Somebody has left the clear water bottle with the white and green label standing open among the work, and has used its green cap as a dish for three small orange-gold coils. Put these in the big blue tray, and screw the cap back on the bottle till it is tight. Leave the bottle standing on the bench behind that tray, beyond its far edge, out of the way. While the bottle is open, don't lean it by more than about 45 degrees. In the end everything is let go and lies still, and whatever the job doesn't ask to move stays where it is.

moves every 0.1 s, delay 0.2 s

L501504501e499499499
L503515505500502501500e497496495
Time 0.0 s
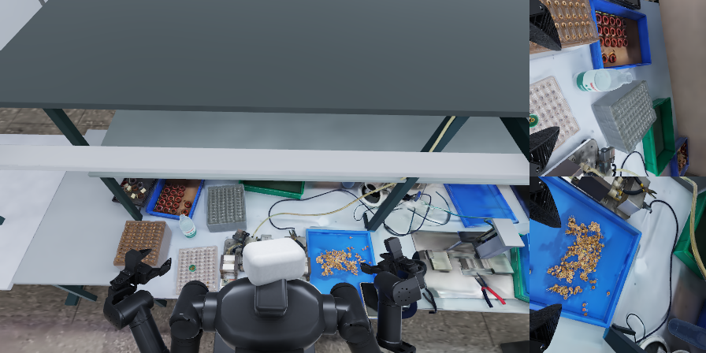C556 R616804346478583551593501538093e601780249 L395801351530558576593502462092e429783241

L508531508499504502500e493491490
L514545509499505502500e490486486
L521556506499506501500e488483483
L526564499499504499500e488480482
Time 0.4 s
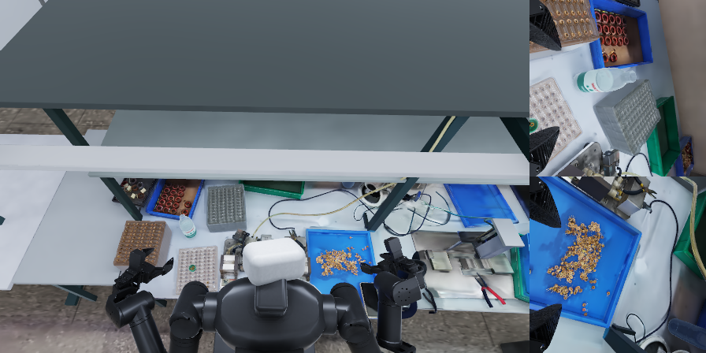C556 R616804346478583551593501538093e601780249 L396809355530558575591505460092e427781238

L529567490499502497500e488478481
L530566479498499496500e488477482
L526561472497497496500e489478484
L522552468497496496500e491480487
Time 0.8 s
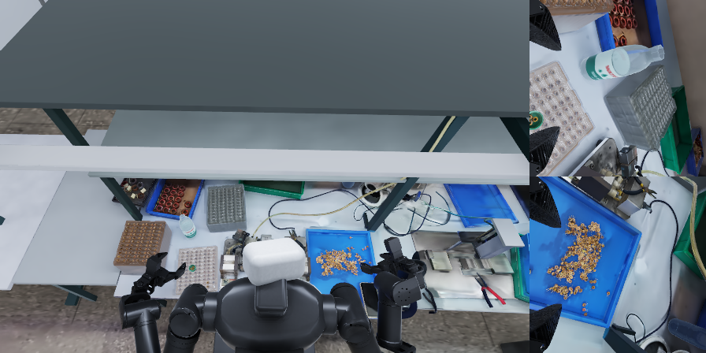C556 R616804346478583551593501538093e601780249 L405831355532557576590506457092e423774232

L515539470497496496500e493484490
L509525478497497498500e496490494
L504511490e498496498
L502503497
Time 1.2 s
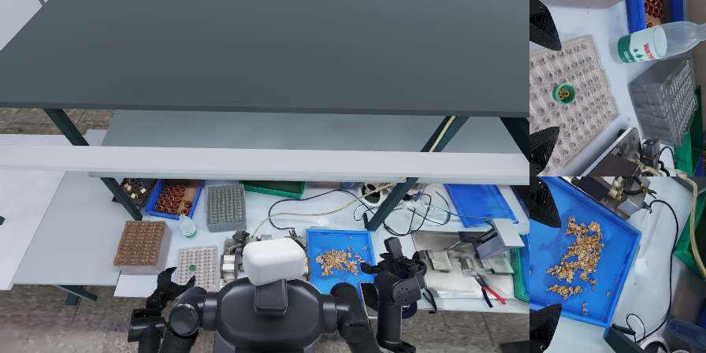C556 R616804346478583551593501538093e601780249 L412849345530557576593501463092e420767227

hold
hold
hold
L502504503500500500461
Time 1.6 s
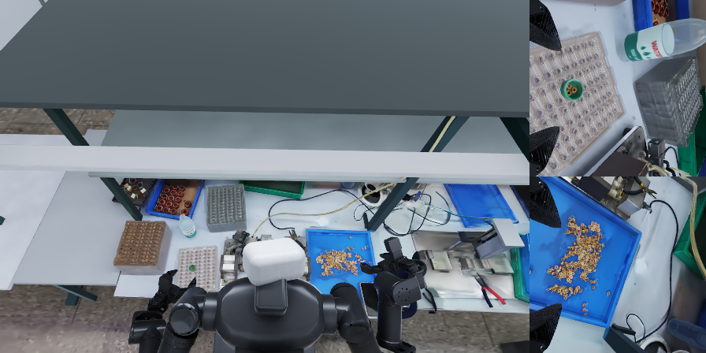C556 R616804346478583551593501538093e601780249 L413850344530558576593500463092e419766226

L504507507500500500461
L505507510500501499466
L505507511500500499481
L504508510500500500495
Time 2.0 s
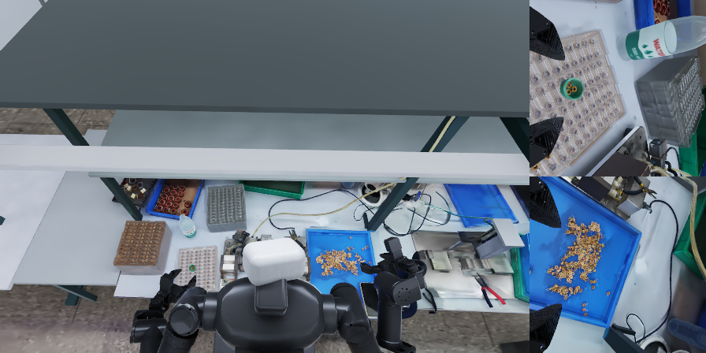C556 R616804346478583551593501538093e601780249 L414852345530558576593500463065e419767227

L505508510e493504509
L504508510e492504509
L505507511
L504504507
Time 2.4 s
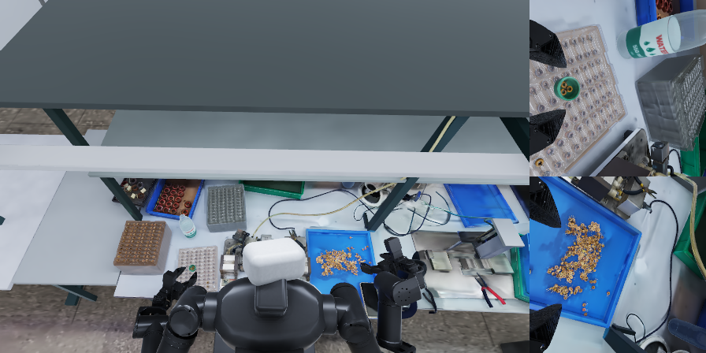C556 R616804346478583551593501538093e601780249 L415855349530558576593500463054e418769230

L502502504
L501502503
L500501503500500500465
L500501502500500500465
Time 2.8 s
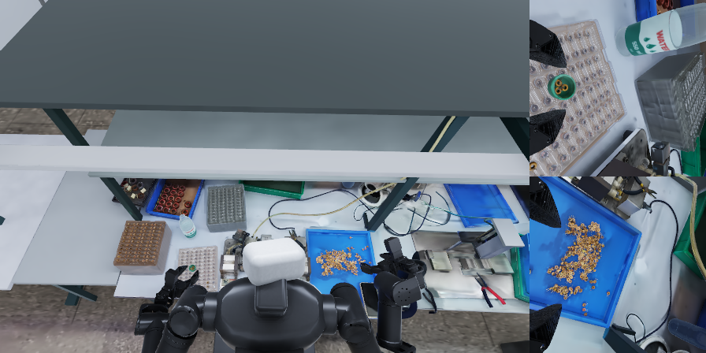C556 R616804346478583551593501538093e601780249 L416857351531558576593500463054e417771232

L500500501500500500473
L500500501501500500488
L500500501500500500488
L500501501500500500488
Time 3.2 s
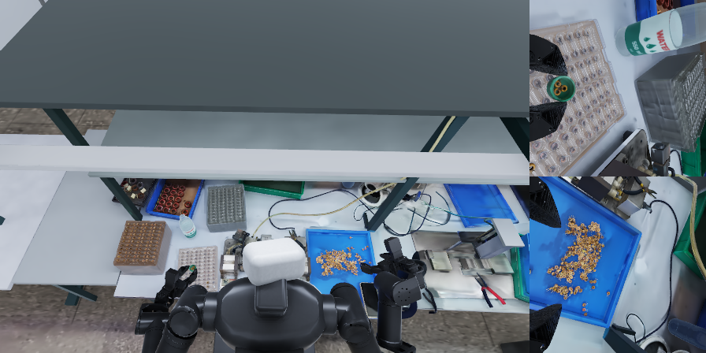C556 R616804346478583551593501538093e601780249 L416857351531558576593500463033e417771233

L500495501
L500490500
L499486499
L498485499
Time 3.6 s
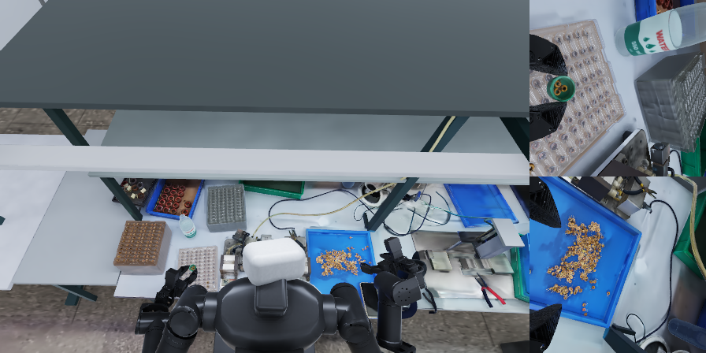C556 R616804346478583551593501538093e601780249 L417856351531558576593500463033e417771232

L498486498
L498485498
L498486496
L498486495
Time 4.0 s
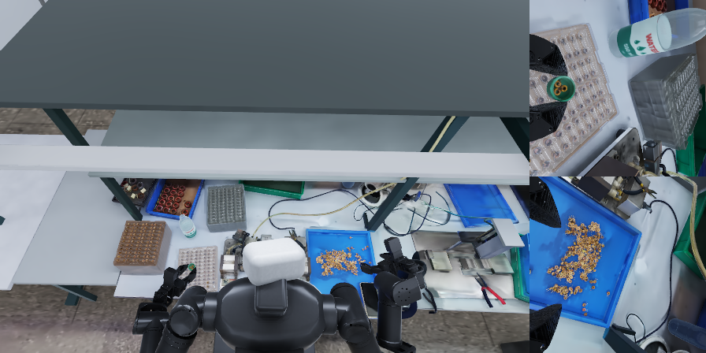C556 R616804346478583551593501538093e601780249 L416851351531558576593500463033e416768230

L498492497
L499497499
hold
hold
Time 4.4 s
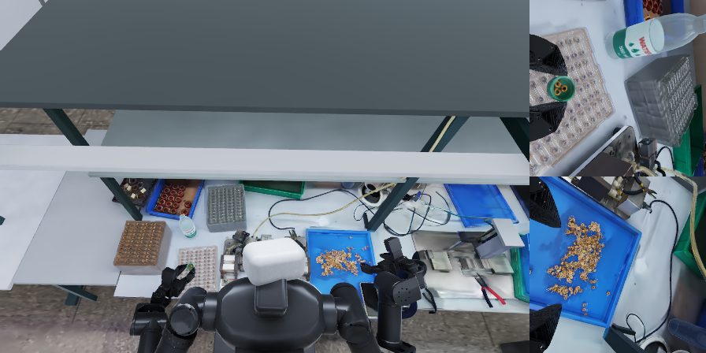C556 R616804346478583551593501538093e600780249 L416847350530558576593500463033e416766228

R497502503501500498500 L504494500500502499490
R493504507501500495500 L508490501499503498490
R489506508501500494500e503496496 L509487503499504498490
R491505505501499496500e505494495 L506490503500503498490
R491505504500499497500 L506491502500503498490
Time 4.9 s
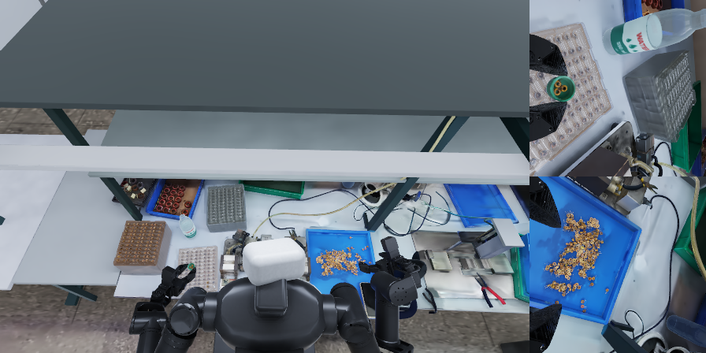C556 R615805348482583553593496537093e600780248 L418845350534558574592498460033e415765228

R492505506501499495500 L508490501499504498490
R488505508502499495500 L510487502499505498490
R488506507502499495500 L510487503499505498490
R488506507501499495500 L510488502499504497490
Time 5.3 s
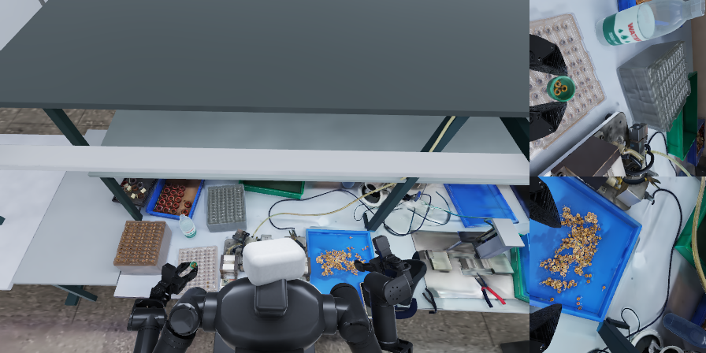C556 R612806351488583554592489537093e601779247 L421841350539557572590494456033e413764229

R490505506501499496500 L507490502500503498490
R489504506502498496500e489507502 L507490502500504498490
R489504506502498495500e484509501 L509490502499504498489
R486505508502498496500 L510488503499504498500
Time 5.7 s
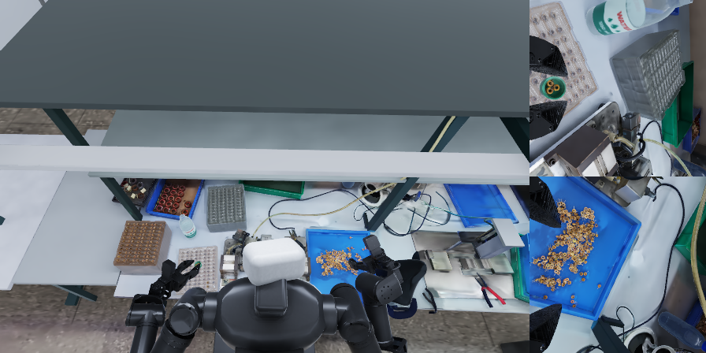C556 R609808353493582556591482537093e599781247 L425837351545556569587490451027e410763230

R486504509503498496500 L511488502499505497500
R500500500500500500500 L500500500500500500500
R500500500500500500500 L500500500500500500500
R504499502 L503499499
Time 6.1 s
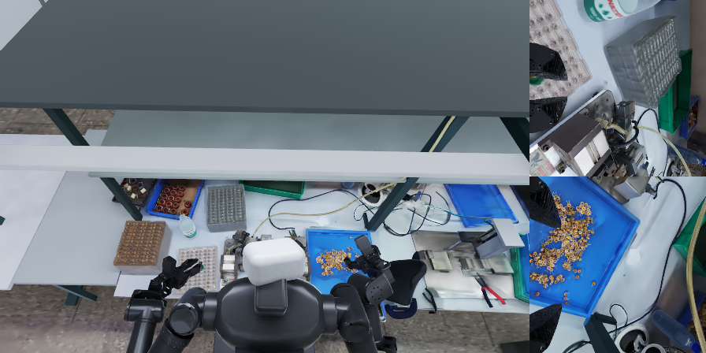C556 R605810356497581559589476538093e594783247 L428834352550556566584487447020e408762231

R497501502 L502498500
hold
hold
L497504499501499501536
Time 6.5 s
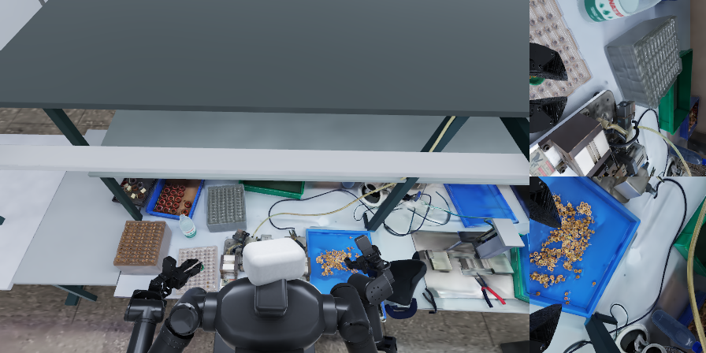C556 R606810356498581559589475538093e594783247 L429834351551556565584486447020e408762231

L495509496501498502536
L495512494500498502528
L496513495500498502511
L496514496501497502500
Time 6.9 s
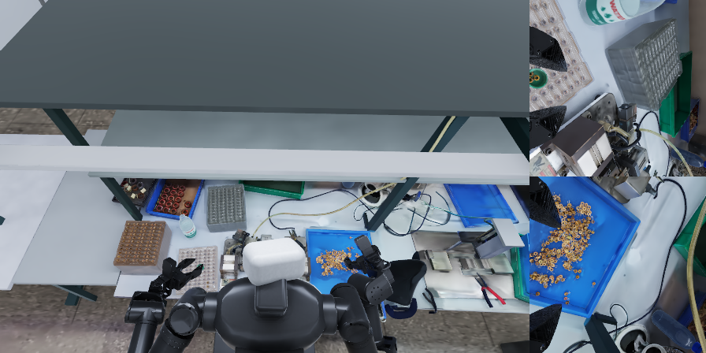C556 R606810356498581559589475538093e594783247 L428836351549556567585488448048e409762230

L496516496501497502500
L496515496501497502500
L497510498501498502500
L499511499501498502500
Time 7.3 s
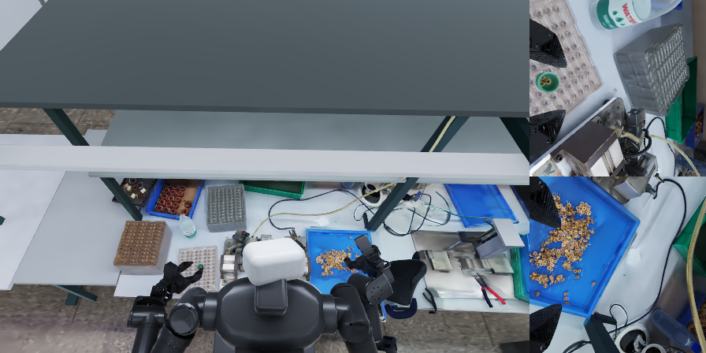C556 R606809356498581559589475538093e594783247 L426841349545557569587492451055e411763229

L499513502502497502500
L500515501501497502500
L500516501501497502500
L500510501
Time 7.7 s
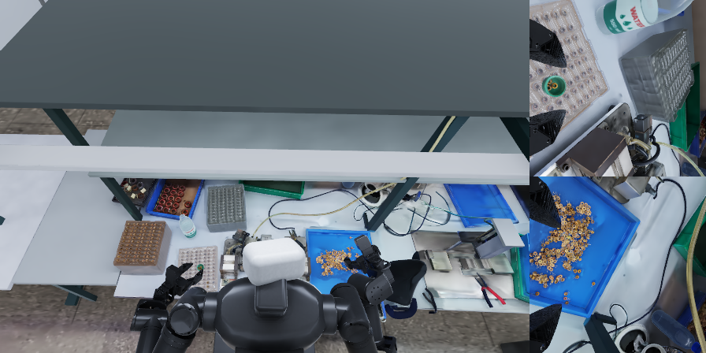C556 R606809356498581559589475538093e594783247 L425846349541557571588495453055e414765229

L501511502501498501500
L501512505501498503500
L503514505501497502500
L504512506
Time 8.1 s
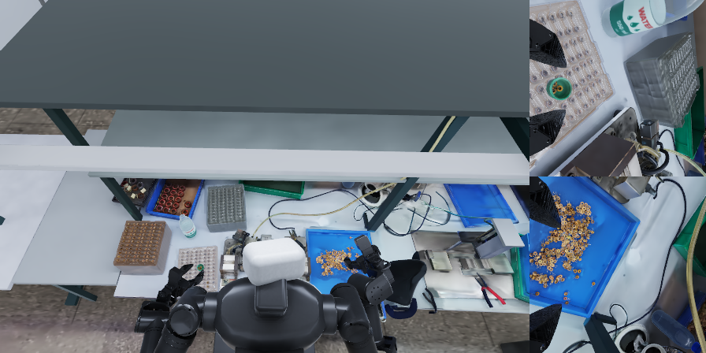C556 R606809356498581559589475538093e594783247 L425851350537557573590498456055e416767230

L504512506
L502507505
L501505503
L501504503
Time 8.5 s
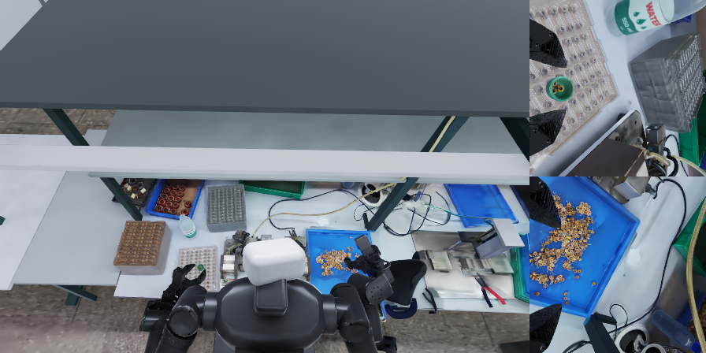C556 R606809356498581559589475538093e594783247 L426855352535557574591500458055e417771232

L501503502500500501465
L501501501500500501465
L500500500500500500472
L501500501500500500488
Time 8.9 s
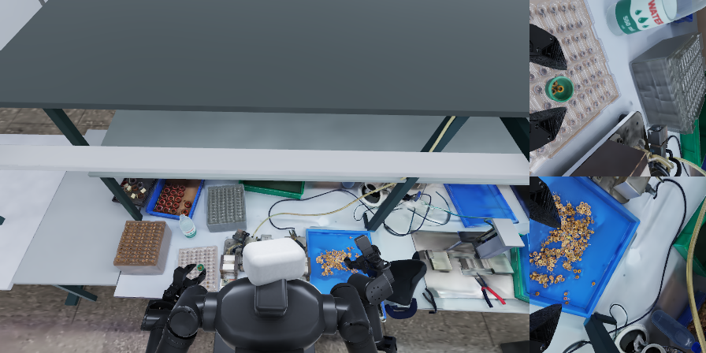C556 R606809356498581559589475538093e594783247 L426857352534558574591500458041e417772233

L501500500500500500488
L500500500501500500488
L500495500
L500491499
L499487499
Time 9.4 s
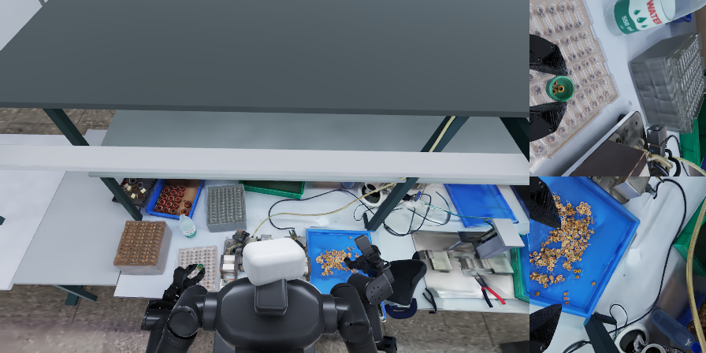C556 R606809356498581559589475538093e594783247 L426856353534557574591500458033e417771232

L498486499
L498486498
L498486497
L497487496
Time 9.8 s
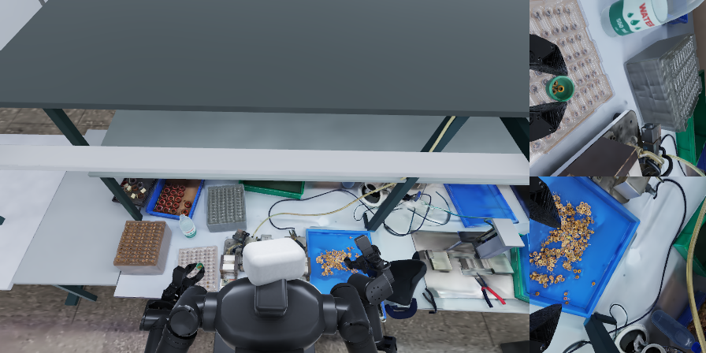C556 R606809356498581559589475538093e594783247 L426852352534557575591500458033e417769231

L497487496
L498492497
L499497499
hold
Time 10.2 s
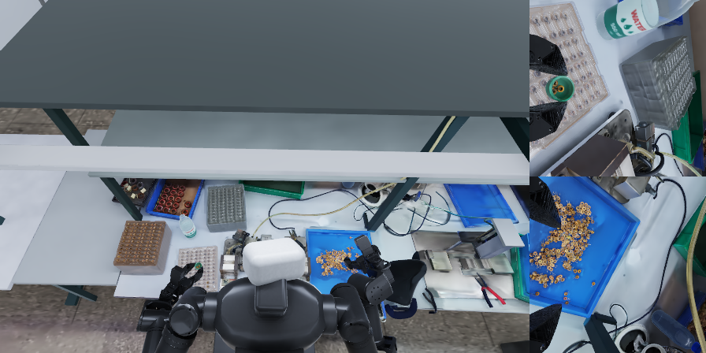C556 R606809356498581559589475538093e594783247 L425847351534557575591501458033e417767229

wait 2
R495501503501499498500 L503495500499502499490
R490502507503499497500 L507490501499503497490
R485502508503498497500 L508486503499504497490
R487502506502498497500 L507489502499504498490
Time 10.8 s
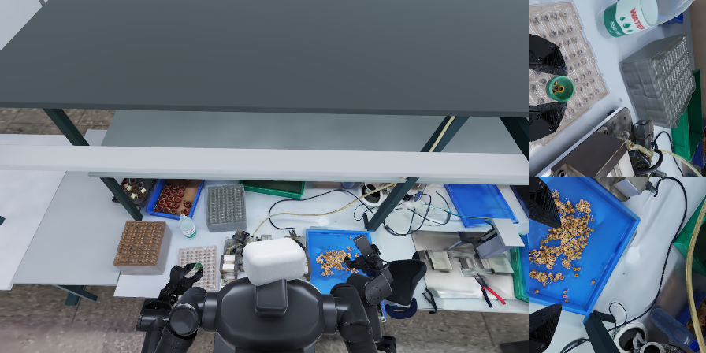C556 R605810357499580560588472538093e593783247 L426846351536557574590499457033e416766228

R487502505502497497500e488504497 L507489503500504499490
R487502506503497497500e486503495 L509489502499504498490
R486503506503498498500 L510488502499504497490
R487503505503498498500 L509487503499504497490
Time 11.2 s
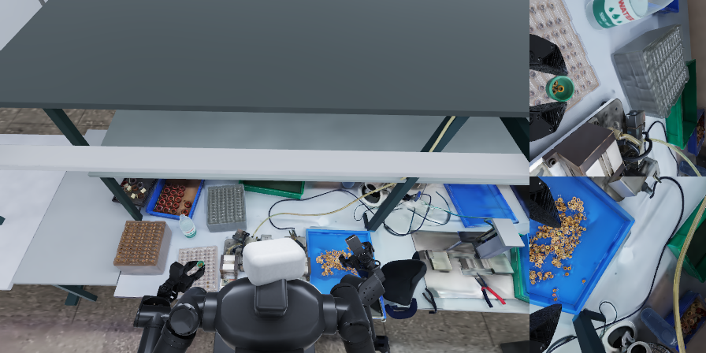C556 R601810360502577564586466539093e590785246 L430841352542557571588495452033e413765229

R486502505503498498500 L509488503499504498490
R487503505503498498500 L509487503500504498490
R490502504502498498500 L506490502500503498490
R490502502502498499500e502495493 L506491502499503498490
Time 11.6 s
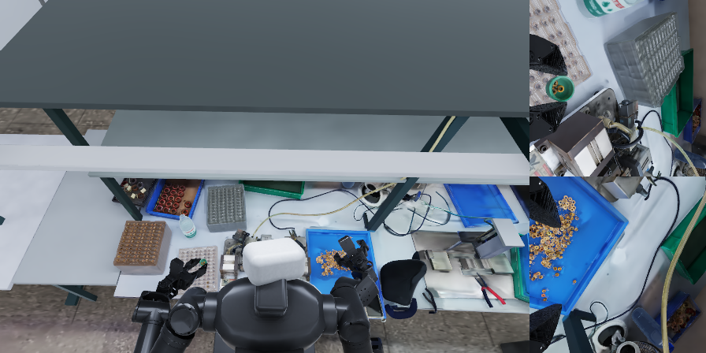C556 R596811363503574567583461539093e586785245 L434837352548556567585491448033e411764230

R490501503503497498500e502494491 L508490503499504498490
R488501503504497498500 L510487504500504498490
R488502503504497498500 L510487504500504498490
R487503503503497499500e500495492 L510487504500505497490
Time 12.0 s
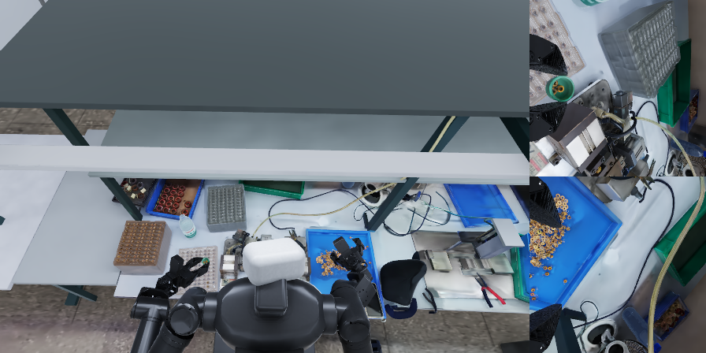C556 R593811365503570571581456540093e585784242 L437833353553556564582487444033e408763232

R488503503503498499500e505494494 L510487505500505497490
R488502503503497498500 L509488505499504498490
R490502501502497499500 L507490503500503499490
R492502501502498499500 L507490503500503498490
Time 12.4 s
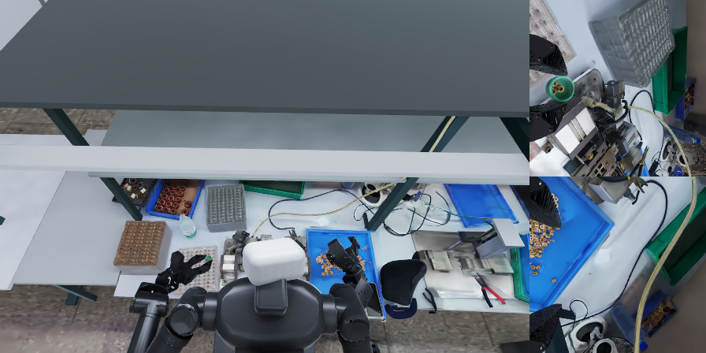C556 R588811368503566575578452539093e584783239 L441829354559554560578483439033e406763234

R492501502503498499500 L510490503499504497490
R490501502503497499500e505492491 L511488505500504498490
R490502501503498499500e508491491 L511487505500504498490
R489502501504497499500 L511488503500504497490
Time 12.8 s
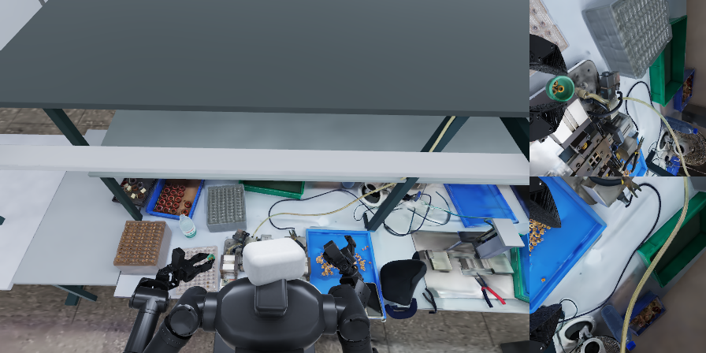C556 R584810369501562579576448540093e583781236 L444826354564553556574479436033e403763236

R488502501504497499500 L510487504500505497490
R492503500503498499500 L510488503499505497490
R494502500e509493496 L507491504500503499490
R494502499502498500500e511492495 L508492503500503499490
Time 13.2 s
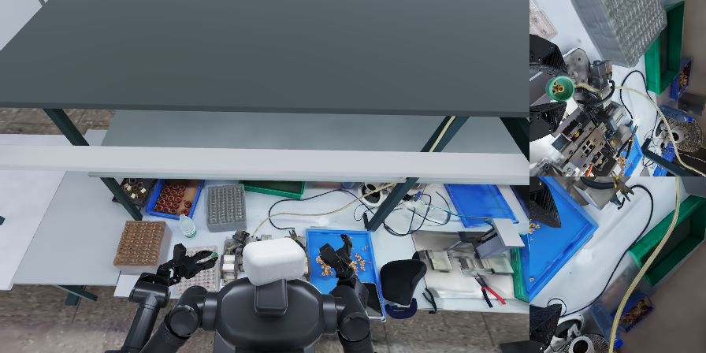C556 R580810371499556583573444539093e584778234 L449821355569551552569475432033e401764239

R492500500504497499500 L510491503500504498490
R492501499504497500500 L512489503500504497490
R493502499503498500500 L513489503499504497490
R494501500503498499500 L513489502499505497490
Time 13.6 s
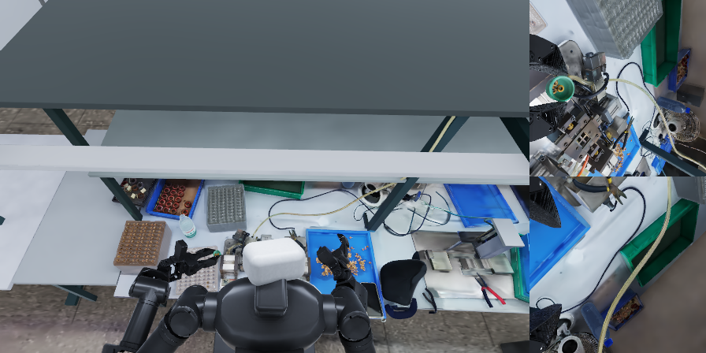C556 R577809371496552586572442538093e586776232 L452818356573549548565473429033e399764243

R492501500504497500500e510492496 L513489503499505497490
R492501499504497500500e512491496 L512490503499505497490
R497503498 L508493502500503498490
R496502499502499500500 L507494502500502498490
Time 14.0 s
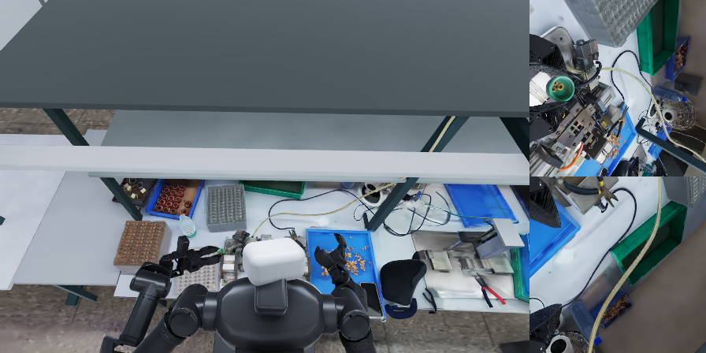C556 R574809372493546589570439537093e587774230 L457814357578547542559469426033e397765247

R493499500504498500500 L510493501499503498490
R492501498504497500500 L513491502499505497490
R493501498503497501500 L513490503499505497490
R495501498503498500500 L512492503499504497490
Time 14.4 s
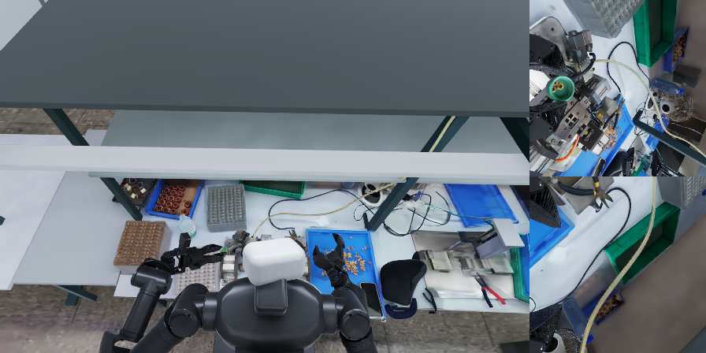C556 R571808372491541591569437535093e589772228 L461811357581544539555466424033e395766250

R495499499504498500500e509494499 L512492503499504497490
R493501499504497500500e510494499 L512492502499505497490
R492501498504497500500 L512491502499505497490
R493501498504498501500 L513492502499504497490
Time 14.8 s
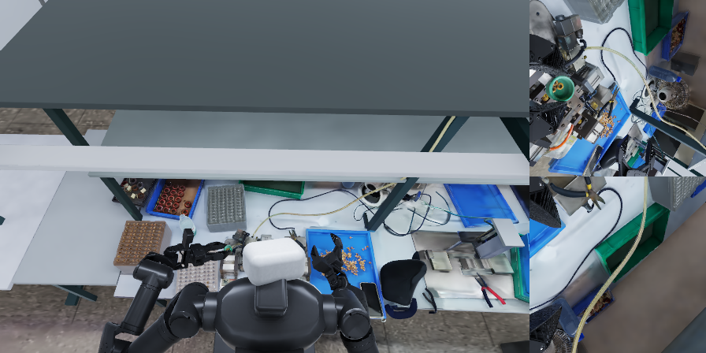C556 R568807372488535593568435534093e590770227 L466808358585541533549462421033e393767256

R494501498504498501500 L513493502499504497490
R494500498504498501500 L513493502499505498490
R494500497504497501500 L512492503499505498490
R493500497504497501500 L513492503499504497490
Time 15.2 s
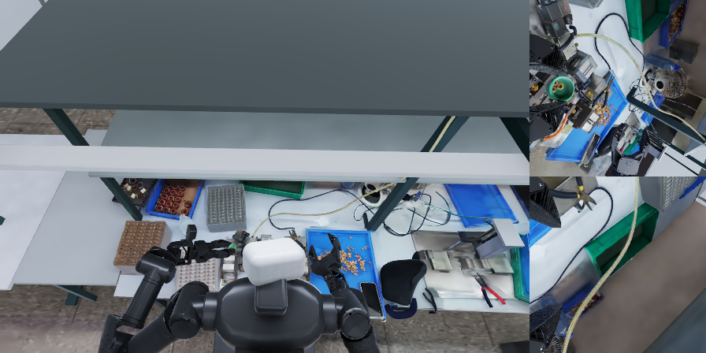C556 R566806372484528595568433531093e592769227 L471804358589538527542459419033e392768261

R495501498504498500500 L512493502499504497490
R495500498504498500500 L513493501499505497490
R494500498504498501500 L513493502499505497490
R495499498504498501500 L513493502499504497490
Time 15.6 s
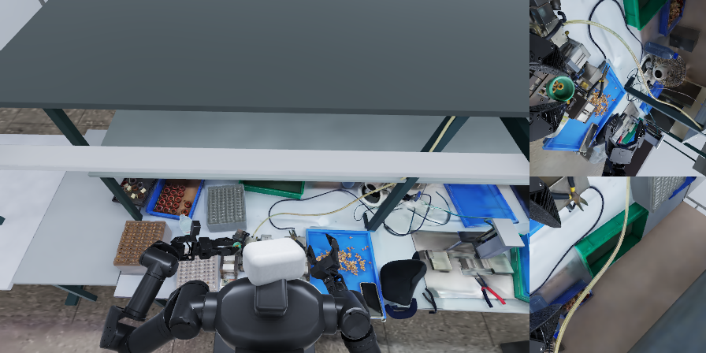C556 R563805372481521596568432529093e593768227 L476801359592535520535456417033e391769267

R494499498504498501500 L513493502499504497490
R494498498505498501500 L513493502499504497490
R494498498505498501500 L513494502499505497490
R495499499504498501500 L513494502499505497490
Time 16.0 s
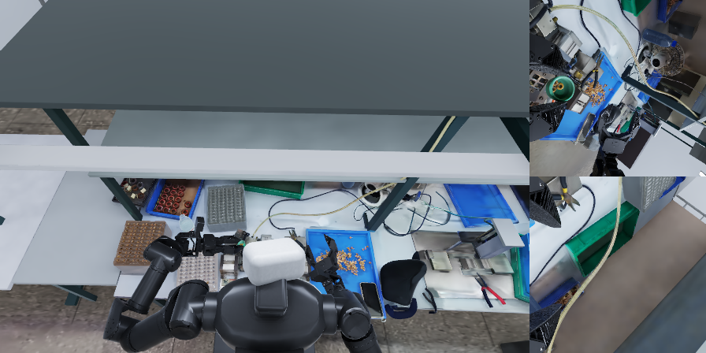C556 R560804371478514596568431526093e594768227 L481798359594531514528454416033e392771273

R495498499504498501500 L513494502499504497490
R495498498504498501500 L514494502499504497490
R495498498505498501500 L515494502499504497490
R495498498505498501500 L515494502499504497490
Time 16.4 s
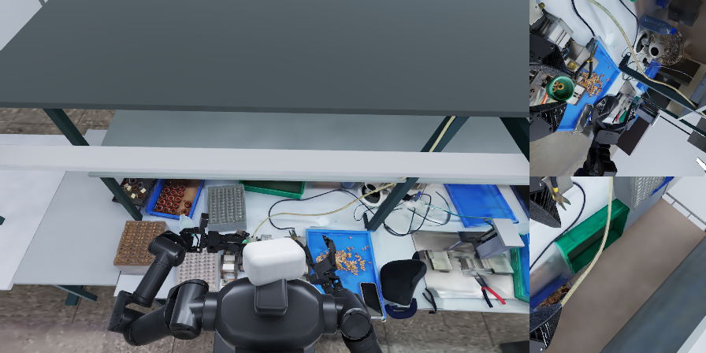C556 R558802370475507596568431523093e594769229 L486796360596527508521452415033e393772279

R495499498504498501500 L514494501499505497490
R495498498504497501500 L514494501499505497490
R495498498505498501500 L514494502499504497490
R496498498505498501500 L515494502499504497490
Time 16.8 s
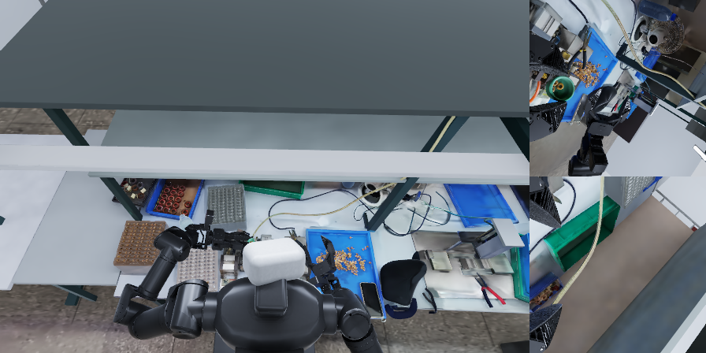C556 R556801369472500596569431520093e595770230 L492793360597523501513450415033e395774285

R495498498504498501500 L515495502499504497490
R496497498505498501500 L515495502499504497490
R495497497505498502500 L514496502498504497490
R495498498504499501500 L514495502499505497490
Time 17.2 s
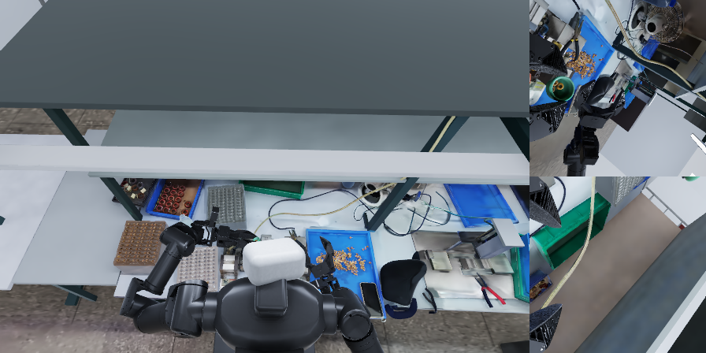C556 R554799369469492595570430517093e596771232 L498791361598519496506448415033e398777290

R495497498504499501500 L515495502499505497490
R495497498505498502500 L515495502499504497490
R498500499503499501500 L509498501
R498500499503499500500 L509498501499503499490
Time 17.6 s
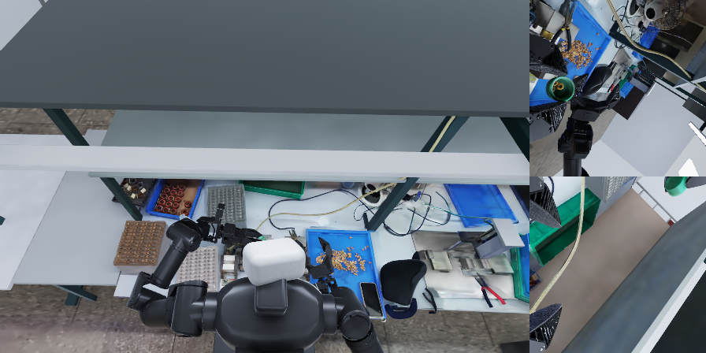C556 R552798367467485593571431514093e596773233 L503789361598515489498446416033e402779296

R497497497504499501500 L512498501499504498490
R496497497504498502500 L515496502499504497490
R496497497505498502500 L515497502499504497490
R496497498505499501500 L515496502499504497490
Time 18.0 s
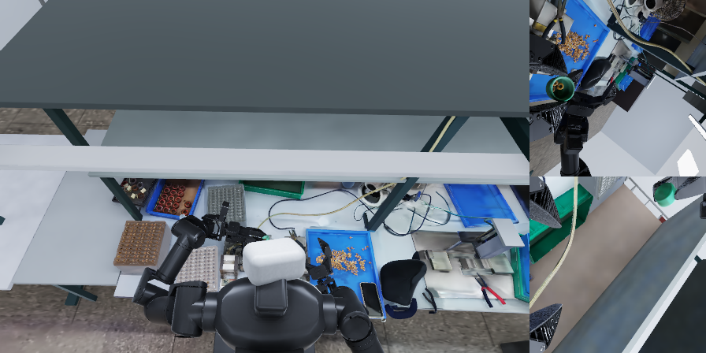C556 R551797366466479592572432511093e596774235 L508788361598512484493445417033e405780300

R496498498504499501500 L516496501499504497490
R496496498505498502500 L515496501499504497490
R497498499503499501500 L510498501500503499490
R498499499503499500500 L510498502500503499490
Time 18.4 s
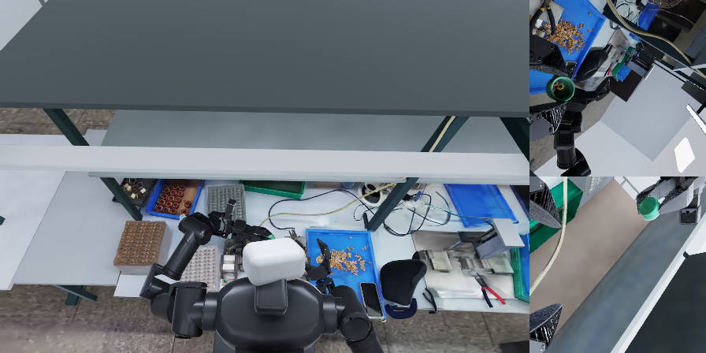C556 R549795365465472589574433508093e596776237 L513786362597507478486444418033e409781305

R497497497504499501500 L513498501499504498490
R497497497504499502500 L516498501499504497490
R496497497505499502500 L516498501499504497490
R496497497505499502500 L515497501499504497490
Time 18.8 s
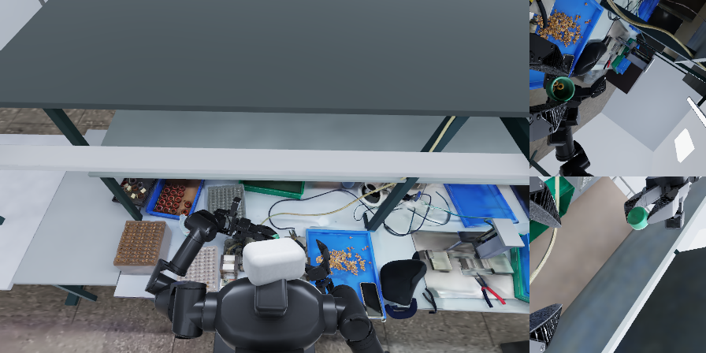C556 R548794364464467587575434505093e596777240 L518786362596504474481444420033e413782309

R497497498504499501500 L515497501499504497490
R497497498504499501500 L516497502499504497490
R498498499504499501500 L512498502499503498490
R497498498504499502500 L511498501500503498490
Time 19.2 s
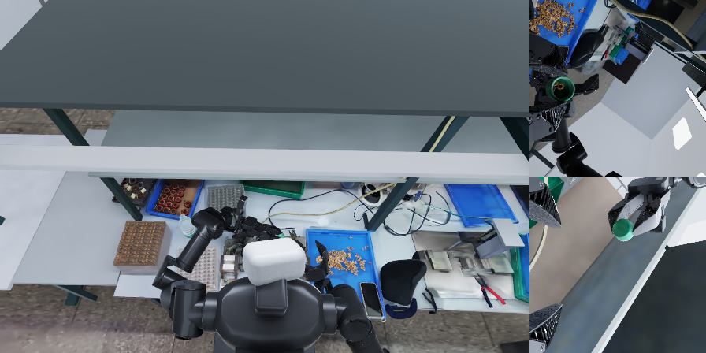C556 R547793363464460584576435502093e595779242 L524784362595500468474443422033e419783313

R497497497504499502500 L513499501500504498490
R496497497504499502500 L515499501499504498490
R497497498504499501500 L514499501499503498490
R497497498504499501500 L513499501499503498490
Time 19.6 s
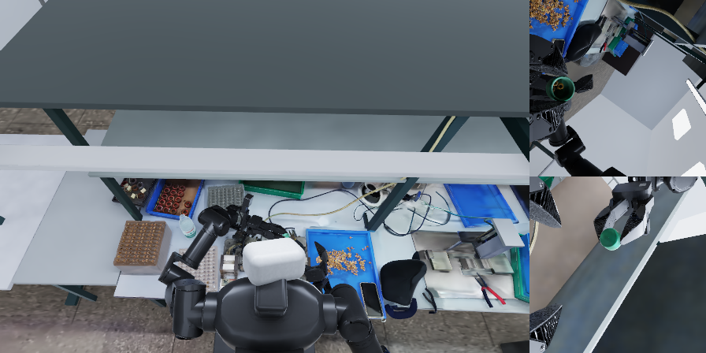C556 R545791362463454581578437499093e595781244 L529784362593496463468444424033e423783317

R498497498503500501500 L512499501499503498490
R498498498503500501500 L511499501500503498490
R499499499 L507499501
R499499500502499501500 L506499500500501499490
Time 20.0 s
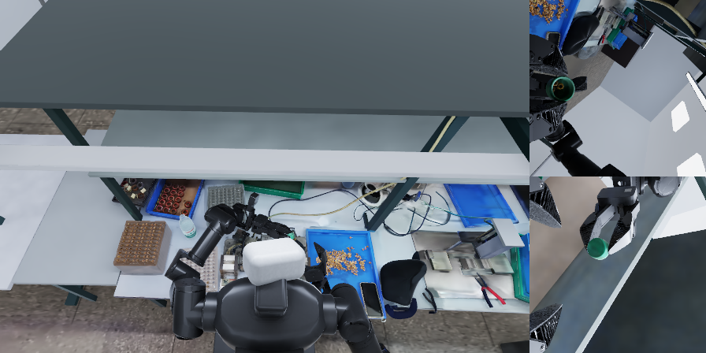C556 R544790360463449578579438497093e594783246 L533783362591493460463443426033e428783320

R499498499 L506500501500502499490
R499498499502500501500 L507500500
R499498498 L507499501500502499490
R498499499502499501500 L507500501
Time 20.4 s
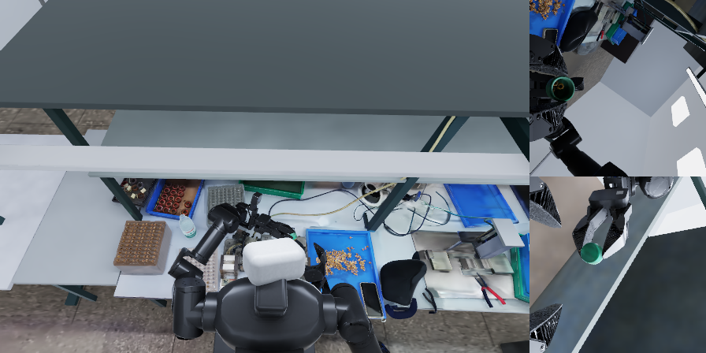C556 R544789360464447576579439496093e594784248 L536783362590491457460444427033e431782322

R499499499 L506500501499501499490
R499499499502500500500 L505500500
R499499499 L505500501500501499490e500495506
R499499500 L505500501e500494507
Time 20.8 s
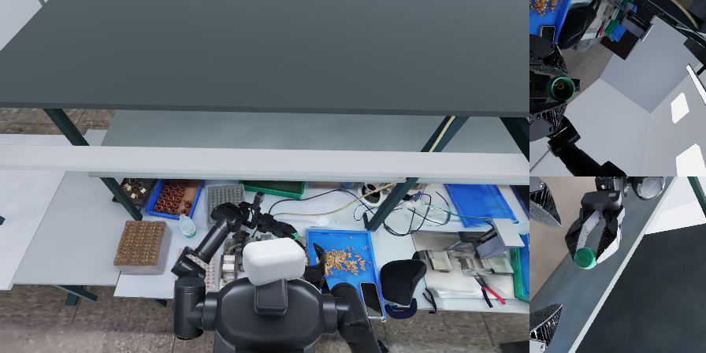C556 R544789359464444575580440495093e593784249 L538783362589490456458444429033e433782323

R500499499501500501500 L503502501
R499499499 L503501500500501500490
hold
R500499500501500500500 L503500501
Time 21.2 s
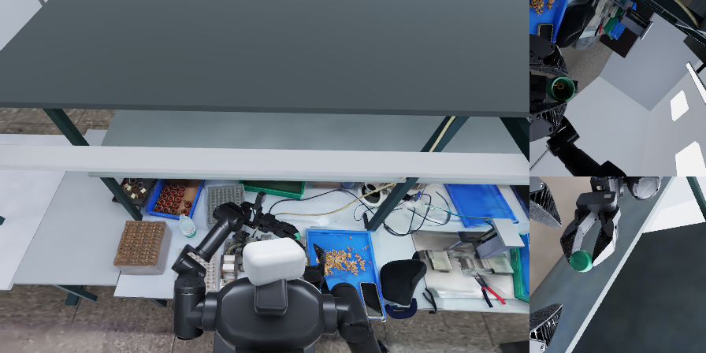C556 R543788359464443574581441494093e593785249 L539783362589489455457444429033e434781325

R500499499 L503500501
R499499499501499500500 L503500501500501500490
L503500500
R500499500502500500500 L504500501500501499490
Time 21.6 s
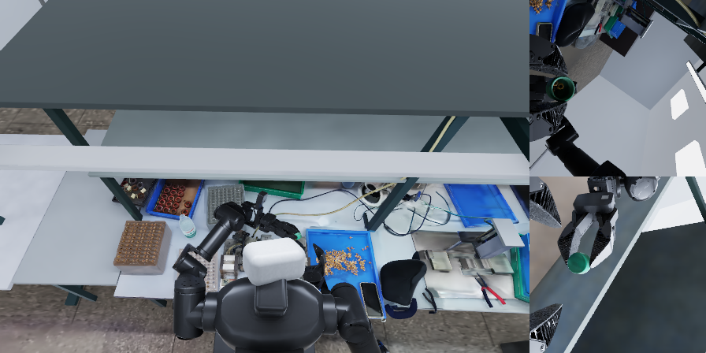C556 R543788359464442573581441493093e592785249 L540783362588488454456444430033e435781326

R500499499 L504500500e500495506
L504501500e499494507
R499499499501500501500 L502502501500501501490
L501501501
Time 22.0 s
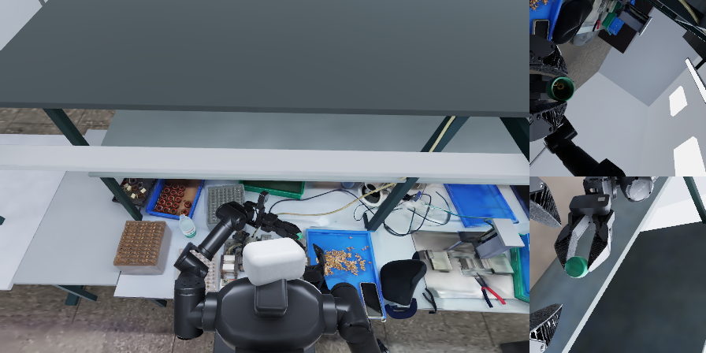C556 R543788359464441572581441493093e592785250 L542782362587487453454445430033e435780327

hold
hold
hold
R498496504501499500460
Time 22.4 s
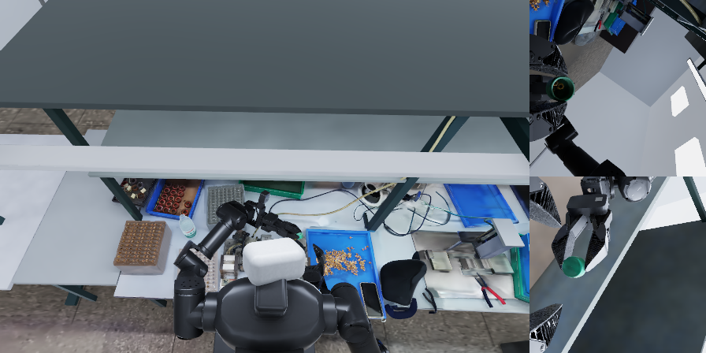C556 R543788358464441572581442492093e592785250 L542783363587487453454444431033e435779328

R497492507501499500460
R498493506501499500465
R498493505501500500481
R497493506501500500495
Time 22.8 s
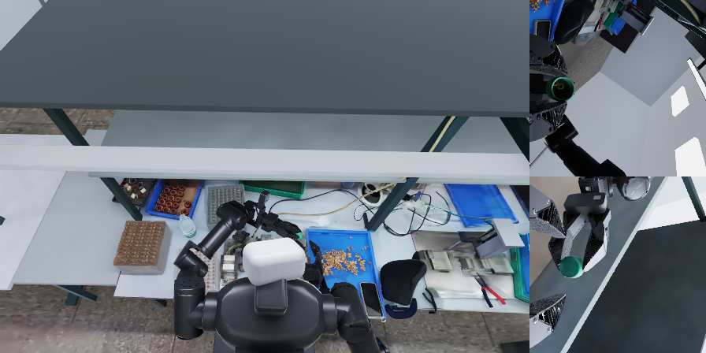C556 R542786360464440571581442493064e592786251 L542783363587487452454444431033e435779328

R497492506
R497494506
R497495506 Le496496504
R498495505 Le496495504
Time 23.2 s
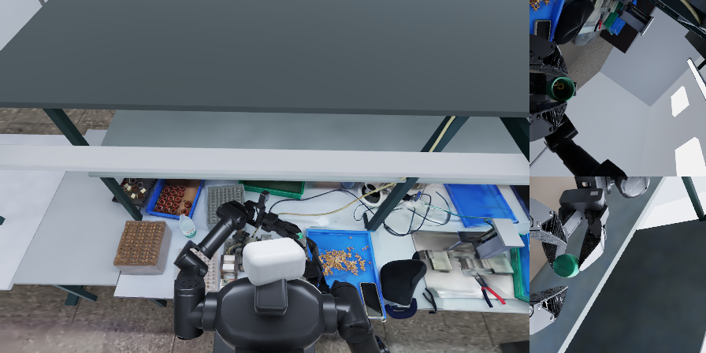C556 R541784362464439571581442493053e592786252 L542783363587487452454444431033e435779328

R499496503 L499503501
R499498502501500500467
R499499501500500500467
R500499501500500500475
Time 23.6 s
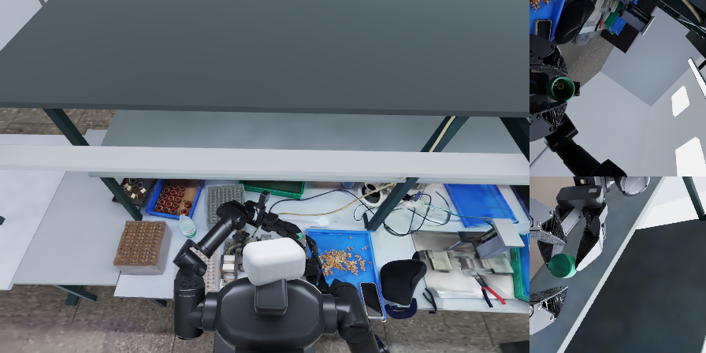C556 R540783363464439570581442492050e592787253 L542783362587488452454444431033e434778329

R500499500500500500488
R500500500500500500488
R500500500500500500488
R501500499 L500500500500500500540
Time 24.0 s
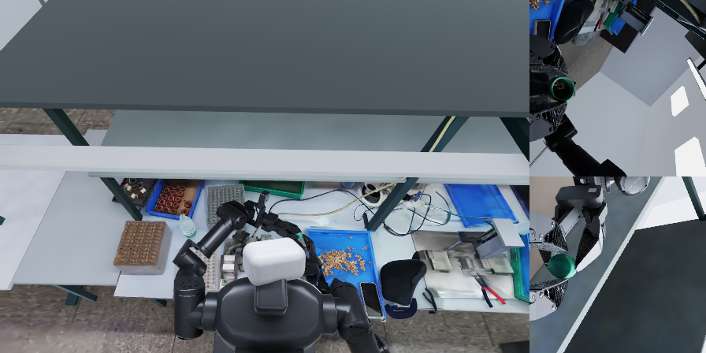C556 R540782364463439570581442492033e592787253 L542782363587487452454444431033e434778329

L500500500500500500540
R501502498 L498501502500500500540
R502503496 L496501503500500500536
R502505495 L495501503500500500523
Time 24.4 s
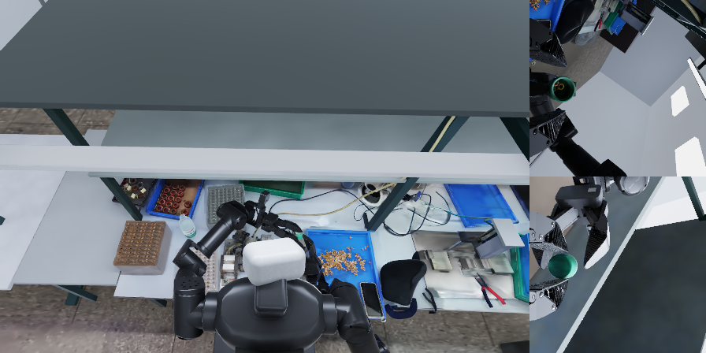C556 R540782364464439570581442492033e592787253 L542783363587487452454444431063e434778329

R502505496 L495500503500500500514
R502504497 L496500503500500500505
R503504497 L496500503
R503504498 L497500502
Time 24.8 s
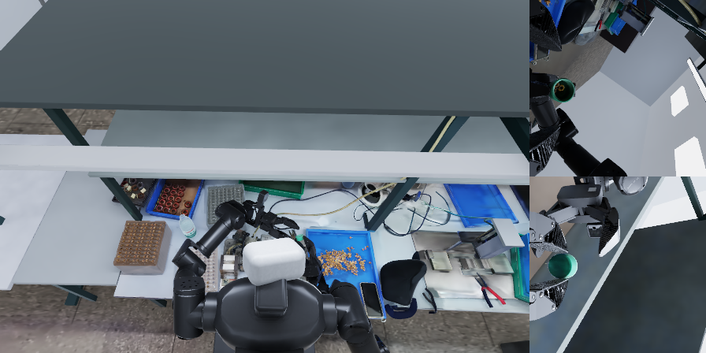C556 R541783362464439570582443492033e592786253 L541783364587487452454444431092e433778329

R502503498 L497500502
R502503497 L497500502e495496503
R502503497 L497500502e495495504
R502503498 L497502502
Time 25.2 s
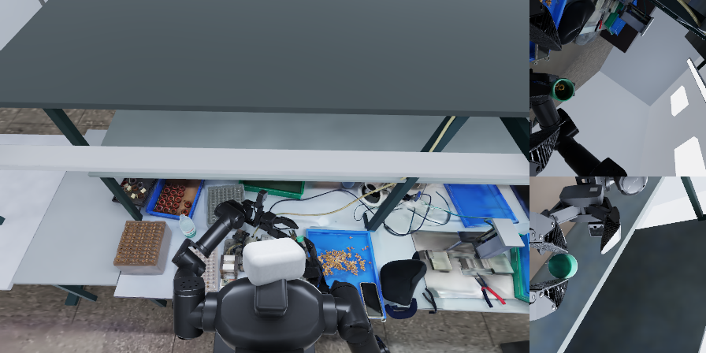C556 R541784361464439570582443492033e592786252 L539783364587487452454444431092e433777329

R502503498 L497501502
R502504498 L497500502
R502504497 L497499501
R502503497 L497500501
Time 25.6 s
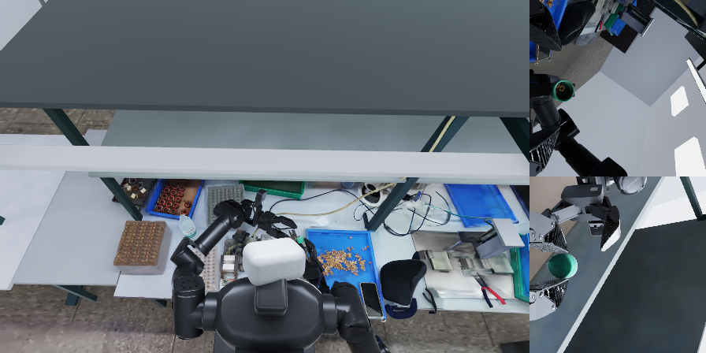C556 R542785360464439570582443492033e592786252 L538783365587487452454444431092e432776330

R502503498 L497499501
R502503498 L497499502
R502503498 L498499502
R502502499
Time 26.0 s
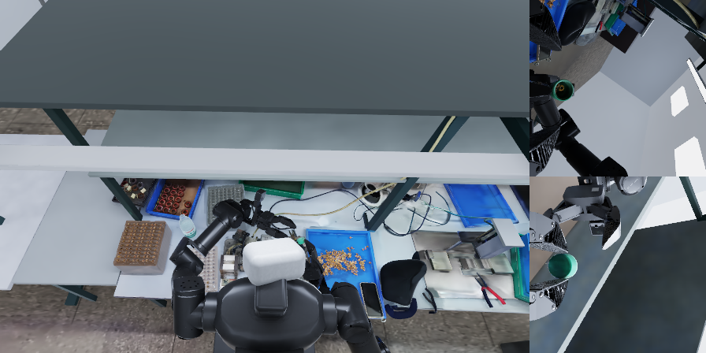C556 R542786359464439570582443492033e593786252 L537783365587487452454444431092e431776330

R501502500
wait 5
R504503500498501502490e499500499
R515514499494503507490e495500495
R528530496487506515490e489500490
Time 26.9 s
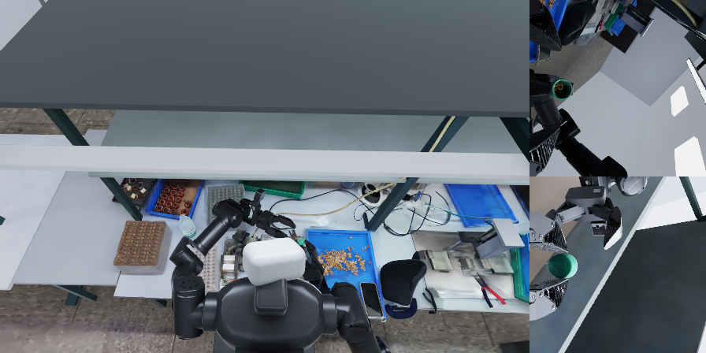C556 R543786359464439571582443492033e592786251 L537783366587487452454444431092e431776331

R541546492482510521490e484500485
R550559483479514525490e480499482
R557570471477518527490e477497480
R559576458477521527490e476496479
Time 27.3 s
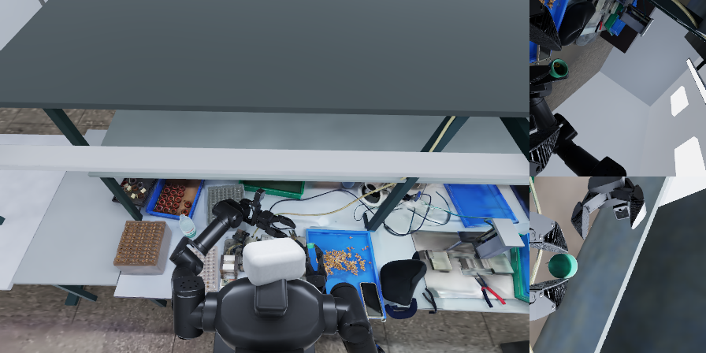C556 R557799358486447584592462491033e588786247 L537783366587487452454444431092e431776331

R557577445479523525490e476495480
R551570437481523521490e478495482
R542560437484521516490e481494484
R530544445488516511490e485495488
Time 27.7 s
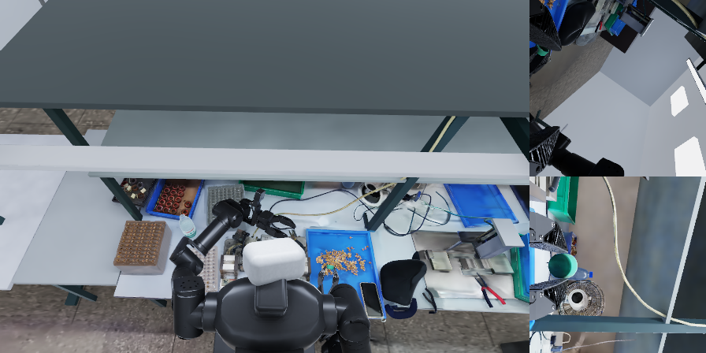C556 R582827340529477593595492468033e579784240 L537783366587487452454444431092e431776331

R516527465492510506490e490497492
R505511485496504502490e496498496
R499502497
hold
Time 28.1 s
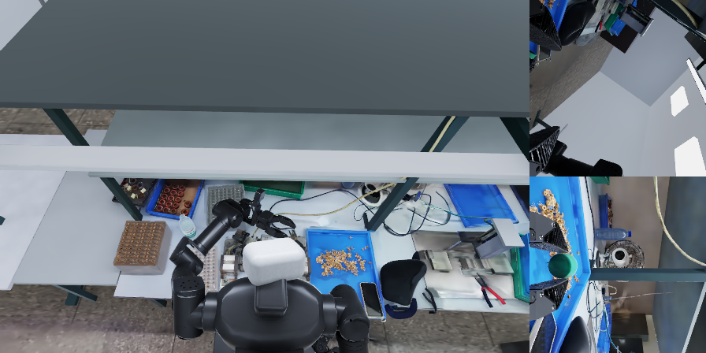C556 R594842322549495587587498451033e574783236 L537783366587487452454444431092e431776331

hold
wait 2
R499501501499498500490e502499500
R500500503498495497490e507497497
R501498506496492492490e513493493
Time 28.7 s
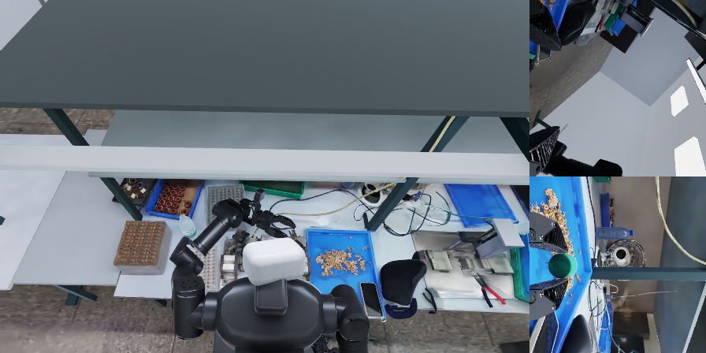C556 R593842322549496587587498451033e574782235 L537783366587487452454444431092e431776331

R502498510493488488490e519487489
R503498512490483485490e525482486
R502500511488480482490e529477484
R502502509486478479490e533473485
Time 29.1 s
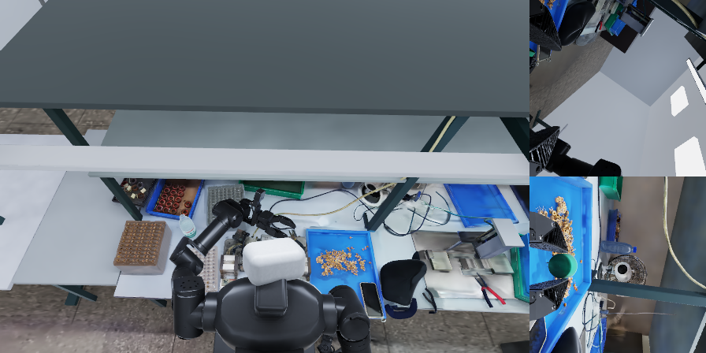C556 R592843325536498593592484465033e580779232 L537783366587487452454444431092e431776331

R501506508484476478490e535469486
R501509506482474477490e537466489
R501511503481474476490e538463492
R503511500480474476490e539461496
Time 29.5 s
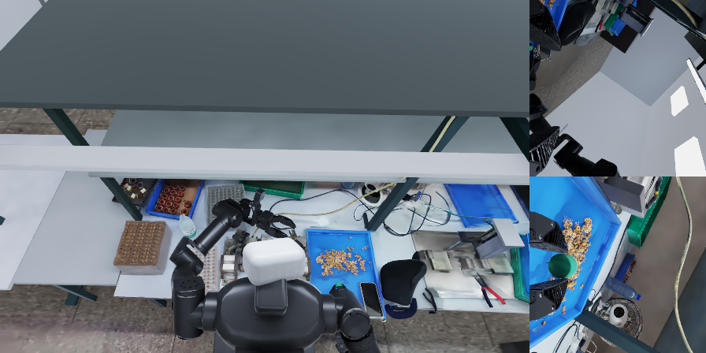C556 R592846329505514599588452503033e593768227 L537783366587487452454444431092e431776331

R504512497480474477490e538461501
R506510495480475477490e536461506
R506507495481477477490e534462509
R505502496483479479490e531465513
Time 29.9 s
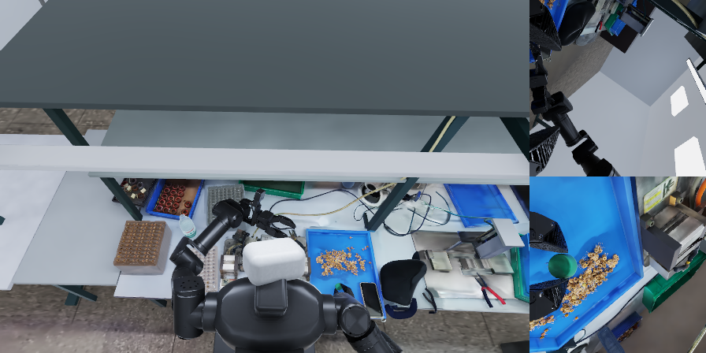C556 R593853328479545587558434548033e608753226 L537783366587487452454444431092e431776331

R504499497484482481490e528469516
R503496498486484483490e525473517
R498493500489486486490e521477518
R498492500491489489490e517481517
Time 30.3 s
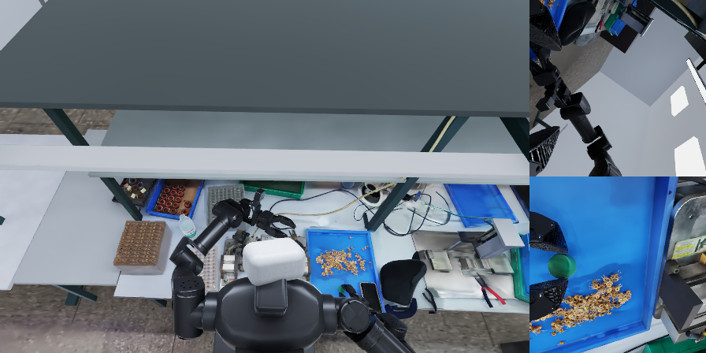C556 R596855326476572565521438576033e620740232 L537783366587487452454444431092e431776331

R496492500492492491490e513486514
R497494501495494494490e509490511
R496496501497496497490e506494507
Re503497503
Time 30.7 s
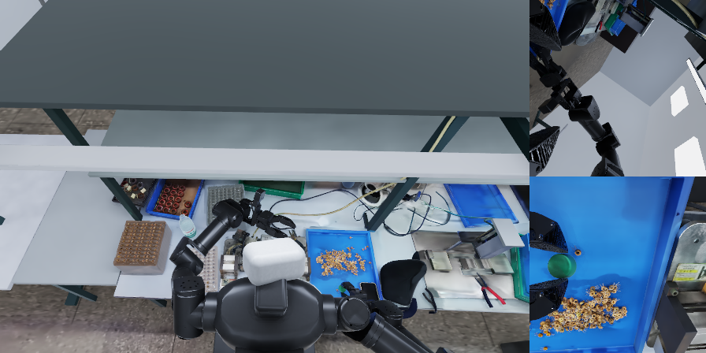C556 R595853326480582553500446584033e626733237 L537783366587487452454444431092e431776331

hold
hold
hold
hold
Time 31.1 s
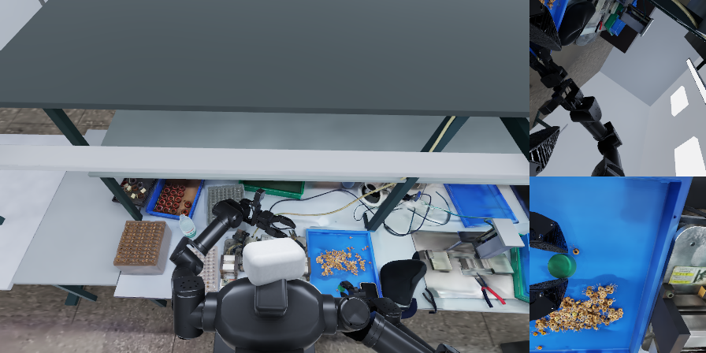C556 R595852326480584551497448585033e627732239 L537783366587487452454444431092e431776331

R501498502e500499500
R501493507502498499490e501498501
R501486516505496499490e502496502
R501480523507493499490e503495503
R502473530509491497490e504493505
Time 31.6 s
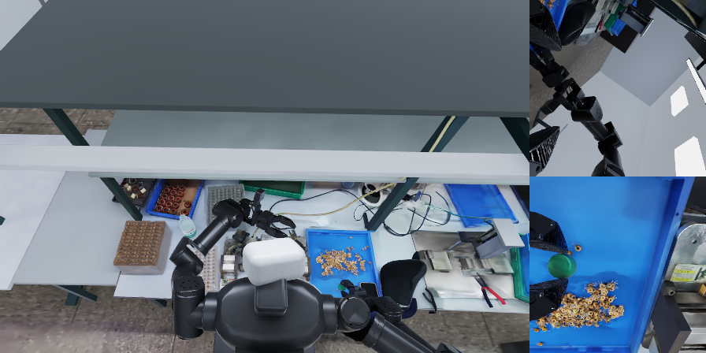C556 R595850328480583552495446584033e627732239 L537783366587487452454444431092e431776331

R502467534511490496490e505491506
R497460536512487497490e505489507
R494455537513485496490e506488508
R492451537514484494490e506487509
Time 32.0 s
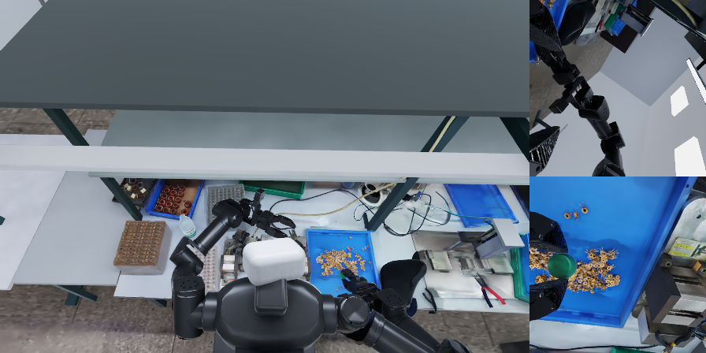C556 R595839340475576559483436575033e629729242 L537783366587487452454444431092e431776331

R485449534514481494490e506486510
R481447531514479494490e506486511
R478447527514478493490e506485512
R474448520513477492490e506484513
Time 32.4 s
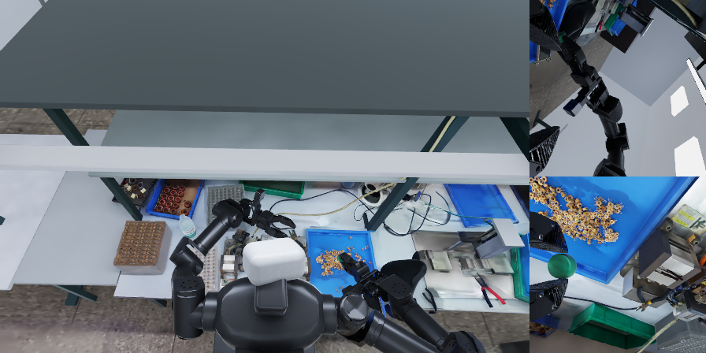C556 R590819354464566566462425554033e631723245 L537783366587487452454444431092e431776331

R471451513512475491490e505484513
R470454508511475490490e505485513
R470458502510475490490e504485514
R470463496509474490490e504485514
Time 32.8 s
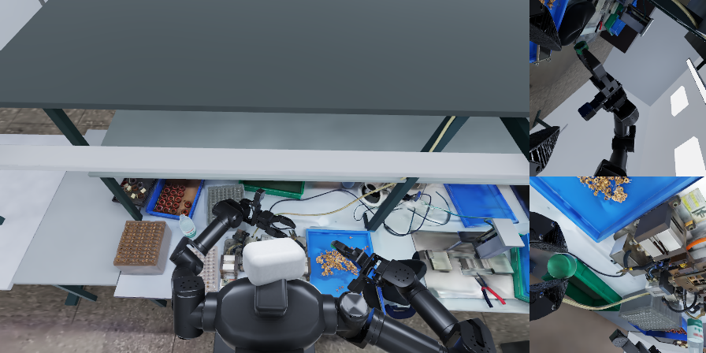C556 R579799361449560562440424524033e634717250 L537783366587487452454444431092e431776331

R474469492508475488490e503486514
R477473488508476488490e502486513
R480477485507477488490e502487512
R485482484505478487490e502488512
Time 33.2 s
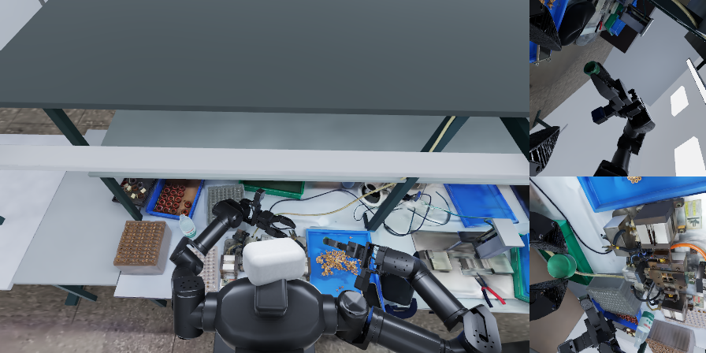C556 R567786358438562548426433490033e635712256 L537783366587487452454444431092e431776331

R489485484505480487490e502489512
R493488485505482487490e501490510
R497491485504483488490e501491510
R499492488503485489490e501493510
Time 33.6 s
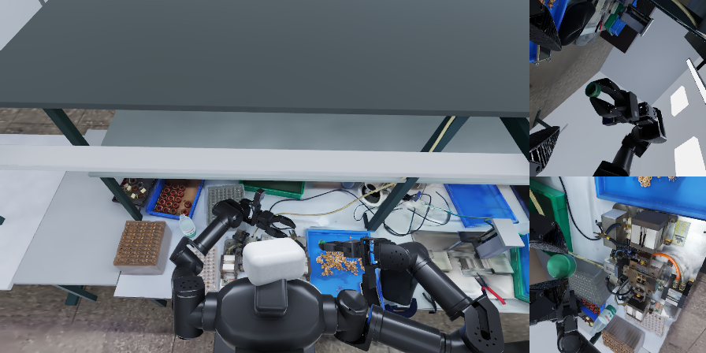C556 R562779351437570534423449463033e636707260 L537783366587487452454444431092e431776331

R502493490503488489490e501494509
R503494491503489490490e500494507
R504495493502491492490e500495506
R503497495502493493490e500496505
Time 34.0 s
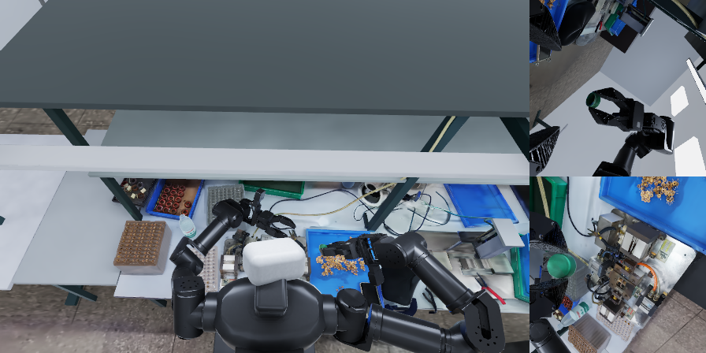C556 R562776346443578525425463446033e636705264 L537783366587487452454444431092e431776331

R502498496501495495490e500498503
R501499497500497497490e500499502
Re500500500
hold
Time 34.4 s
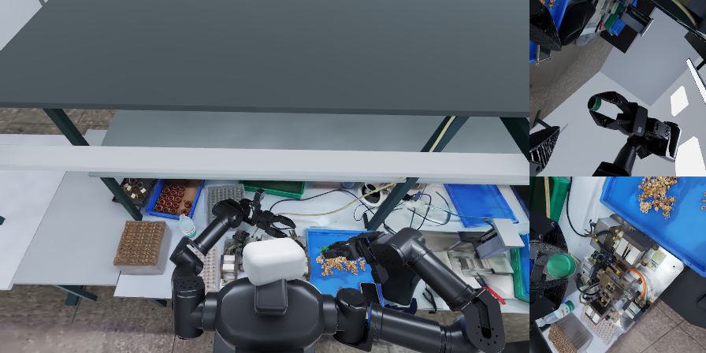C556 R563775344448582522427470439033e636703266 L537783366587487452454444431092e431776331

hold
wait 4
L501501500501499500500e500502498
L503504502502496499500e500506493
L507507505502492498500e500513486
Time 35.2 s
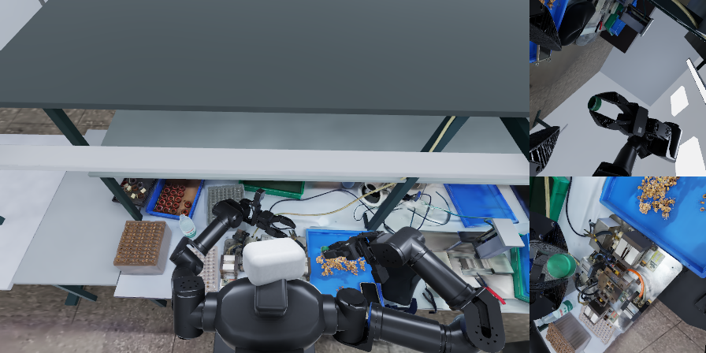C556 R563775344448583522427471438033e636703266 L537783366587487453454444431092e431776330

L509511509502487498500e501519477
L509513515503482498500e500523469
L503515522503477498500e499526461
L495517529502472499500e499527454
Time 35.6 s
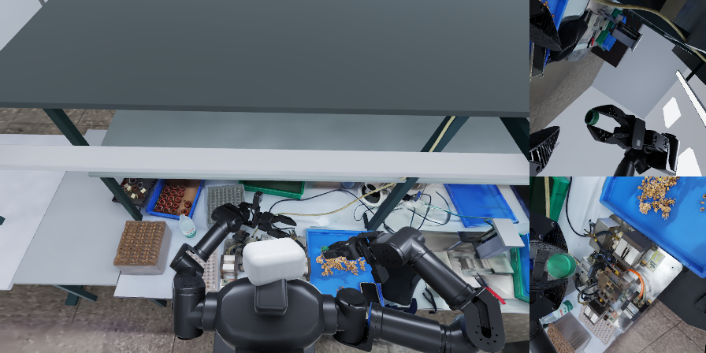C556 R563775344448583522427471438033e636703266 L540787370593488465464448423092e431781324

L482521537501468500500e499526446
L465526542501464502500e499523440
L445532546500460505500e498519435
L424537543499458508500e497513431
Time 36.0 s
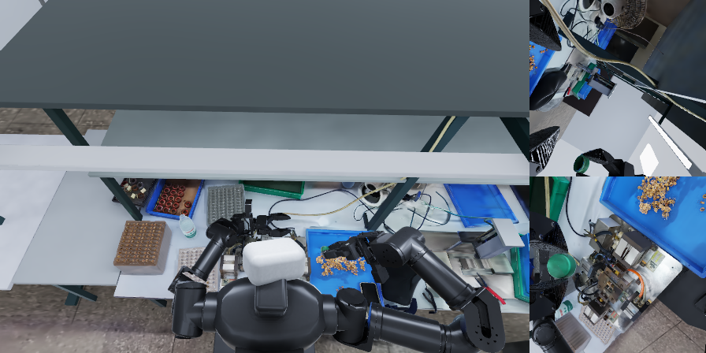C556 R563775344448583522427471438033e636703266 L536795384599489505499451413092e431790305

L403541536498457511500e497506429
L384543524497456513500e497500428
L370541509496457516500e497493428
L364535493496460518500e497487432
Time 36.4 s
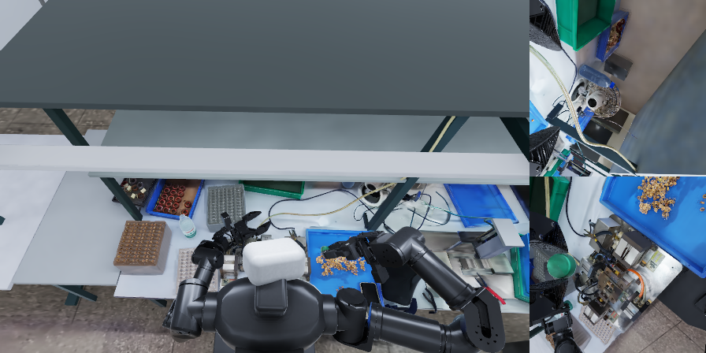C556 R563775344448583522427471438033e636703266 L504810401579502561555455430092e431795279

L363524479497463520500e497482437
L370515468497466521500e497478442
L383505461497471520500e497476449
L401495460498476518500e498476458
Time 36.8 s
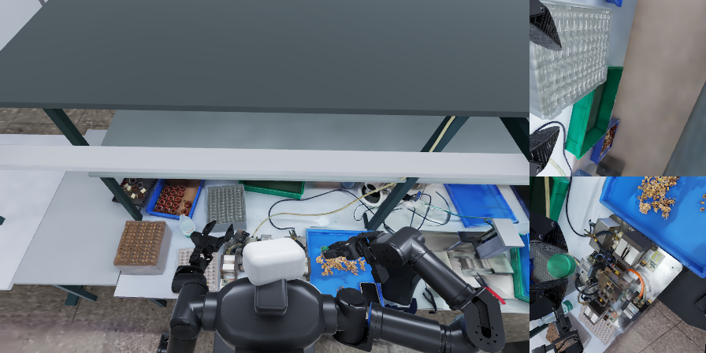C556 R563775344448583522427471438033e636703266 L450822398531520593593473475092e430790254

L421490463499481515500e499479466
L444489471499487512500e499483475
L467493482499492507500e499489485
L487496492500497503500e500495494
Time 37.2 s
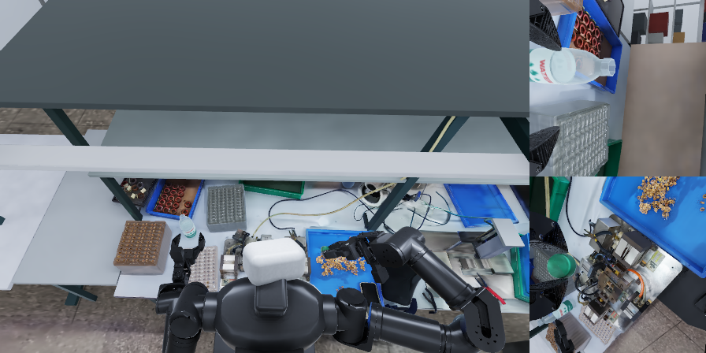C556 R563775344448583522427471438033e636703266 L413821384495526596600495506092e429782239

L498499497
hold
hold
hold
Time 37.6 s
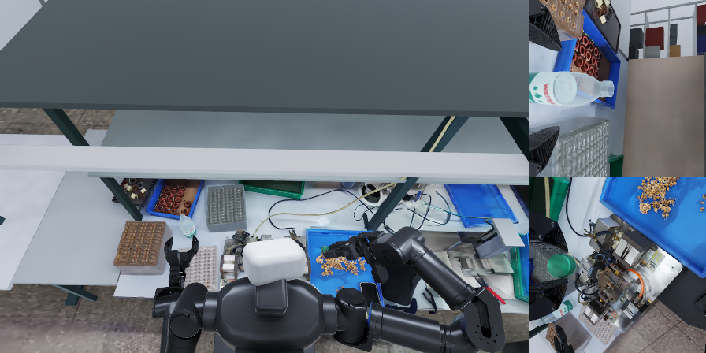C556 R563775344448583522427471438033e636703266 L408819380490526596599500511092e429780236

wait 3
L499503505
L499506509
L499508512e481501512
L500509513e477500513
L501510513
L502510513
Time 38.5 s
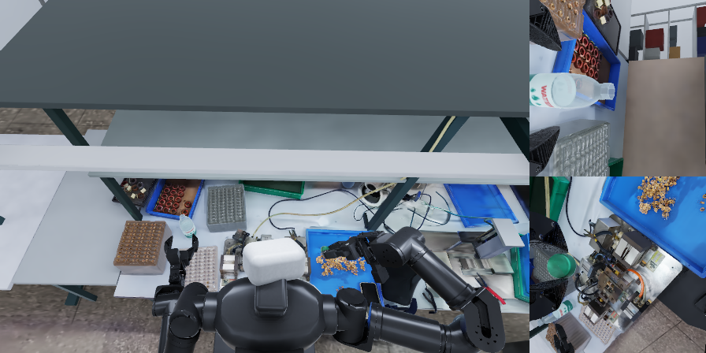C556 R563775344448583522427471438033e636703266 L407821383489526596599500511092e426781238

L500509513
L500509513e489503514
L500509513e488502514
L501509512
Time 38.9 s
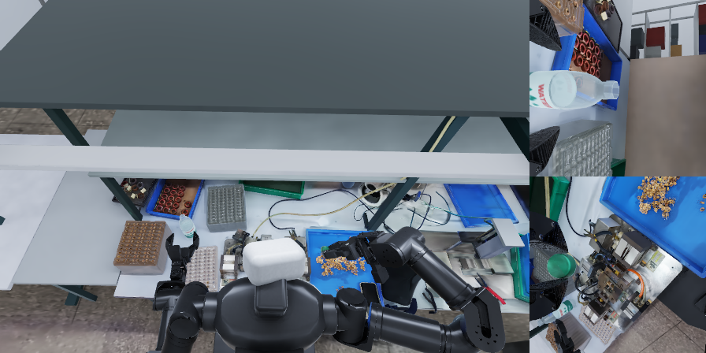C556 R563775344448583522427471438033e636703266 L406825388489526596599500511092e423782243

L500509512
L499509513
L500509513
L500509513
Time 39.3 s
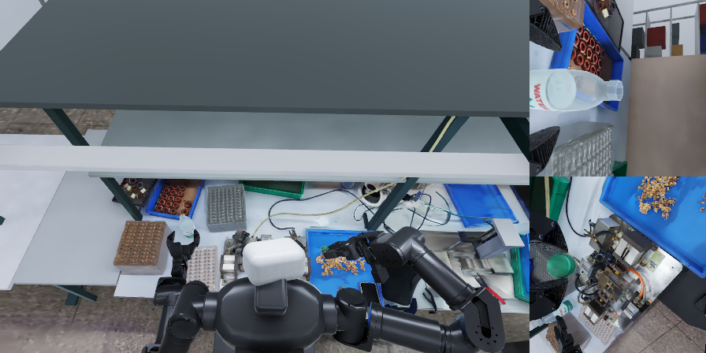C556 R563775344448583522427471438033e636703266 L406828392489526596599500511092e420784248

L500508513
L500508513
L500508513
L500509513e496503514
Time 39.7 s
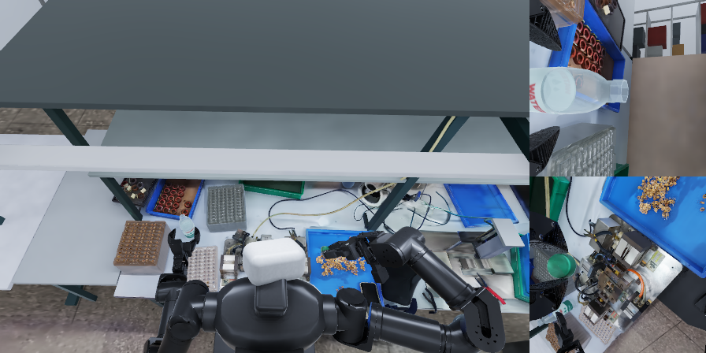C556 R563775344448583522427471438033e636703266 L405831397489526596599500511092e420786253

L500509513e496503515
L500509513
L500507510
L501505508
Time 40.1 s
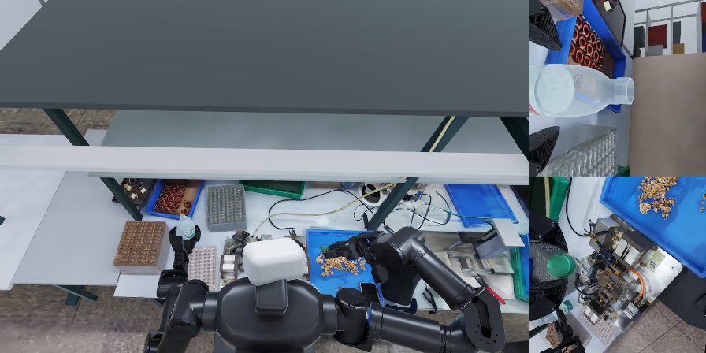C556 R563775344448583522427471438033e636703266 L405835402489526596599500511092e420788258

L501503504500500500460
L501501502500500500460
L501501501500500500462
L501501501500500500478
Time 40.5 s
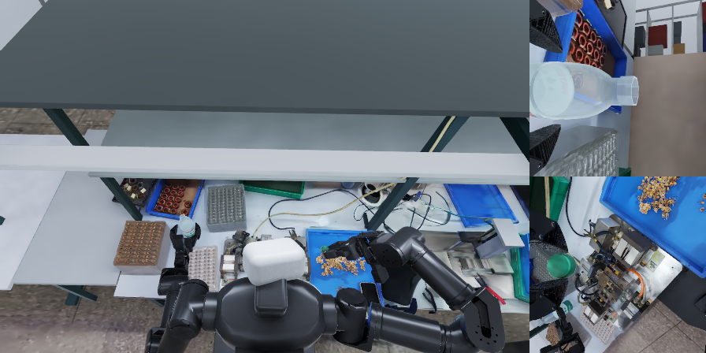C556 R563775344448583522427471438033e636703266 L405836404489526596599500511080e420789261

L501501501500500500487
L501501501500500500487
L501501500500500500487
L501498500
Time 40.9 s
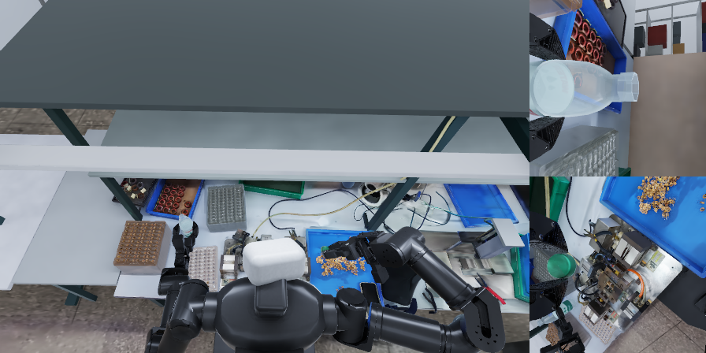C556 R563775344448583522427471438033e636703266 L405836404489526596599500511064e420789261

L500495500
L500489500
L499483500
L498482501
L498480502
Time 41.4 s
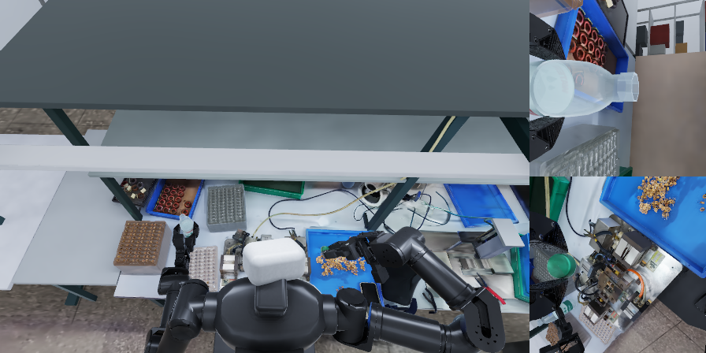C556 R563775344448583522427471438033e636703266 L406835404490527596599500511064e420789260

L498481501
L498477502
L497481502
L497481502
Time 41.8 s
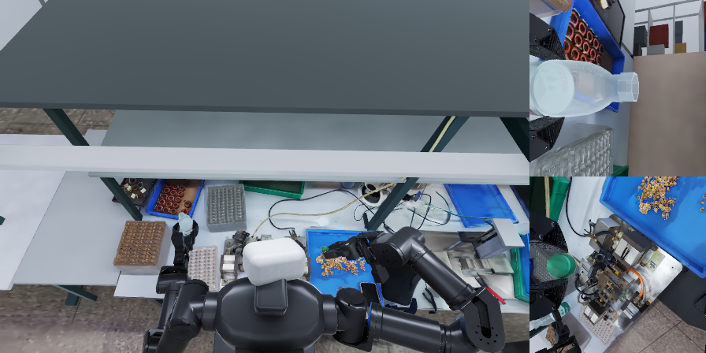C556 R563775344448583522427471438033e636703266 L406830403489527596599500511064e418788258

L498481501
L498477502
L498479502
L498479502
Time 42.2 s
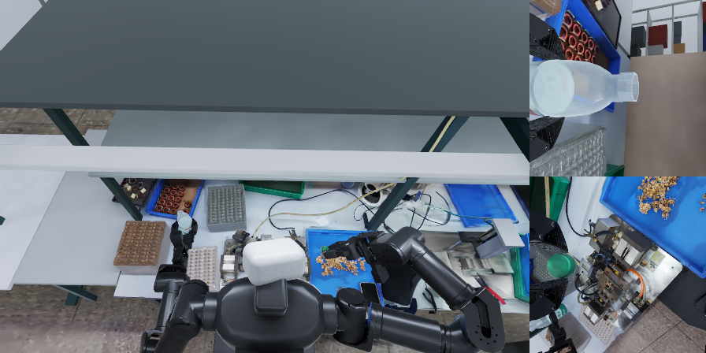C556 R563775344448583522427471438033e636703266 L405826403489527596599500511064e417786257

L498479502
L498477502
L498482502
L498489501
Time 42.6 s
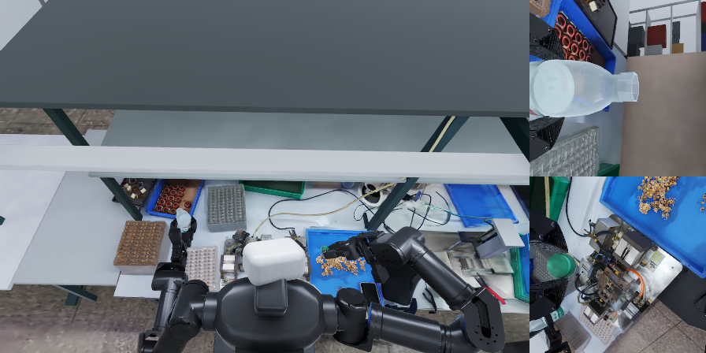C556 R563775344448583522427471438033e636703266 L405820404489527596599500511064e415785257

L498494501
L498494501
L498493502
L498493502
L499494501
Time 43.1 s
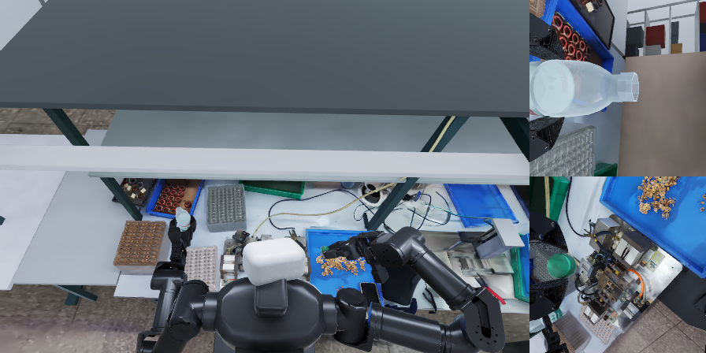C556 R563775344448583522427471438033e636703266 L405818404489527596599500511064e415785256

L500496501
L500498500
hold
hold
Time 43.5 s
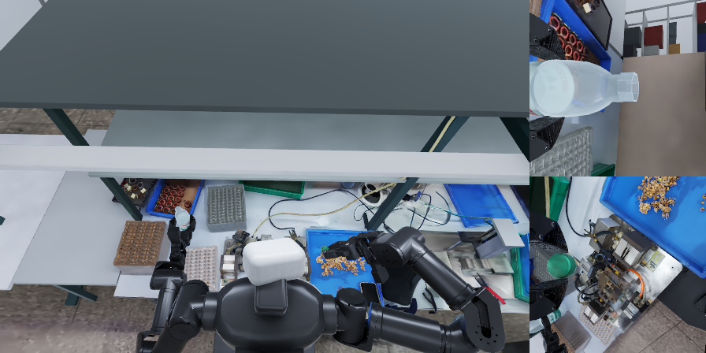C556 R563775344448583522427471438033e636703266 L405817404489526596599500511064e414785257

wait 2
L516482509503507503490e494498504
L560441523512522512490e480493514
L614401525523539521490e467487525
L587429513517528514490e477490519
L595441492515530515490e477487520
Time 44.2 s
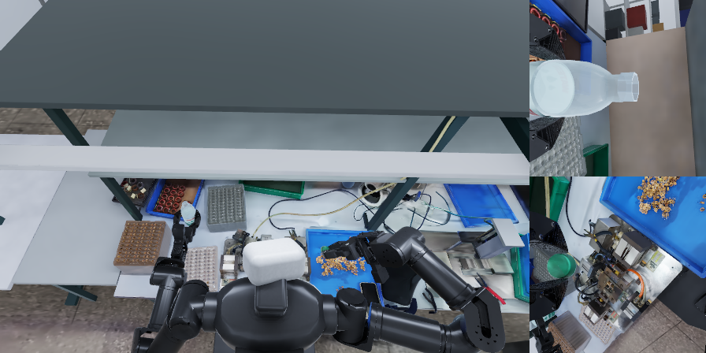C556 R563775344448583522427471438033e636703266 L420802409507515599599512491064e410783259

L608449474516536521490e473483522
L599448469516533516490e477485520
L540482484506513507490e490493509
L507501497500502502490
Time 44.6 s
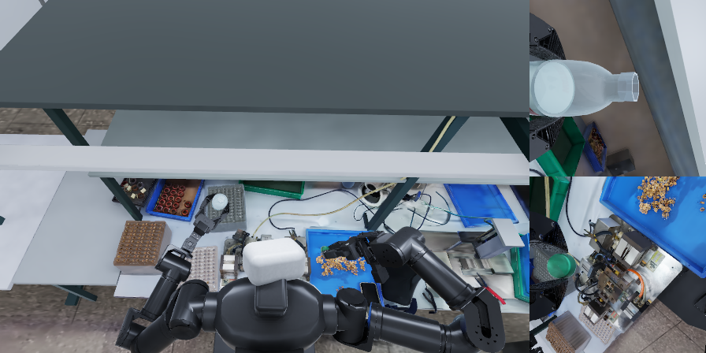C556 R563775344448583522427471438033e636703266 L461775405551499586579542454063e400778267

hold
hold
hold
hold
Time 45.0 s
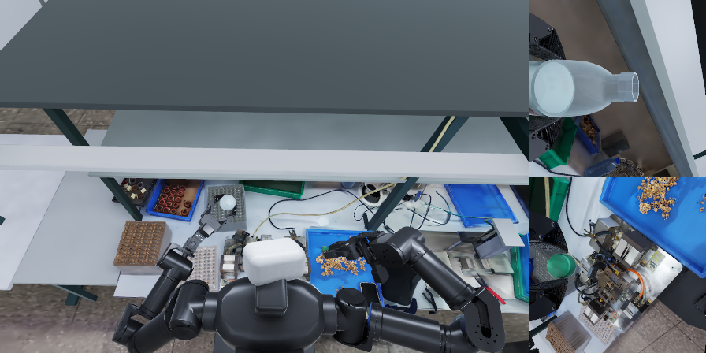C556 R563775344448583522427471438033e636703266 L467773403556499583574546450063e398776269

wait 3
L504503501499501500490e501502503
L515509501497503500490e505506508
L532519501493507501490e511512514
L550527499489511501490e516517523
L566528496488514501490e521520531
L581527489487518503490e526520539
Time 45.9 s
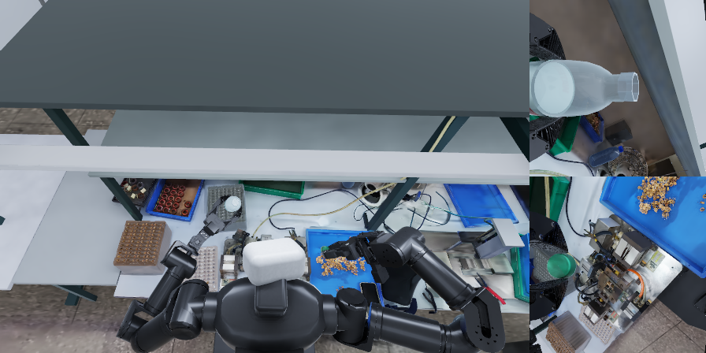C556 R563775344448583522427471438033e636703266 L476779403562506578569543442063e400779273

L593524479486523504490e530518546
L600518467486526506490e533514553
L599515456487528509490e535508557
L594512445488530512490e537501560
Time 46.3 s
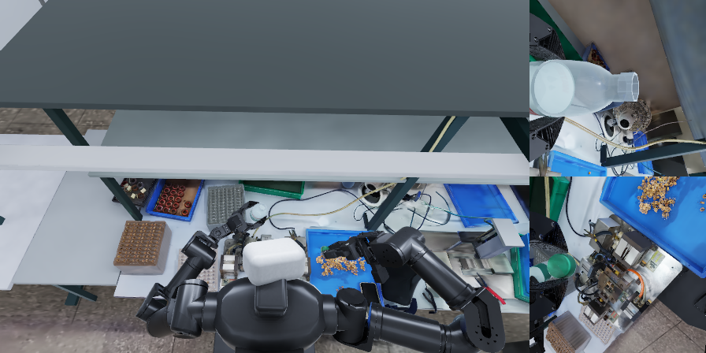C556 R563775344448583522427471438033e636703266 L508791397579524556548532418063e410786289

L581512439489529515490e537494560
L564511436491528517490e536487557
L546513438494525519490e533482552
L529514445496521520490e530479546
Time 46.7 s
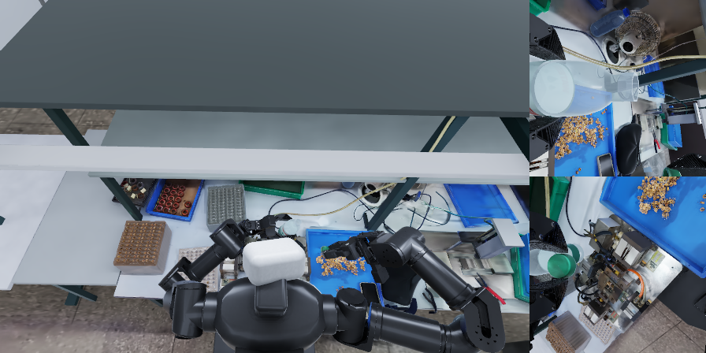C556 R563775344448583522427471438033e636703266 L542798375587547516507520402063e424786311

L515514453497518519490e526478539
L506513465498514517490e522479531
L500511477499509513490e516483522
L499507487500505508490e509489513
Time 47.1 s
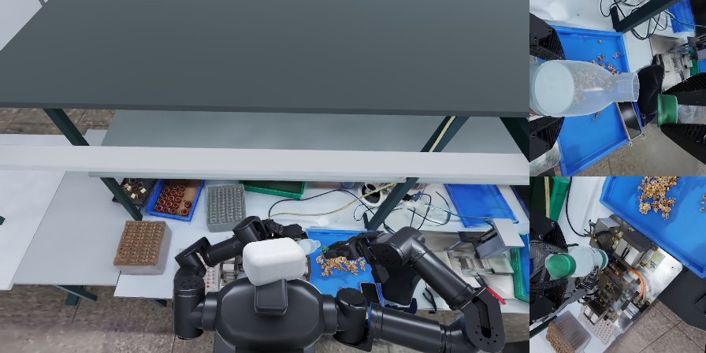C556 R563775344448583522427471438033e636703266 L552803354572569489475511404063e435778329

L499504494500502504490e504496505
L500502498
hold
hold
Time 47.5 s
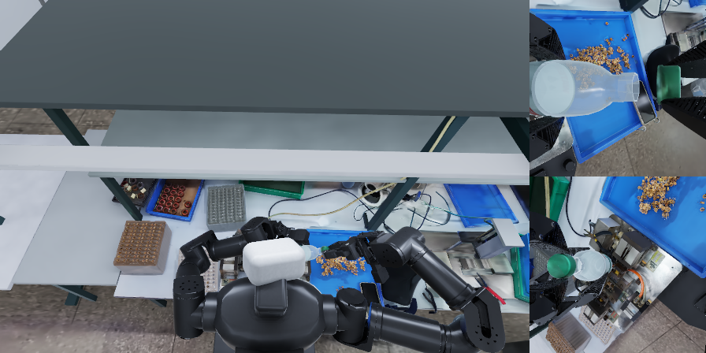C556 R563775344448583522427471438033e636703266 L552806349564575485468508406064e439774334

hold
L501497499
L503493499
L504489499499500499490
L504488499
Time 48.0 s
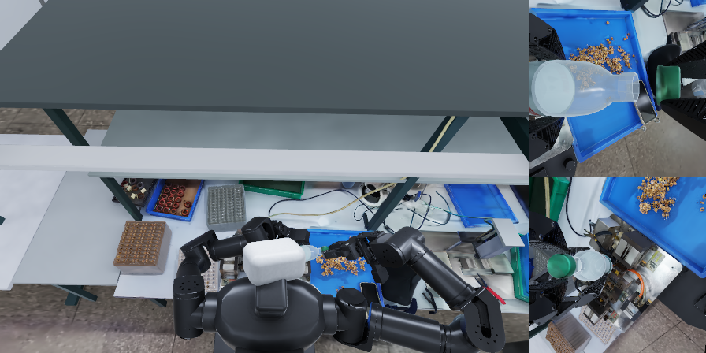C556 R563775344448583522427471438033e636703266 L552805349563576484468507406064e439774334

L504490499
L505491498
L504493497
L504493498
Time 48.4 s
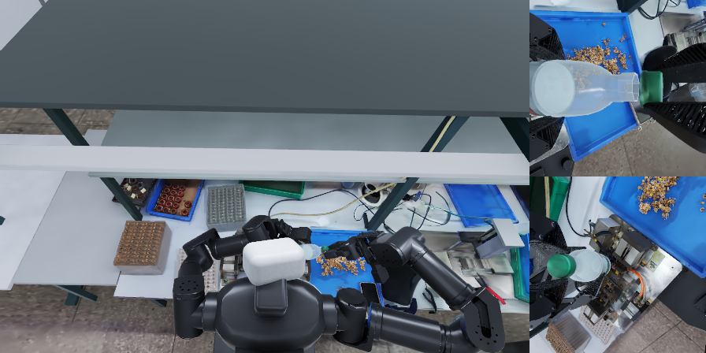C556 R563775344448583522427471438033e636703266 L553802349564575484468507405064e441773336

L504493498
L504492499e503493506
L504493499e503493507
L503493499
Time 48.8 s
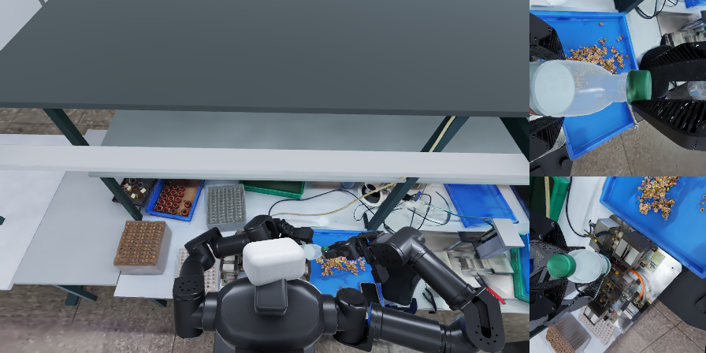C556 R563775344448583522427471438033e636703266 L555800348564575484468506405064e443772337

L503494499
L504495499
L504495499
L504495499
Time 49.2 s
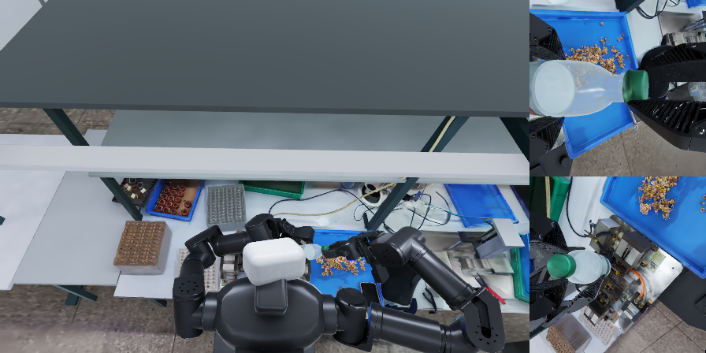C556 R563775344448583522427471438033e636703266 L555799348563576484469506405064e444771338

L504495499
L504495499
L503495499
L503495499
L503495499
L503496499
L502496499
L502496499
L502496499
L502496499
L502496499
L502496499
L502496499
L502496499
L502496499
R500501499494510503490 L502496499
R500501499488519506490 L502496499
R500502498485523507490 L502497498
R500503498485523507490 L502497498
R500503498491513504490 L502498498
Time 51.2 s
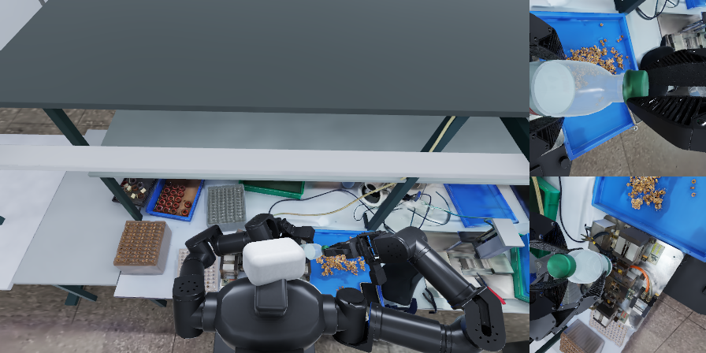C556 R563774344448582523419461456033e635701266 L555799348563576484469506405064e444770338

R500503498496503501490 L501498499
R500503498 L501499498
R500502499
R500502498
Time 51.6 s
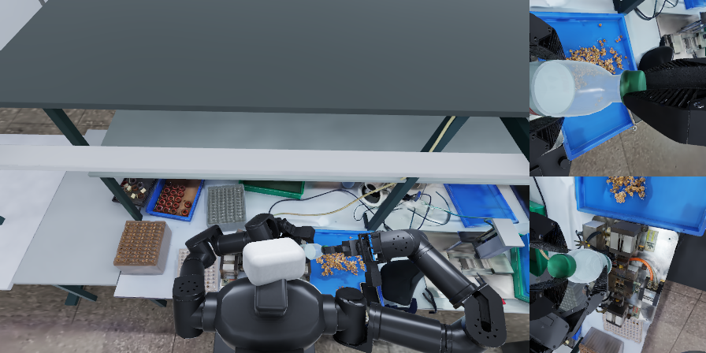C556 R563774344448582523416454473033e634697265 L556798348564575484469506405064e444770338

R500502498
R500502498
R500502498
R500502498
R500502498
R500502498
R500502498
R500502498
R500502498492513503490
R500502499484525506490
R501504498480530508490
R501504498480530508490 L499502499
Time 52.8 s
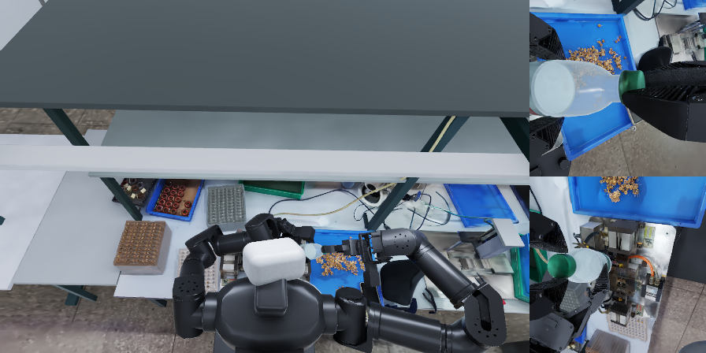C556 R563774344448582523415450487033e633694265 L556798348564575484469507405064e444770338

R502504498481530508490 L499502499
R502504498481530508490 L498502499
R502504498480530508490 L499502499
R502504498480530508490 L499502500
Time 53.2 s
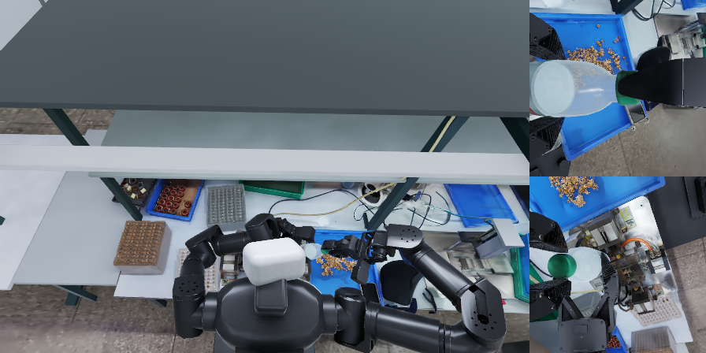C556 R563774344447582523427443537033e628685263 L556797348564575484468507405064e444770338

R502504498481530507490 Le497495504
R502503498481530507490 Le497494505
R502502499481530508490 L499500502
R502502499481529508490 L499500502
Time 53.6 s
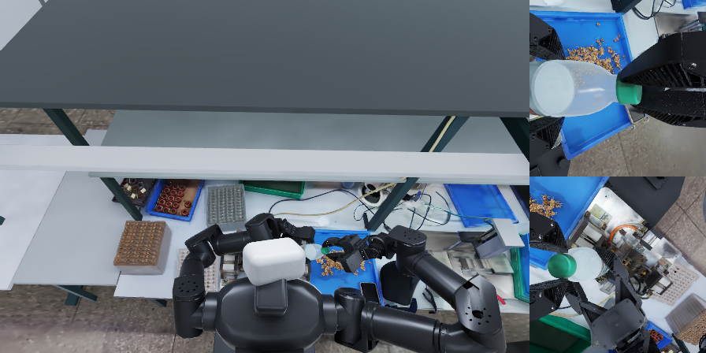C556 R563774344448582523459452578033e622677263 L556798348564575483468506405064e444770339

R502502499481529508490
R501502499481529507490
R501502499489517504490 L499502502
R500501500497505501490 L498503503
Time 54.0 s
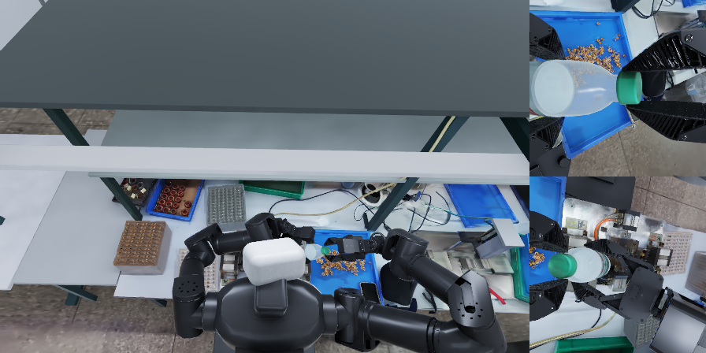C556 R563775344447582523503475597034e617670263 L556798347564575483468506406064e443769339

L497503503
L497504503e495495503
L497505503e495495503
L497504504
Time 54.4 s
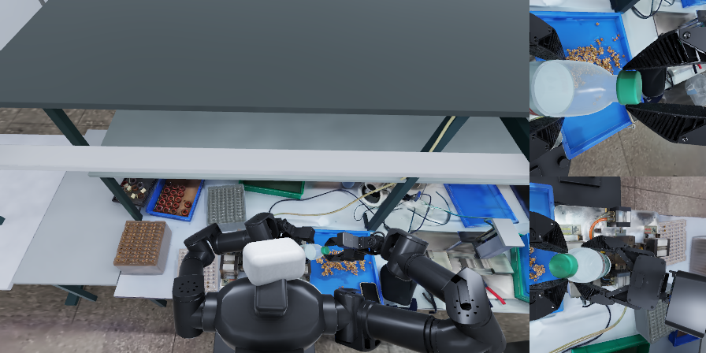C556 R563775344447582523512481597033e615668264 L556798347564575483467507406064e443769339

L497504503
L497504503
L497504503
L497503503
L497503503
L498503502
L498503502
L498503502
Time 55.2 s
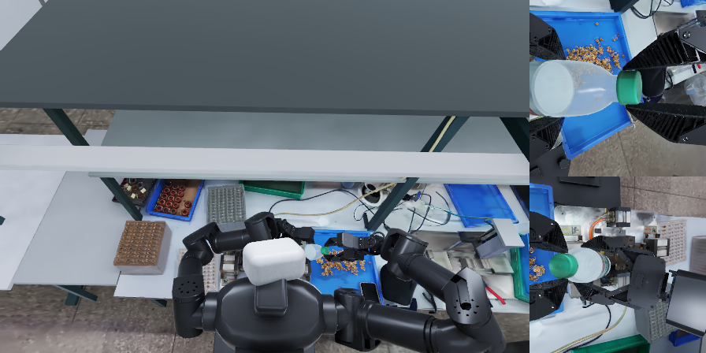C556 R563775344447582523513481597033e615668264 L556798347565574483467507406064e442768340

L498503502
L498503501
L498503501
L498503502
L498503502
L498503501
L498503501
R501500500500500500514 L498503501
R501500500500500500512 L498503502
R500500499500500500509 L498502501
R498500498 L503496497
R498500499 L503496496
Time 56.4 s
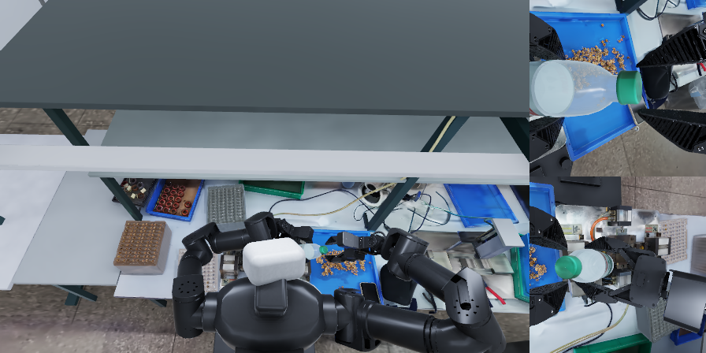C556 R564775344448582523513481597042e615668264 L554800349564576484469506405064e441768340

L502497497
L502498498
R502495498500499500540 L501498499
R505490496500499500540
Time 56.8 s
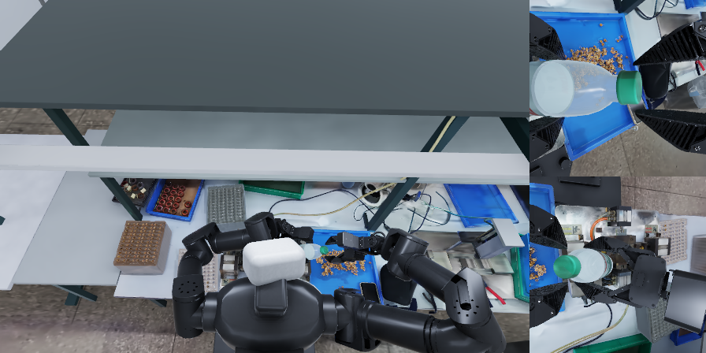C556 R564775344448582523513481597044e615668264 L555799348564575484468507405064e441768340

R506492500500500499540
R507492500500501500523
R507490499501500500511
R506492500
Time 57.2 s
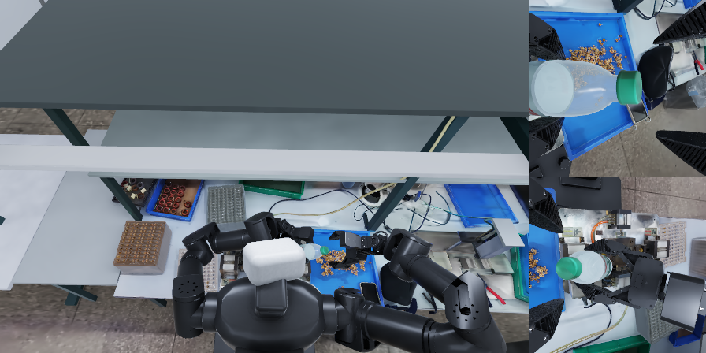C556 R565772343448582522512482598086e613667261 L555799348564575484468507405064e442768340

R503497501
hold
hold
hold
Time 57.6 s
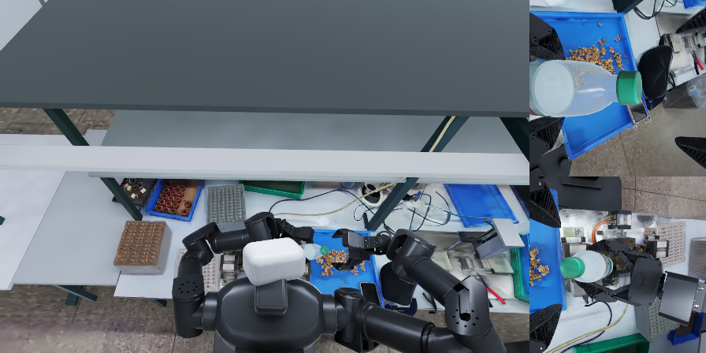C556 R566770342448582522512481597093e612667259 L555799348564575484468507405064e442768340

R502499501e499500499
R504498503501502501500e500501497
R508496505502504501500e500503493
R512494507503506502500e501505490
R516493509504507503500e502507487
R519492510505508504500e503510485
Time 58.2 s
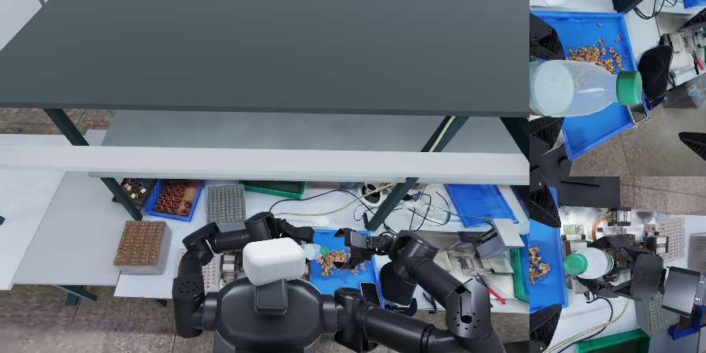C556 R568769343447581526516480597093e612668257 L555799348564575484468507405064e442768340

R523491510506509505500e503512482
R526490510506510506500e503515479
R529491509507512507500e503518477
R530491507507512507500e503520475
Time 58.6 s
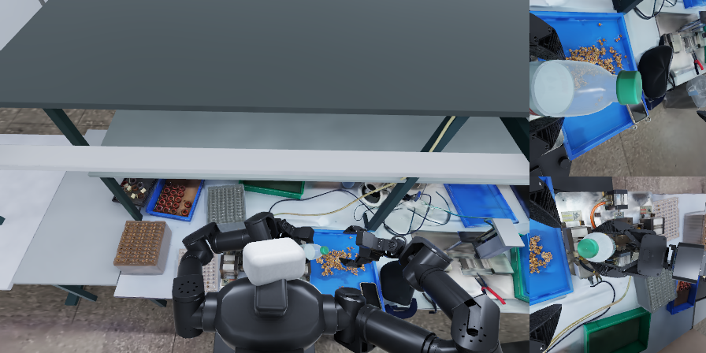C556 R576766347446576537528474593093e613672250 L555799348564575484468507405064e442768340

R532493505507513508500e502523474
R533494504508513509500e503526474
R533498501509514511500e502529474
R532501499509514512500e502532475
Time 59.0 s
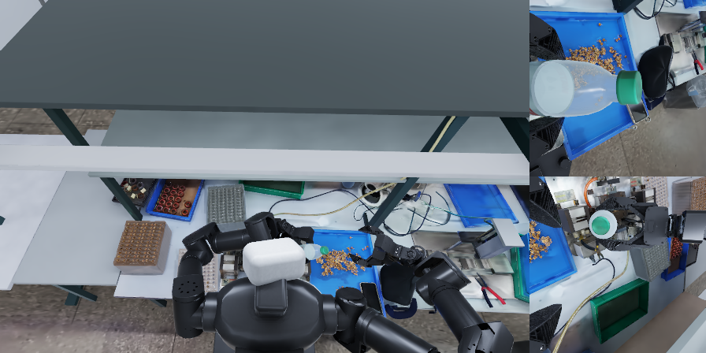C556 R588763350446566553545470584093e614680241 L555799348564575484468507405064e442768340

R531505496508514512500e501535476
R527509494507513513500e500538477
R523513493507512514500e500540479
R518517493507511514500e500542482
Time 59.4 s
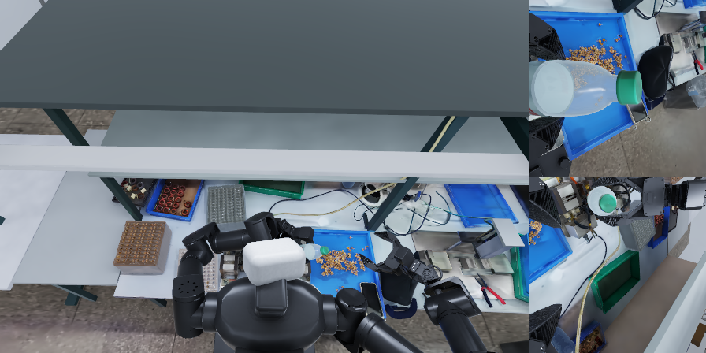C556 R601764349449550570565470570093e615693231 L555799348564575484468507405064e442768340

R513522493507510514500e499543485
R506525493507509515500e498545487
R499529494506508516500e497545490
R492530496505507516500e497545494
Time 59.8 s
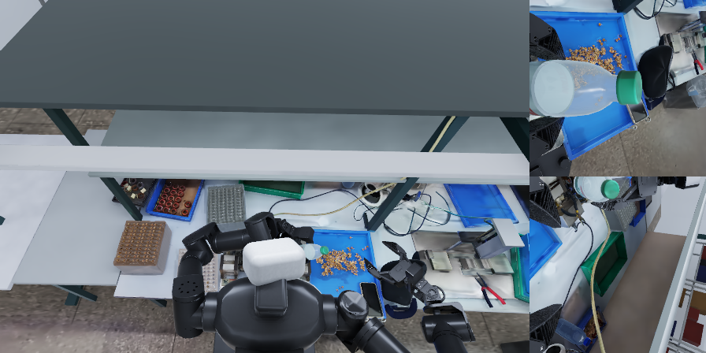C556 R607771346452533581579478557093e614709224 L555799348564575484468507405064e442768340

R486531498504505516500e496545497
R479531500504504516500e496545500
R473531501504502516500e496544503
R467530502504501515500e496542506
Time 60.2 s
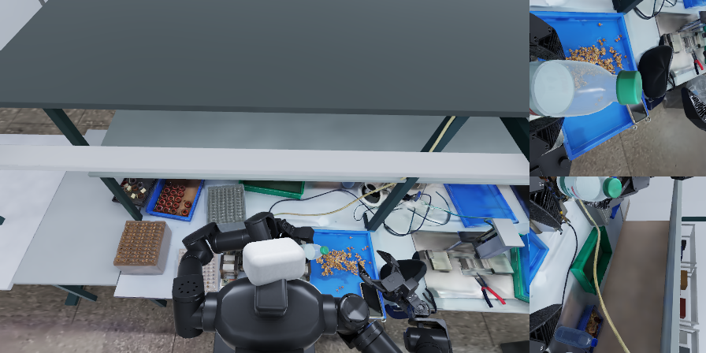C556 R604783344453517587587493548093e613726222 L555799348564575484468507405064e442768340

R463527503504499514500e496540508
R459524504503498514500e495537510
R457522505502497513500e495535511
R455518504502496512500e495532512
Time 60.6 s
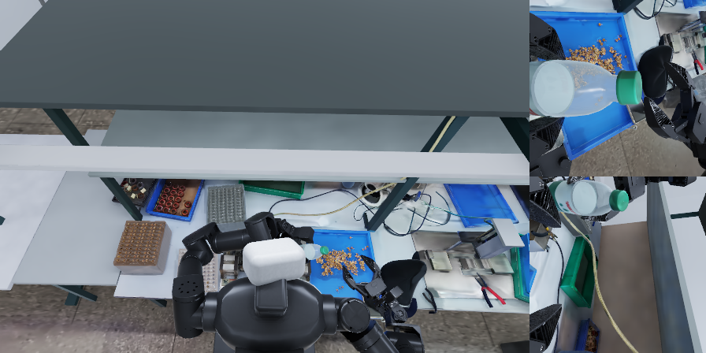C556 R590794344452503588587508548093e611742224 L555799348564575484468507405064e442768340

R455515503502496511500e496529513
R456512503502495510500e496527514
R458510502502495509500e496524514
R461507501502495508500e497521513
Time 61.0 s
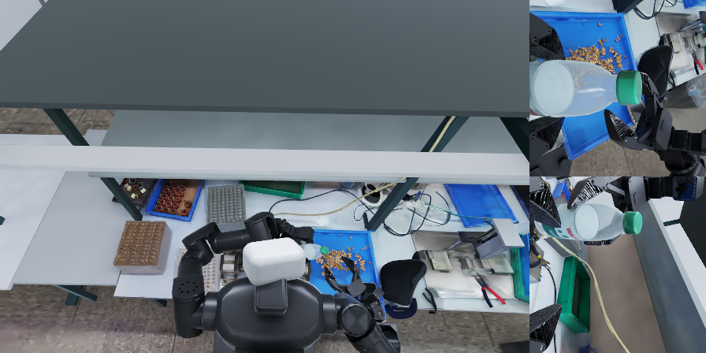C556 R573801345448493585583521553093e609754228 L555799348564575484468507405064e442768340

R464506499501495507500e497518512
R469504499501495505500e498515511
R474503499501496504500e498513510
R480502499501497504500e498511508
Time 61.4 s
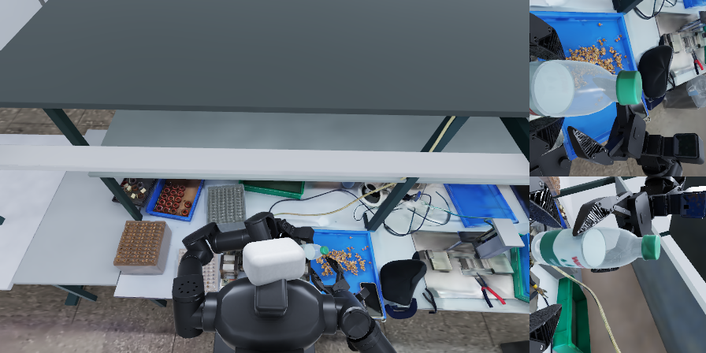C556 R558804345443485581576528559093e608762233 L555799348564575484468507405064e442768340

R485502499501497503500e498508506
R492501500e499505504
R498500501e500502502
hold
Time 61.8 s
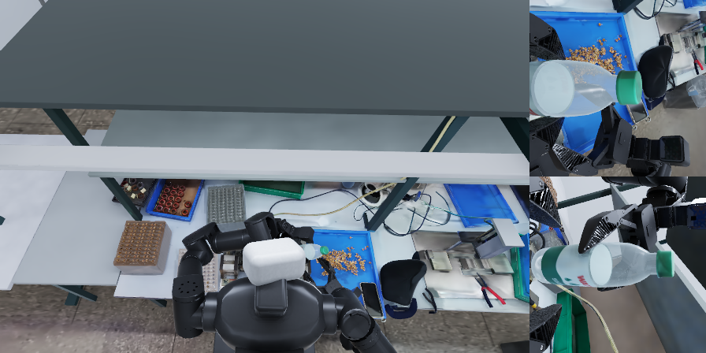C556 R550805345440482578572530563093e607766236 L555799348564575484468507405064e442768340

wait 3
R497499504
R493498509
R490497511
R490496512
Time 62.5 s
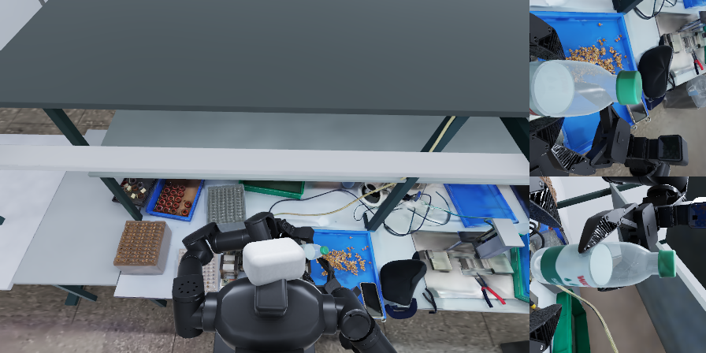C556 R549805346440482578572530562093e607767236 L555799348564575484468507405064e442768340

R491496511
R491496511
R490496511501500500500
R490496512 Le498494504
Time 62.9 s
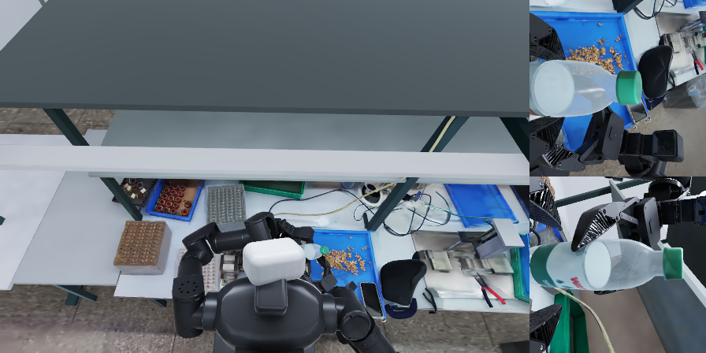C556 R546804350440482578572530562093e606769238 L555799348564575484468507405064e441768340

R491496512 Le498494505
R491496512 L499501503
R494497507 L500502501
R496498504 L500502498
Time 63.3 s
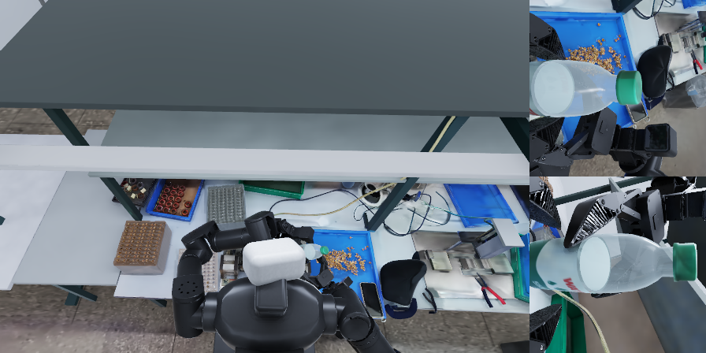C556 R543803355440481578572530562093e605771240 L555798348564575484468507406064e441767341

R496499504 L500501498
R496499503500501500460
R498498501500501500460
R499499500500500500463
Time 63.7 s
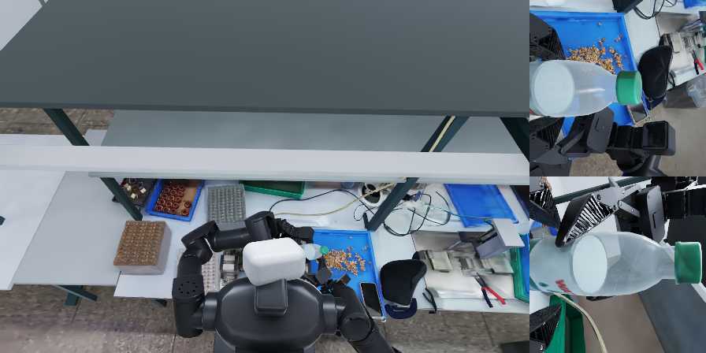C556 R541802357440481578572529562091e605773241 L555799348564575484468507405064e441767341

R499500499500499500479
R500501499500500500487
R500501500500500500487
R500501500500500500487
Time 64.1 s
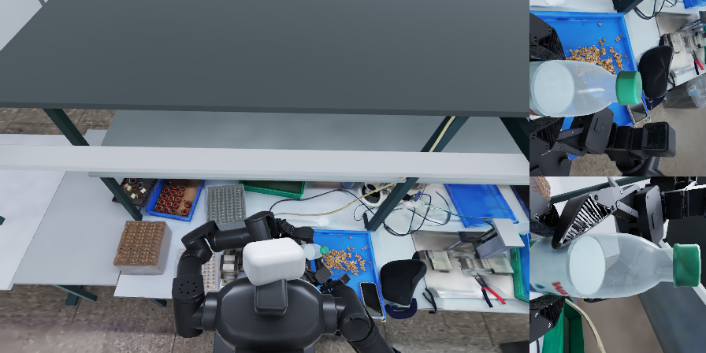C556 R541802357441481578573529562065e604773241 L555799348564575484468507405064e441766341

L500499500500500500529
L500499501500500500529
L497496501500500500524e496493505
R499496500 L494495501500500501511e494491505
R499496500 L493495504
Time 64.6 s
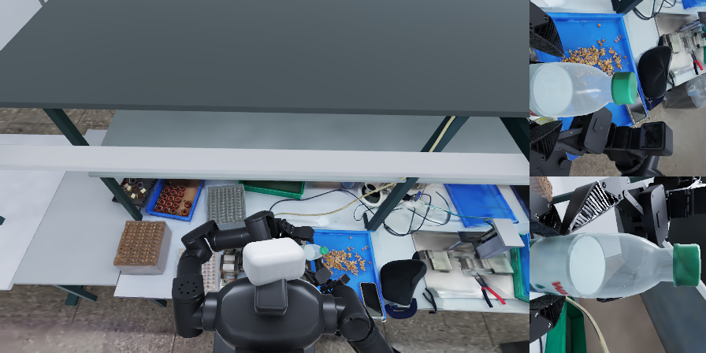C556 R541803357441482578573530562065e604773241 L555798348564575483468507406085e441766341

R502499500 L494495502
R504503499 L493496501
R505505499 L494496502
R504504500 L494497502
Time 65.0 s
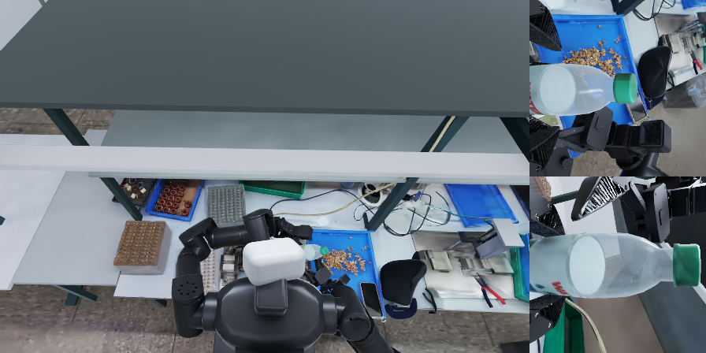C556 R541803357441481578573529562065e604773241 L553795348564575484468507406092e439763343

R504503500 L495497501
R504503500 L495498501
R504503500 L495498501e493492504
R503503501 L495498501e493491504
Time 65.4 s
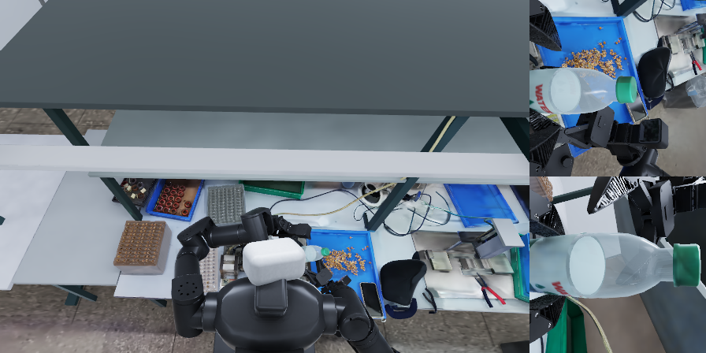C556 R542805356441481578573530562065e604773241 L552794349564575484468507406092e438762343

R503502501 L496498504
R503502500 L496500501
R502502500 L497500501
R502502501 L497500501
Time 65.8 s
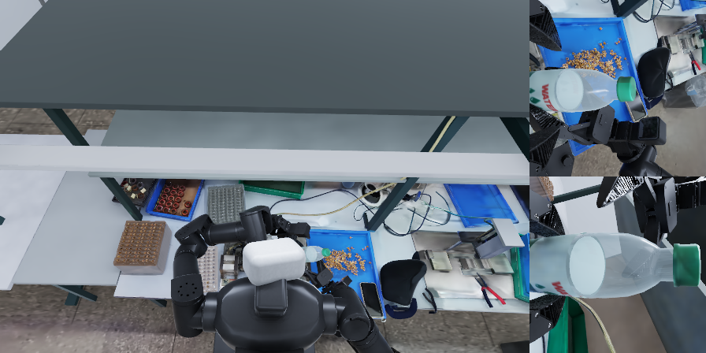C556 R543806356441481578573530562065e604773241 L551792349564575484468507406092e436760344

R502501501 L496500500
R503501500 L496500500
R503502500 L496499500e494493503
R502502500 L496499501e494492503
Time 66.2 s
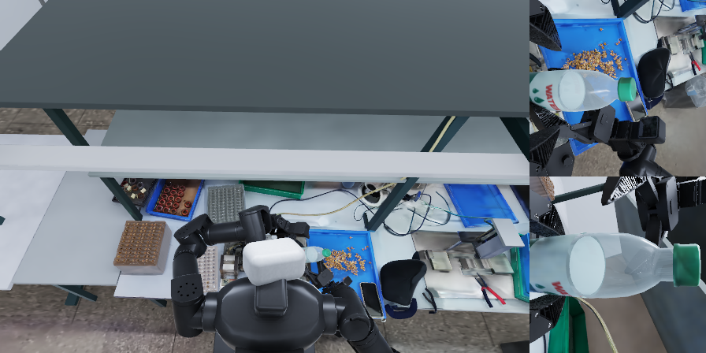C556 R544807356441481578573530562065e603774241 L550791350564575484468507406092e436759345

R502502500 L496500504
R502501500 L497501502
R503502500 L497501501
R503502501 L496500501
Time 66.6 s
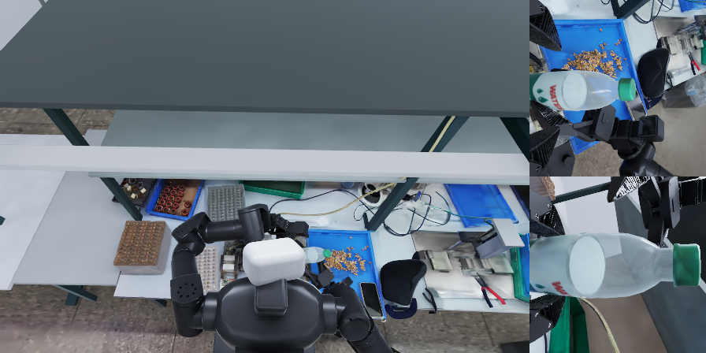C556 R545807356441481578573530562065e603774241 L549790350564575484468508406092e434758345

R502501501 L497500501
L498501500e496496501
L498502499e497496501
L498503501
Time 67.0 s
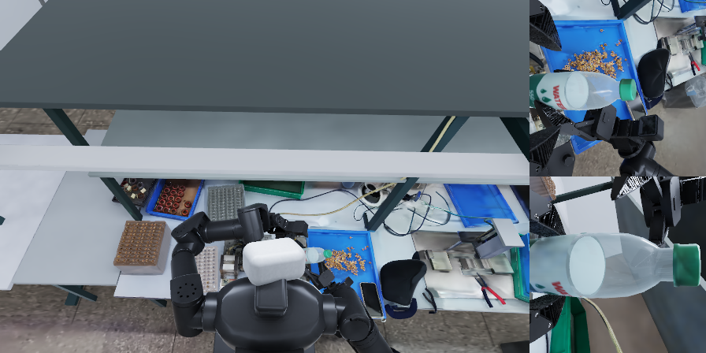C556 R545808356441481578573530562065e603774241 L549790350564575484468507406092e434757345

L498503501
L499503500
L499502500
hold
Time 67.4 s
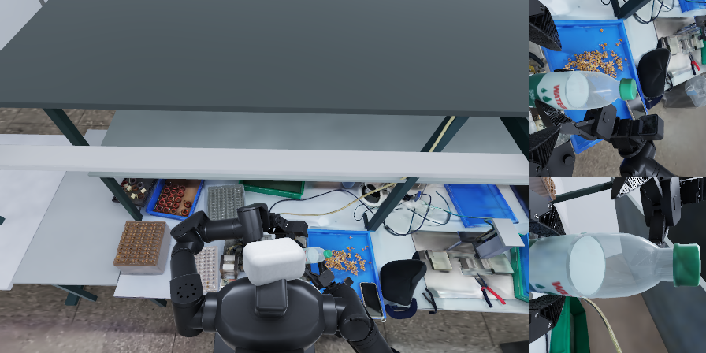C556 R545808356441481578573530562065e603774241 L548790350564575484468507406092e433756346

hold
hold
hold
R521500516498506500490e503499502
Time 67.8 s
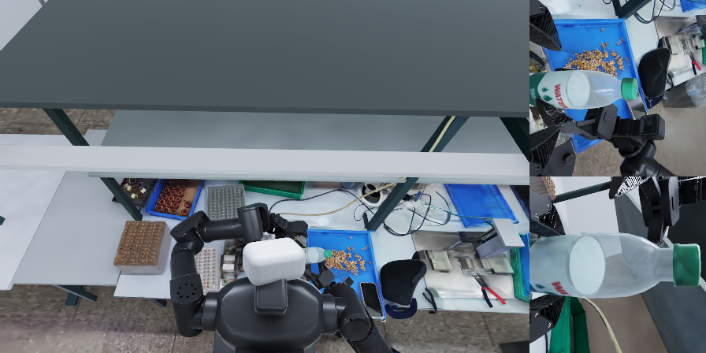C556 R545808356441481578573530562065e603774242 L548790350564575484468507406092e433756346

R576498553495521501490e506500508
R639488584494537502490e510502514
R600485556498526501490e507502511
R606477545499526503490e508501511
R624480541495531508490e508500511
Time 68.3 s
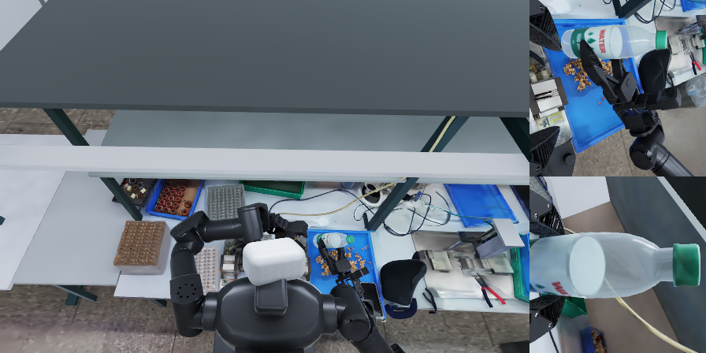C556 R579807377470486594587535533065e605774245 L548790350564575484468507406092e433756346

R616470532499528506490e508500511
R546481511501510502490e504500505
R506497502
hold
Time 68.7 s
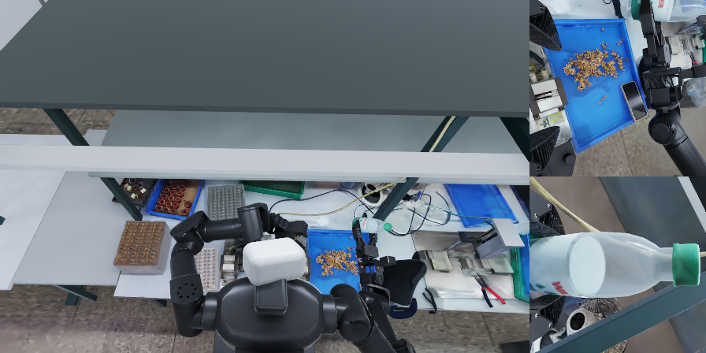C556 R619799390505489599590544500065e608775248 L548790350564575484468507406092e433756346

hold
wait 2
R499506505499500499490e499503504
R495523517494500497490e496510514
R490545533488501494490e493519527
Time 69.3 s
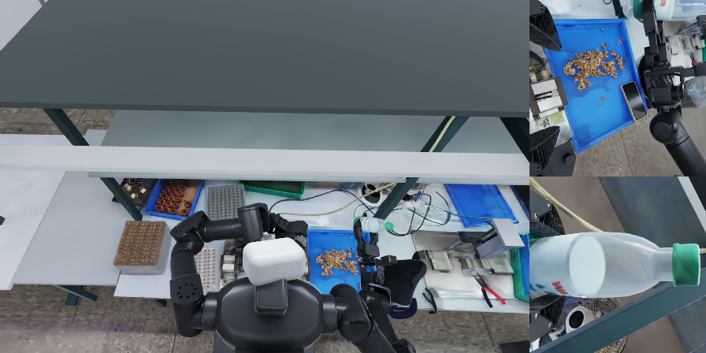C556 R620799391505489599590544500065e608775250 L548790350564575484468507406092e433756346

R486560545484501491490e490524541
R485565554482501488490e488525552
R488562557482502485490e487521558
R493552556483503484490e488516560
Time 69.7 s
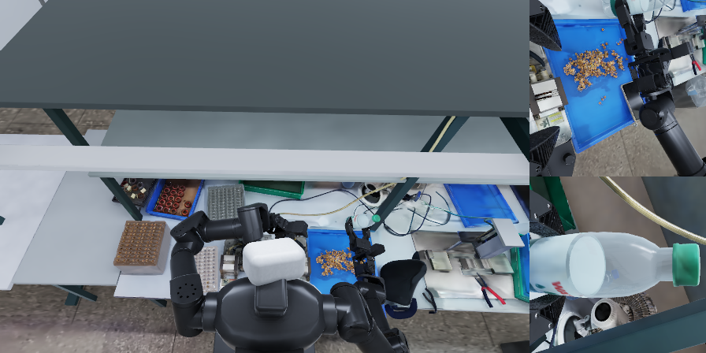C556 R616820404506508599594532491065e605781260 L548790350564575484468507406092e433756346

R497540550485503484490e489509556
R500524539488502486490e491504545
R501511525493502491490e494501529
R501501512498501496490e498500513
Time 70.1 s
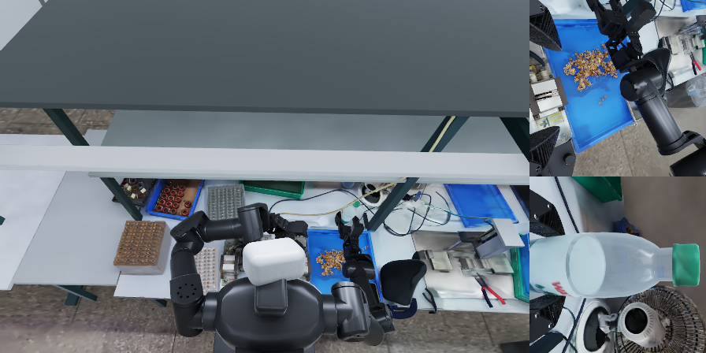C556 R614841423515530594598507482065e600787281 L548790350564575484468507406092e433756346

R499501504
hold
hold
R498499501
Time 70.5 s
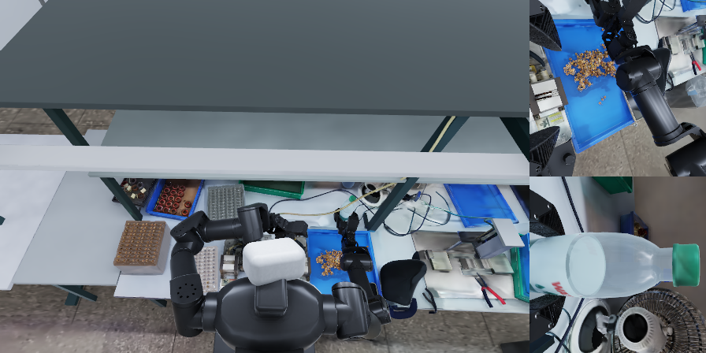C556 R614843427518533593598500481065e599788287 L548790350564575484468507406092e433756346

hold
hold
hold
hold
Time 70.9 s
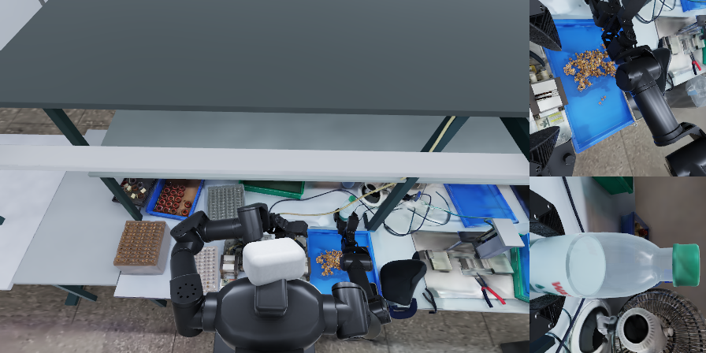C556 R614843427518533593598500481065e599788287 L548790350564575484468507406092e433756346

hold
R500505500
R500511500
R500512500
R500510500
R501506500
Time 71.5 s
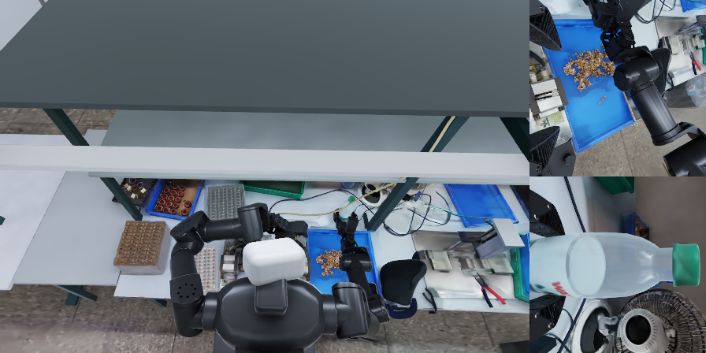C556 R614845427518533593598500481065e598788288 L548790350564575484468507406092e433756346

R500506500
R500505500
R500505500
R500503499500500501514
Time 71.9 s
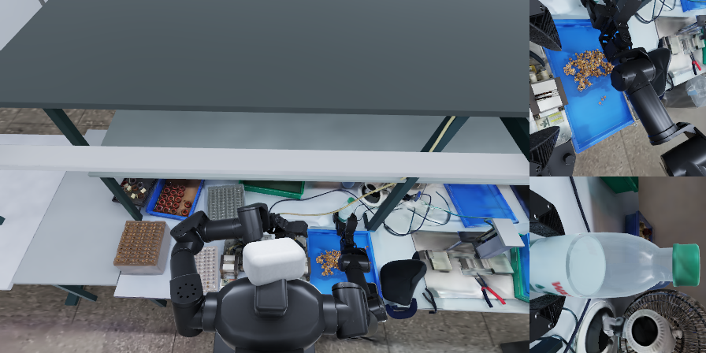C556 R614848428518533593598500481065e597788289 L548790350564575484468507406092e433756346

R500503499500500501513
R500503498500500501510
R501505497
R501506497
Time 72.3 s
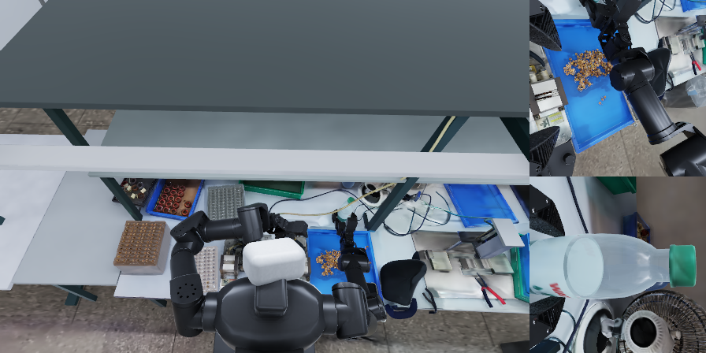C556 R614847428517532593598501482074e596789290 L548790350564575484468507406092e433756346

R501506496
R501505497
R499502492499500500517
R498500488499500500517
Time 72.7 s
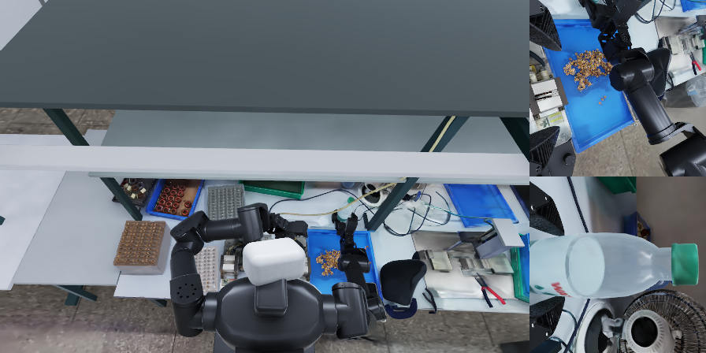C556 R614848428517532593598501481076e596789289 L548790350564575484468507406092e433756346

R498497486499500500514
R498496486500500500506
R499497491
R499498492
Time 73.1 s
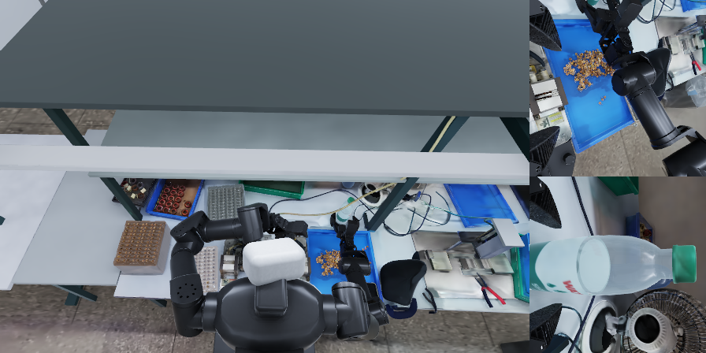C556 R613847424517533593598501481092e598789285 L548790350564575484468507406092e433756346

R499495492
R499496492
R499498492
R499497492
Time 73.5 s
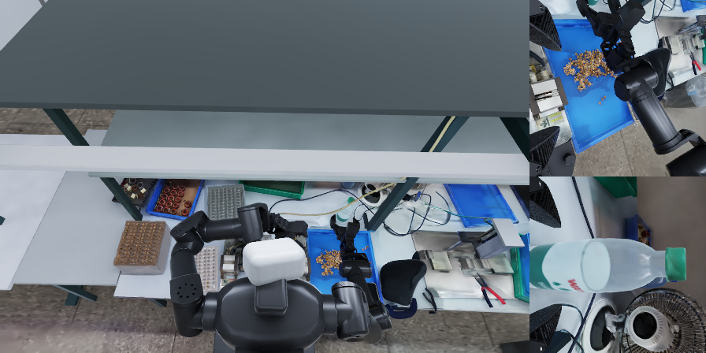C556 R612846421517532593598501481093e599788281 L548790350564575484468507406092e433756346

R500497493
R500497494
R499496491
R498494489
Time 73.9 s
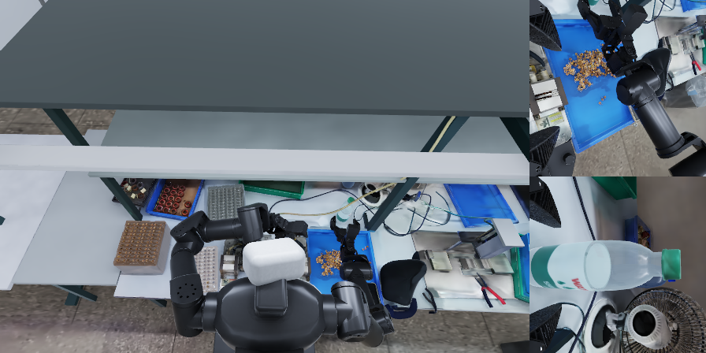C556 R612844418517532593598501481093e600788278 L548790350564575484468507406092e433756346

R498493488
R498492488
R499495492
R500499496
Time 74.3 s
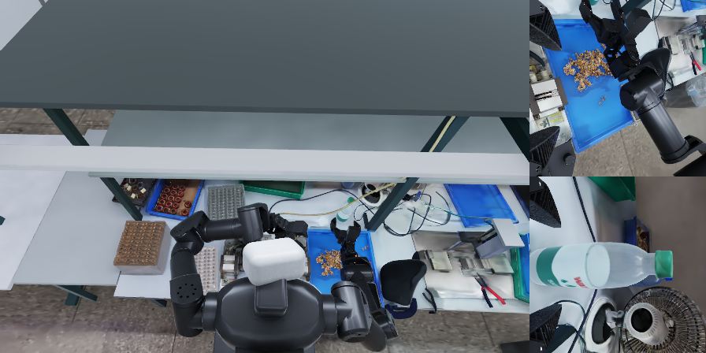C556 R611842414517532593598501481093e602787274 L548790350564575484468507406092e433756346

hold
hold
hold
hold
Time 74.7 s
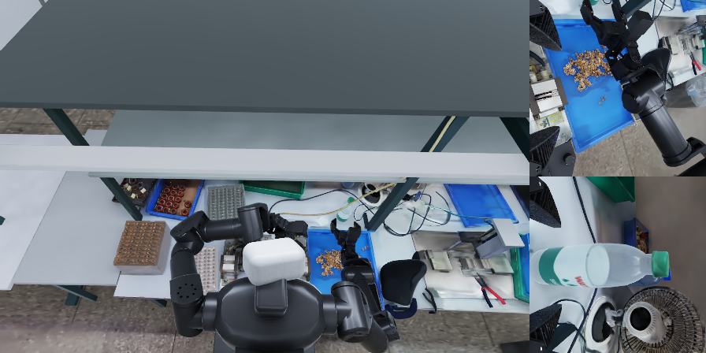C556 R611841413517532593598501481093e602786272 L548790350564575484468507406092e433756346

hold
hold
hold
hold
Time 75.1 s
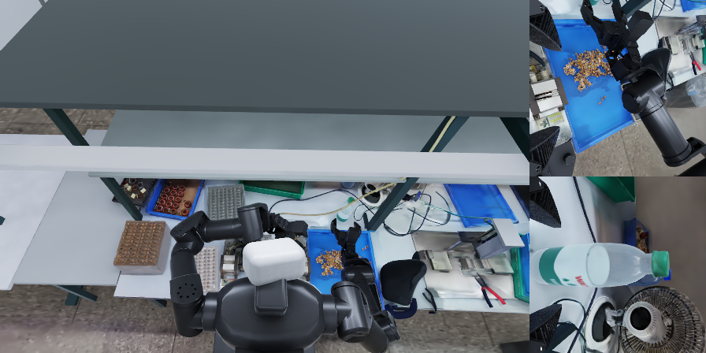C556 R611841413517532593598501481093e602786272 L548790350564575484468507406092e433756346

hold
hold
hold
hold
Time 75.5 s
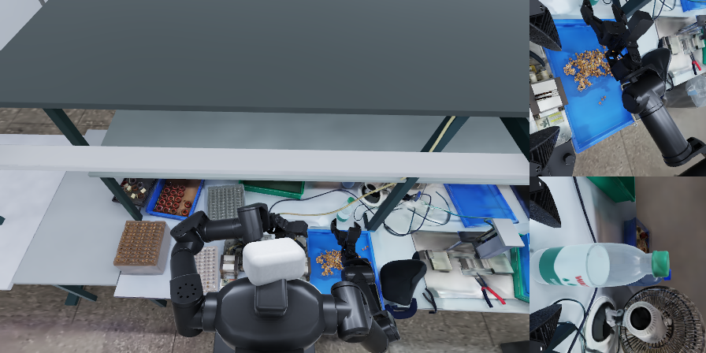C556 R611841413517533593598501481093e602786272 L548790350564575484468507406092e433756346

hold
hold
hold
hold
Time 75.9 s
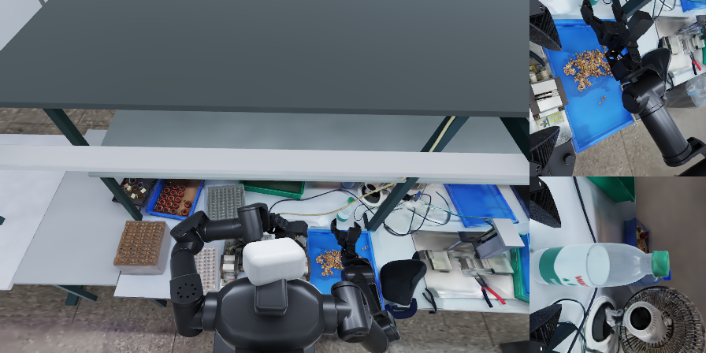C556 R611841413517533593598501481093e602786272 L548790350564575484468507406092e433756346

done
